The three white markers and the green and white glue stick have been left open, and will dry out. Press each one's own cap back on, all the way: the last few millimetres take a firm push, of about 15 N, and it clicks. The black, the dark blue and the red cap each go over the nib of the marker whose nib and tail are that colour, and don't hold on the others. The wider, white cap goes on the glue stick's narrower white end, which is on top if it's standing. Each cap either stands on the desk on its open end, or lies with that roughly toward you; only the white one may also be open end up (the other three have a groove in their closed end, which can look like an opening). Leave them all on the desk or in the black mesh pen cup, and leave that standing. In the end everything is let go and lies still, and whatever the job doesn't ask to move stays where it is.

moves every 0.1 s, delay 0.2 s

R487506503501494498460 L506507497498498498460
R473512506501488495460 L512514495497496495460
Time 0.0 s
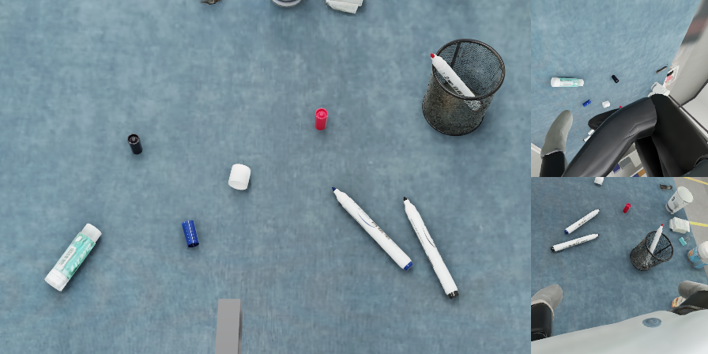C565 R592657324439568540516461591105e613588249 L402659331551574545499448586103e373594253

R473512506501489496460 L513514494497497494460
R474512506501490496463 L511513494497497495464
R471514506501489495481 L511514494496496496481
R466514507501488496500 L513515493496496495500
R480509505500493498500 L508510496498497496500
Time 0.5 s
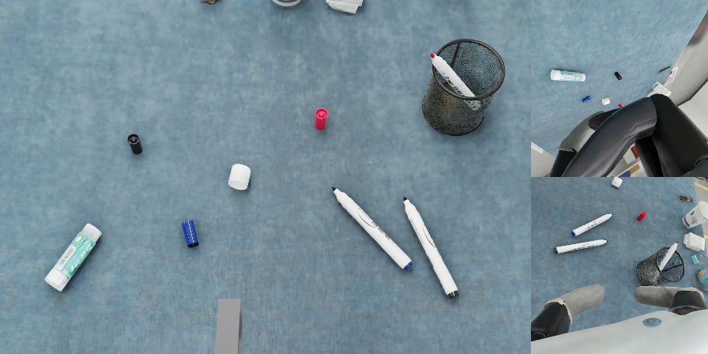C565 R581662327439572531498459591027e613592253 L407665329553572545492452587027e373599252

R480510505500493498500 L508510496498497496500
R474513506501490496500 L510512495497497496500
R466515507501488495500 L512514494496496495500
R480509504501493497500 L507509496497497496500
R479509504501493498500 L509509495498498496500
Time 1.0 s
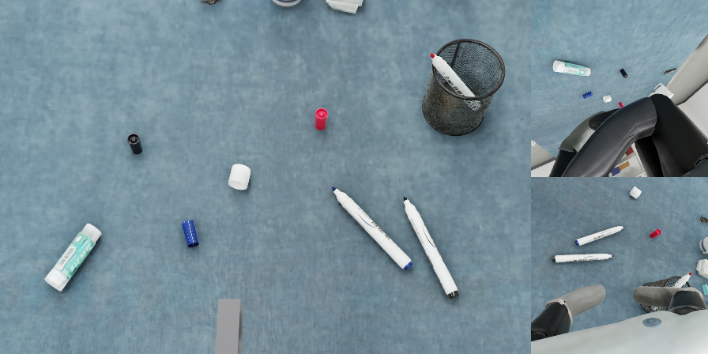C565 R567668330439576522480458589026e612597260 L412670327555571544484457589026e374606251

R473513507501490496500 L510512495497497496500
R466515507501488496500 L512515494496496495500
R480509505501493497500 L508509496498497496500
R480509504500493497500 L509509496498498496500
R473512507501490496500 L510512495497497496500
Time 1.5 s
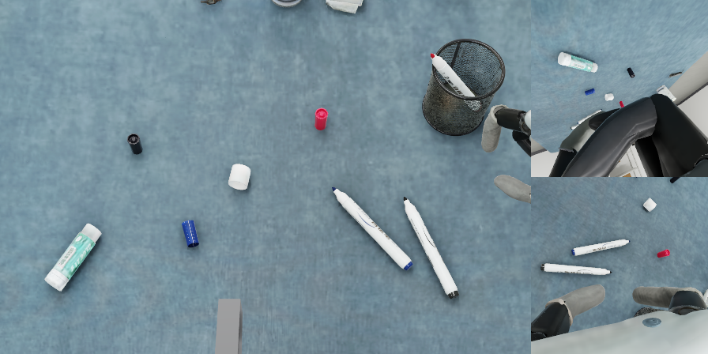C565 R554674333441579513464459584026e610602268 L416676325557569544476463590026e376612249

R466515507501488495500 L512515493496496495500
R480509505501493497500 L508509495498497497500
R480509505501493497500 L508509496498497497500
R473513507501490496500 L510512495497496496500
R465514506501488496500 L512514494497496495500
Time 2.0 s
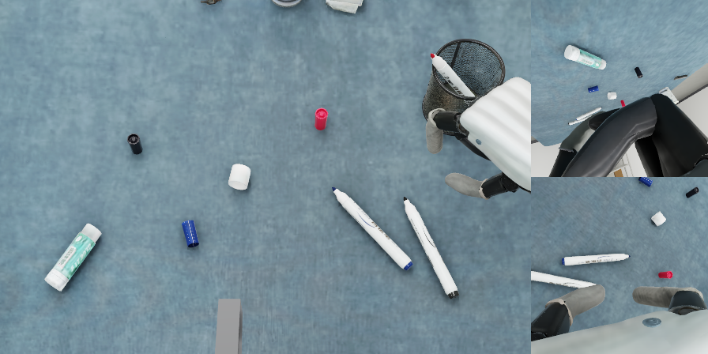C565 R543680336444583506449461577026e606606275 L421681323559568544470468590026e378618248

R480509504501493497500 L507508496498498496500
R480509504501493497500 L507509496498498497500
R474513507501490496500 L509513495497497496500
R466515507501488495500 L512515494496496495500
R480510505501493496500 L507509496498497497500
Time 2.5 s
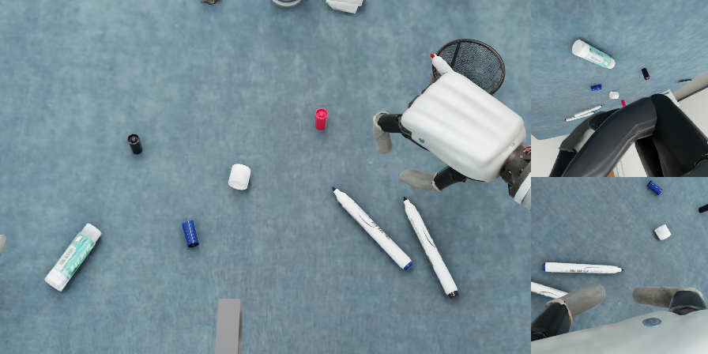C565 R530685339449586499435463567026e600609284 L425686320562565544464474590026e381624246

R479509504501493497500 L508509496498497497500
R473513506501490496500 L510512495497496496500
R466514506501488495500 L512514494497496495500
R480509505501493497500 L507509496498498497500
R480510505501493497500 L507509496498498497500
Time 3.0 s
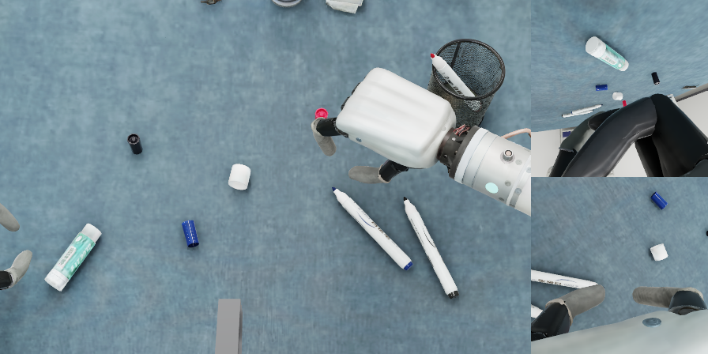C565 R516691343456590492423467554026e590613293 L431692318564563544457482588026e385630244

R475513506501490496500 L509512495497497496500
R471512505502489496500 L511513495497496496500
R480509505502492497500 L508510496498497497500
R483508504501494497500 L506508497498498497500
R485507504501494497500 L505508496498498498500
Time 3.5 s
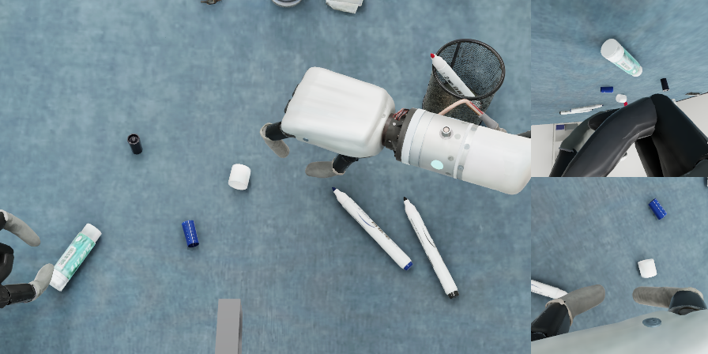C565 R504697345463592487414471542026e578617300 L435697316565561545452488587026e389635243

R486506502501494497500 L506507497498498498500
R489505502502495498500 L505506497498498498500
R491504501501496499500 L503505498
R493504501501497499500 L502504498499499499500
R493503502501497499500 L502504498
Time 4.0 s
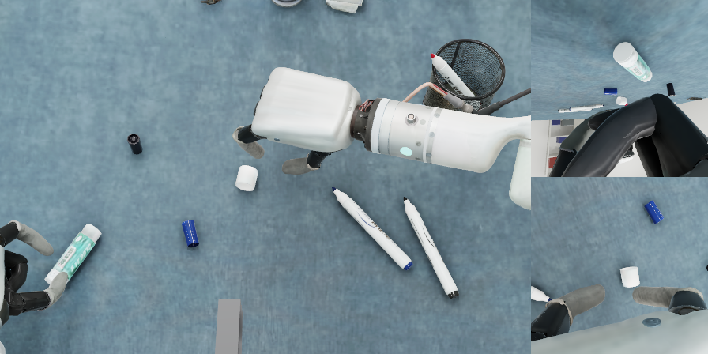C565 R498700347468594485409475533026e569620302 L438700315566560545449492586026e392638242

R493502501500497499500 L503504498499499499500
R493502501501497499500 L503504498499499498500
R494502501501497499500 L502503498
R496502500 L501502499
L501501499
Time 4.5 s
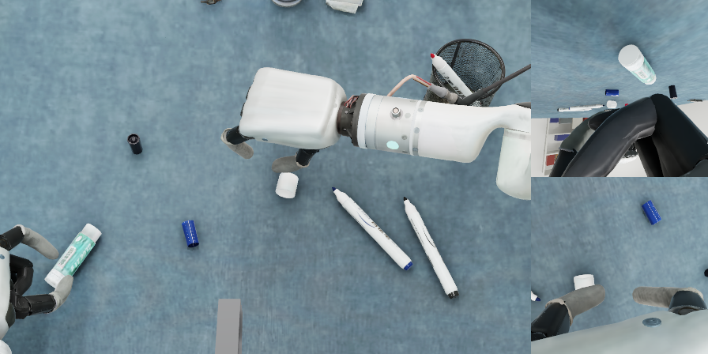C565 R495701348470594484407476529026e565623302 L439702314567559545448494585026e393639241

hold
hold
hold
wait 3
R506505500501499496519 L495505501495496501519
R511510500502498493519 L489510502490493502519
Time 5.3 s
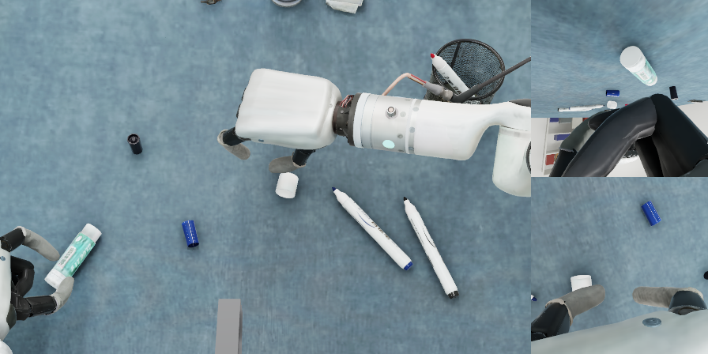C565 R494702348471594484407476528026e563623302 L439702314567559545448495585026e394639241

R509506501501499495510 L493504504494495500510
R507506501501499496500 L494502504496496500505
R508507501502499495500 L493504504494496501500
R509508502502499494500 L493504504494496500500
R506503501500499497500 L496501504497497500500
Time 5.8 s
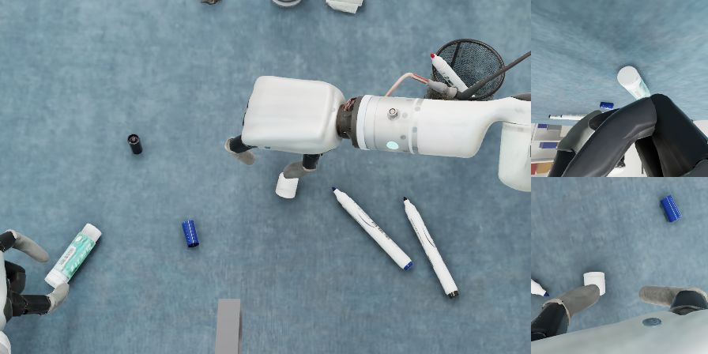C565 R498705348479597485405483525037e564622303 L435706314561567542441503581037e394640242

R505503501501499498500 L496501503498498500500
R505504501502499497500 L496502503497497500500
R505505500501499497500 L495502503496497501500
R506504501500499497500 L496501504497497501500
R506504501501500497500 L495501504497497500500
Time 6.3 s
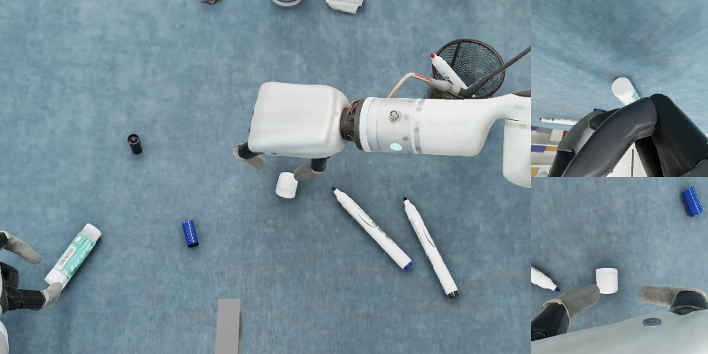C565 R500707348486598487403489523037e564620303 L432708315559571540437509577037e395640243

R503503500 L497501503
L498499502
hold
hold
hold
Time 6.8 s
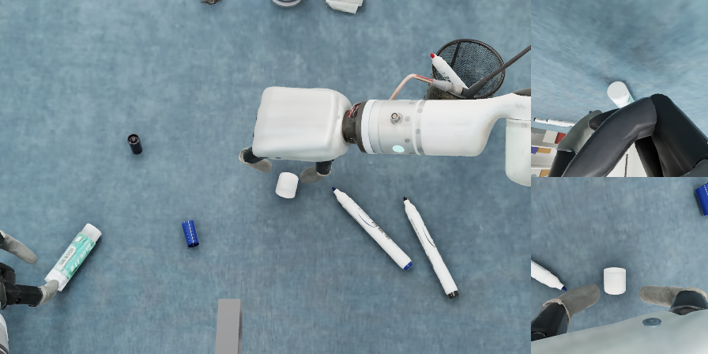C565 R502709348489599488403492522037e564620304 L431709316557572539434512574037e396641245

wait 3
R501510500502499497500 L502508503497498501500
R501519500504499494500 L505517505494496502500
R499520497504498493500 L507517505494496502500
R498515496503498493500 L505513503494496502500
R498511497502499496500 L503510502496497501500
R499509498 L503508502
R499507499 L502507501e502501512
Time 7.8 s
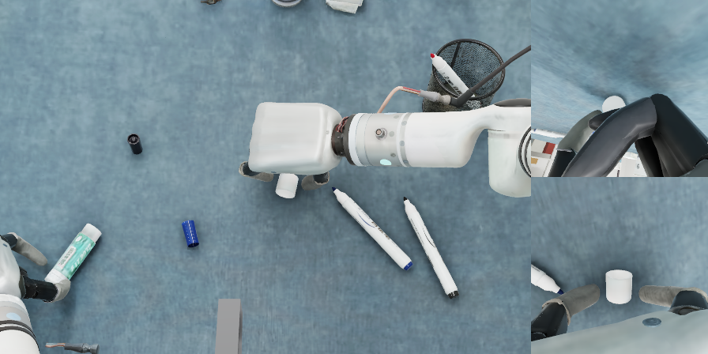C565 R503716348499600494402500520037e562621303 L433716317553577535430516570037e401646249

R499506498 L503506501e501500513
R500504498500499499489 L500505500499500501488
R500503498500499499489 L498504499500500501488
R499502498500500500468 L499503499500500501467
R499501499500500500472 L501502498499500501472
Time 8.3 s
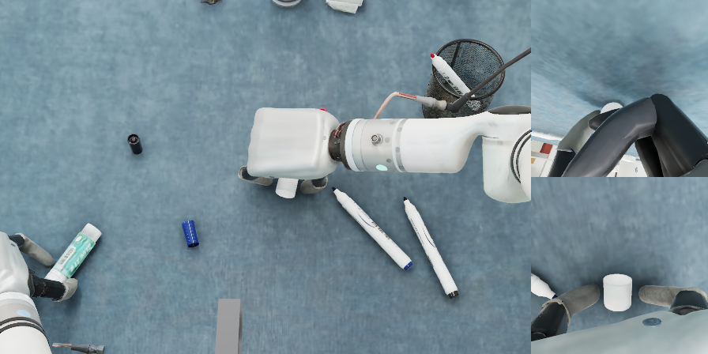C565 R502719348499600494402501520034e560624302 L434718318552577535429516569034e403646252

R499501498499500500482 L501501499499500500481
R499501498499499500482 L501501499500500500481
R499500499500499500482 L501501499500500500481
R499489500500502501490 L500489499498500499490
R499477500499504503490 L501477500497500498490
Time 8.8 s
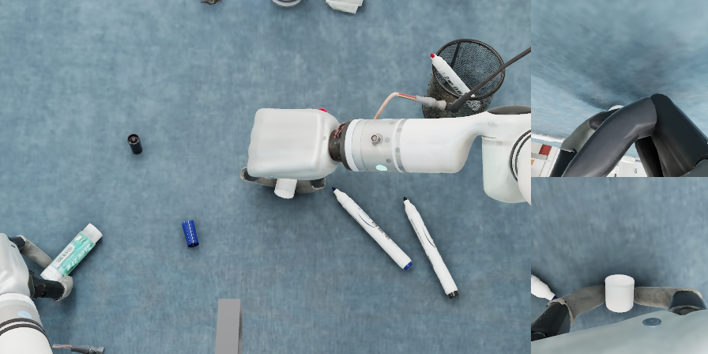C565 R502719348499600494402501520023e560623303 L433719318552578535429516569023e403646253

R490465513498508505490 L502465508496500497490e489490518
R481462522498509506490 L505461512495500496490e491490527
R475470525499508506490 L508465517496500496490
R476481524499507506490 L510473518496500497490
R477487522500506505490 L511477517497499497490
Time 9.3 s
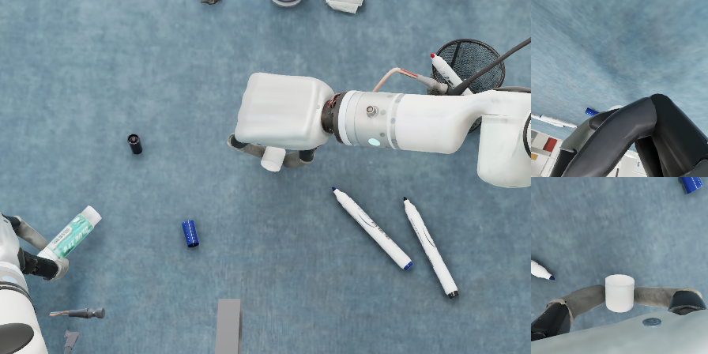C565 R497706353492599493405495530023e564614306 L436706320556578528431525568023e400643260

R475490523500506504490 L513481520497499497490
R472491522499507505490 L514484522496500497490e509493532
R472492521500506504490 L514485522497500497490e508490533
R470493516499506504490 L513488524497500497490
R469494512500506504490 L513492524496500498490
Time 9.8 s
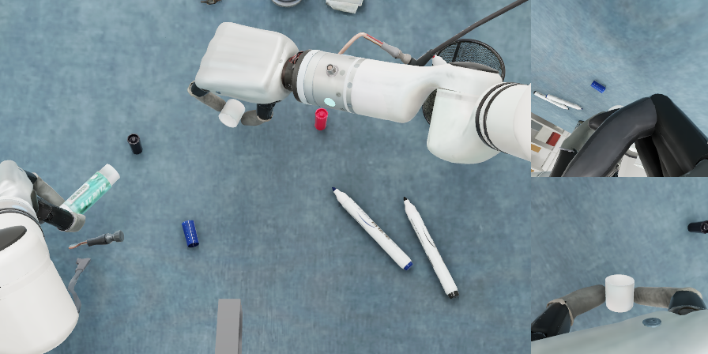C565 R485700365483598493410487541023e556616307 L442696329560577521433534566023e404642273

R472495509500505504490 L512494522497500498490
R480496507499504504490 L510496514e504488519
R485496500500503503490 L508498512498499498490e502487518
R488497494500503502490 L506500513
R489497491498503503490 L506499513499500499490
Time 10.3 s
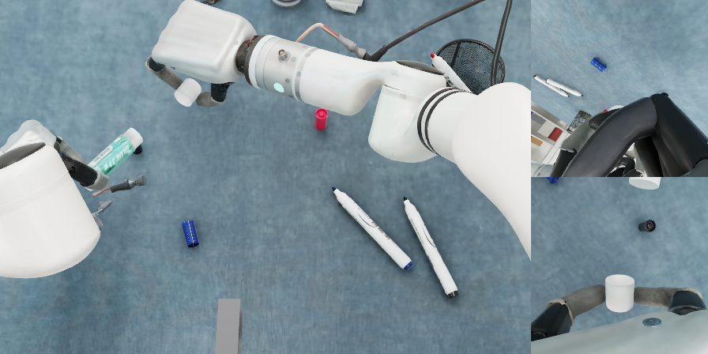C565 R472698370477597494415482549023e547620305 L449693339563576517434540564023e409637284

R493497495498503503490 L505500509
R495497497499503502490 L504500508499500499490
R496498498 L504500507e500491509
R495498497498502502490 L504499506e499490510
R496498498499502502490 L502499506499501500490
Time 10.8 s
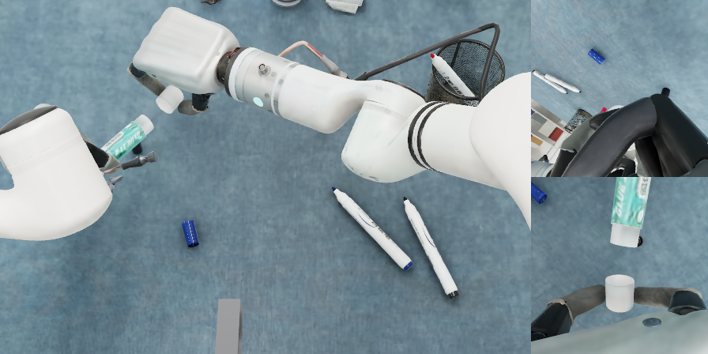C565 R467697366474596495417480552023e549619306 L451693343564575515435543562023e411635289

R496499497 L502500506
R497499498 L501499506
L500499503
L501499502
hold
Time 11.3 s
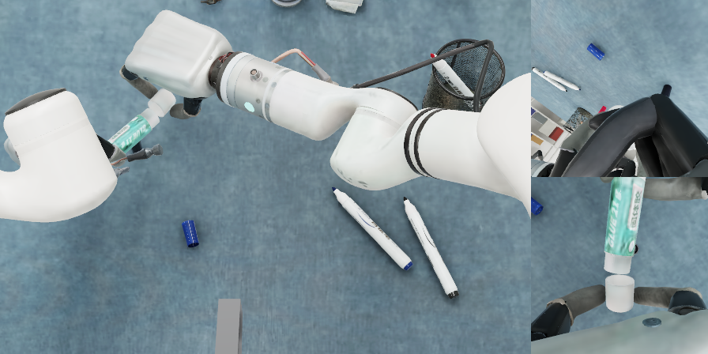C565 R465696365473596494418480553023e550620305 L452693346564576514435544562023e411632292

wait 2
R501500498499506500490
R501500495499512500490
R498500491495509502490
R495499491494503503490
R495499494
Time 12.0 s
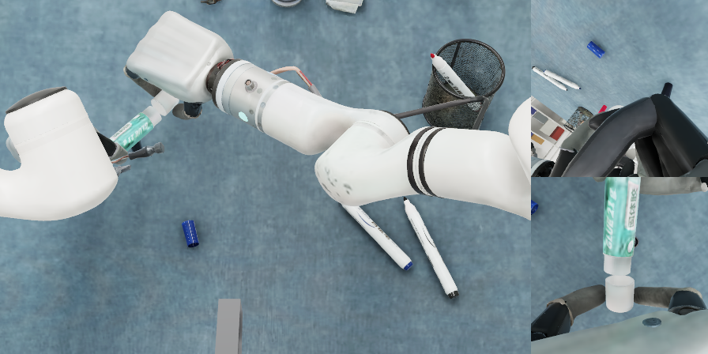C565 R466696365474597498423480561023e554622304 L453693346564575514435544562023e411632292

R497500495
R495500493
R494499491
R493499490
R494499491
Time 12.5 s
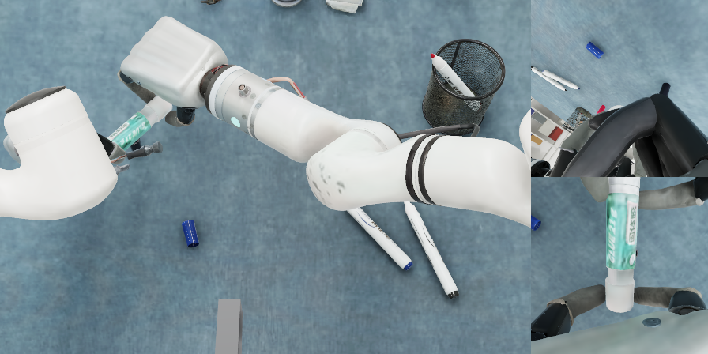C565 R464696362473596497424481562023e555624303 L452693346564576514435544562023e411632292

R492499490
R491499489e495496503
R490499487e494495503
R488498485
R487498484
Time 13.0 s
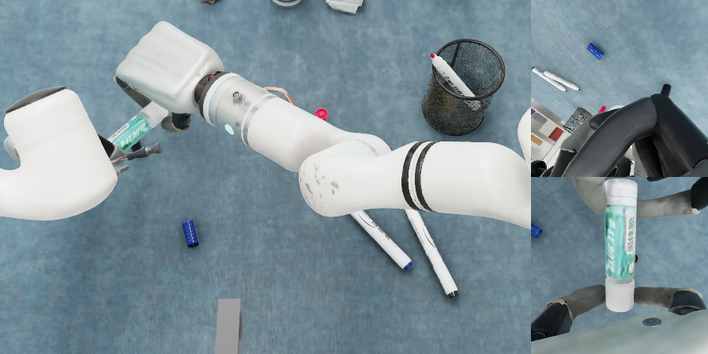C565 R463695361473596497425481563023e554623303 L452693346564576513435544562023e411632292

R486498482499497501490 L502499502
R485499481499497501490 L503499503
R485500479498497501490 L503498503
R487501482497497501490 L503498504
R488501483497496501490 L504498504
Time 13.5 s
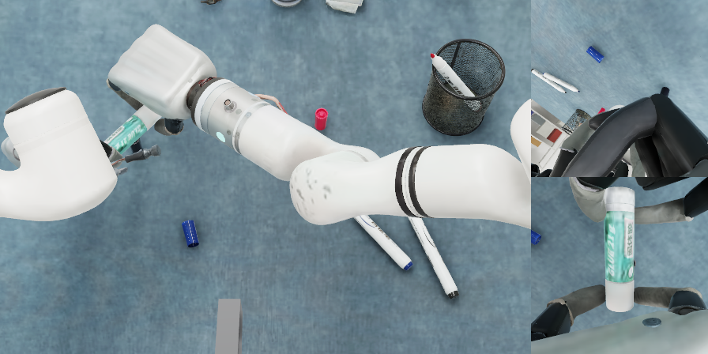C565 R462694359473596499426480564023e554623304 L451694345563576513434544561022e411632292

R492502489498496501490 L504498505
R496503494498496500490 L505498505
R500505498498497500490e498497502 L505497505
R502505500 L505497505
R503505501500497498490 L505498504
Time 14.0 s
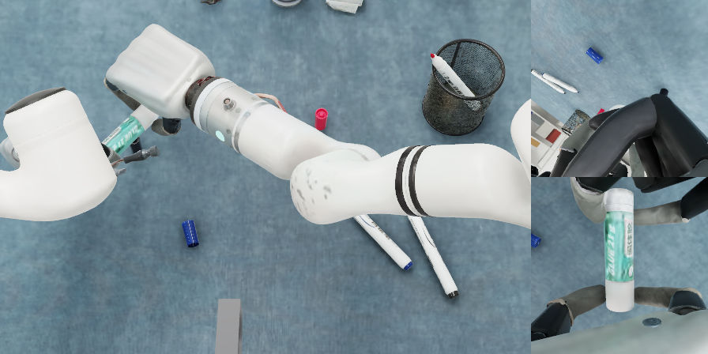C565 R461694359471596497426479564022e554622304 L451694345563577513434544561022e411632292

R503505502 L504498503
R504505502 L503499501
R504504502
R505504504
R505504504
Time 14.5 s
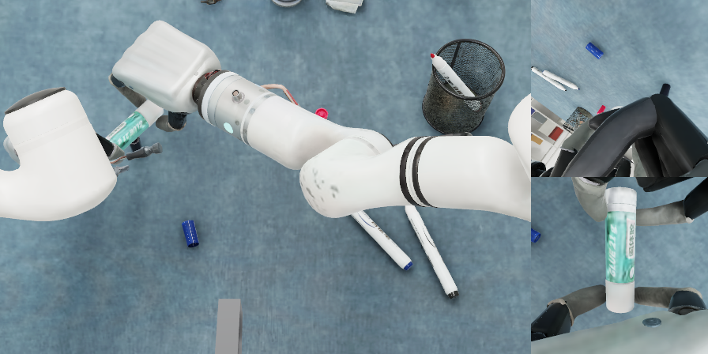C565 R462695360471595496425480562022e553622304 L452693346564575514435544562022e411632292

R504503503
R503503502 L498501499
R503502502 L498501499
R503502502 L498501499
R503502502 L498501499
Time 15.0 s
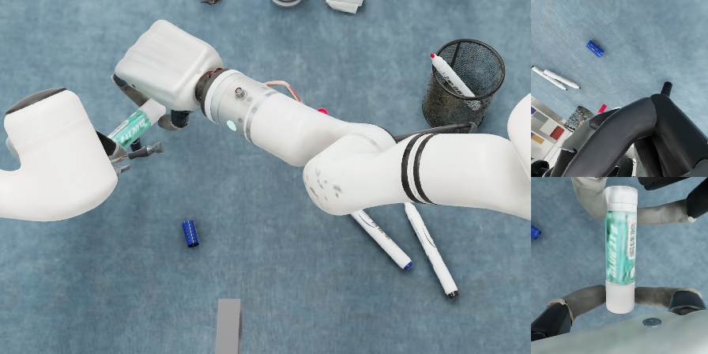C565 R463695361471596495424480562022e553622304 L453693346565575514435544563022e411632292

R503502502 L498500499
R503502502
R503502502
R503502502
R503502502
R503502502
R503502503
R503502503
R504501503
R504501503
R504502503
R504502503501501499526
R503501503501501499526
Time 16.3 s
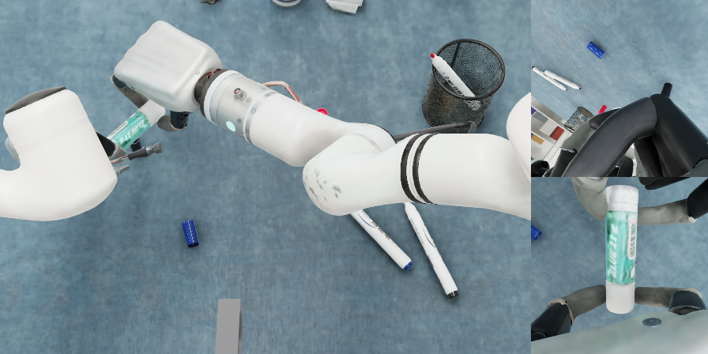C565 R463695360471596495424480562022e553622304 L453693346564575514435544562022e411632292

R503501502500501499517
R500500499500500500506
hold
hold
hold
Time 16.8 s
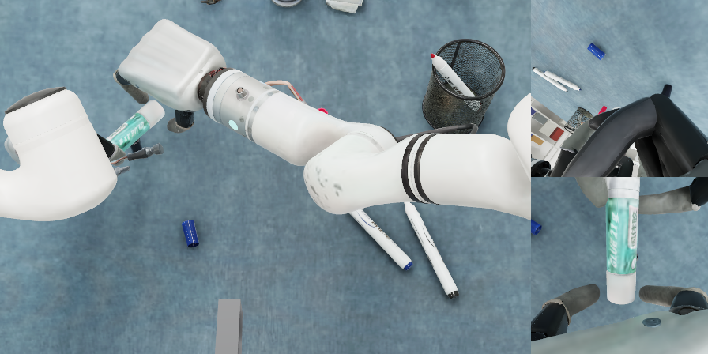C565 R464696362472596496424481562037e554621304 L453693346564576513435544562022e411632292

R508494508499503501484
R517487517498506501484
R526486518498510502494 L494499492502506500490
R528490510497512503500 L489498485505512500490
R530497499495513504500 L484501481506515500490
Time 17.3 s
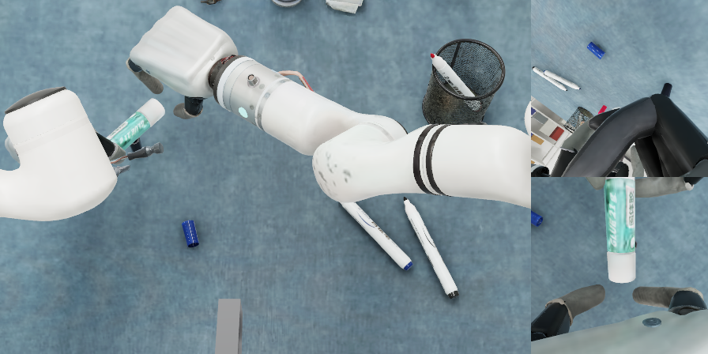C565 R468693365471596497428481566026e557620305 L452693346565575513437543564022e409632290

R531499495496514504500 L485502481507517500490
R531503491496514504500 L484503482507517500490
R529505489496513504500 L485504482507517500490
R529506488496513503500 L484506483507517500490
R529506487496514503500 L485508483507518500490
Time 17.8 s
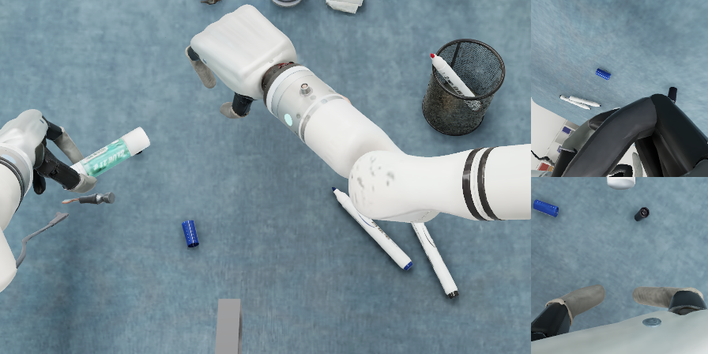C565 R484692364465594498447481582026e567619303 L445693338567574504458534584021e392628274

R528507486496514503500 L485510484507518500490
R528508485496513503500 L484512484506518500490e483478463
R526509483497513503500 L484514485506517500490e489483466
R526509483497513503500 L485515486507517501490
R525510481496513504500 L487517487507518500490
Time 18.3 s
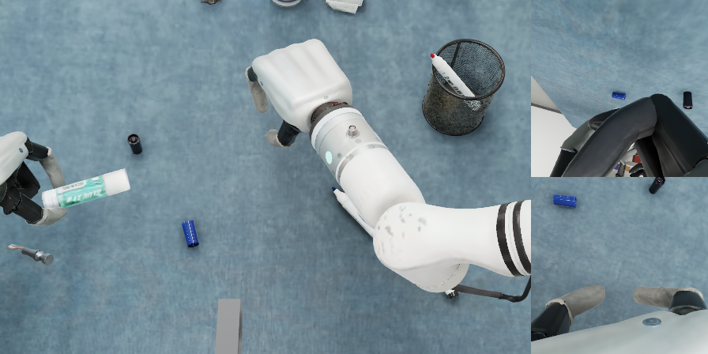C565 R498695357460591502469485594026e574624297 L438697331567574492488521597021e379620254

R526510482496514503500 L487518489507518500490
R525510482496513503500e505512487 L489519491507517500490
R524510482496513503500 L491519492507517499490
R525510482497513502500 L494519494507517498490
R524510481497513503500 L496520496507516498490
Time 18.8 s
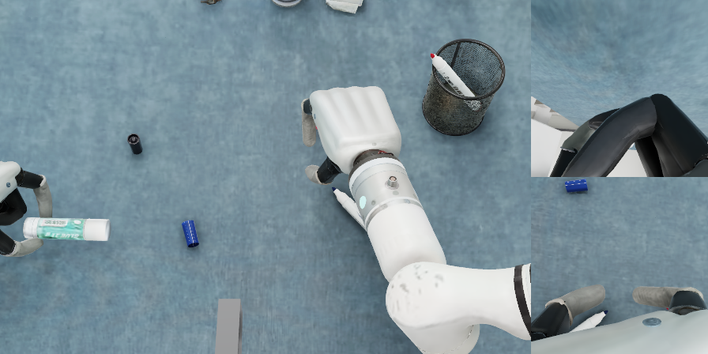C565 R511700348455589506493490599026e579631289 L431706326560577481521508598021e382625239

R524510481496513503500 L499518498507516498490
R524511481496513503500 L501516500507517498490
R523511481496513503500 L503512501505513498490
R524511481496513503500 L504509501503509498490
R522509482497513503500 L504506501502504499490
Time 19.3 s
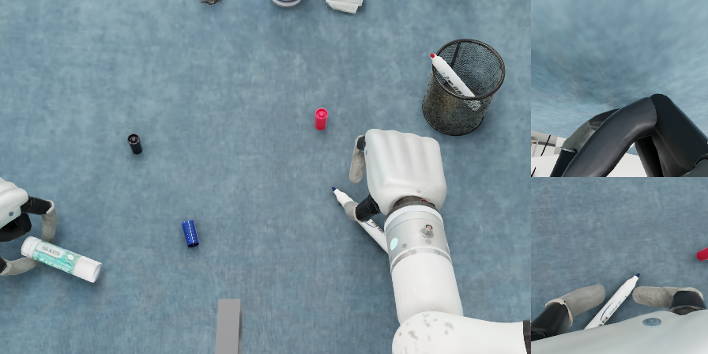C565 R524705338452587512517496598026e581638281 L428716324553580473549497587021e391637244

R518508484498511502500 L503504502
R513507487498508502500e500504494 L502503501
R507504493499504501500e500500500 L501501502
R503501498 L502500502
L502499501500500499527
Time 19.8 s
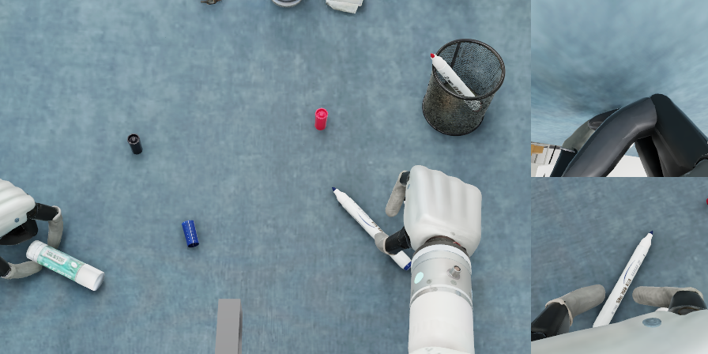C565 R533710330451585517536502593026e582642274 L429719324552580471554495584021e393639250

L502499501500500499527
L502499501500500499516
L500501499500500500505
hold
hold
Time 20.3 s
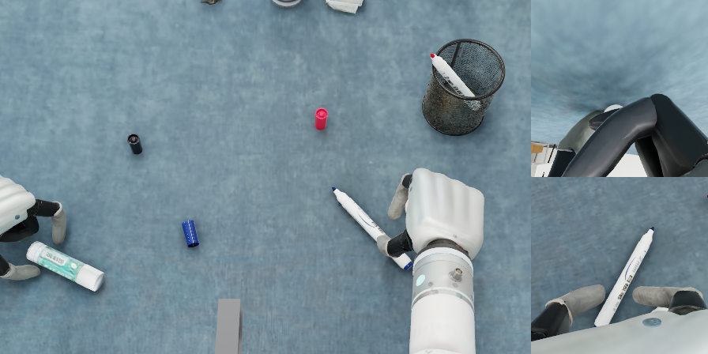C565 R533710330451585517536502593026e582642274 L429718324553580472554494584036e393639251

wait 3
L499497500
L497492501
L497492501
L497491503
L498491503
L497491503
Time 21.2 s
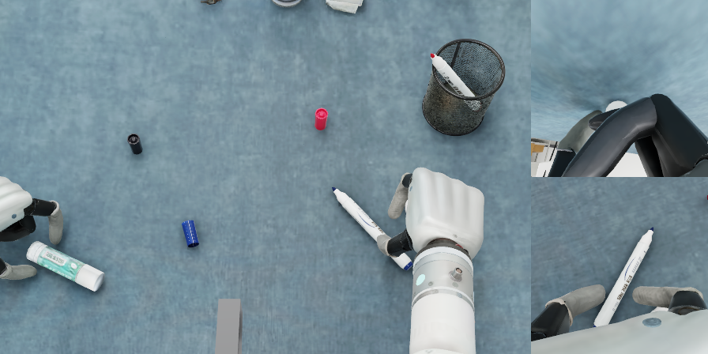C565 R533710330451585517536502593026e582641274 L429717324553580471554494584036e392638250

L497491503
L498491503
L498491503
Re498498506 L498493503
Re498498506 L498495502
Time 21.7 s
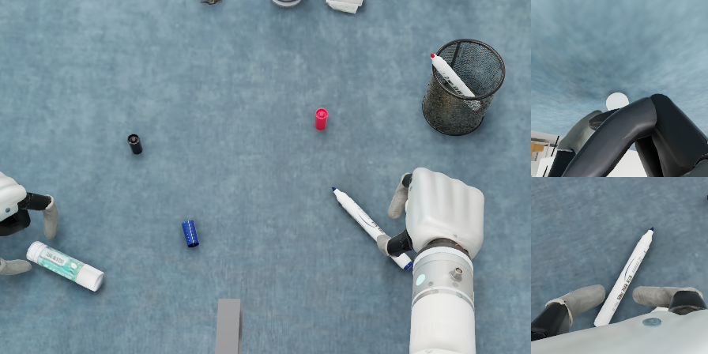C565 R533710330451585517536502593026e582641274 L428714324553580471554494584036e390636249

L500496502
L500497502
L500497502
L500497502
L500497502
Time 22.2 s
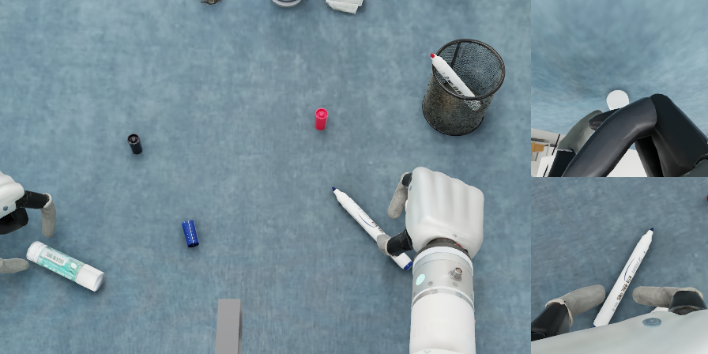C565 R533709330451586517535501593026e581641275 L427713325553580471554494584036e390636248

L500498501
hold
hold
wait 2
L513494503500506501484
L527488506499512502484
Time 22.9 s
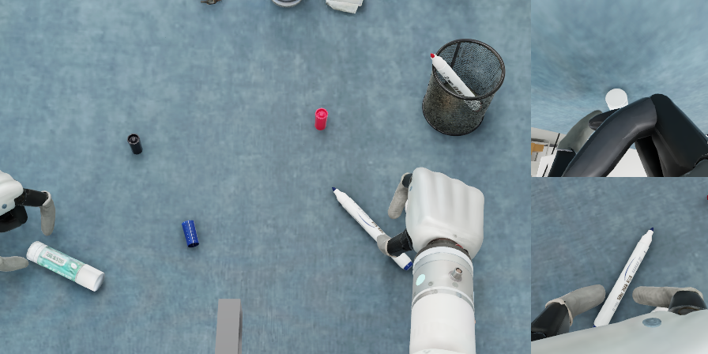C565 R533710330451585517536502593026e581641276 L427712325553580472554494584036e389635249

L523490505500510502494
L522493505500508503500
L527494505499509503500
L532491507500511502500
L531497506499511502500
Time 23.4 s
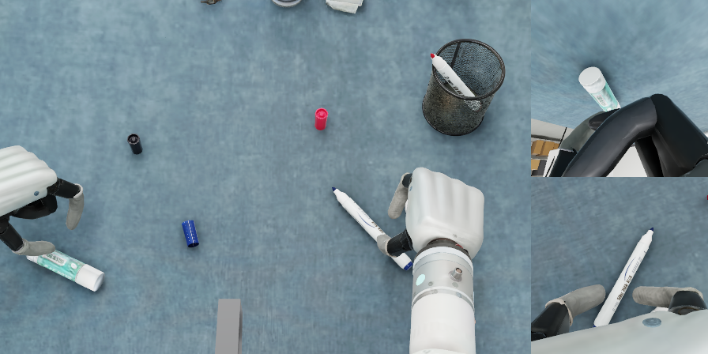C565 R533710330451585517536502593026e581641276 L438708327546581463565497576026e387632255

L533500507499511503500
L532500506500510502500
L532504506500510502500
L531508506499510502500
L528508505499509502500
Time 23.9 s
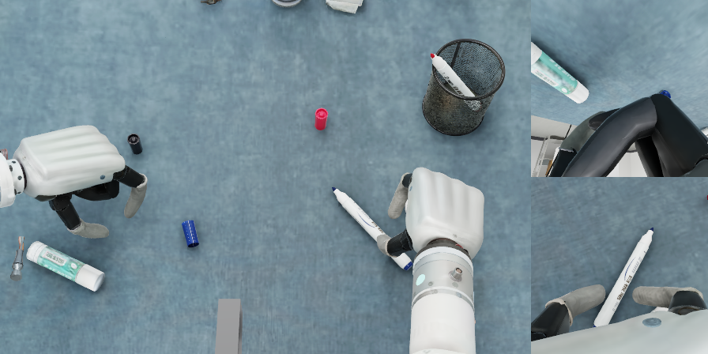C565 R533710330451585517536502593026e581641276 L454706330536582455578500562026e389631267

L519506502499506501500
L515506501500505501500
L514507502500506501500
L514506501499506501500
L511504501499504501500
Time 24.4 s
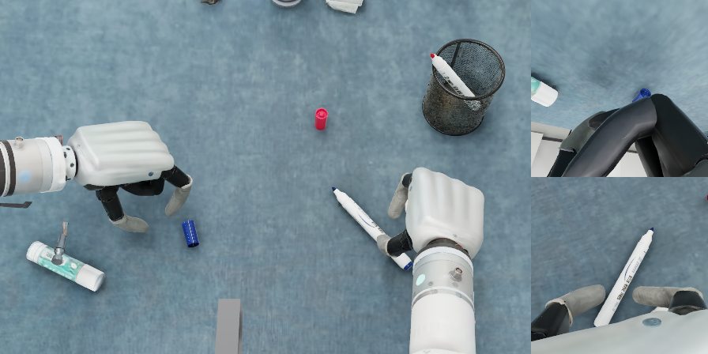C565 R533710330451585517536502593026e581641276 L465710332528582450585503553026e396632278

L509503500500503500500
L508504500500503500500
L508503500499503500500
L509502501499503500500
L508502501
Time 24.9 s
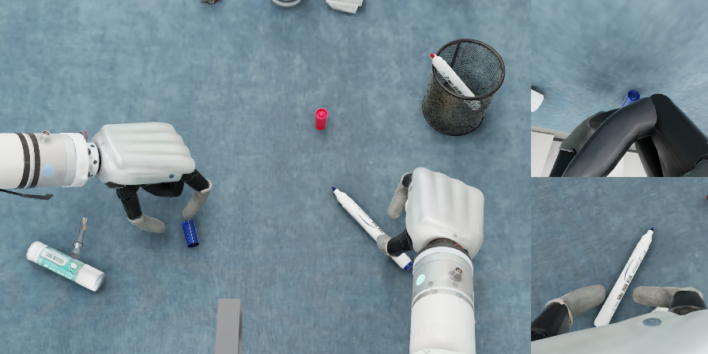C565 R533710330451585517536502593026e581641276 L469712333524582448588504547026e401632283

L505502500
L502501500
hold
L502500500
L502500499
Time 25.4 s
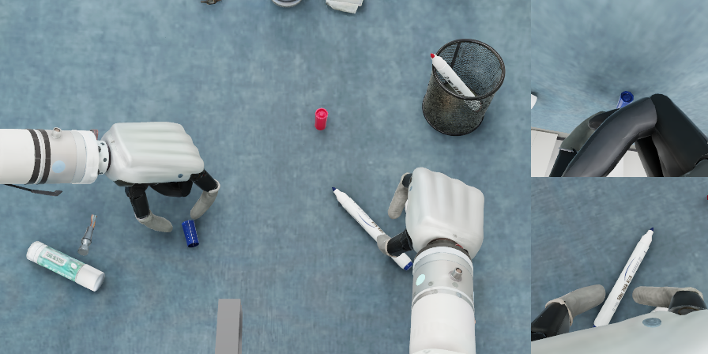C565 R533710330451585517536502593026e581641276 L471712333523582447589505545026e403633285

L502500499
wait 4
R498506500498506497500 L502503500500503501500
R496511501497513494500 L504506501500504501500
R492513501497516494500 L505508500499504501500
R493513499497517495500 L504509499499504501500
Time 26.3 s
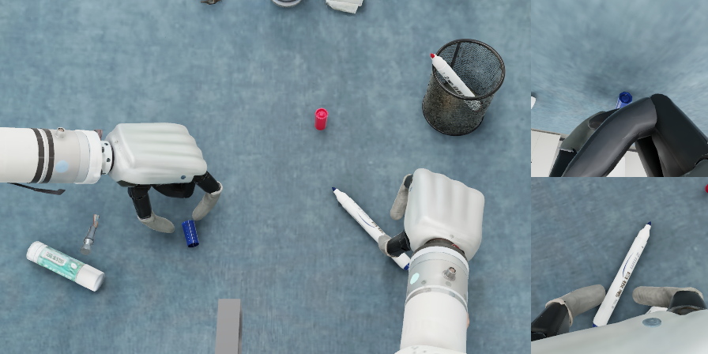C565 R533711330455588519541502591026e577643276 L472713333521582447590505543026e405633286

R492512497497510497500e464499520 L502508498
R498508501499504497500 L501507498
R500506501 L500506498
R499505500 L501504499
R500504500 L501503500
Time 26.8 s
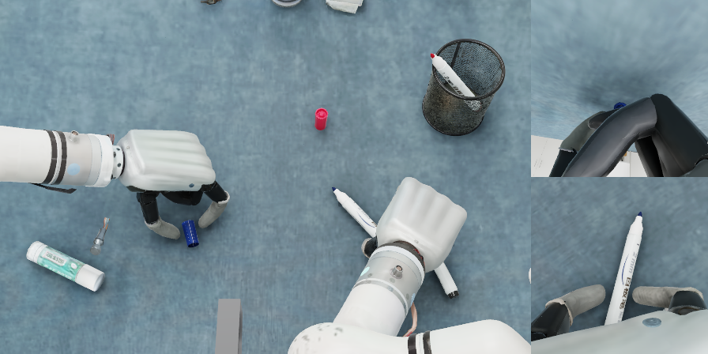C565 R531717331465591523558502581026e560646282 L473718332517582445592506539026e411634289

R500503500 L501502500
R499503500500499500492 L500502500500500500492
R499503500500499500492 L500502500500500500492
R500502500500500500481 L500501500500500500481
R500501500500500500485 L500500500500500500484
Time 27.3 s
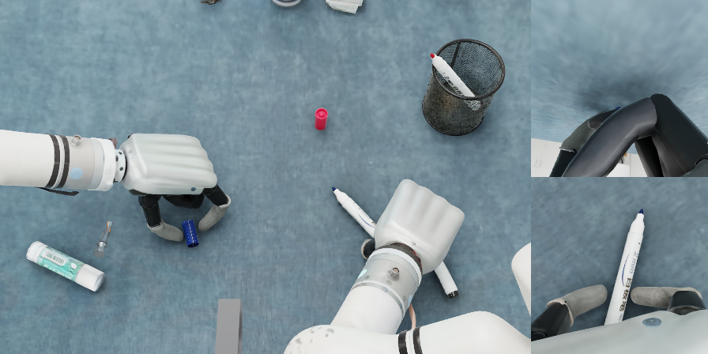C565 R531718331465591523558501582020e558644284 L473719332517582445592507539020e412635290

R499500500500500500492 L500500501500500500489
R500500500500500500492 L500500501500500500489
R500500500500500500492 L500500500500499500489
R501490500499499501492 L500487501501497499490
R503479500497499502492 L498476502501494498490
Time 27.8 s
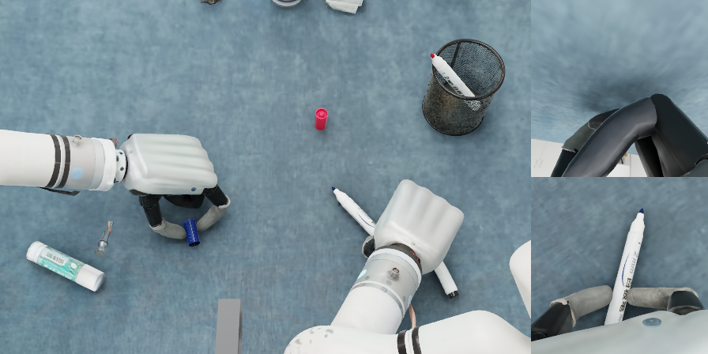C565 R531719331465591523558501582013e558644285 L474719332517582445592506539015e412635289

R509476502497499503492 L502472511503493497490
R512480503497498504492 L508474517504492497490
R515483502497498503492 L511474519503492497490
R516484502497499503492 L513479522503492497490
R516485502497499504492 L515484526503492497490
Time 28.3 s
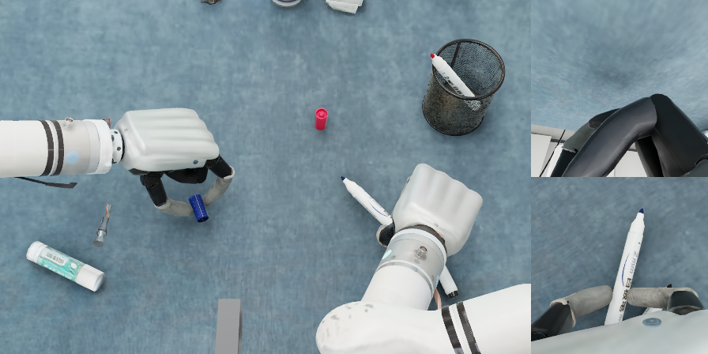C565 R534710331461590517555508583013e567638289 L477707336528582450587500549015e403632285

R517485503497498504492e528476507 L518485528503492497490
R517485503496498504492e527473506 L522486527503492496490
R517485503496498503492 L524489527502492496490
R516485504497498503492 L524490526502492496490
R513485506497498503492 L525491526503492496490
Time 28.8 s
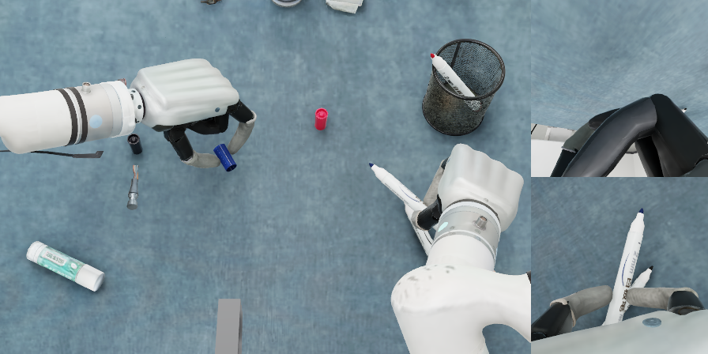C565 R543702333455588511551516584013e581627291 L486699349539582459579493561015e405632287

R510484509497498504492 L526493525502492496490
R508483510497498504492 L527494524502492496490
R497490511497498503492 L529495521503492497490
R486496511497499503492 L530496516502492497490
R482499510497498504492 L528497512502493497490
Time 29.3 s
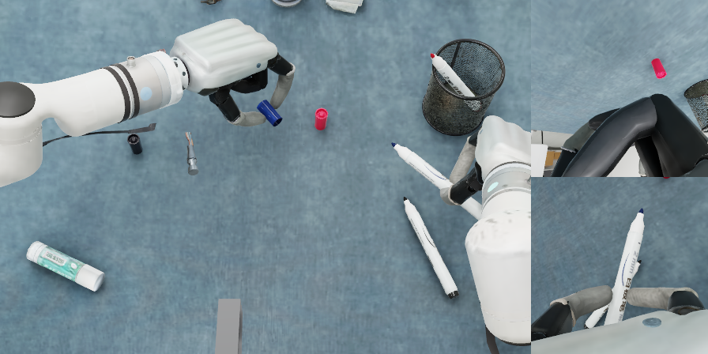C565 R548694336450586504547523585013e592614291 L499695362549581468569485571015e414635290

R487499508498499503492 L520498510501495497490
R490499507499499502492 L516499502500496497490
R490500507499499501492 L514499497501496498490
R490500506498499501492 L514499495501497499490
R491500505 L510500496500497499490
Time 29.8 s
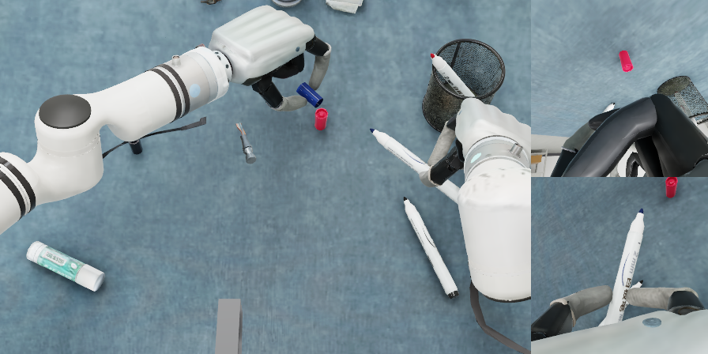C565 R542694341446584500544529585013e590612294 L510694366556579476561480576015e423640289

R493500504499499502492 L507501497500497499490
R494500503 L506501497
R496500504 L506500498501498499490
R496500504 L506500498
R494500503499500501492 L507500497500498499490
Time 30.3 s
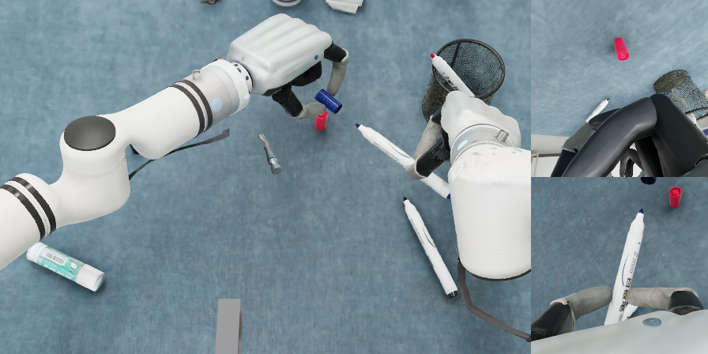C565 R539694343444583497543531585013e588611295 L515694364558579479558479578015e426643287

R495500502 L503499499
R497499501
hold
hold
hold
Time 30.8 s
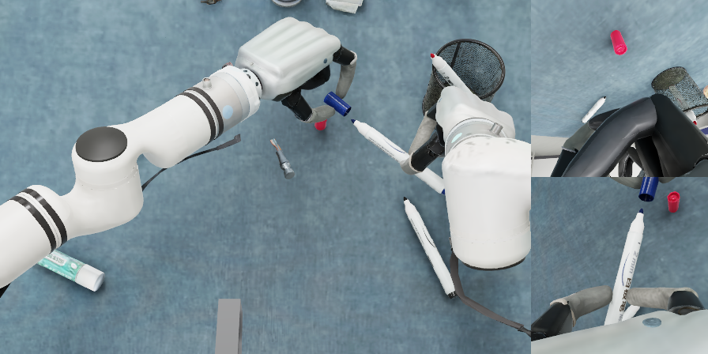C565 R537694344444583497543532585013e587611296 L517694363559578480557478579015e427644285

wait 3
L500501497501498501490
L501501494502496502490
L506501491502497501490
L510501491
L510501492
L512500490
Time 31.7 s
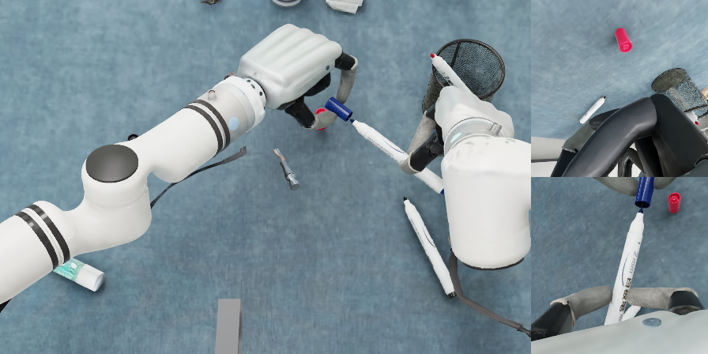C565 R537694344444583497542532585013e587611296 L518694361559579484553478582015e426645283

L512500491
L511500491
L510499492
L510499493
L512499491
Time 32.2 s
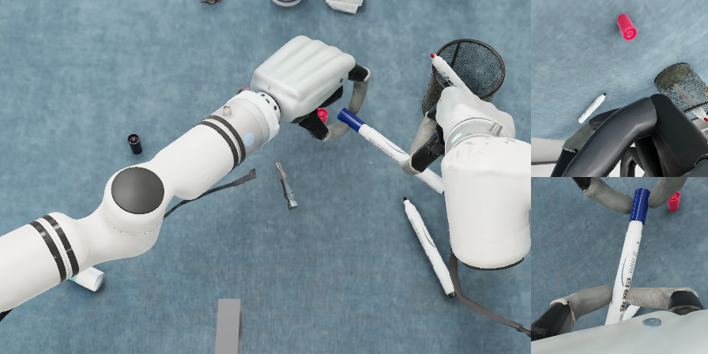C565 R538694344444583497543532584013e587611296 L521695358559580485553477582015e427645283

R498500500 L513499490
L512499491e501493510
R498500500 L513498490e501491512
R497499500 L514498489500503501490
R496499500 L516498487499503500490
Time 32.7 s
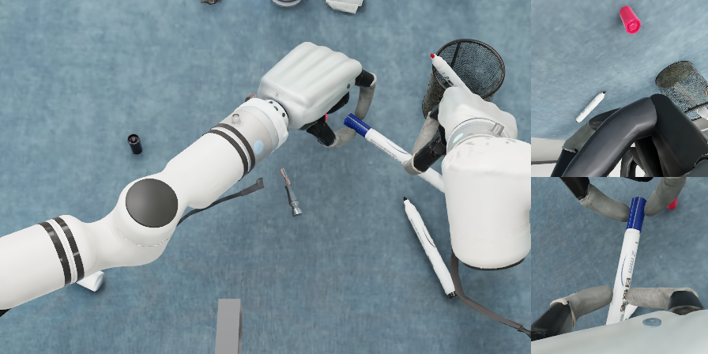C565 R538694344444583497543532584012e587611296 L523695356559580486551477583015e427644286

R495499500 L517498486499504499490
R494499501 L518498484499504498490
R493499501 L517498484499504498490e504494508
R493499500 L515498486499504498490e503493509
R493498501 L509497492500505499490
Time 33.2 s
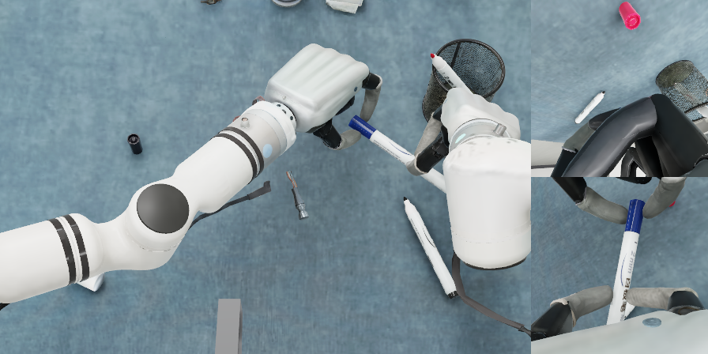C565 R539695344445583497544532584012e587611296 L525695355558581487551477583015e428642288

R493498501 L504497495499505499490
R493498501 L501497498499504499490
R494498501 L500498499e497491509
R496499500 L499499500e497489511
R497500500 L499499501
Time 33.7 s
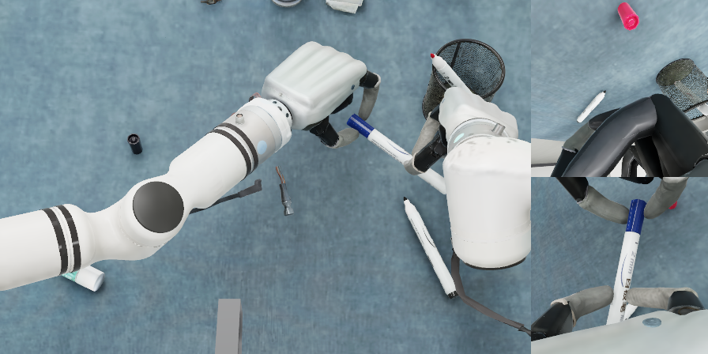C565 R538694344444583497543532584012e587611296 L524695356558580485552477582015e426639291

L498499502
L497500503
L496500505e498492507
L496500504e499490509
R502501499 L497499504
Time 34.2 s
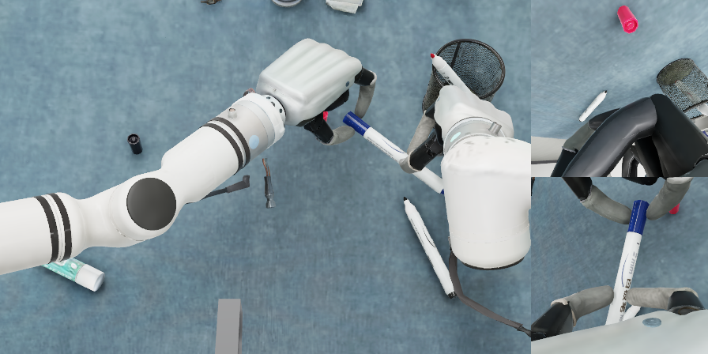C565 R537694344443582497542532585011e587611296 L523695356559579483554477581015e425637293

R503501499 L498499504
R503501500 L498499504
R503500500 L498499504
R503500500 L498499504
R502501499 L498499504
R502501499 L498499503
R502501499 L498499503
L498499503
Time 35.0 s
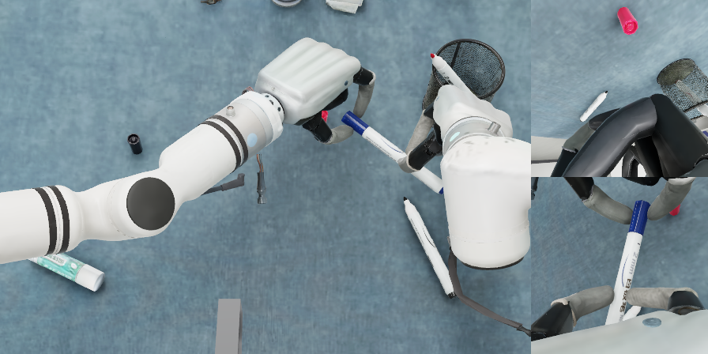C565 R537694344443582497542532585011e587611296 L522695357558580483555477581015e425634295

L498500502
L498500502
L498500502
L498500502
L498500502
L498500502
L498500502
L498500502
L498500502500499500520
L498500502500499500520
L498500502500499500513
R498497503 L504501494498502500505
R497497503 L506502492
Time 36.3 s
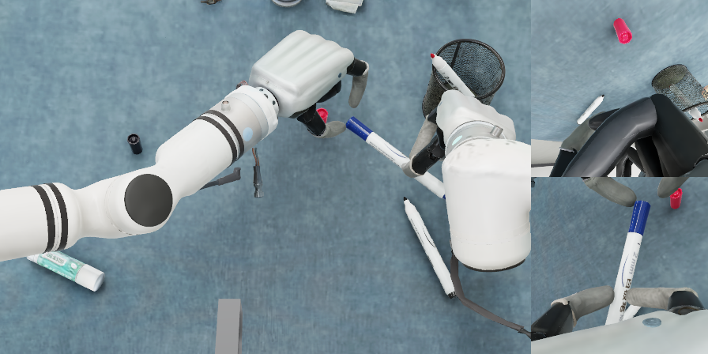C565 R538695343444583496543533584011e587611296 L520694359558580486553476582023e425634295

R498498502 L504500495
R498499502 L503500497
R499499501 L490494505
L477489513499500501500
L477490515
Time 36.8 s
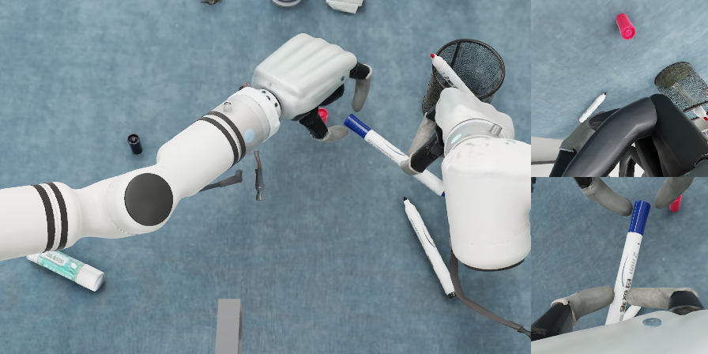C565 R537694344444582496542533585011e587611296 L521694358558580483554477581024e424633296

R512501492501503499494 L475494510499500501500
R524502484502507497494 L470498506497501502500
R527504482501507496494 L467498511498500503500e481487502
R526507485501506496494 L471500507
R530510486502508496494 L471505503499501503500
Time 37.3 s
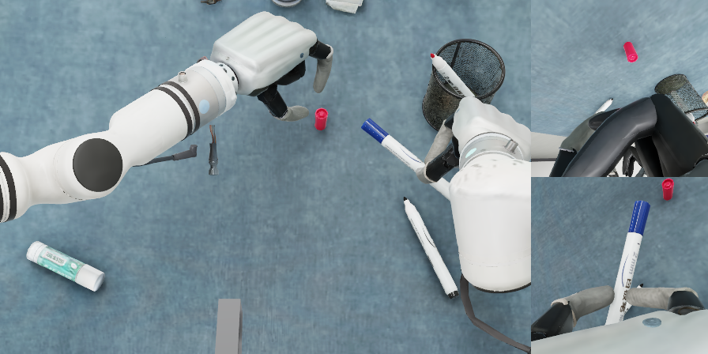C565 R543694340445584502548530583011e589613294 L508691363556581481555481581024e415629296

R534512484501509495494 L467507503498500504500e483501490
R520508489500505497494 L479502504
R518512493501505497494 L478504502
R524518494502508497494 L474506501498500502500
R531523491501510495494 L466510502499501504500e489469514
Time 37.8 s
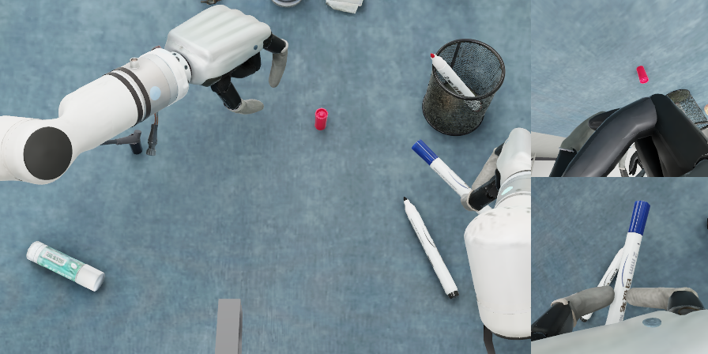C565 R555698335451587510559524577011e592617289 L496692365554582479556485581024e408627294

R524524494502510495494 L464510503500502504500e492466517
R516525496502510495494 L462511502501503506500
R511521497502508496494 L468510501501502505500
R507517498502508496494 L470509500500501504500
R505516498502510495494 L468511499499501503500
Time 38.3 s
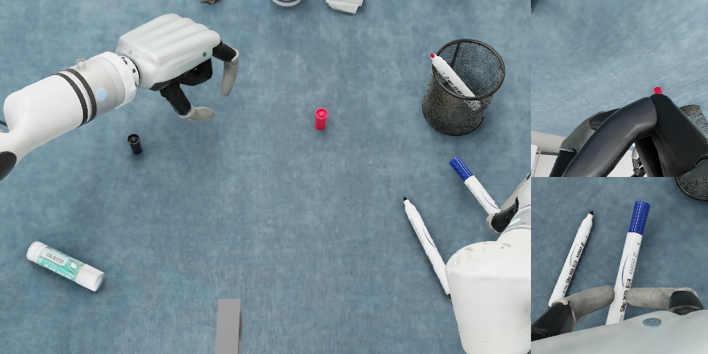C565 R566709333460589522572516567011e588627285 L480697365551583475557490582024e404617297

R501513498502509496494 L470510501499501503500
R500510499501506497494 L470511500499501504500
R501508499501505497494 L469511499499501503500
R500507499501504498494 L470511499499501503500
R500506499 L472510498500501503500
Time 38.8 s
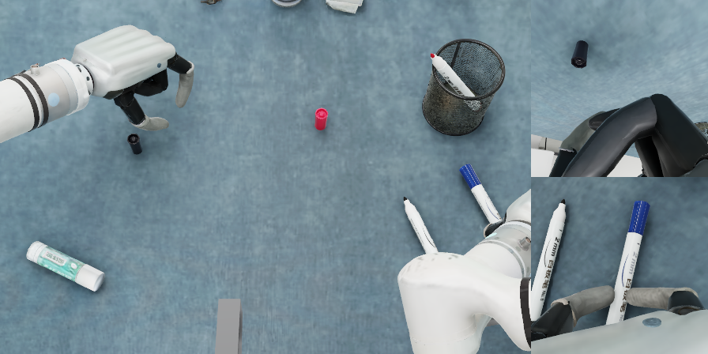C565 R568716332469591529582509557011e580635285 L466702364547584471558495581024e403614299

R501504500 L476510497499501502500
R500503500 L478511497499500502500
R500503499 L483508498
R500502499e497498504 L492504499
Re497498504 L498501500
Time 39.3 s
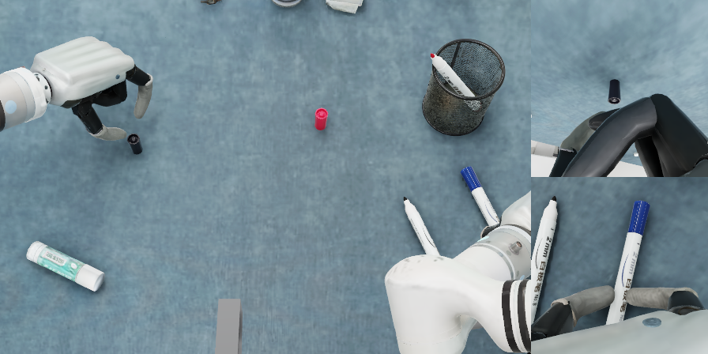C565 R568718332471591531583508555011e577637284 L453707363543585470559499581024e403615298

R500501499499500499525
R501501499499500499525
R500501499500500500515
R500500499500500500505
hold
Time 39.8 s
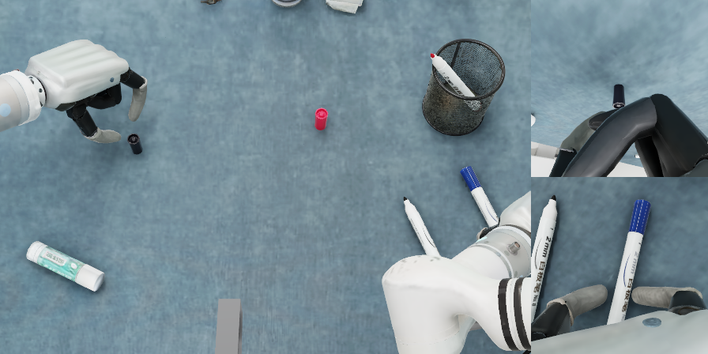C565 R567718332472591531583508555024e577637285 L452708363543585470559499581024e403616298

hold
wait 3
R501495500
R502491499
R502492500
R501494499
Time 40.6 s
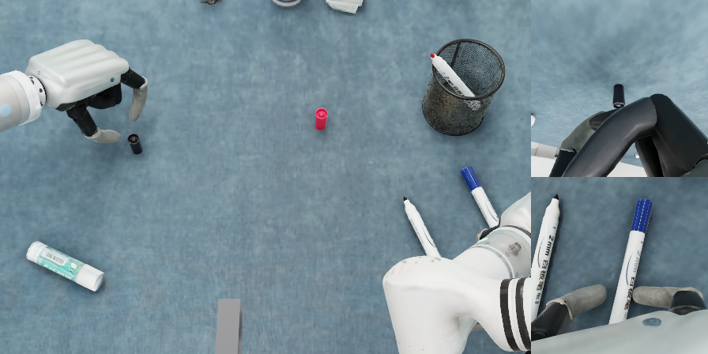C565 R568717332472591530583508555025e577636286 L452708363543585470559499581025e403616298

R501493499
R502493500
R502493500
R502493499
R502493499
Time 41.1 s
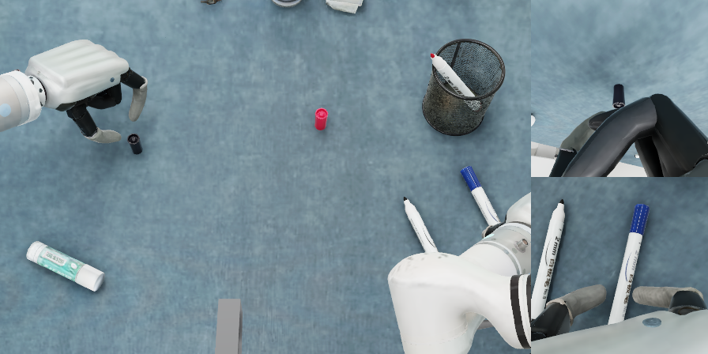C565 R568714331472591530583508555025e579635286 L452708363543585470559499581025e403616298

R502496499
R501498500
hold
hold
hold
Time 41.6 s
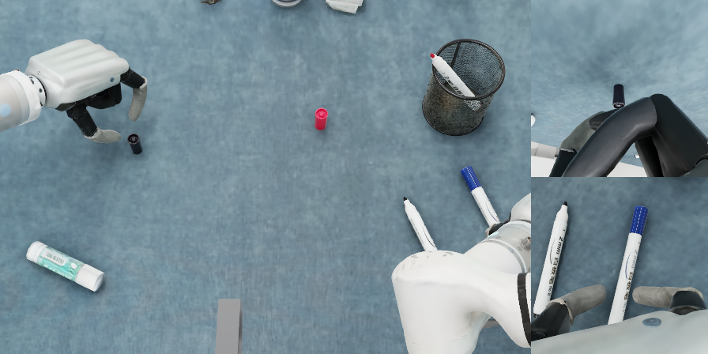C565 R568711331472591530583508555025e580634286 L452708363543585470559499581025e403616298

R490500499504497502500
R481500498507494504500
R480502495506493504500
R484501496505495503500
R487501497503496503500
R489501498503496502500
R491501499503497501500
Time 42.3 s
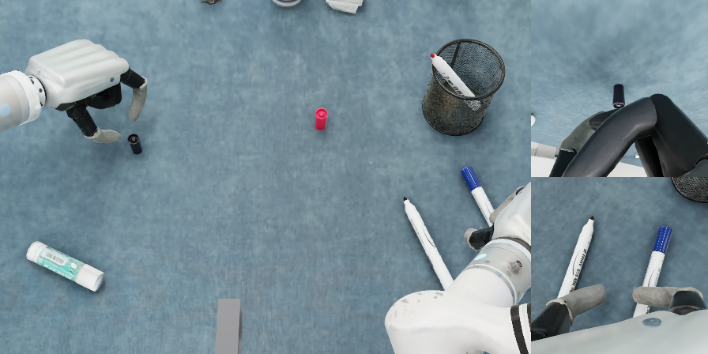C565 R561711330464586537578506562025e579636284 L452708363543585470559499581025e403616298

R493502498502498501500
R494501499502498501500
R494501499502498501500
R493501499502498502500
R496501499
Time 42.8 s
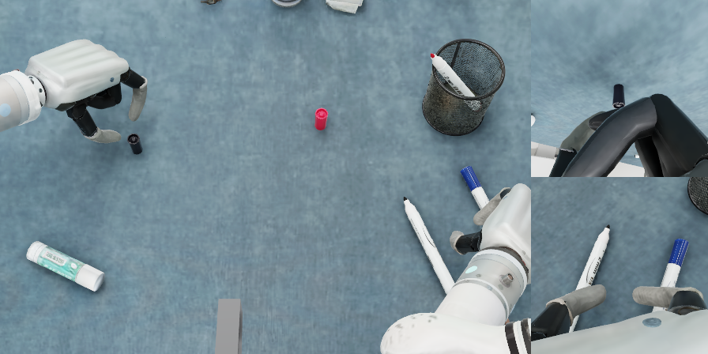C565 R557711330460583539575505566025e578638283 L452708363543585470559499581025e403616298

R498501499
hold
hold
hold
hold
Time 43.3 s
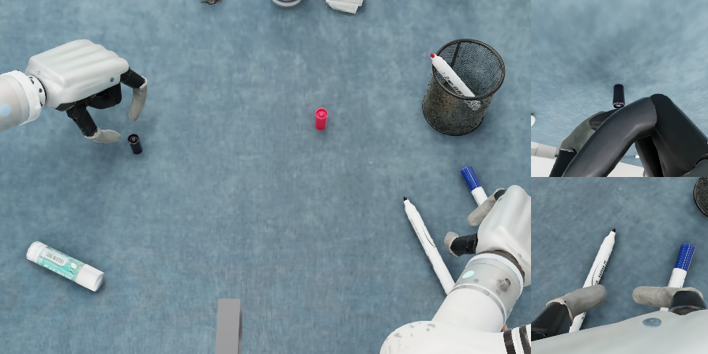C565 R555712330458582539574505567025e576639283 L452708363543585470559499581025e404616298

R487502499499503498500 L502509499
R475505498497506495500 L504518498
R473508499497506495500 L505520495
R483511501497507495500 L505516495
R492511502498505496500 L503511497
R496509503499503498500 L503510497
R499507502 L503508498
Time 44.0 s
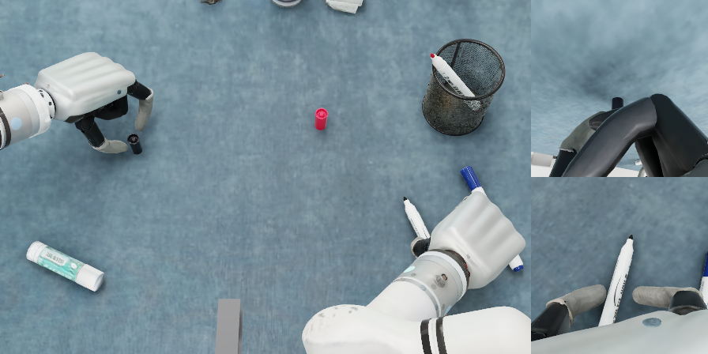C565 R546716329469587538580502560025e562644284 L453715363543585470558499581025e408623297

R498506502e491496507 L503506497
R499504501 L502504498
R500502501 L501503499
R501501501500500499488 L501502498499501500488
R500502501500500500488 L501501498499501500488
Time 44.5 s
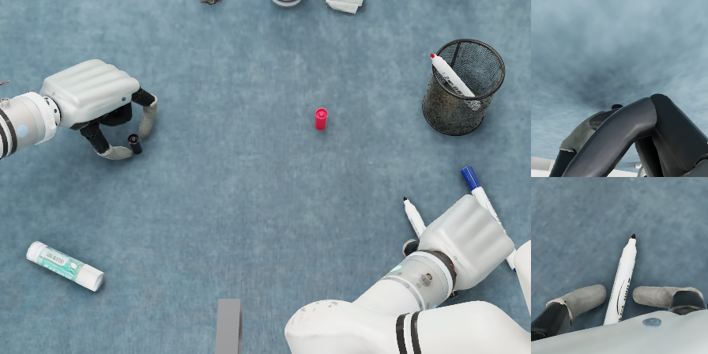C565 R546719330470587538581502558025e557644285 L454717362543585470558499581025e410626296

R499501500500500500480 L502501499500501501480
R499500500500500500485e497497504 L503500499500501500484
R500500500500500499490 L501500500500500500491
R500500501500499499490 L500500500500500500491
R500500501500500500490 L501500500499500500491
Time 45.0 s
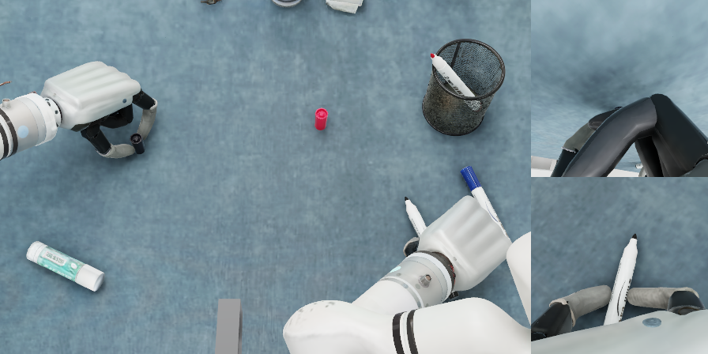C565 R546720330471587539582502558014e557644286 L454718362543585469559499581013e410626296

R499487501503497503490 L500487501497500497491
R499474502506494506490 L501475501495500494491
R500466509509492507491 L508460503493500492491
R497464515511490509491 L518453502490501489491
R493465519512489510491 L527452503489501488491
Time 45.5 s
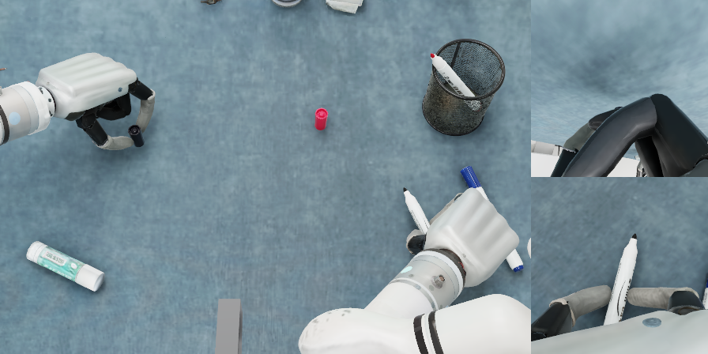C565 R545713331463583542578503563014e562641288 L455711362549580464558501581013e409621298

R492467521512489510491 L530456503490501489491
R486469520511488511491 L536459501490501489491
R483470518511488510491 L537461502490501489491
R479480506510490508491 L535469501491501490491
R477488496508492507491 L530476501493501492491
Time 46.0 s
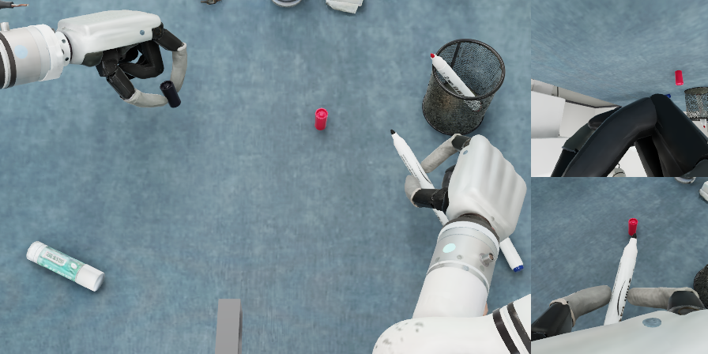C565 R539695342440563549563501577014e574633291 L470688363564558450558505581013e410608305

R476493492507492507491e500511490 L528479500493501492491
R487496496505496504491e503509490 L518487499496501495491
R488495500504496504491 L519490498497501495491
R483491503506494505491 L526486498494500493491
R479489504507493506491 L534482497493500492491
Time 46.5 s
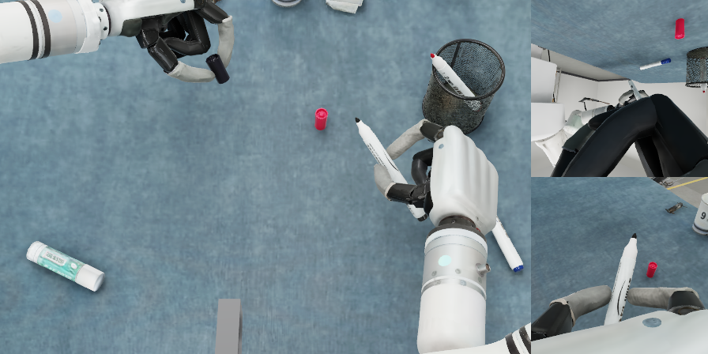C565 R529689341427549548553497585014e575634289 L484677363570542443560507580013e417605308

R487494502504496503491 L521488498496500495491
R495499501e503503495 L521493496495500495491
Re505504494 L527494494493500493491
L531493493494501493491
L522495495496500495491
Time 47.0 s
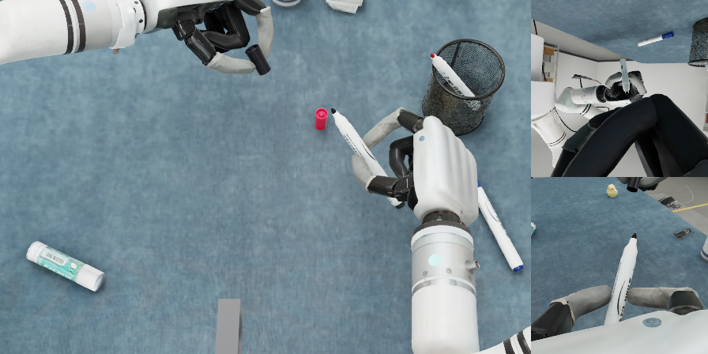C565 R523685342421541546548493588014e575635289 L496671361575528440561509579013e421606309

L517499495496500496491
L514504493496500496491
L513506492497500496491
L510504494497500497491
Re504503494 L506503496498500498491
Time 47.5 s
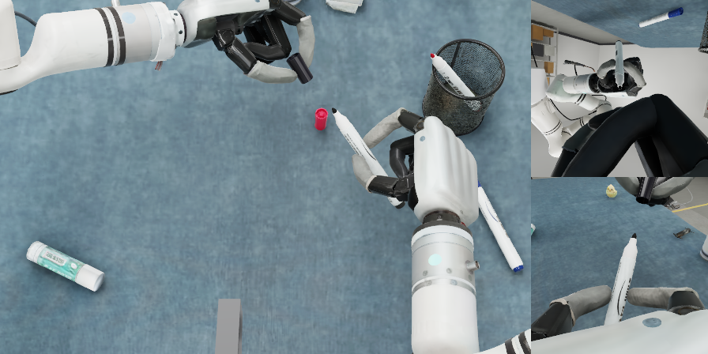C565 R523686342421541546548494588014e575635288 L506670358576517437562510578013e426610309

Re505503494 L505502497499500498491
L506502497498500498491
L505502497498499498491
L505503497499499498491
L504502497
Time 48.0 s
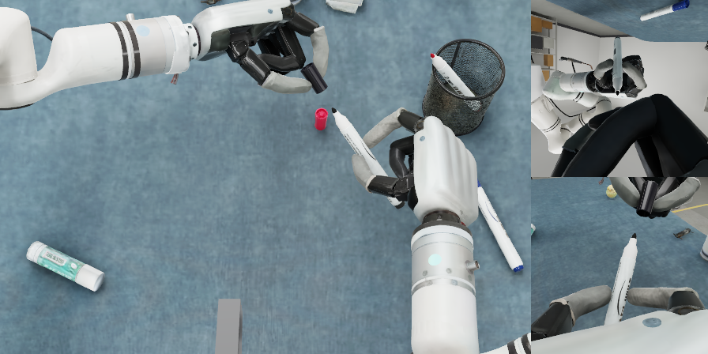C565 R523685342421541546548494588014e576636287 L510672356577512437562510578013e428613308

L502502499
hold
hold
hold
hold
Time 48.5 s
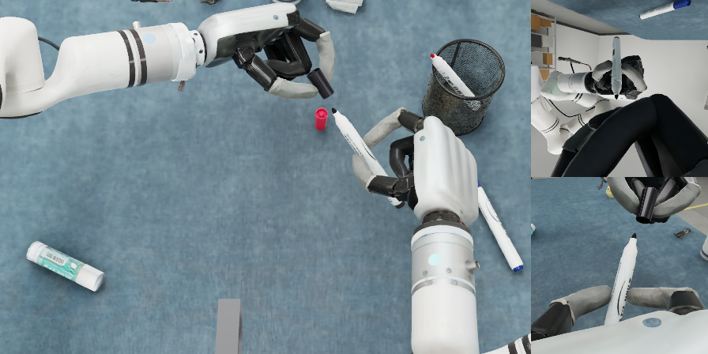C565 R523686343421541546548494588014e576636286 L511672355577511437562510578013e428614308

L500501498498500499491
L500502495498500498491
L500503493499500498491
L501502493499499497491
L504504494
L506507493
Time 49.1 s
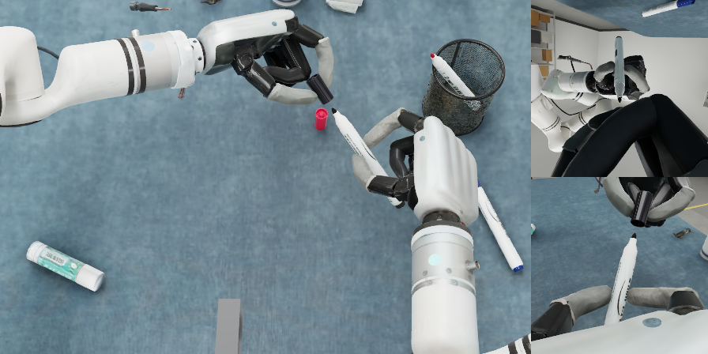C565 R523686342421541546548494588014e576636286 L511673353578508437562510578013e428616307

L507508493
L508507491
L508506491
L507505492
L507505492
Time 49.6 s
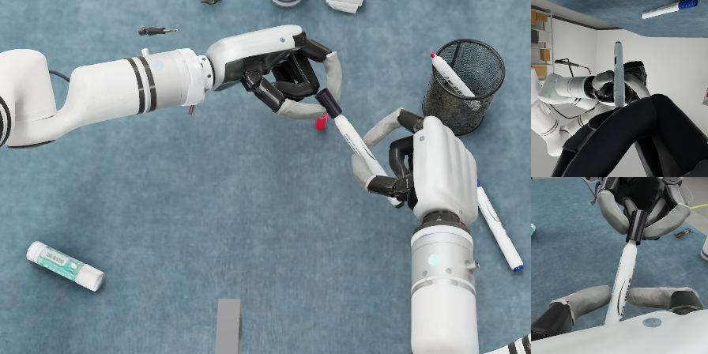C565 R523685342421541546548494588014e576636286 L514676351578507438561509579013e428618306

L507505492
L507504492
L506504493
L507505491
R498498500 L507506490
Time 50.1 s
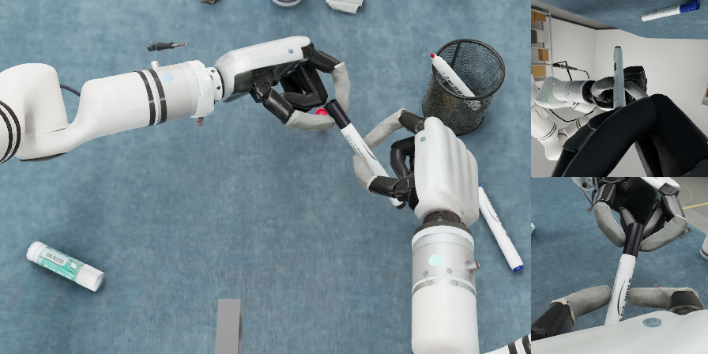C565 R523686342422541546548494587014e577636286 L516679349579507439561509579013e429620306

R497498500 L508506489
R496497500 L508507487
R495496500 L509508486
R494495500 L509509485498503501492
R494495501502498502491 L508507487499503501492
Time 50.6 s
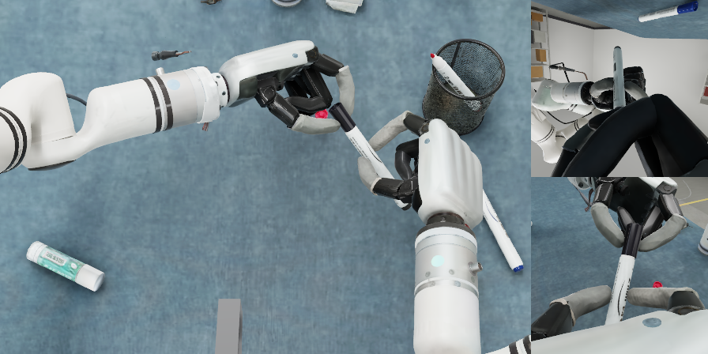C565 R525687342423543547549494587014e577636286 L518680349580506440559509580013e429621305

R493494501502498502491 L507506487499503501492
R492493501502498502491 L499497494499503501492
R492493501502498502491 L491489501500504501492
R493494501 L490489503501503501492
R498499500 L493492504
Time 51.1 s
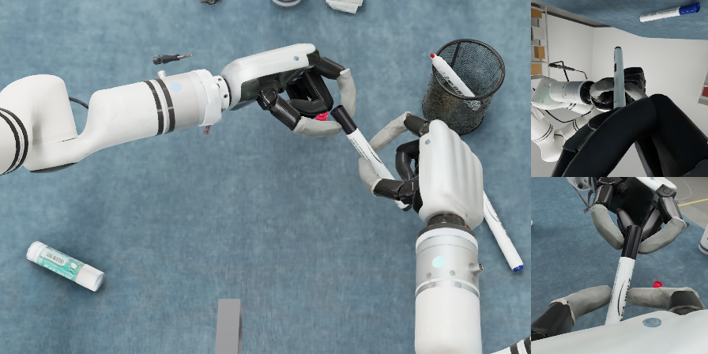C565 R524686342422542546548493587014e577636286 L517680348580505440560510580013e429620305

R501502499 L496496503
R502503499 L498497503
R503503499 L498497503
R503502500 L499497503
R503502500 L499497503
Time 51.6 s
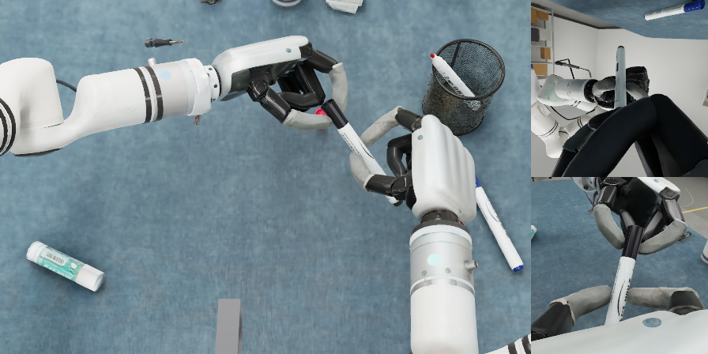C565 R522685343420540546547493588014e576636286 L515678349578507438562511578013e428618306

R503502500 L499497503
R502502500 L499497503
R502502500 L499497503
R502502500 L499497503
R502502500 L499497502
R503502500 L499498502
R503502500 L499498503
R503502500 L500498503
R503502500 L500498502
R503503500 L500498502
R503503500 L500498502
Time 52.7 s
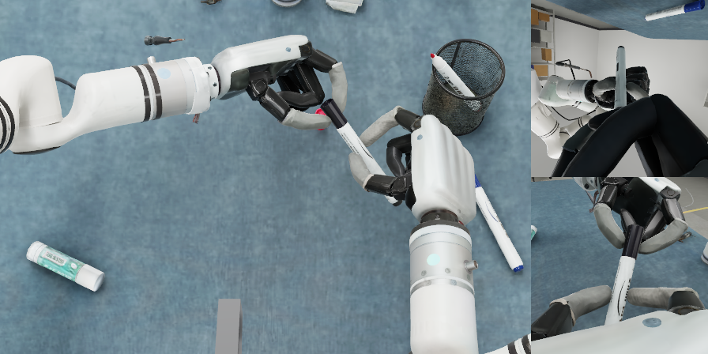C565 R522685343420540546547493588014e576636286 L515678349578507437562511578013e428618307

R503502500 L499498502
R503502500 L499498502
R503503500 L500498502
R503503500 L500498502
R503503500 L499498502500500499522
R503503499 L499498502500500499522
R502502499 L501500500500500500513
R497496501 L502506493499502501505
R498497501 L501504496
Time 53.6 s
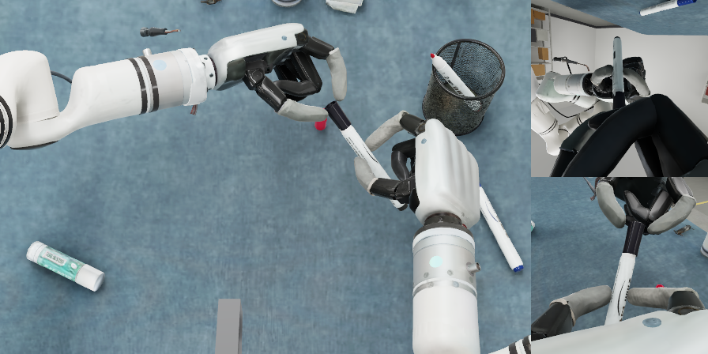C565 R523686342422542546548494588014e577636286 L514676351579506439561509579023e428618307

R498498501 L501502497
L501501497
L495498504
L488495510
R509510495498499496491 L490495509
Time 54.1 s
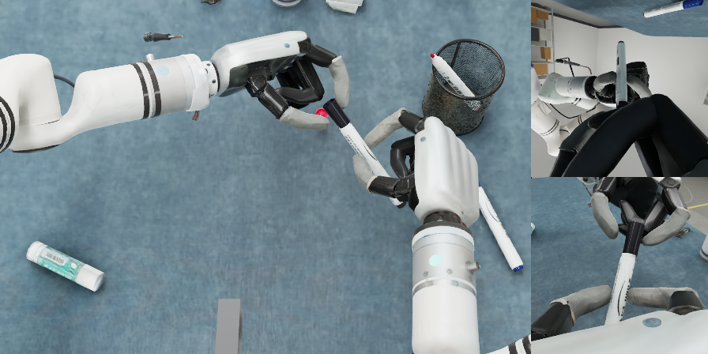C565 R523686342421541546548493588014e577636286 L514676350578505438562510578024e428618306

R519520490496497491491 L495498503
R519519491497498492491 L498499501
R517519503497498491491 L498499502
R518524512496497489491 L498499501
R520525516496497489491 L498499501
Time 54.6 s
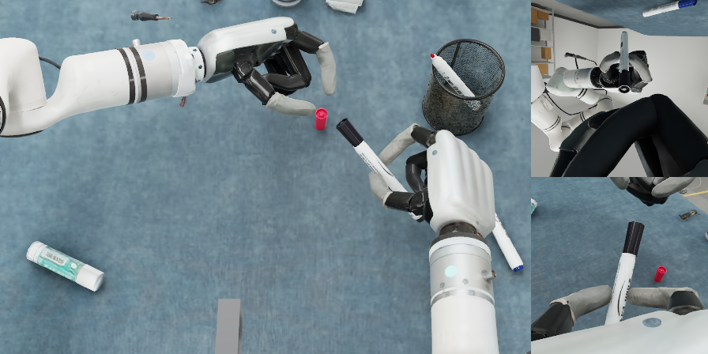C565 R528692340424550542544493589014e579635286 L511675353578506438562510578024e429618306

R515526518496497489491 L498499501
R512527520496496488491 L497499502
R509523520497497489491 L498499501
R508523516496497487491 L497499502
R504526513494495485491 L497499502
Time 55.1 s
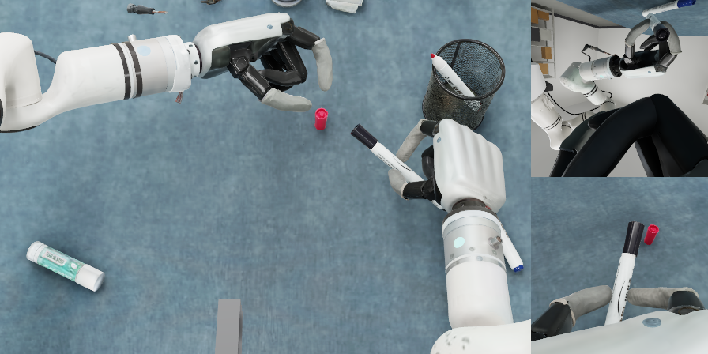C565 R536705348434567533537491592014e578631290 L510674354578506438562510578024e429618306

R501522508494495484491 L496499502
R500518504494495484491e487500506 L496499502
R498514501496497489491e491502503 L496499503
R499510501497499494491 L496499503
R499508500498499497491 L496499502
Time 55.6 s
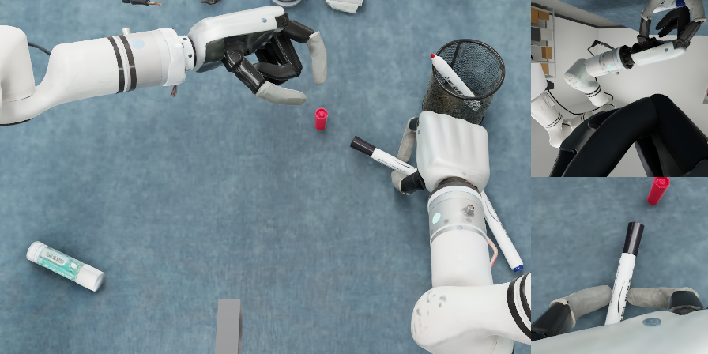C565 R538716353453586521527492596014e573630294 L508673355578506438562510578024e429619306

R500506501 L496499502
R500504500 L497500501
hold
R501501499500500500522
R501501499500500500522
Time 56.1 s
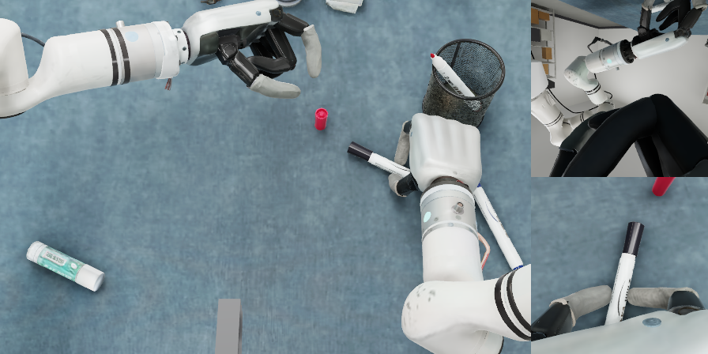C565 R538719353456588518525493596014e571631294 L507672357578506437562510578024e430620306

R501501499500500500512
R500500499500500500505
hold
hold
hold
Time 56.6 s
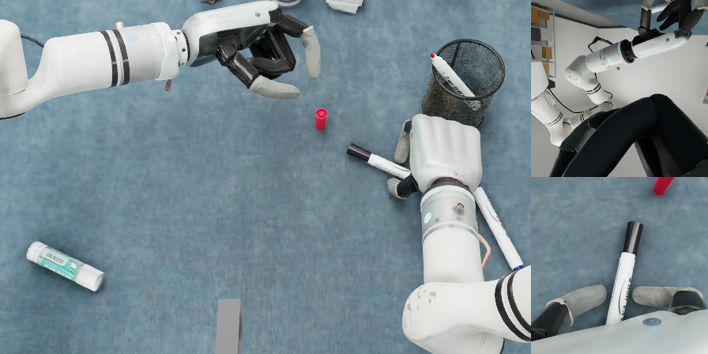C565 R538719353456588518525493596025e571631294 L507673356578506437562510578024e430620306

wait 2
R501495500
R502491499
R503492501
R502493501
R501492501
R501492502
R501492501
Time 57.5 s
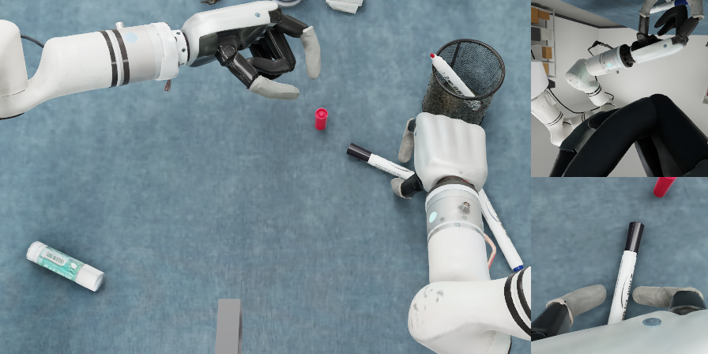C565 R539716352456588518525493596025e573629295 L507673356578506437562510578025e430620306

R501492501
R501492501
R500494502
R500497502
R500498501
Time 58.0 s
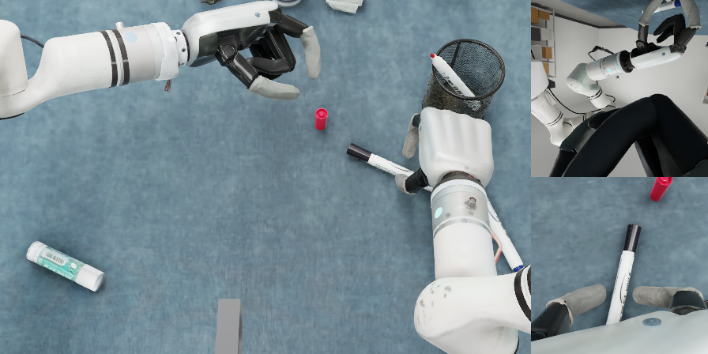C565 R540713352456588518525493596025e574627296 L507673356578506437562510578025e430620306

hold
hold
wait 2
R504482498503502504500
R509464495505504509500
R517456505505506510500
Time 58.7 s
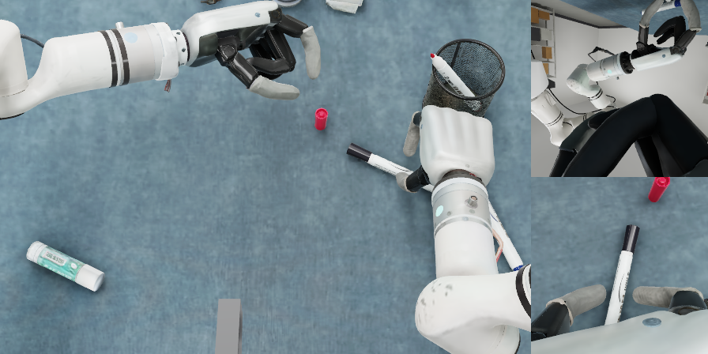C565 R540711352455587519526492596025e575625296 L507673356578506437562510578025e430620306

R520455516505506510500
R516467527505504509500
R512484530504503507500
R509492528503503506500
R507494521502502504500
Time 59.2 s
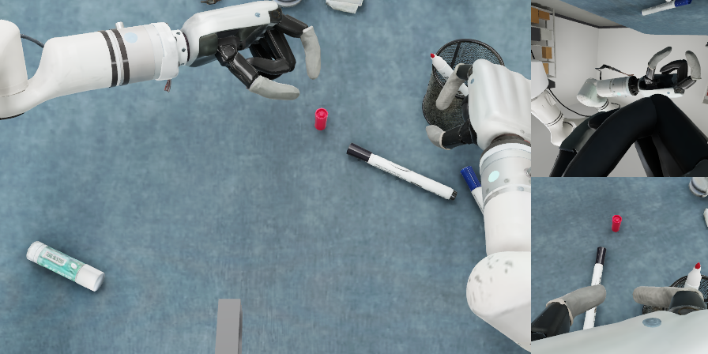C565 R547692359443576531535489593025e585615296 L507673356578506437562510578025e430620306

R505497518502502503500
R504498517502502504500
R503499515501501503500
R502500511501501502500
R502500510501501502500
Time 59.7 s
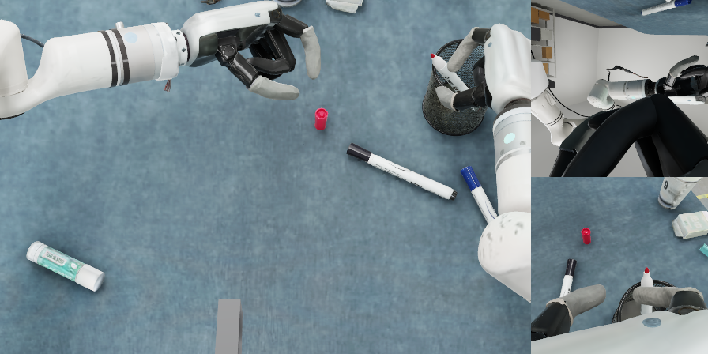C565 R550690369438570536540488591025e586614296 L507673356578506437562510578025e430620306

R501501508501501502500
R500500507
R500500506501500502500
R500500506
R501501505500501501500
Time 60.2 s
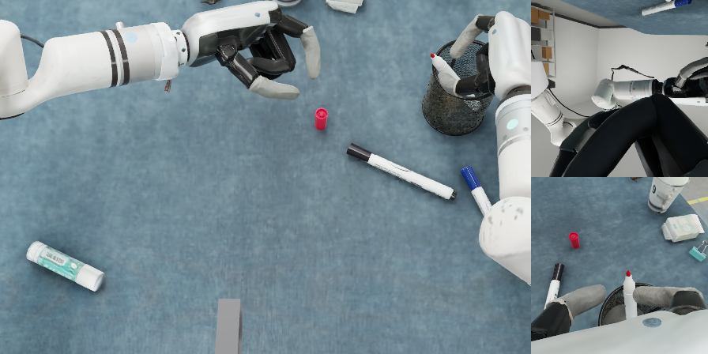C565 R551690374437567538541488590025e585614296 L507673356578506437562510578025e430620306

R501501503
hold
hold
hold
R496504503
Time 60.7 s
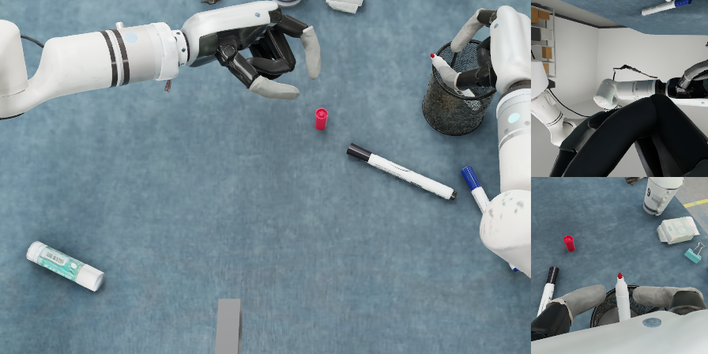C565 R551690376436566539542488590025e585615296 L507673356578506437562510578025e430620306

R493506506
R492505506
R496503503
R498504502
R498505501
R497506501
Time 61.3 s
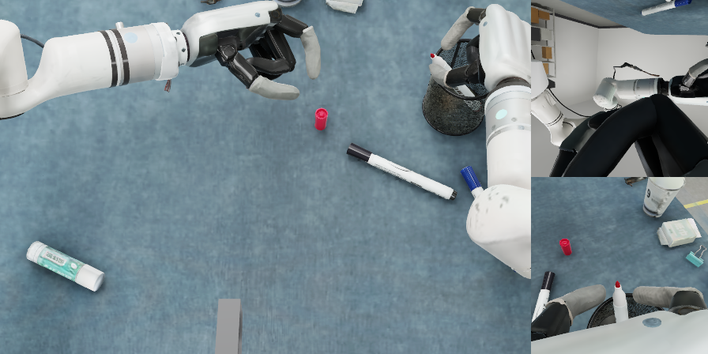C565 R549692378436566539542488590025e583617297 L507673356578506437562510578025e430620306

R497506501
R497505501
R498503501500500500488
R499500500500500500488
R500499500500499500480
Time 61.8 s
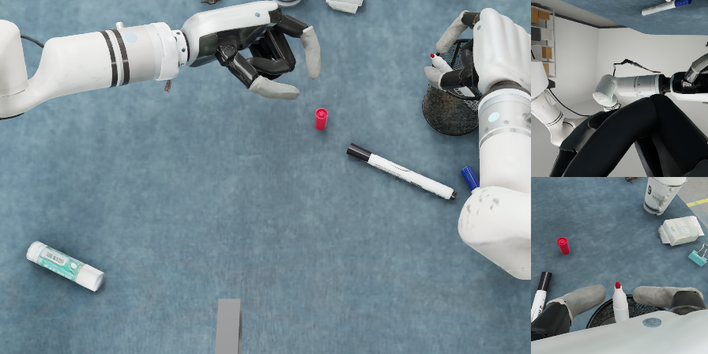C565 R548694378436566539543488590025e581619297 L507673356578506437562510578025e430620306

R500500500500499500485
R501500500500500500494
R501500500500500500494
R501500500500500500494
hold
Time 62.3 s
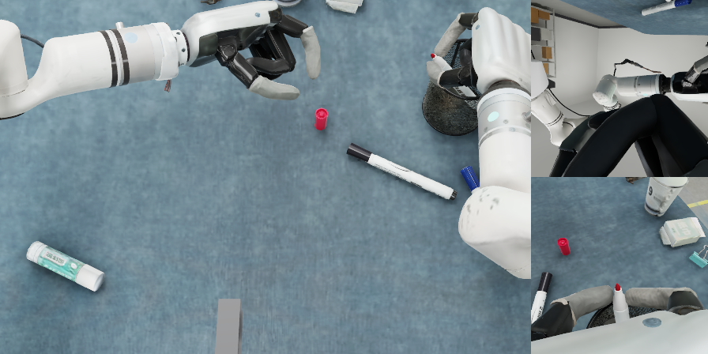C565 R548694379436566539542488590011e581618297 L507673356578506437562510578025e429620306

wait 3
R496487500 L495503499504501502500
R491473500 L490507498507503504500
R487463502 L488506499506502504500
R487463502 L490506498506502504500e495497501
R487464502 L491505498505502503500
R491477501 L494502501503501502500
R490476501503495498494 L493503500504502503500
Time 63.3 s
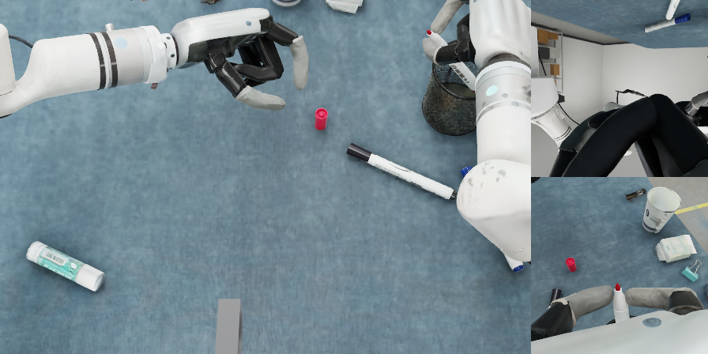C565 R544680379436567539542488590011e583609300 L503676355574517435565506576025e427619306

R490471500504490494494 L490506498506503505500
R491475502503491496494 L491504500505502503500
R491477500503490495494 L491505500505502503500
R487472498504486493494 L489508497507503504500
R479474492506483492494 L487508497508504505500
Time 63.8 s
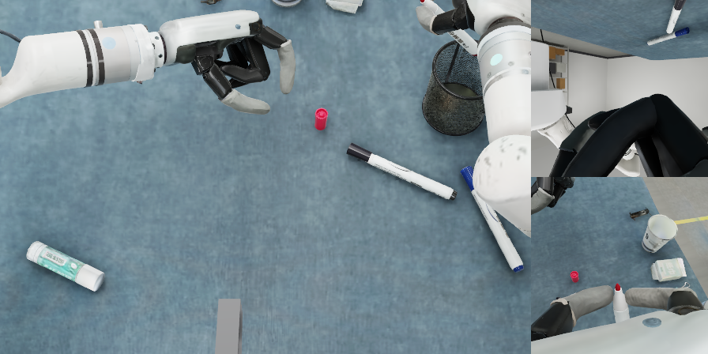C565 R540668379436569535531482593011e585599300 L499678355571527435567503574025e426618306

R474486483506483491494 L486507498508503505500
R472499477505484491494 L487507498508503505500
R473504477505484492494 L486507499507503505500
R484505485502490496494 L492504500504502503500
R485509485503490495494 L492504499504502503500
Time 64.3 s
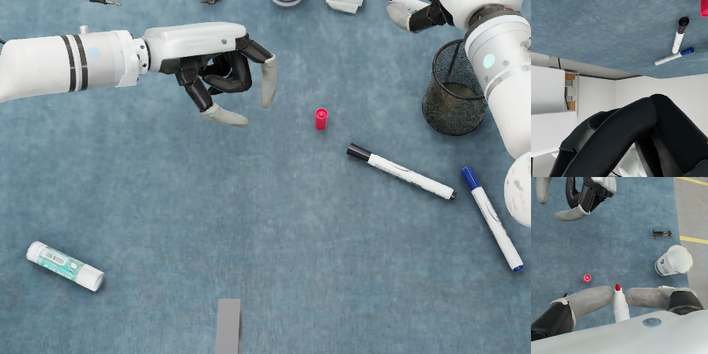C565 R528660372439575524500470595011e587592300 L493682353563542435572498569025e423617306

R480512480505487493494 L489507498507503505500
R485510485502491496494 L491505499504502503500
R487510487503491495494 L491504499504501503500
R483513482505487493494 L489507498508503504500e491494500
R486511485503491496494 L492503499504501503500
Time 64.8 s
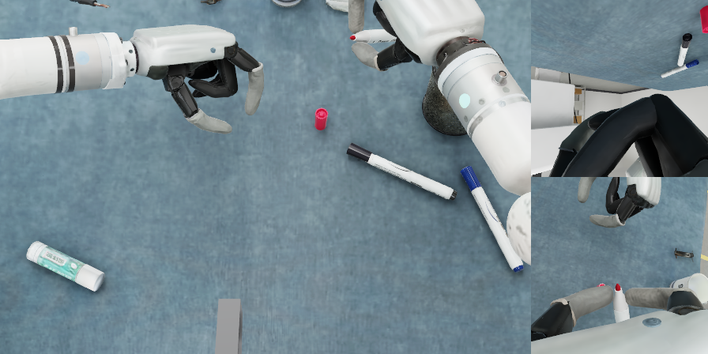C565 R520664364442580517479466592011e586595300 L489685352557552437576496565025e421615306

R487512487503491495494 L492503500504502503500
R483515482505487493494 L489505499507503504500
R486511486503490495494 L492504499505502503500
R486512487503490495494 L492504499504501503500
R482516483505486493494 L489506500507503504500
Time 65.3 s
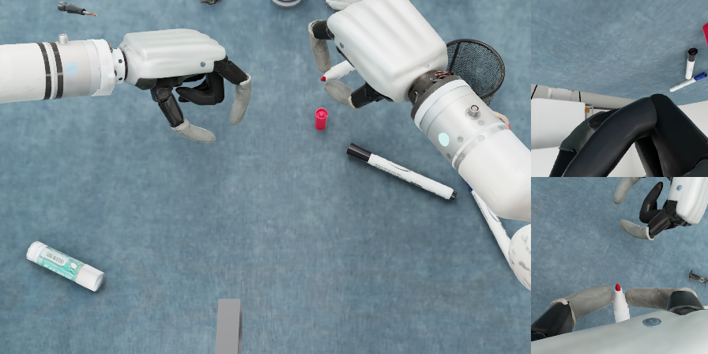C565 R512671356448585511458463583011e584599301 L484688351551562440579494561025e418613306

R486512485503490495494 L492504500504501503500
R487512487503491495494 L492504499504502503500
R482516483505487493494 L489506498507503504500
R486513486503490495494 L492504499505502503500
R487513487503490495494 L492504499504501503500
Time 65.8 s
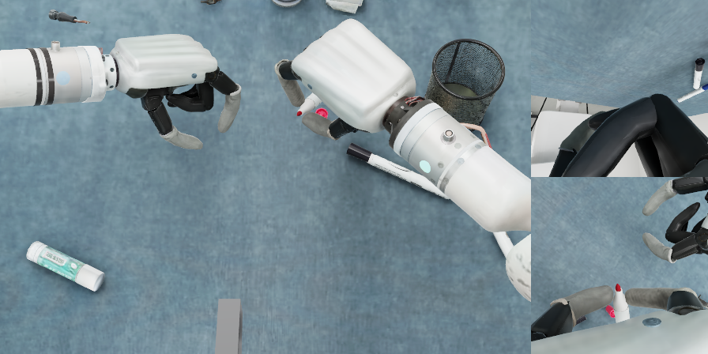C565 R505677349455589507440464571011e580602303 L480691350544571445582493557025e415611306

R483518483505486493494 L489506499507502504500
R486513486503490495494 L492504500504501503500
R488514488503490495494 L492504500504502503500
R484519484505486493494 L489506499507503504500
R488514486503490495494 L492504498504501503500
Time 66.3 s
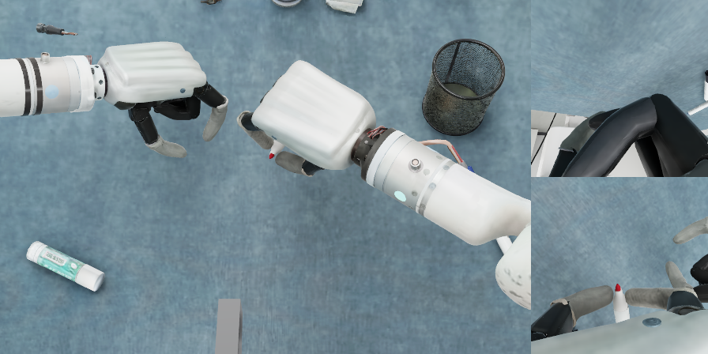C565 R498685342463593505424467556011e575605305 L476694349537578450585493553025e412610305

R488514487503490495494 L492504499504501503500
R484520485505487493494 L489505500507503504500
R487515487503490495494 L491504499504502503500
R489515488503490495494 L492504499504502503500
R486521485505486493494e485509501 L489506499507503504500
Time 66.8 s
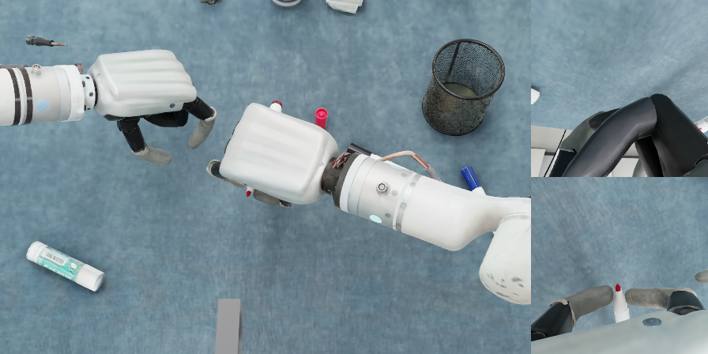C565 R491694334472596504411472537011e568608307 L471697348530585457588493548025e410609304

R488516487503490495494e490508500 L492505499504501503500
R489516490504491495494 L492505499504501503500
R486522488505486493494 L489506499508503504500
R490517488503490495494 L491504499505501503500
R492517492504490495494 L492504498504501503500
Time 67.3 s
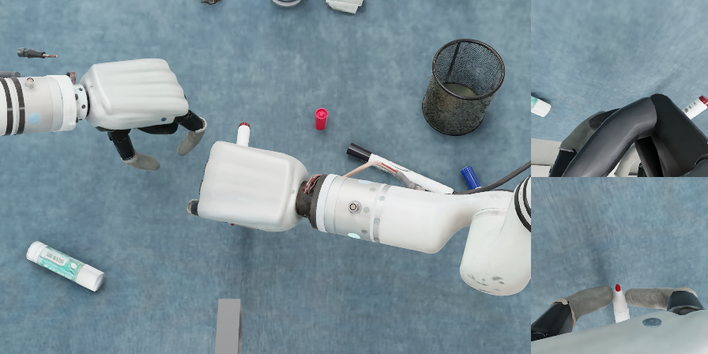C565 R486703328481598506404480518011e562612307 L467700347523591465590494543025e407608303

R490524490505486493494 L490505499507503504500
R491525490506483492494 L486508498507503505500
R494521495506484492494 L486508498507503505500
R497516499506487493494 L487508498508503505500
R498512499504490495494 L487507497508503505500
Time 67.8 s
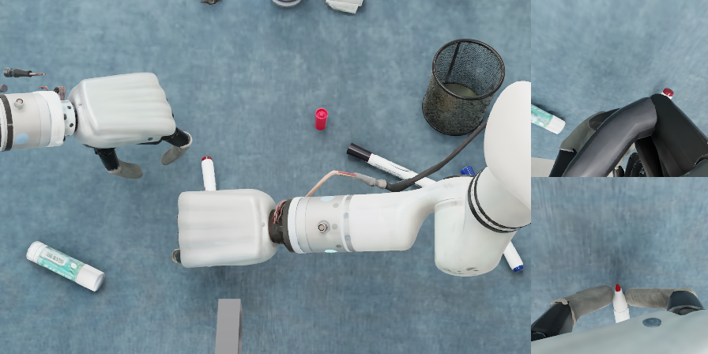C565 R482714323491599509401492493011e552616307 L462703346515596475593495537025e404608301

R499509500502495498494 L487507497507503505500
R498506500 L486508498507503505500
R499503499 L487508498508503505500
L488507497507502505500
L492504498504501503500
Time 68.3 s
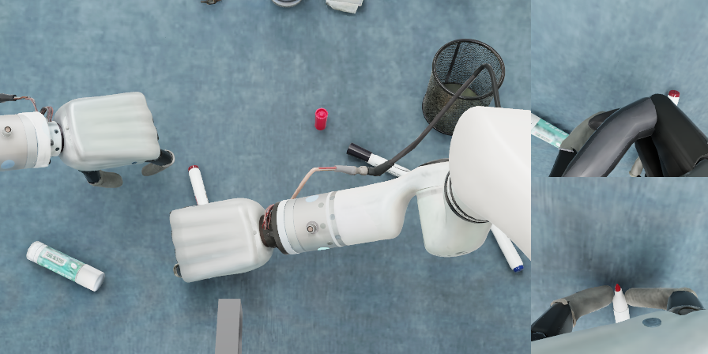C565 R481719323496599513402498482011e547619306 L455708345505599490595499530025e400609298

R499500499500499500525 L496501500
R499500499500500500525 L499499501
R499500500500500500514 L499499502
R499500500500500500505
hold
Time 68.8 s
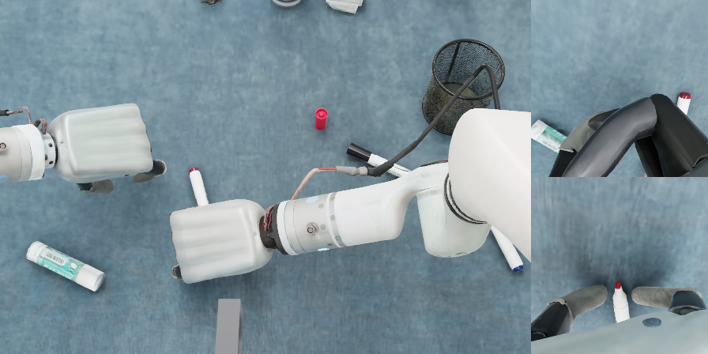C565 R481719323496599513402498482024e547619306 L453709344501600495596501528025e398609296

hold
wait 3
R500496499
R500493499
R501492501
R501493502
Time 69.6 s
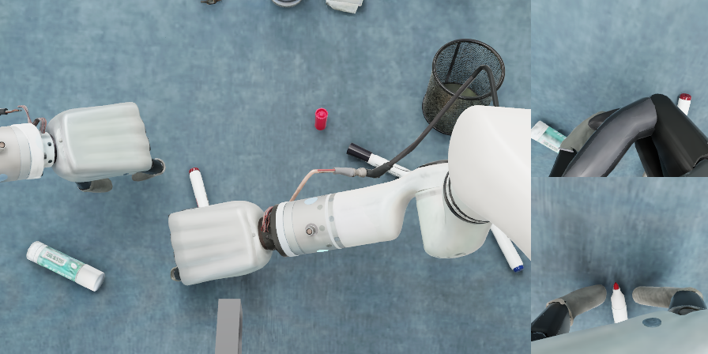C565 R481718323496599513402498481025e547618306 L453709344501600495596501529025e398609296

R500493501
R500492501
R501493501
R501496502
hold
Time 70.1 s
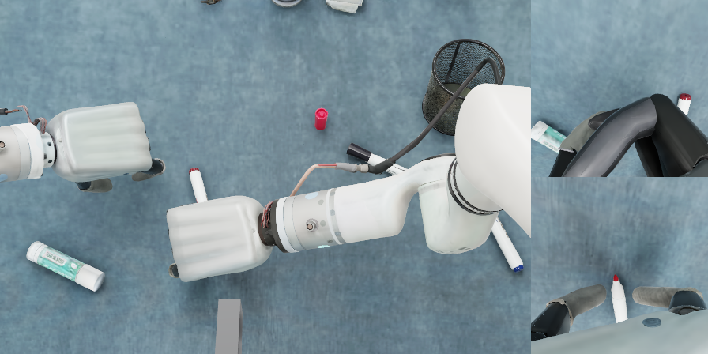C565 R481715322495599513402498482025e548614308 L453709344501600495596501529025e398609296

hold
hold
R511491507499505500500 L507501498
R521483513499511500500 L513502496499500499500
R520485513499511500500 L513502496
R520488514498509500500 L512502496
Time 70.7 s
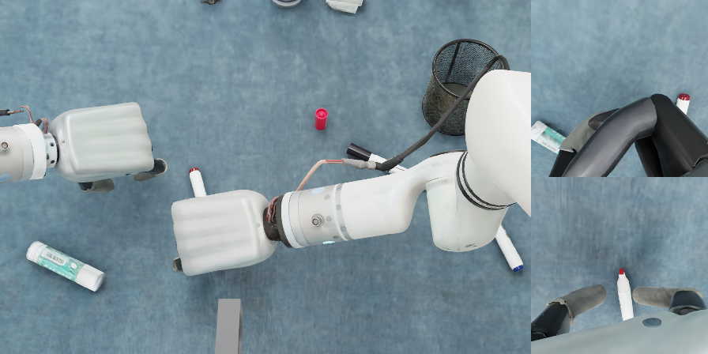C565 R484712324496599514401498486025e550611308 L454709344501600495596501529025e398609296

R522488520499509500500 L513503496499500499500
R525488526500511500500 L514503495
R523492526499511500500 L514503496499500499500
R521495529499511500500 L514502495498500499500
R520497532500510499500 L514502495
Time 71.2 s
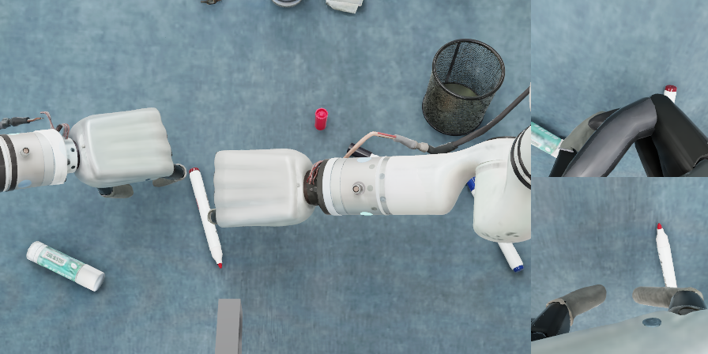C565 R495705334498599512400498504025e558604310 L460710343502600494596500529025e399611297

R520499533500510499500 L514503495499500498500
R519501534500510499500 L515503495
R518502533500511499500 L514503495
R517504533500511500500 L513503495498500499500
R515505531499510500500 L513503495
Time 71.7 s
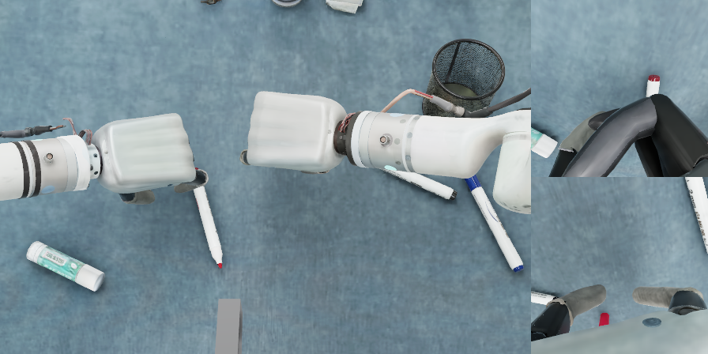C565 R504704350501599511403499522025e561604309 L466711341504600493596498528026e401612298

R513505529500508499500 L511502496
R509503521500506499500 L509502496
R508504516500505500500 L509502497499500499500
R508504514500505500500 L508502497
R508504513500505499500 L507502498
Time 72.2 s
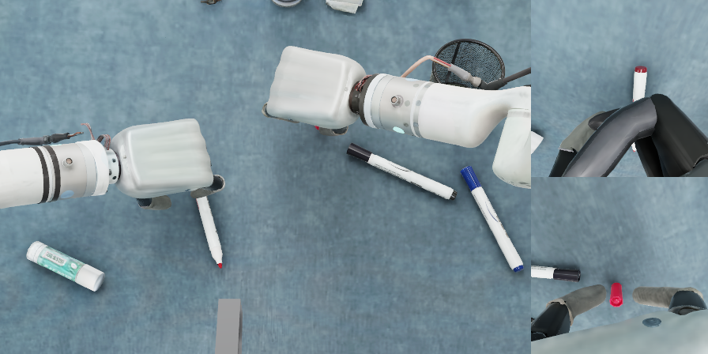C565 R510705364503600509407499537025e561607309 L471712340505599491596498528026e402613298

R505503510500504500500 L506502497499500499500
R504502508500503500500 L505501497
R504502507499503500500 L504501498
R504502507 L504501498
R504502506500502499500 L504501498
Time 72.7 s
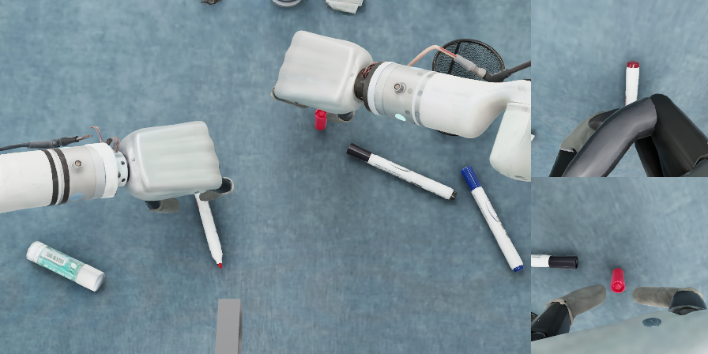C565 R512706369503600509410499543025e560610308 L474712339506599490596497528026e403614298

R504503505500503499500 L505501498
R503502505 L505501498
R501501503 L503501498
L502501498
R501501499 L502501498
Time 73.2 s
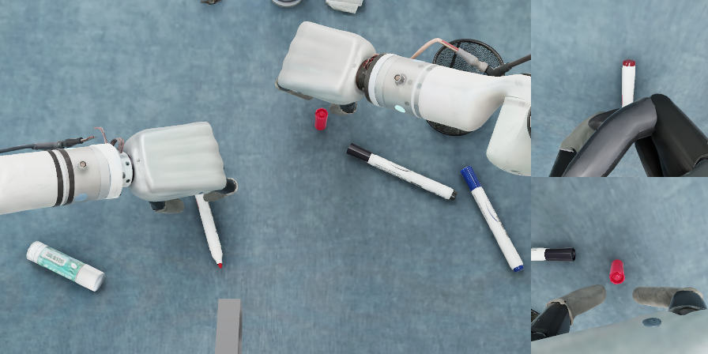C565 R514707372504600508412500547025e560611308 L475712339506599490596497528026e403615298

L501501498
L501501498
L501501498
hold
hold
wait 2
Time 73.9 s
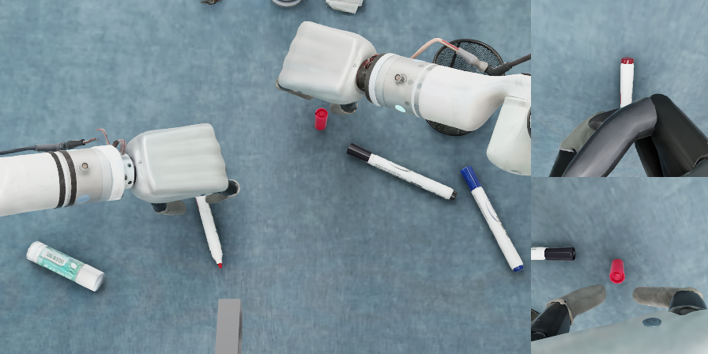C565 R514707372504600508412500547025e560612308 L475712338506599490596497528026e404616298

R499510497503501499500 L503505501501500501500
R498519494506503497500 L506509502503500501500
R496521492504504498500 L506511502504499501500
R496516495504504498500 L503512502505499501500
R499511500503503499500 L502510501
R498510498 L501508500
R500506501 L500506501
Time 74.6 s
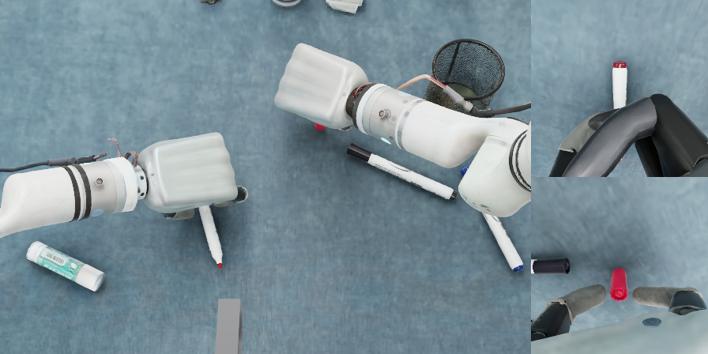C565 R514714371511598518413500550025e560617306 L477717339504600496596497528026e405620296

R500505501 L500505500
R500503501 L500504500
L499504499
R500500500 L500500500
L500500500
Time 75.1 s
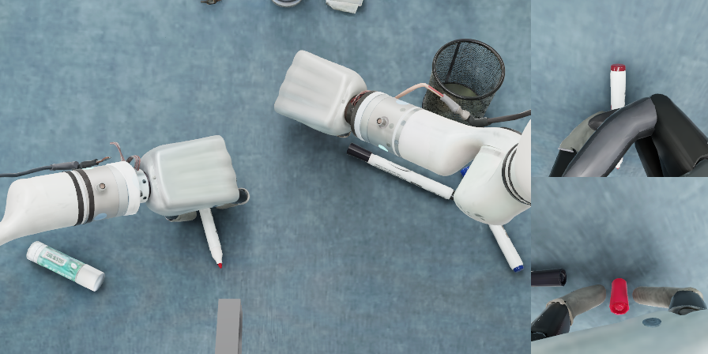C565 R514717371510598517414500551025e559620304 L478719339505600497596496529026e406623295

L499498502
L500497501
L500497501e499499500
L499499502
L499499502
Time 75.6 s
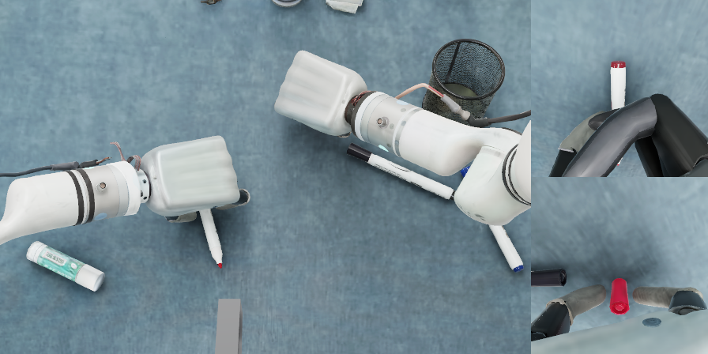C565 R514717371510598517414500551025e559620304 L478718339505600496596497528026e405622296

L499499501
L499499501
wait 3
R500500500500500500488 L500501501500500499487
R500500500500500500488 L500502500500500499487
R500500500500500500492 L501502499500500500492
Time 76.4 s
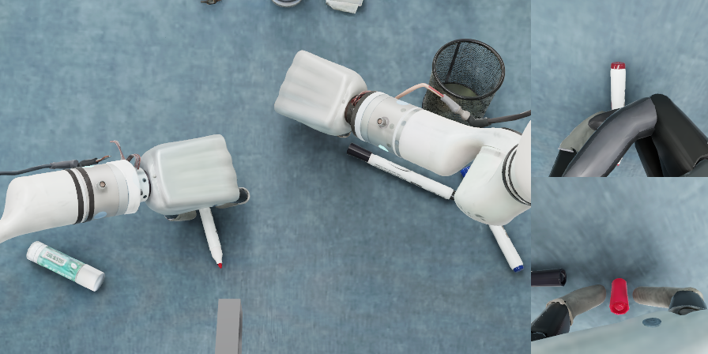C565 R514717371510598517414500551025e559621304 L478718339505600497596496528025e405622296

L502502498
R500500500500500500488 L501501499500500499487
R500500500500500500489 L501501500500500499488
R500500500500500500491 L500500500500500500492
R500500500500500500491 L501500499500500500492
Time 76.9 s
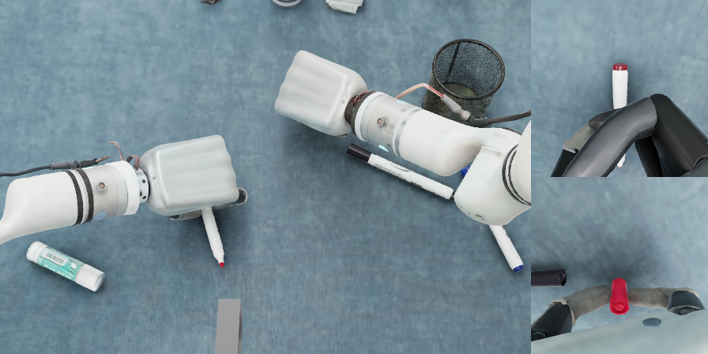C565 R514717371510598517414500551014e559620304 L478718339505600497596496529012e405622295

R500500500500500500491 L501500500500500500492
R501488500501501503491 L500488501497497499492
R502476500503503507491 L501476502494494498492
R508464498504505513491 L510466512491491496492
R514460494504506516491 L518464520489489496492
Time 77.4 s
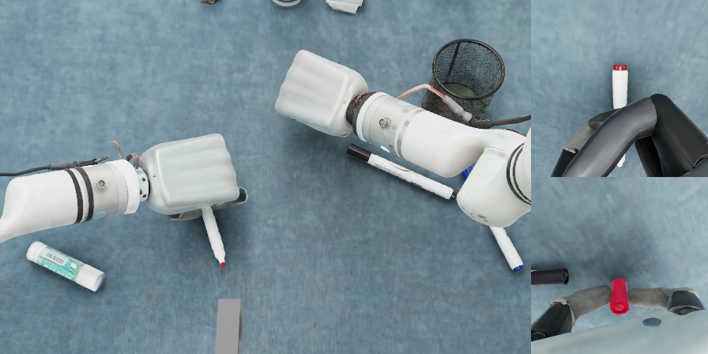C565 R514714371508598519414497551014e561619304 L478716339506600494595496531012e405620296

R519464494504506515491 L524469524491490497492
R519469493504505514491 L524479523492491497492
R516475493504504511491 L521486519493493498492
R517476494504504511491 L523488520493493498492
R519475493504504512491 L526489521492492497492
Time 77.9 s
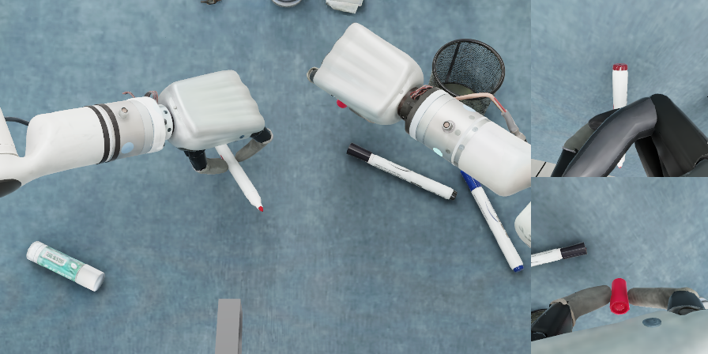C565 R521697367486595527423472557014e575614302 L487702348515596478587497549012e407611302

R519477493504504510491 L525490520494493498492
R519478493504504510491 L525492520494494498492
R521476492504504512491 L528492520492492497492
R521478493504504510491 L525492519494494499492
R521479493504504510491 L526492517493494499492
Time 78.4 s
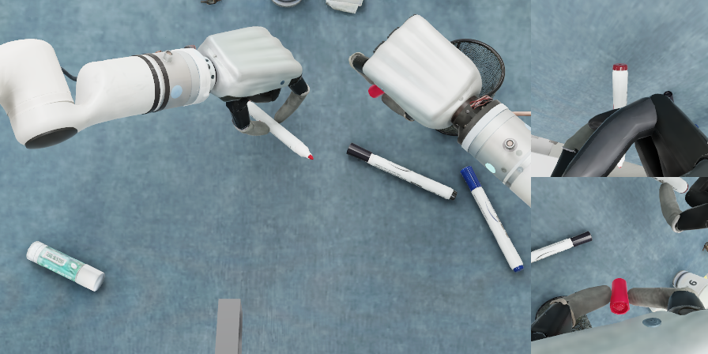C565 R530685363470589535434454560014e584614297 L500697359525591467579501562012e421607308

R522477491504504512491 L528492518494494499492
R522479493504504510491 L527492516496495499492
R522479494505504510491 L527492512495495499492
R522480493505504510491 L527491511494494499492
R520483493504503509491 L526491509496496500492
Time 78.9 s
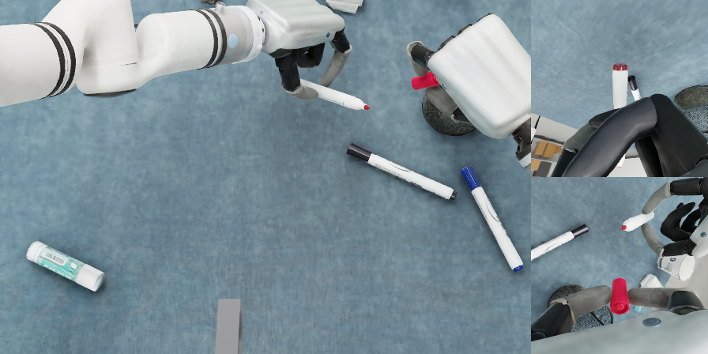C565 R541675359456579543449438560014e591617290 L514692367535584458569508572012e441603311

R512489496502502506491 L516495505498499501492
R505496501502502504491 L512495501499499501492
R500500503502502505491 L511494499498498500492
R499502503502502504491 L512493497497498499492
R499501502501501503491 L508495498498499500492
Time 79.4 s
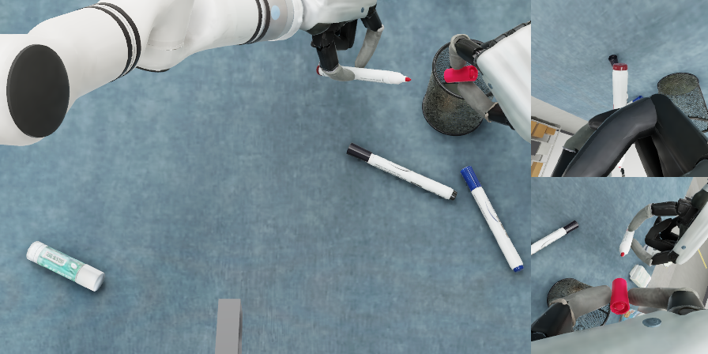C565 R547669357448570549460429558014e594620285 L524688370540579454563513577012e455601309

R500500502501501503491 L508496498499499500492
R500500502501502503491 L507497499499499500492
R500501502 L506497499
R500500502501501502491 L505497498499499500492
R500500502501501502491 L507496498
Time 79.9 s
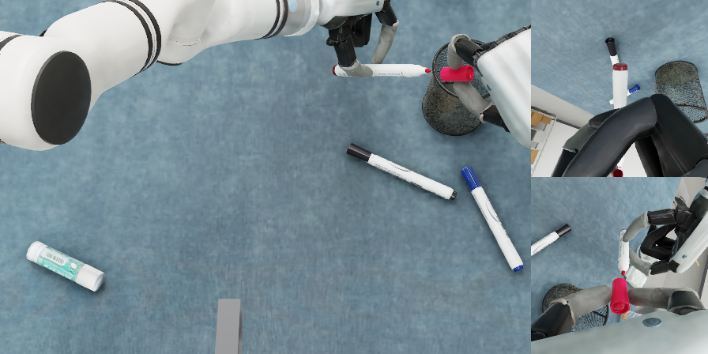C565 R547670357446566551465426558014e592625284 L528686369544576452560515579012e458600308

L504497500
L502498501
R501499502
hold
hold
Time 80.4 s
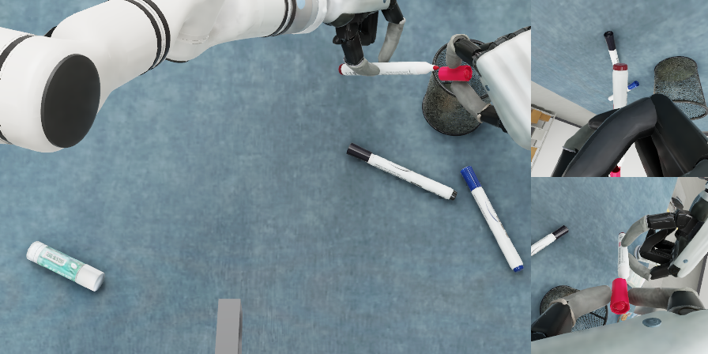C565 R547670358445565552467425558014e591626283 L529684369544576452559516579012e460599308

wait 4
R500500502501501500491
R500499505502502500491
R497502505
R493506505
R491508504
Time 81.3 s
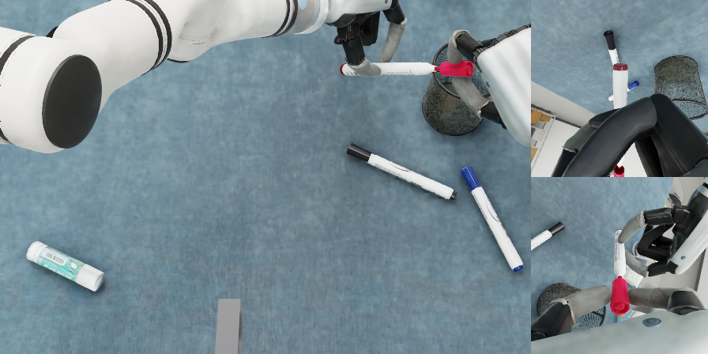C565 R547670359446564554468424557014e590628283 L530684369544576452559516579012e460599308

R491507505
R492506505
R493506504
R494505504
R494505504
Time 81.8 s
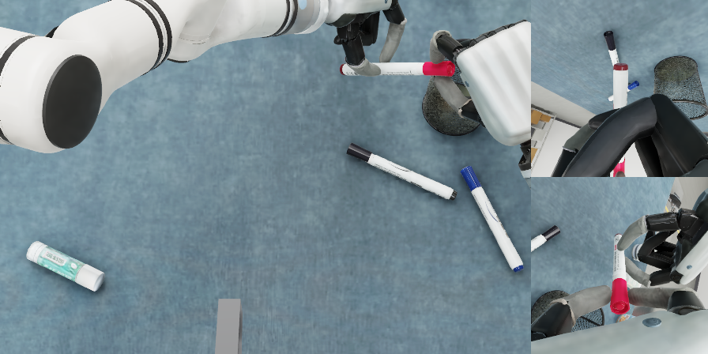C565 R543673362446564554468424557014e586632284 L530684369544576452559516579012e460599308

R494506504
R493507504 L502499498
R492508504 L503499497
R491508504 L505498495
R491509503 L506498494
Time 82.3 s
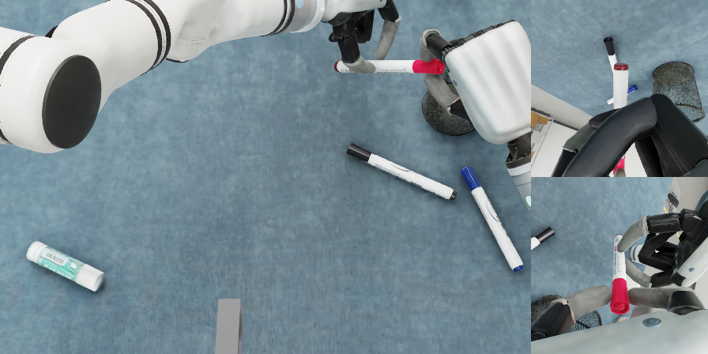C565 R541675363445563555469423556014e582635283 L528685370543577454558516580012e460599308

R491510503 L508497494497500497493
R493509502 L509497492497501497493
R494507500 L511496491498502497493
R503500495 L512495491498502497493
R511492491 L512495491497502496493
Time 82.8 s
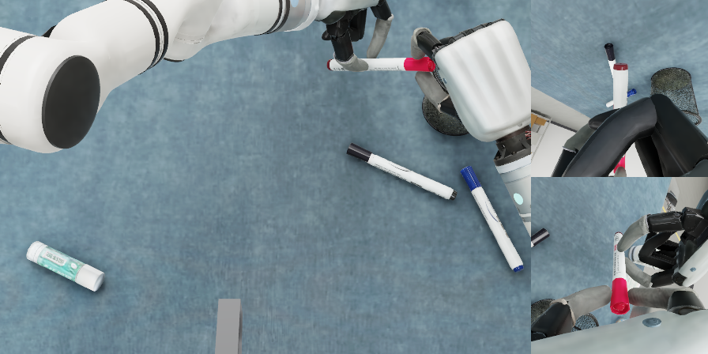C565 R539676365446562556469423556014e579637283 L526686372543578455557516581012e460599308

R512491491 L510496493498502497493
R509493493 L504499497
R504496496
R502497498 L497502501
R501498499 L497502502
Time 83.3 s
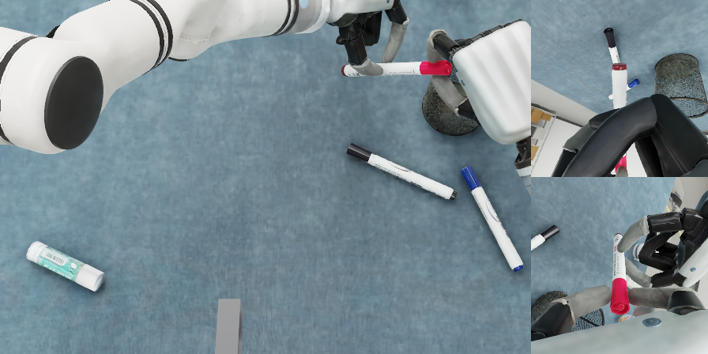C565 R543674362446564554468425557014e585632284 L530684369545575451559516579011e460599308

R500498499 L497502502
R500497499 L497501502
R501497499 L497501502
R501497499 L497501502
R501497500 L498501502
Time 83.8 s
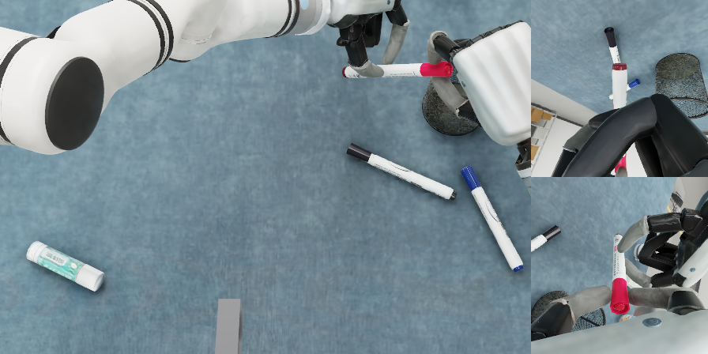C565 R543674362446565554468425558014e585632284 L530684368544575451559516579011e461599307

R501497500 L497501502
R501498500 L497501502
L497501502
L497501502
L497502502
R500499500500500500522 L497502502
R500500500500500500522 L496502502
R500500500500500500512 L496502502
R499506501498500499505 L502499499
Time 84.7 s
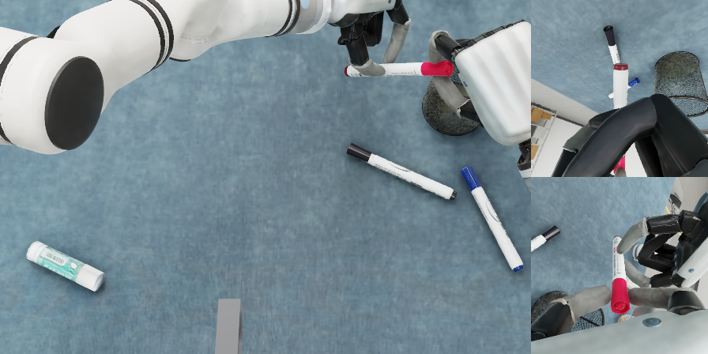C565 R543673362445563555468424556019e586631284 L530684369544576452559516579011e461599308

R499505500 L503498499
R499503500 L502498499
R499502500 L502499499
R504496496 L501498500
R509491493
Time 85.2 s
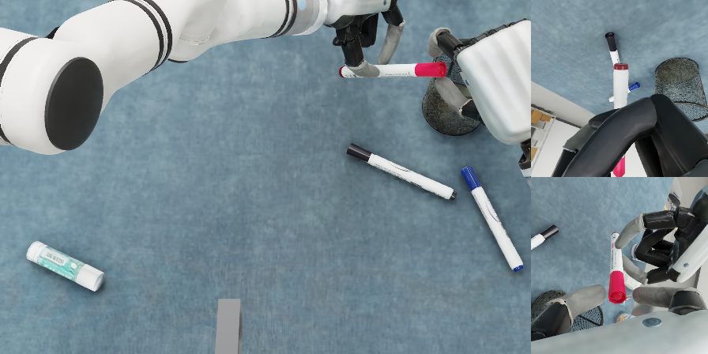C565 R543673362446564555468424557025e586631284 L529685369544576452559516579011e460599308

R509492494 L489507505502500503493
R505496496 L477517509504500507493
R502499498 L477517509504499506493
R503499499 L476515503504500506493
R502498498 L471515499503499507493
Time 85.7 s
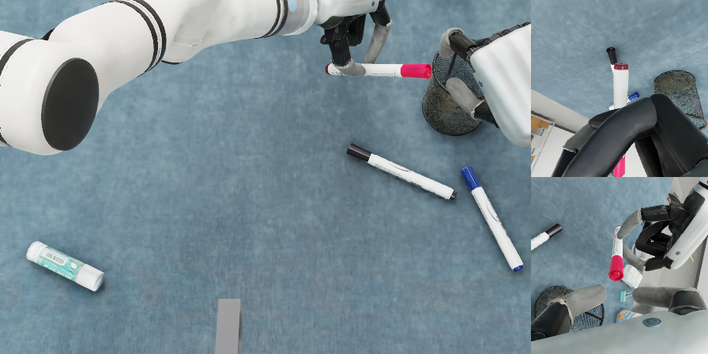C565 R546670360446564554468424557025e589628283 L524688371539580455558516580011e458600308

R502498498 L468514501503497507493
R502498498 L469513497503498506493
R503498498 L469513493503498505493
R503498498 L470512493503497505493
R503499498 L471515494504498507493
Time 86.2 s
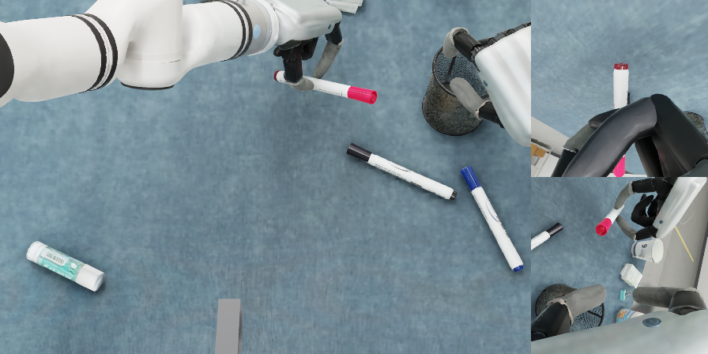C565 R547669359446564554468424557025e590627283 L509696371525589462558517580011e444602311

R502499498 L473521490505500508493
R502498498 L477521489504500507493
R503498497 L483523491505499509493
R504497497 L487526493507500511493
R503497497 L495525493507501512494
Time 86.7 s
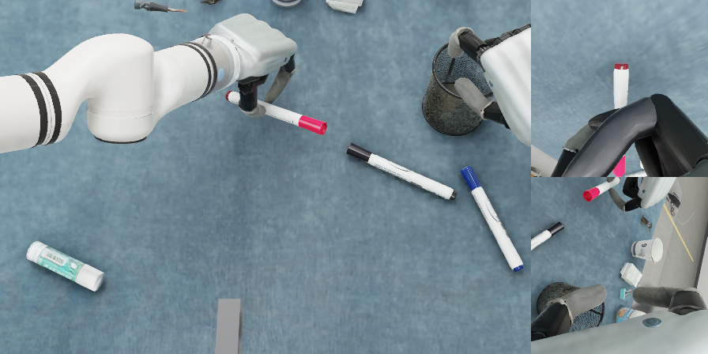C565 R548668358446564554468424557025e591626283 L495705368514595471554517582011e429616307

R503497497 L497520497507500512494
R503498497 L500514499505500509494
R504498498 L501511499503500506494
R504497498 L500508500502500503494
R503497497 L500507499
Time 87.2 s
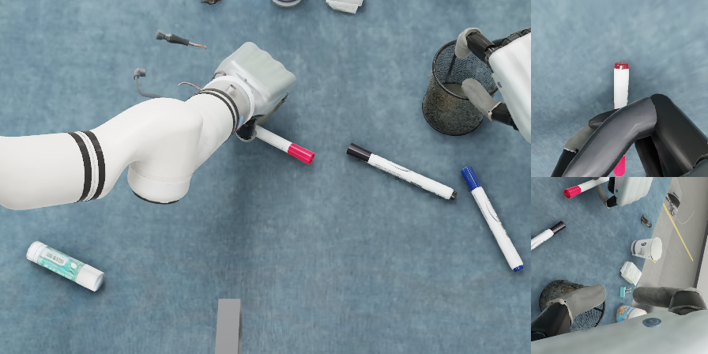C565 R549667357446564554468424557025e593625283 L493715366496598482551518584011e434625303

R502499498 L500504500e505494504
Le504492505
L499499501501502501525
L499499500500501500525
L499500500500500500514
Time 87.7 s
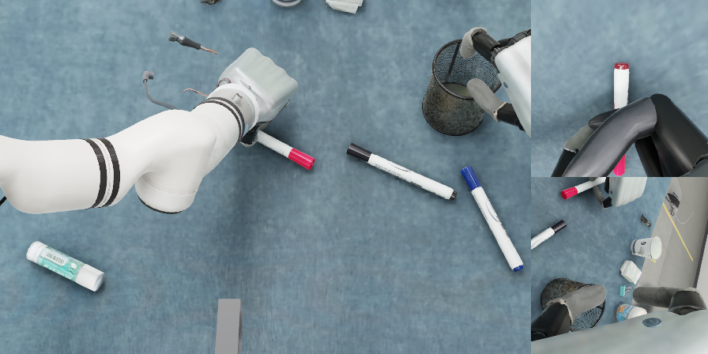C565 R550666357446564554468424557025e593624283 L493718366495598483551517584011e437625304

hold
hold
hold
hold
hold
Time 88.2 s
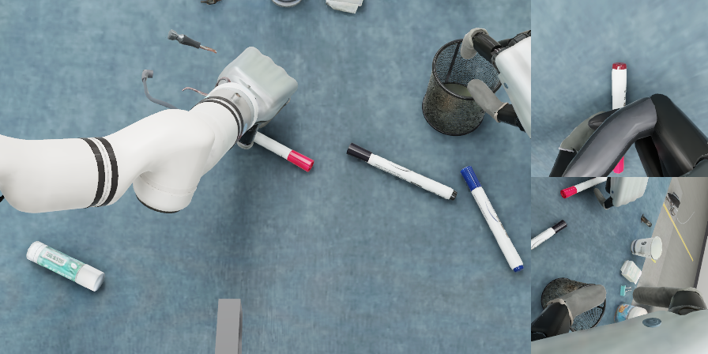C565 R550666357446564554468424557025e593624283 L493717366495598483551517584024e437624304

hold
L500495500
L500490501
L500491502
L500492503e503488507
L502492501e504486507
L500491503
L500492502
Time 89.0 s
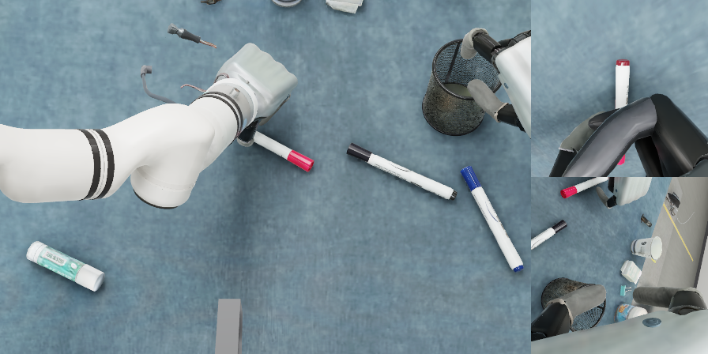C565 R550666357446564554468424557025e593624283 L493714366496598482550517585024e436621305

L500492502
L500492502
L500494501
L500496501e503492503
L500498501e504494503
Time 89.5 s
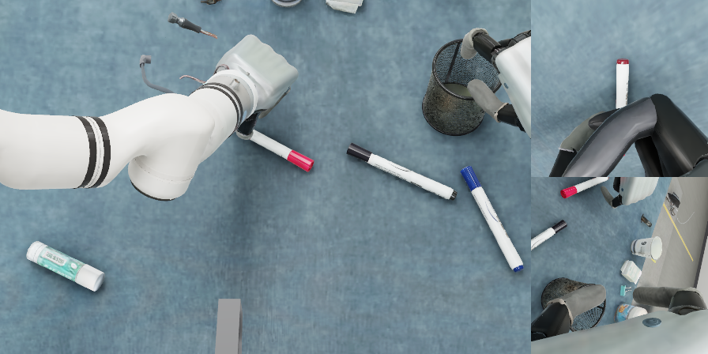C565 R550666357446564554468424557025e593624283 L493711366495598483551517584024e436618307

L500498502
hold
hold
hold
hold
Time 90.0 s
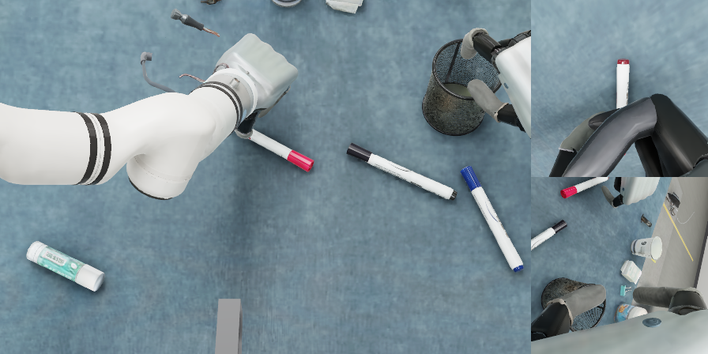C565 R550666357446564554468424557025e593624283 L493711366495598483551517584025e436616308

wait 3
L487493499
L474486499
L477490502
L478490501
L478489497
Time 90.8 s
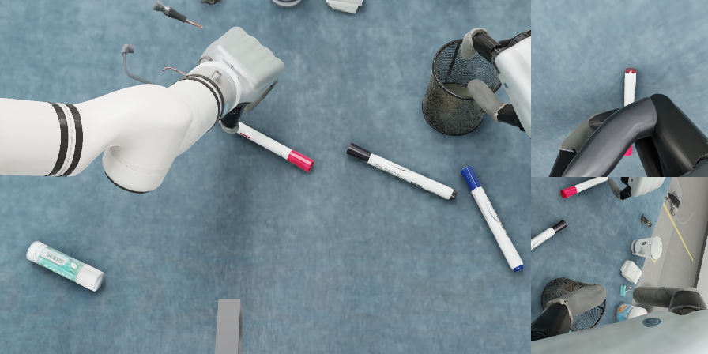C565 R550666357446564554468424557025e593624283 L487707367495598483551517584025e431613309

L473488500
L481492499
L486494499
L488494499
L488495499
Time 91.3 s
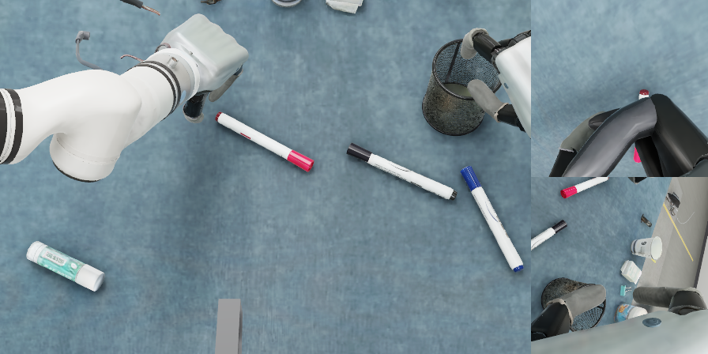C565 R550666357446564554468424557025e593624283 L477702367495598483551517584025e421608308

L491496498e488502495
L492497498e489504495
L494497499
L493497500
L493497499
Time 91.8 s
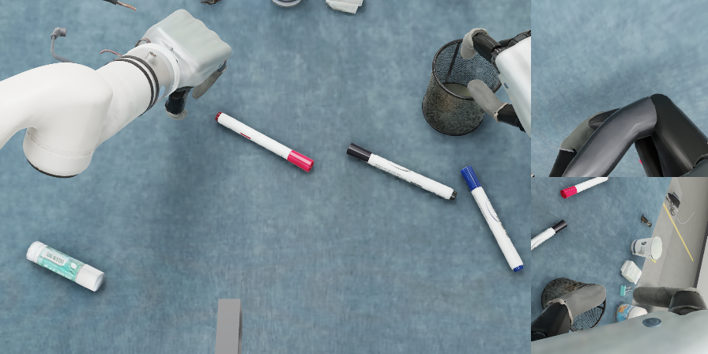C565 R550666357446564554468424557025e593624283 L473699367495598483551517584025e416607307

L494497499
L497499500
Le497506497
Le497506497
L500501498
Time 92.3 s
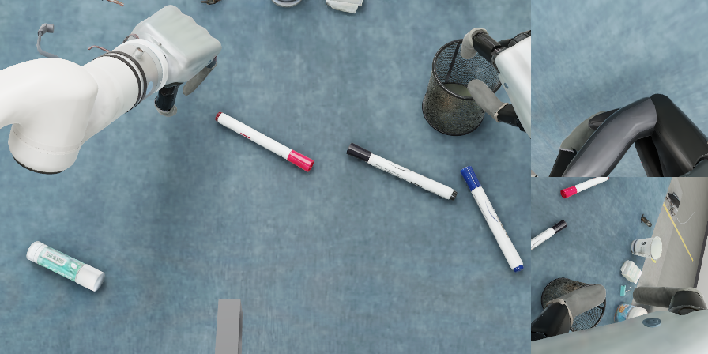C565 R550666357446564554468424557026e593624283 L470698367494598483551517584025e413605307

hold
hold
hold
hold
hold
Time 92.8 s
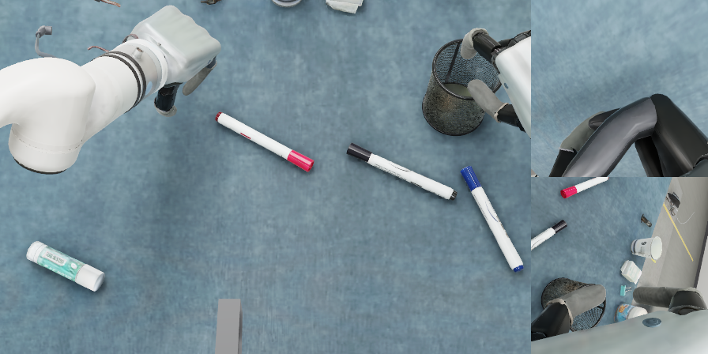C565 R550666357446564554468424557026e593624282 L470698367495598483551517584025e413606306

hold
R498511498494505502500 L511498502497499498500
R496522497488510504500 L521496503494497495500
R493528496485512505500 L528494505494497494500
R493527496485512506500 L527495504494496494500
R492528495485512506500 L526495504494496494500
R494528496486512506500 L526495504494497494500
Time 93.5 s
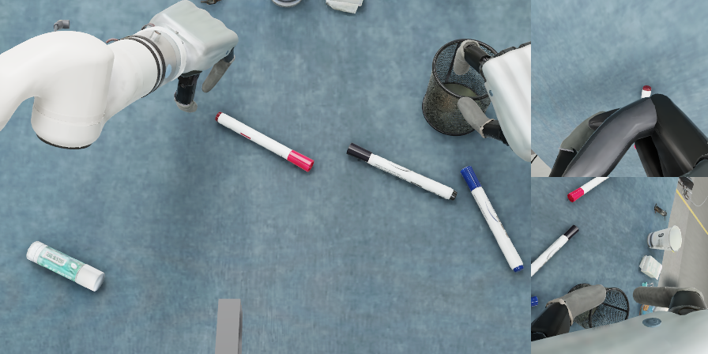C565 R549675356450570552480433572026e593624282 L478697367502597475548521585025e419604309

R493527496485511506500 L526494505494497493500
R493527496485512506500 L527494505493496493500
R492527496486512506500 L526495505493496494500
R491527496486511506500 L527494505494496494500
R492527497485511506500 L527494505494496493500e520501501
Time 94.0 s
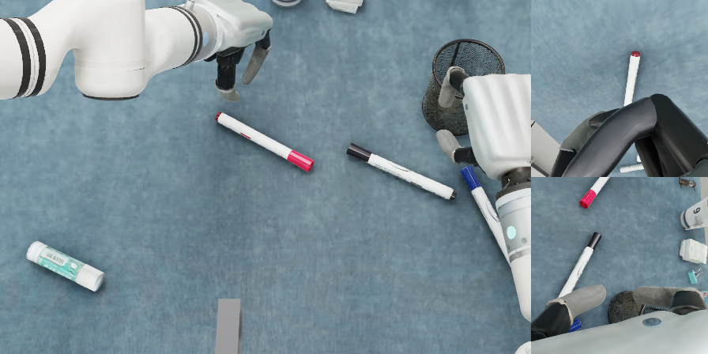C565 R547689354454578543503453588026e591628281 L490695369514592464545527585025e429600311

R491526497485512506500 L527494504494496493500
R490524497487511506500 L526494504493495492500
R491520497490508505500 L522495504494496494500
R493516498492507504500 L518496503495495495500
R496508500495504502500 L511497501498497497500
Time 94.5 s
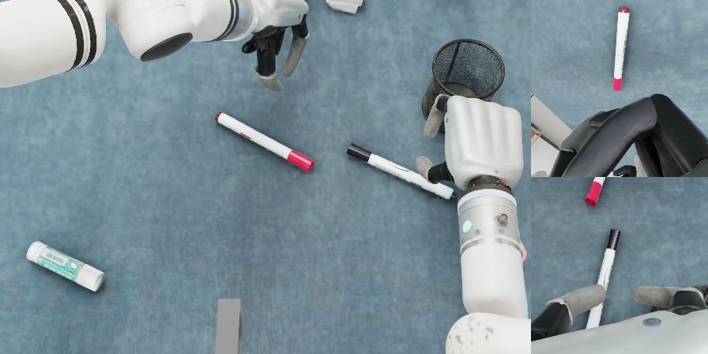C565 R544703352454583533526477594026e586633282 L502693371525586455543532585025e439601312

R496506500496503502500 L509497501499499498500
R496508500496503502500 L508498502498499498500
R495509499495503502500 L510497502498498497500
R496507499496503501500 L508498501498498498500
R496505500497503501500 L507498502
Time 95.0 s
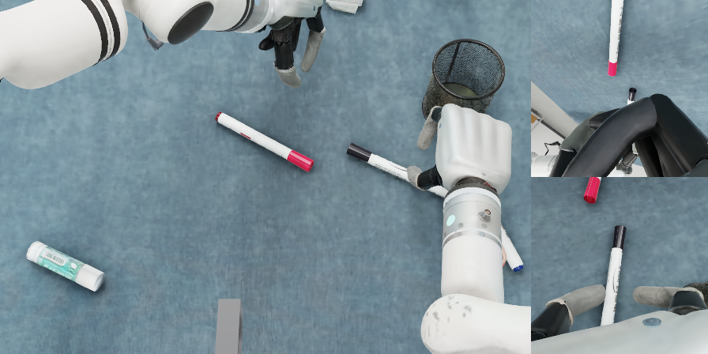C565 R543708352454584529534487593026e583635282 L507692372531582452541534585025e444604311

R496506500497502502500 L508498501498499498500
R497506500497502502500 L508497501498499498500
R498505499497502501500 L506498501
R497502500 L504499501
R497500500
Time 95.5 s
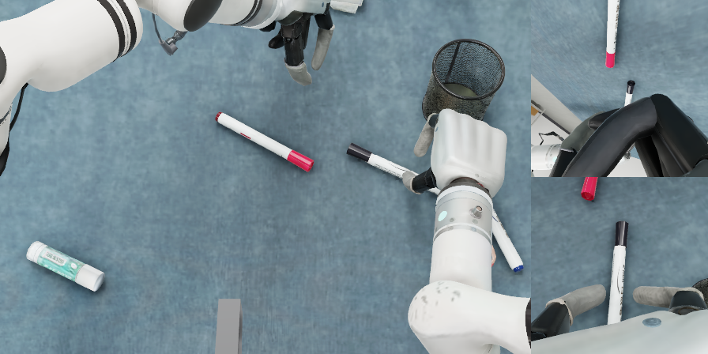C565 R542711351453584526539493592026e581636283 L510691372534580450540536584025e448606310

R498500500
hold
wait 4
R498506502498502500500
R496512503496504500500
R496512503495504501500
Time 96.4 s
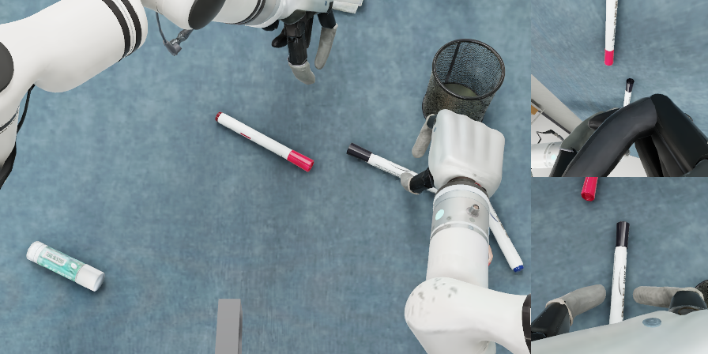C565 R542712351454585526540494591026e580636283 L511691372534580450540536584025e449607310

R497509502495504501500
R499507502498502500500
R498506501
R500505501
R499504501e495498505
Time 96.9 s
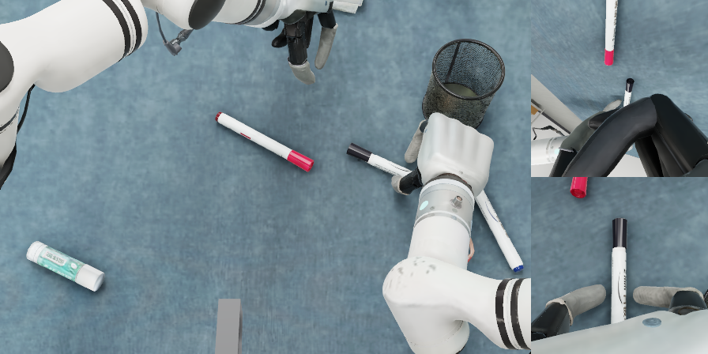C565 R540717352454586523545501589026e576638285 L511691372534580450540536584025e449607310

R499503500e496497506
R501502500
R502502500500500500488
R501502500500500500488
R501501500500500500479
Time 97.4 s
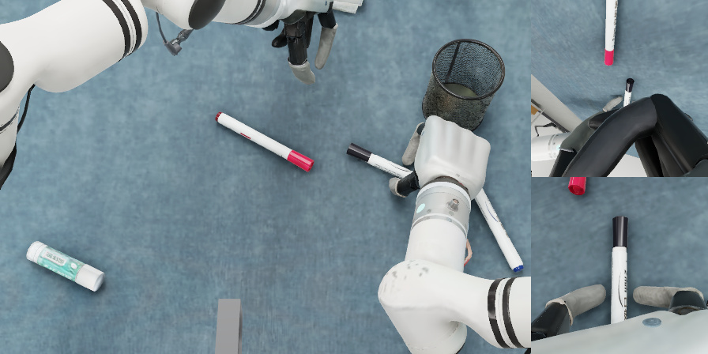C565 R540719353454586523545500590025e574638286 L511691372534580450540536584025e449607310

R501500500500500500484
R501500500500500500492
R501500500500500500492
R501500500500500500492
R501488499498500501492
R501477497497500502492
R501462490496501504492
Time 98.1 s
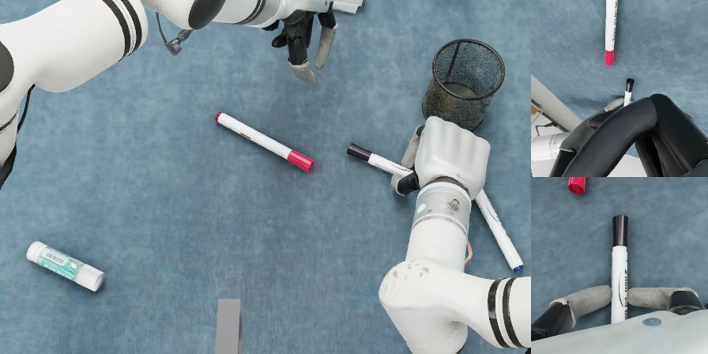C565 R540719352453586521544502590013e575637286 L511691372534580450540536584025e449607310

R499456480494500506492
R497453486493500506492
R495454495493501506492e516466513
R489471514495500506492
R489491524496499504492
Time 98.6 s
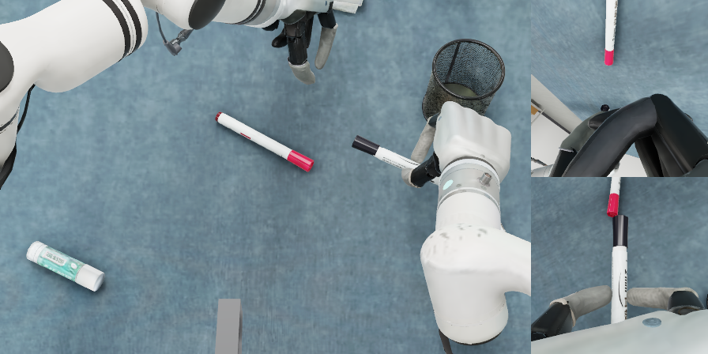C565 R539699346447584512544515589013e585626289 L511691372534580450540536584025e449607310

R491500524497500503492
R493500520498500502492
R495499513
R494499509498500501492
R493500508498500502492
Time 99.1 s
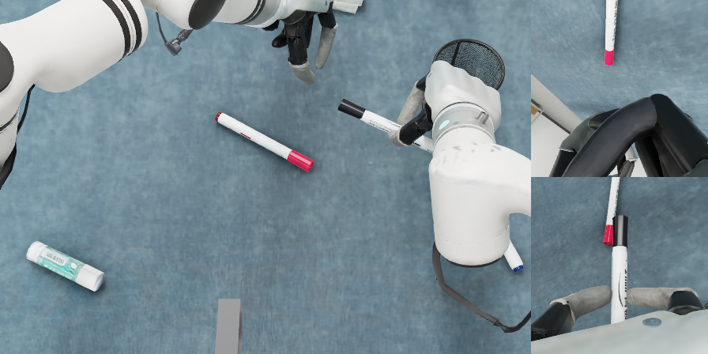C565 R535695355442581507542523588013e585618294 L511691372534580450540536584025e449607310

R493499508499500502492
R495499506499500501492
R494499505498500501492
R494500505
R494500506
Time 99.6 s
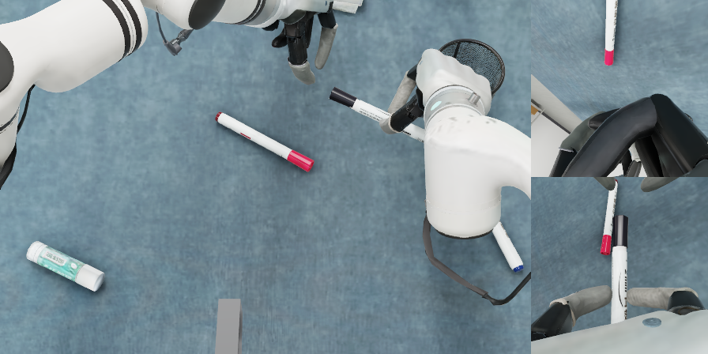C565 R532695358440580504542526587013e583617296 L511691372534580450540536584025e449607310

R494500504499500501492
R496500502
R498499501
hold
hold
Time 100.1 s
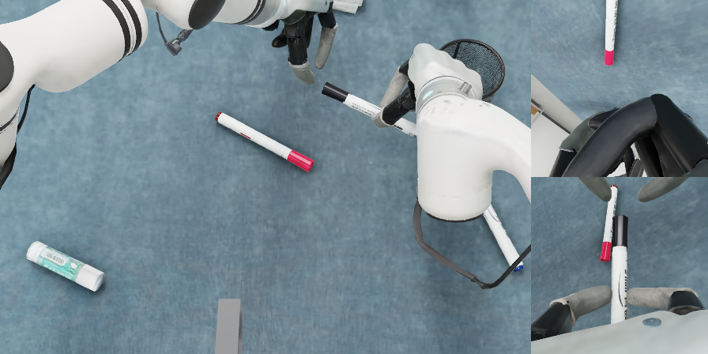C565 R530695360439579503541528586013e581617298 L511691372534580450540536584025e449606310

L504502495
L508504491
L508505491501500502500
L506503495
L503501498
L502501499
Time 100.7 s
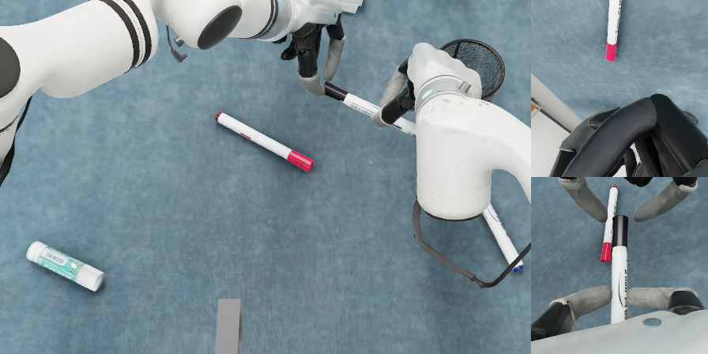C565 R530695360439579503541528587013e581616298 L514693369535579450539536585025e449606310

L504502498
L506503496
L505503496
L503503497
L504503497
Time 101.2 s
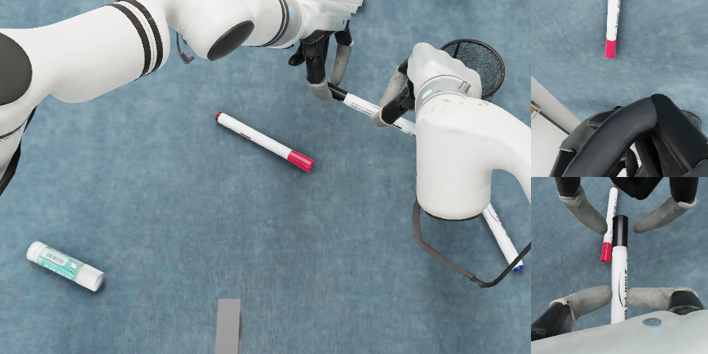C565 R530695360439579503541528587013e581616298 L516693367534580451539536585025e451606309

L503502498501501500487
L501500500501501500487
hold
L499499501
L499499501
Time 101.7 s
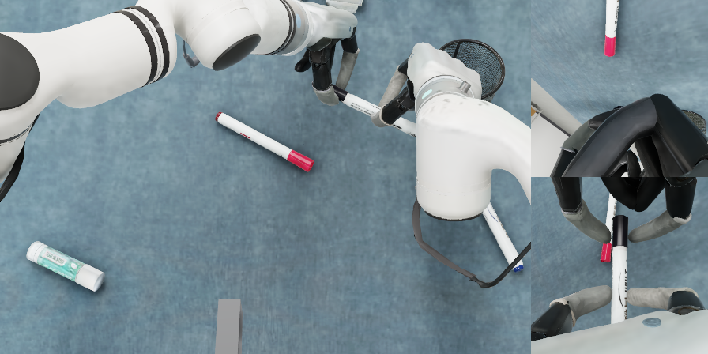C565 R530695360439579503541528587013e581616298 L518695366534580451540535585018e452606309

L498500502
L499500501500499500484
L500500501499499500484
L500500500500501500490
L501500499500499499490
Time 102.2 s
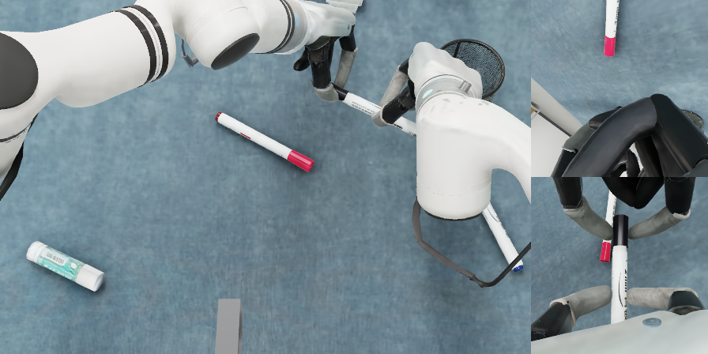C565 R530695360439579503542528586013e581616298 L517694367534580451539535585014e451606309

L500500499500500500490
hold
hold
hold
hold
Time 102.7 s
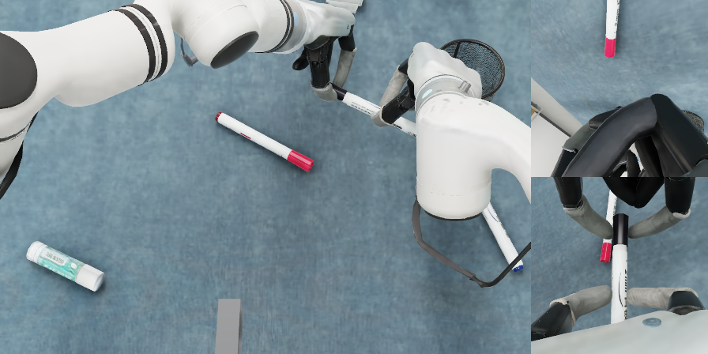C565 R530695360439579503541528586013e581616298 L517694367534580451539535585014e452606309

L504501499
L507501498
L509501497
L510501496
R498500500 L511501495
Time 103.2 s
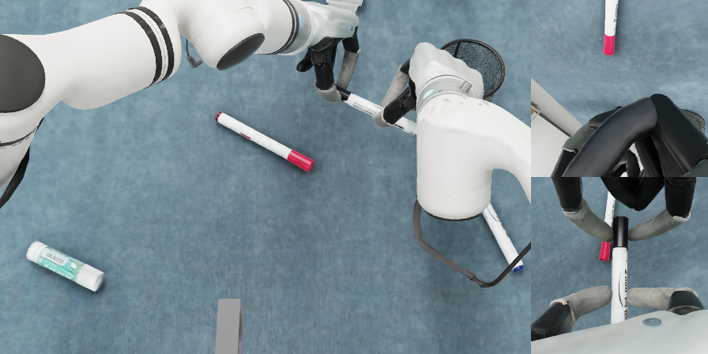C565 R531695360440580503542528586013e581616298 L518695366534580451539535585014e453606309

R496499500 L513501494
R495499500 L514501493
R494499500 L515500492
R493498501 L514500492
R492498501 L516500491
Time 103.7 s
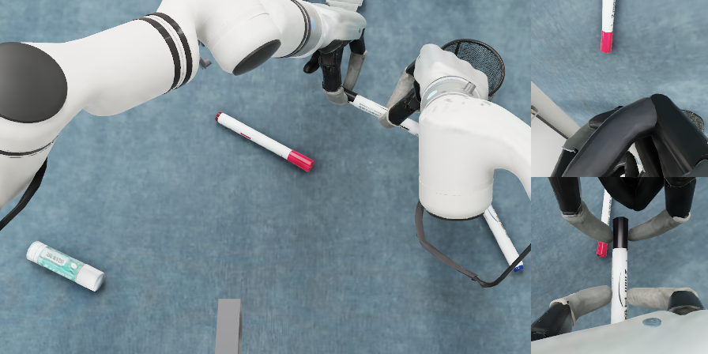C565 R532696360441580504543528586013e582616298 L520695366532581452538535586014e456607308

R492497501 L517500491
R491497501 L517500491499501497491
R490497501501498502492 L516500491498501497491
R489497501501498503492 L514499491498501497491
R488497501501498503492 L514499491498500496491
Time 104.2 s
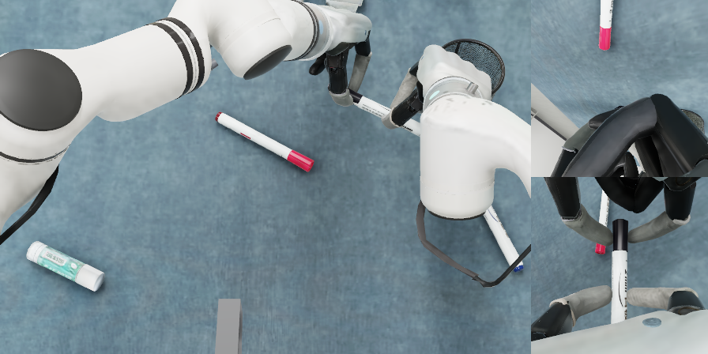C565 R534696360441581504544528585013e582616298 L522696366532582452537535586014e458607307

R488496501501498503492 L513499491499501497491
R488496501501498503492 L513498491499501497491
R488496501501498503492 L513498491498502496491
R488496501501498503492 L514498492498502496491
R488496502501497502492 L514499492498500496491
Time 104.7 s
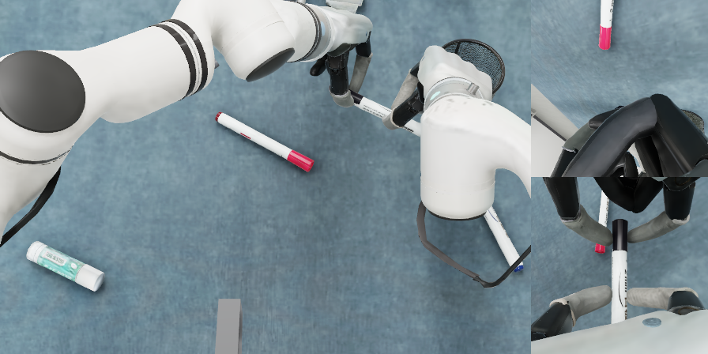C565 R534696360441581504544528585013e582616298 L522696366531582453537535586014e459607307

R488496501501497502492 L514499491498500496491
R488496501501498503492 L514498492499501497491
R488496501501498503492 L513498492499501497491
R488496501501498503492 L513498492499501497491
R488496501501498503492 L513498492499502497491
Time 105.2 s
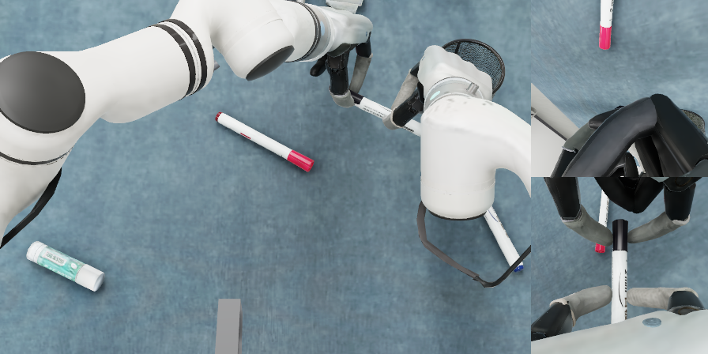C565 R534696360441581503544528585013e582616298 L522696366532582452537535586014e459607307

R488496502501498503492 L513498492498502496491
R488496502501498503492 L514498492498501496491
R488496501501498503492 L514499492498500496491
R488497501501498503492 L514499491498500496491
R488497501501498503492 L513499491498501497491
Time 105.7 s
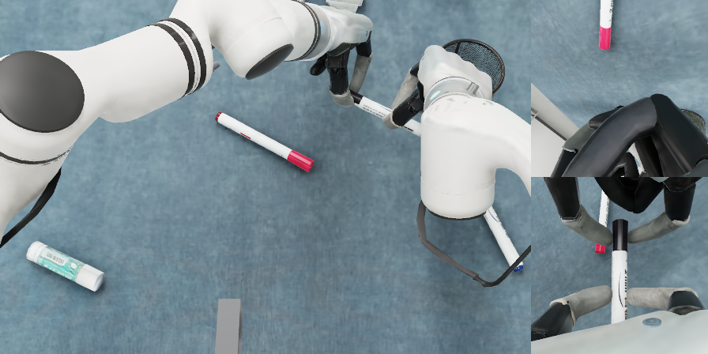C565 R534696360441581504544528585013e582616298 L522696366532582452538535586014e459607307

R488496501501497503492 L513499491499501497491
R488496501501497502492 L514499491498501496491
R488496501501498503492 L513498492499502497491
R488496502501498503492 L513498492498500496491
R487496501501498503492 L513498492499501497491
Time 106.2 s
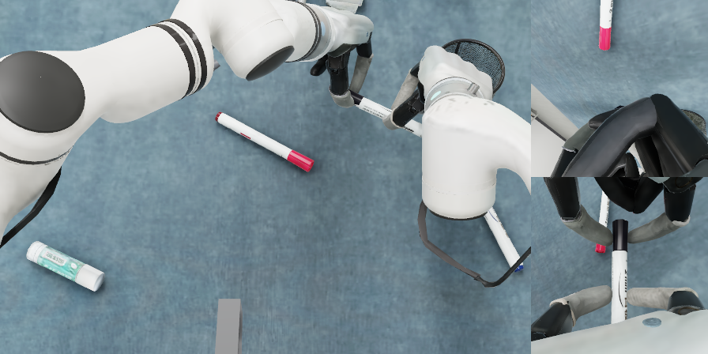C565 R534696360441581503544528585013e582616297 L522696366531582452538535586014e459607307

R488496501501498503492 L513498492498501497491
R488496502501498503492 L513498492499502497491
R488497501501498502492 L514499492498501496491
R488496501501498502492 L513499492499501496491
R488496502501497502492 L514498492498500496491
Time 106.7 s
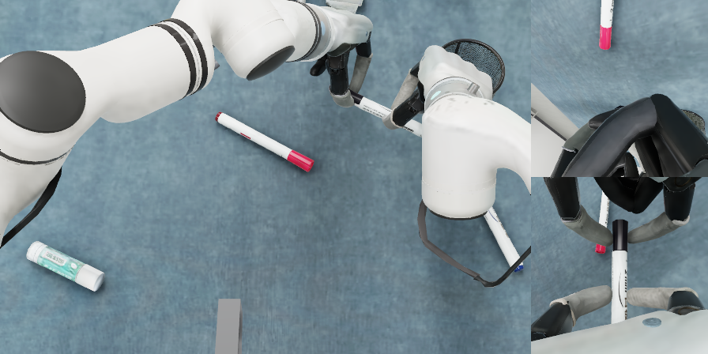C565 R534696360441581504544528585013e582616297 L522696366531582452538535586014e459607307

R487496502501497503492 L513498492499502497491
R488496502501498503492 L513498492498500496491
R488496501501498503492 L513498492499501497491
R488496501501498503492 L513498492498501497491
R488496501501498503492 L513498492498502497491
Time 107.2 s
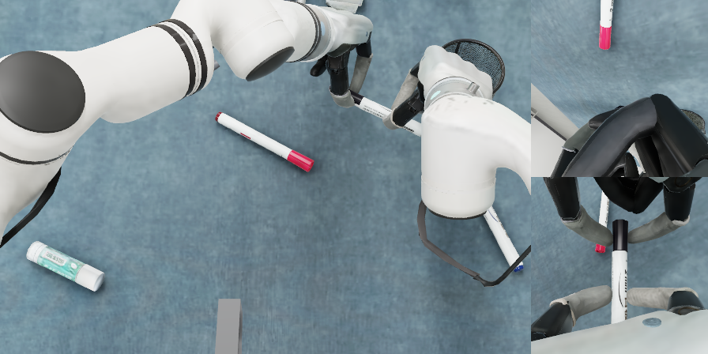C565 R534696360441581503544528585013e582616298 L522696366532582452537535586014e459607307

R488497501501498502492 L514499492498501496491
R488497501501498502492 L514499492499500496491
R488496501501497503492 L513498492499500496491
R487496502501497503492 L513498492499502497491
R488496502501498503492 L513498492498502497491
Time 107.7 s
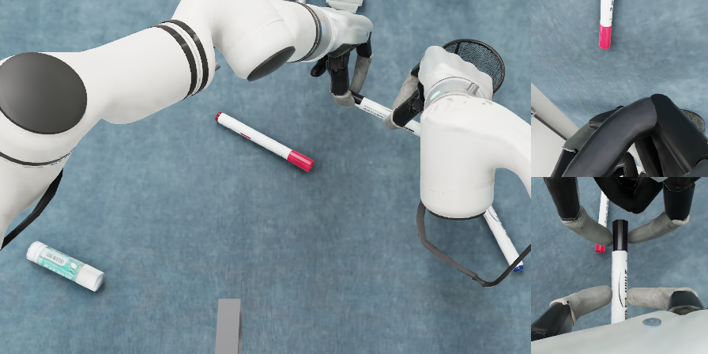C565 R534696360441581504544528585013e582616298 L522696366532582453537535586014e459607307

R488496501501498502492 L513498492498501496491
R488497501501498502492 L513499492498500496491
R488497501501498503492 L513499492499501496491
R488497501501498503492 L513499492499501496491
R488496501501497503492 L513498492498501497491
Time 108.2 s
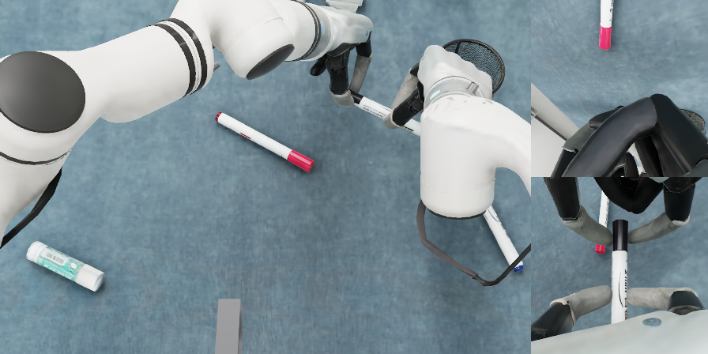C565 R534696360441581504544528585013e582616298 L522696366532582452537535586014e459607307

R488496501501497503492 L513498492498501497491
R488497501501498502492 L514498492498501496491
R488497501501498502492 L513499491499501497491
R488497501501498502492 L513499491498500496491
R488496501501498503492 L513498492499502497491
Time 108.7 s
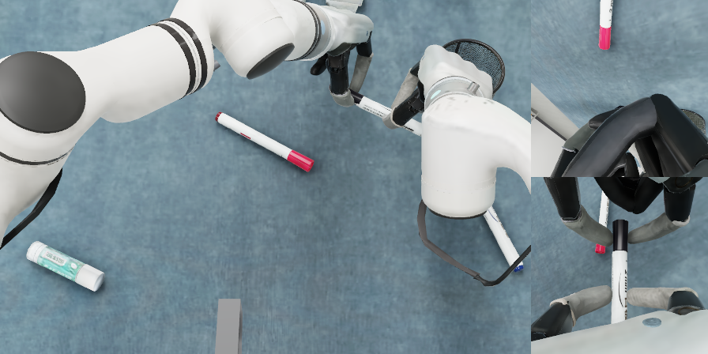C565 R534696360441581504544528585013e582616298 L522696366532582452537535586014e459607307

R488496502501498503492 L514498492498501496491
R488496502501498503492 L514498492498501496491
R488496501501497503492 L514498492498500496491
R488496501501497503492 L514498492498500496491
R488497501501498503492 L513499492499501497491
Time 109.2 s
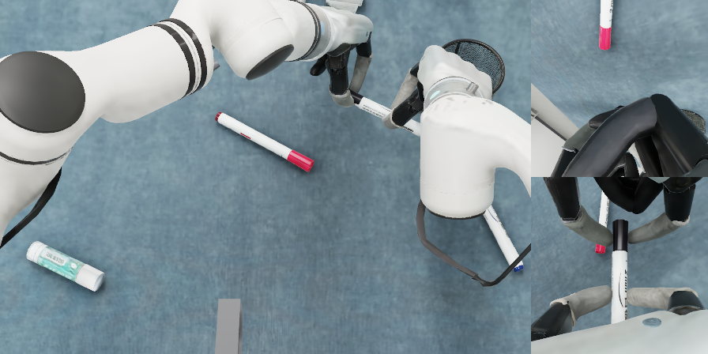C565 R534696360441581504544528585013e582616298 L522696366532582452538535586014e459607307

R488497501501498502492 L513499492499501497491
R488497501501498502492 L513498492499502497491
R488496501501498503492 L513498492499502497491
R488496502501498503492 L513498492498501496491
R488496502501498503492 L513498492498501496491
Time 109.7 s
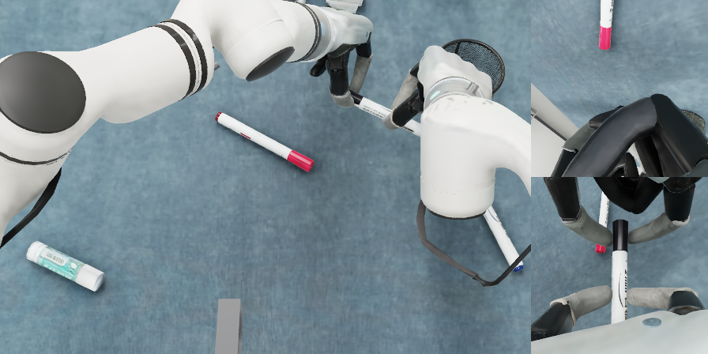C565 R534696360441581503544528585013e582616298 L522696366532582452537535586014e459607307

R488496502502497503492 L508497494498500496491
R488496502502497502492 L502496496498500496491
R489497501501498502492 L503497496499501497491
R492498501 L502498497
R493498501 L500497499
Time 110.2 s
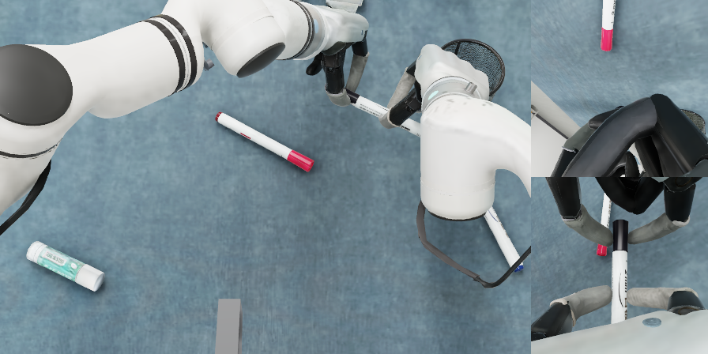C565 R532696360440580503543528586013e582616298 L521696366533581452538536586014e456607308

R494498501 L499497500
R496498501 L499498500
R497499500 L498498500
L497498501
L496498502
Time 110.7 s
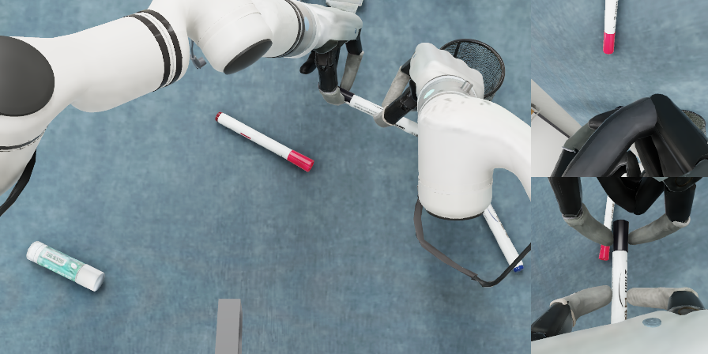C565 R531695360439579503542528586013e581616298 L519695366533581451539536585014e454606309

L496498502
L496499502
R502501500 L497499502
R503501500 L498499502
R503501500 L498499502
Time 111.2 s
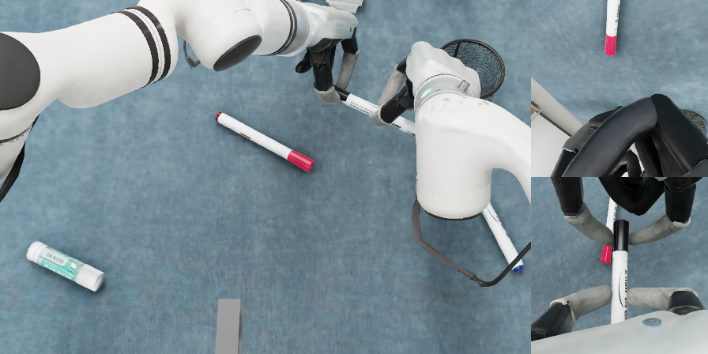C565 R530695360439579503541528587013e581616298 L518695366534580451539536585014e452606309

R503501500 L498499502
R502501500 L498499502
R502501500 L498499502
R503501500 L499499502
R503501500 L499500502
R502501500 L499500502
R502501499
R502501499
R502501499
R502501499
L504500499
L509501497
L513502495
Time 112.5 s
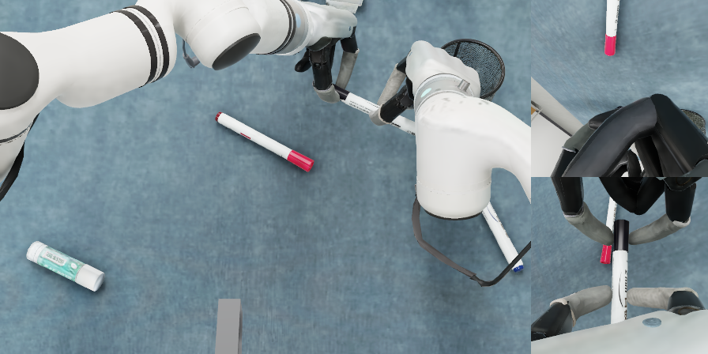C565 R530695360439579503541528587013e581616298 L518694366534580451539536585014e452606309

R498500499 L515502494
R496499500 L515502493
R494498500 L517501492
R492498500 L518501491
R490497500 L519501489499501497491
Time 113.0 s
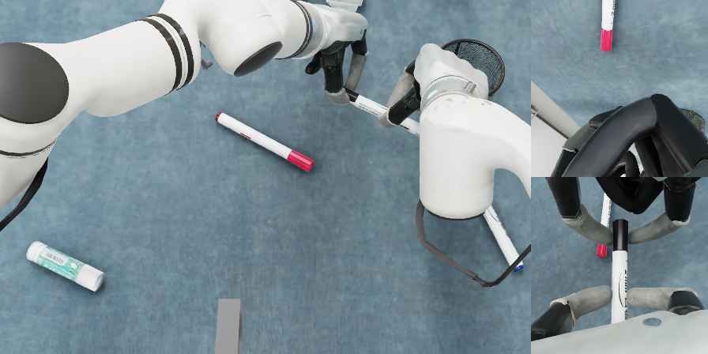C565 R533696360441580504543528586013e582616298 L521695366533581452538535586014e457607308

R489497500501498502492 L519500489498501497491
R488496501501498503492 L519500489498502497491
R486496501501497503492 L518500489498501496491
R485496501501497503492 L517499489498501496491
R485495501501497503492 L510498491498501497491
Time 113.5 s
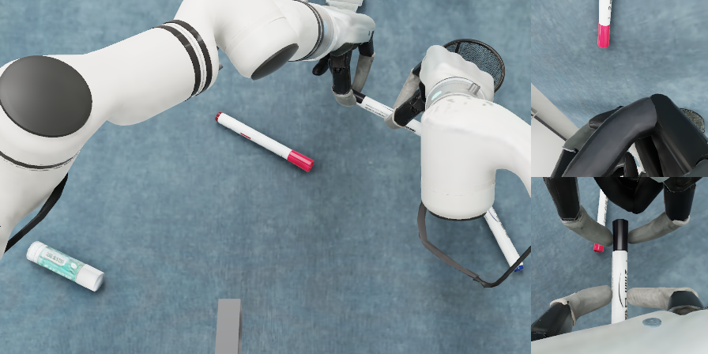C565 R534696360442581504545528585013e582616298 L523696366532582452537535586014e460608306

R485495501501497503492 L504497493498501497491
R485495502501497503492 L505498494498501496491
R488496502501498503492 L503498496499501497491
R491497501 L502498496499501497491
R492497501 L501498497499501497491
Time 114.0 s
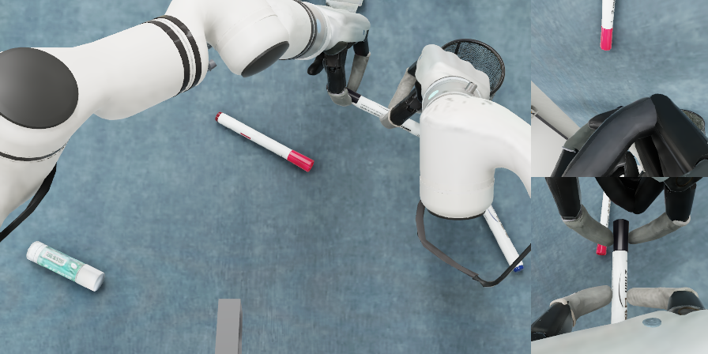C565 R533696360441580503543528586013e582616298 L521696366532581452537536586014e457607307

R495498500 L502498497
R497499500 L501499497
L500499498
L499499499
L499499499
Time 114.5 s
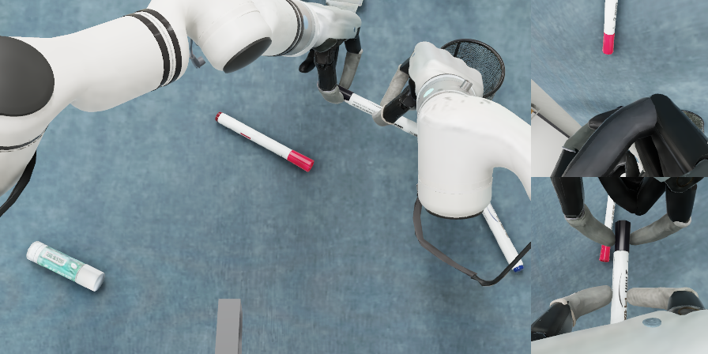C565 R530695360439579503541529586013e581616298 L519695366534581451538536585014e454606309

R503501500
R503501500 L502499499
R504501500 L502499499
R504501500 L502499499
R503501500 L502499499
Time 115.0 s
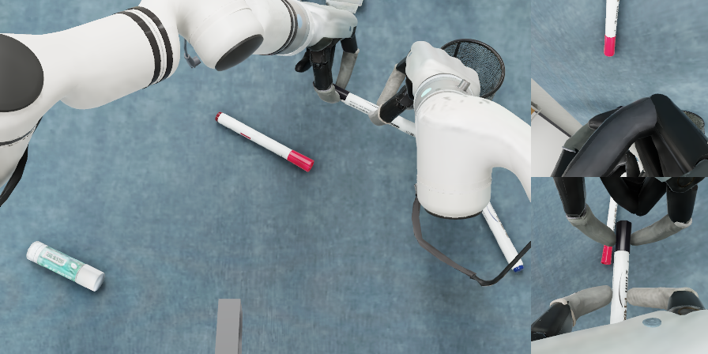C565 R529695360438579503541529587013e581616298 L518695366534580451539536585014e452606309

R503501500 L502499499
R503501500 L502499499
R503501500 L502499499
R503501500 L502499499
R503501500
R503501500
R503501500
R502501500
R502501500
R502501500 L501500500500500500522
R502501500 L501500500500500500522
R502501500 L500501499500501500512
R499498502 L498503498
R499498502 L498502499
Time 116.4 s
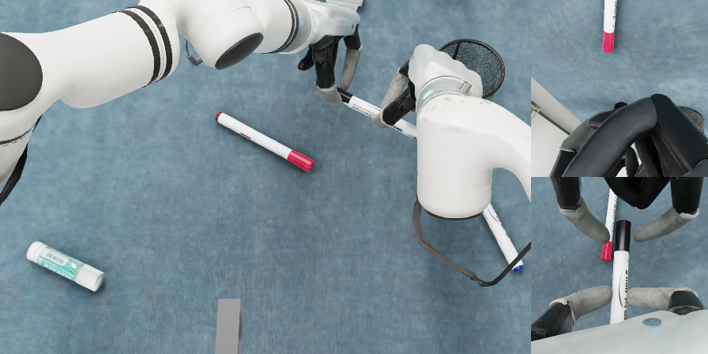C565 R530696360439579503542529586013e581616298 L519694366535580451539535585024e452606309

R499499501 L498502499
L499502499
L489496506
L479489513
R511505492503498498492 L472486518
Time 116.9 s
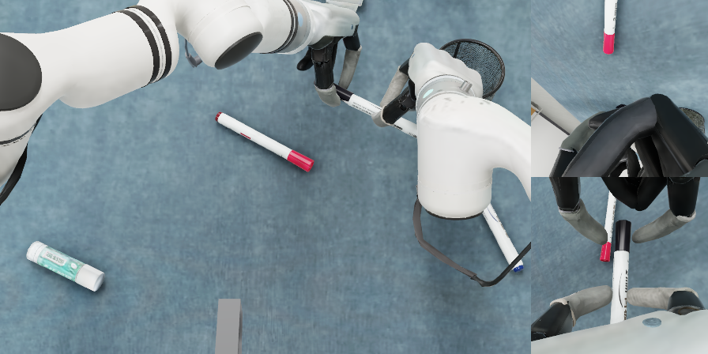C565 R530695360439579503541529586013e582617297 L518694366534580450540535585024e451606309

R523510484506497496492 L472488515
R521510485504498496492 L482493507
R510518488505497496492 L483495504
R504527488507496496492 L479496503
R503531484504497496492 L477496506
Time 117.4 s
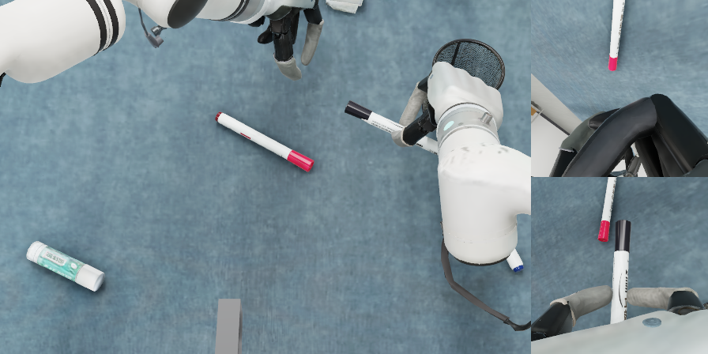C565 R536698356442581507540521589013e586620292 L507689372534580451540535585024e443604311

R501527490506496495492 L475497504
R500527494509495494492 L471498501
R500525494509495493492 L465499502
R500520496510495493492 L466499501
R500514499507496495492 L467500499
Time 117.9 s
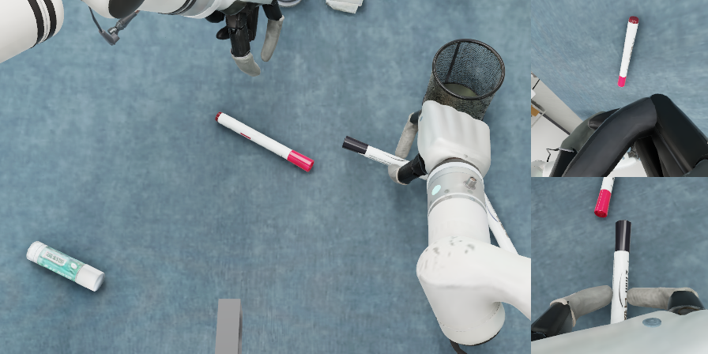C565 R537712352448584514534505594013e583632286 L493689374534580450540536584024e432603311

R501512498504498496492 L467501498
R501506500502499498492 L480500499
R500505499 L483500499
R501503500 L483501497
R500503500 L478502498
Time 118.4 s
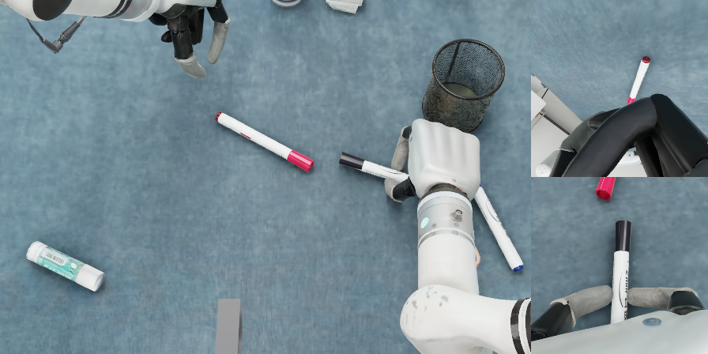C565 R537718351453586520530495595013e578638283 L479689373534580450540536585024e420603309

R499502499 L488500499
L497498501
Re498498504
R500501500500500500523e498498504
R500500501501500499523
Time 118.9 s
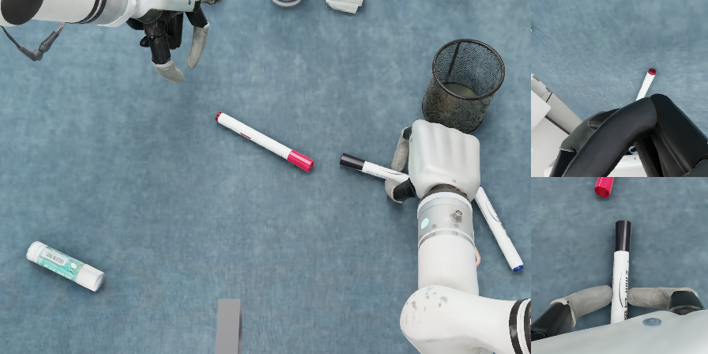C565 R537719351453586520530495595013e578638283 L473690372534580450540536585025e415603308

R501500500500500500513
R500500499500500500505
hold
hold
hold
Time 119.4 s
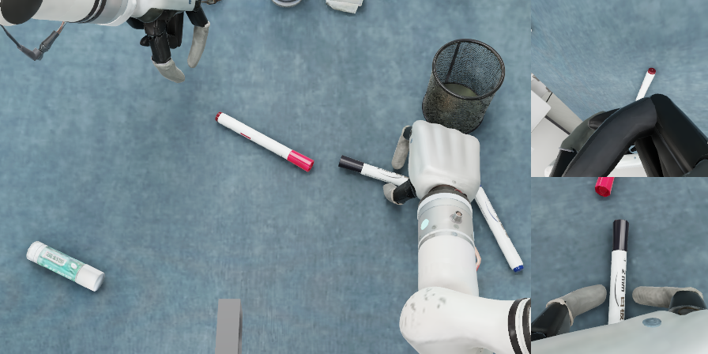C565 R537719351453586520530494595025e577638283 L473690372534580450540536585025e415603308

hold
hold
R501495500
R502491499
R502492500
R502493500
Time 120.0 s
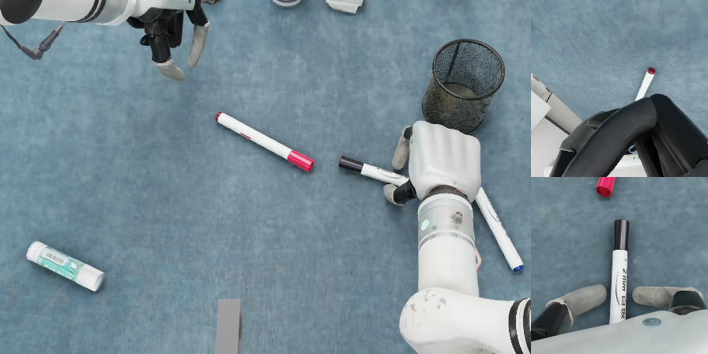C565 R537718350453586520530494595025e578638284 L473690372534580451540535585025e415603308

R502493500
R503493500
R502493500
R503493499
R503493499
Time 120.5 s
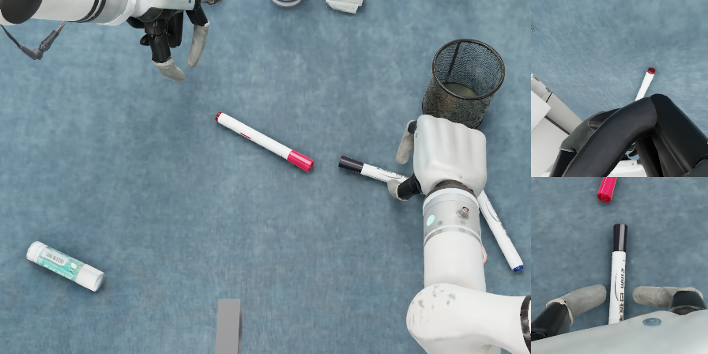C565 R538714350453586520530494595025e580636284 L473690372534580451540535585025e415603308

R503496500
R502498500
hold
hold
hold
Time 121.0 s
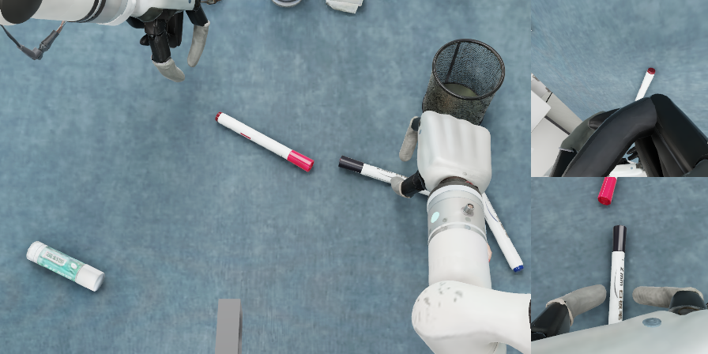C565 R538712350453586520530494595025e582634285 L473690372534580451540535585025e415603308

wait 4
R500487500
R500474500
R499463502
R498458501
R498459501
R498463501
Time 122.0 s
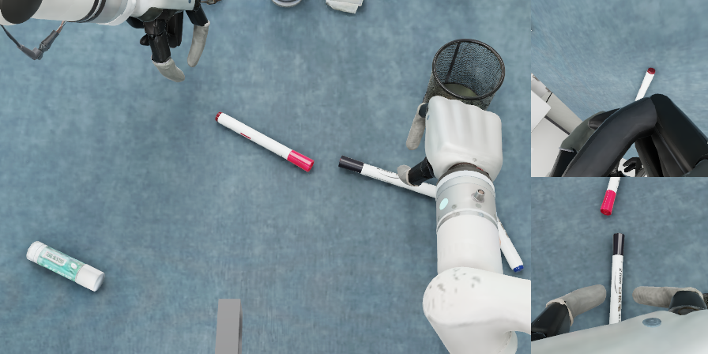C565 R539701350454586520530494595025e585629286 L473690372534580451540535585025e415603308

R498479501
R498492501
hold
hold
hold
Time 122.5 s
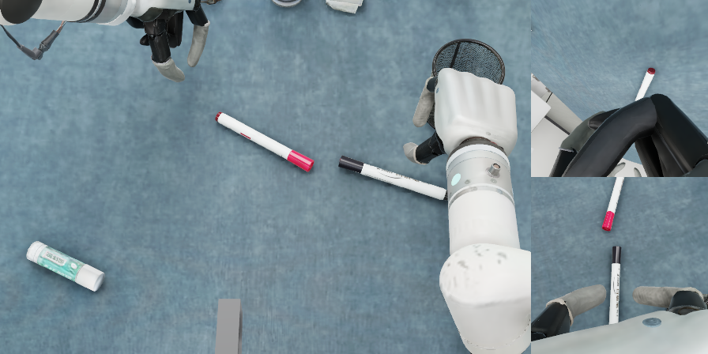C565 R539690350453586520530494595025e588623289 L473690372534580451540535585025e415603308

hold
hold
hold
hold
hold
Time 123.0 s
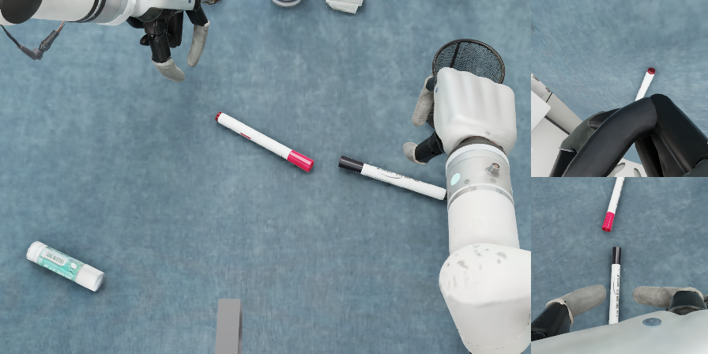C565 R539689350453586520530494595025e588623289 L473690372534580451540535585025e415603308

hold
hold
hold
hold
hold
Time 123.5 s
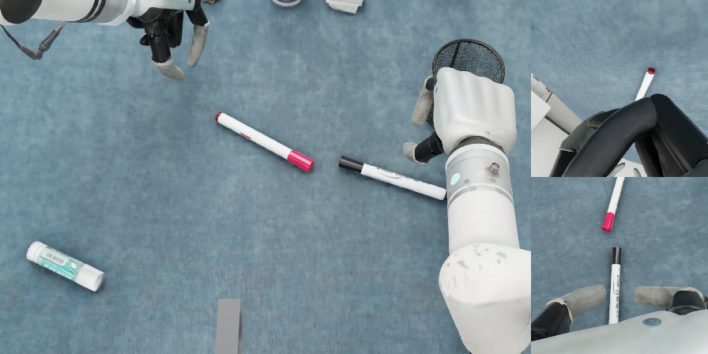C565 R539689350453586520530494595025e588623289 L473690372534580451540535585025e415603308

hold
hold
hold
hold
hold
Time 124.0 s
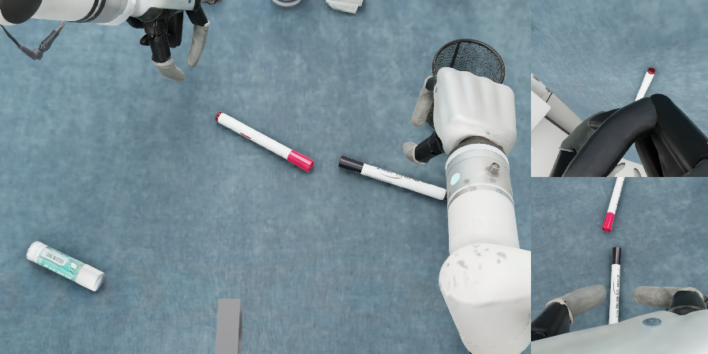C565 R539689350453586520530494595025e588623289 L473690372534580451540535585025e415603308

done
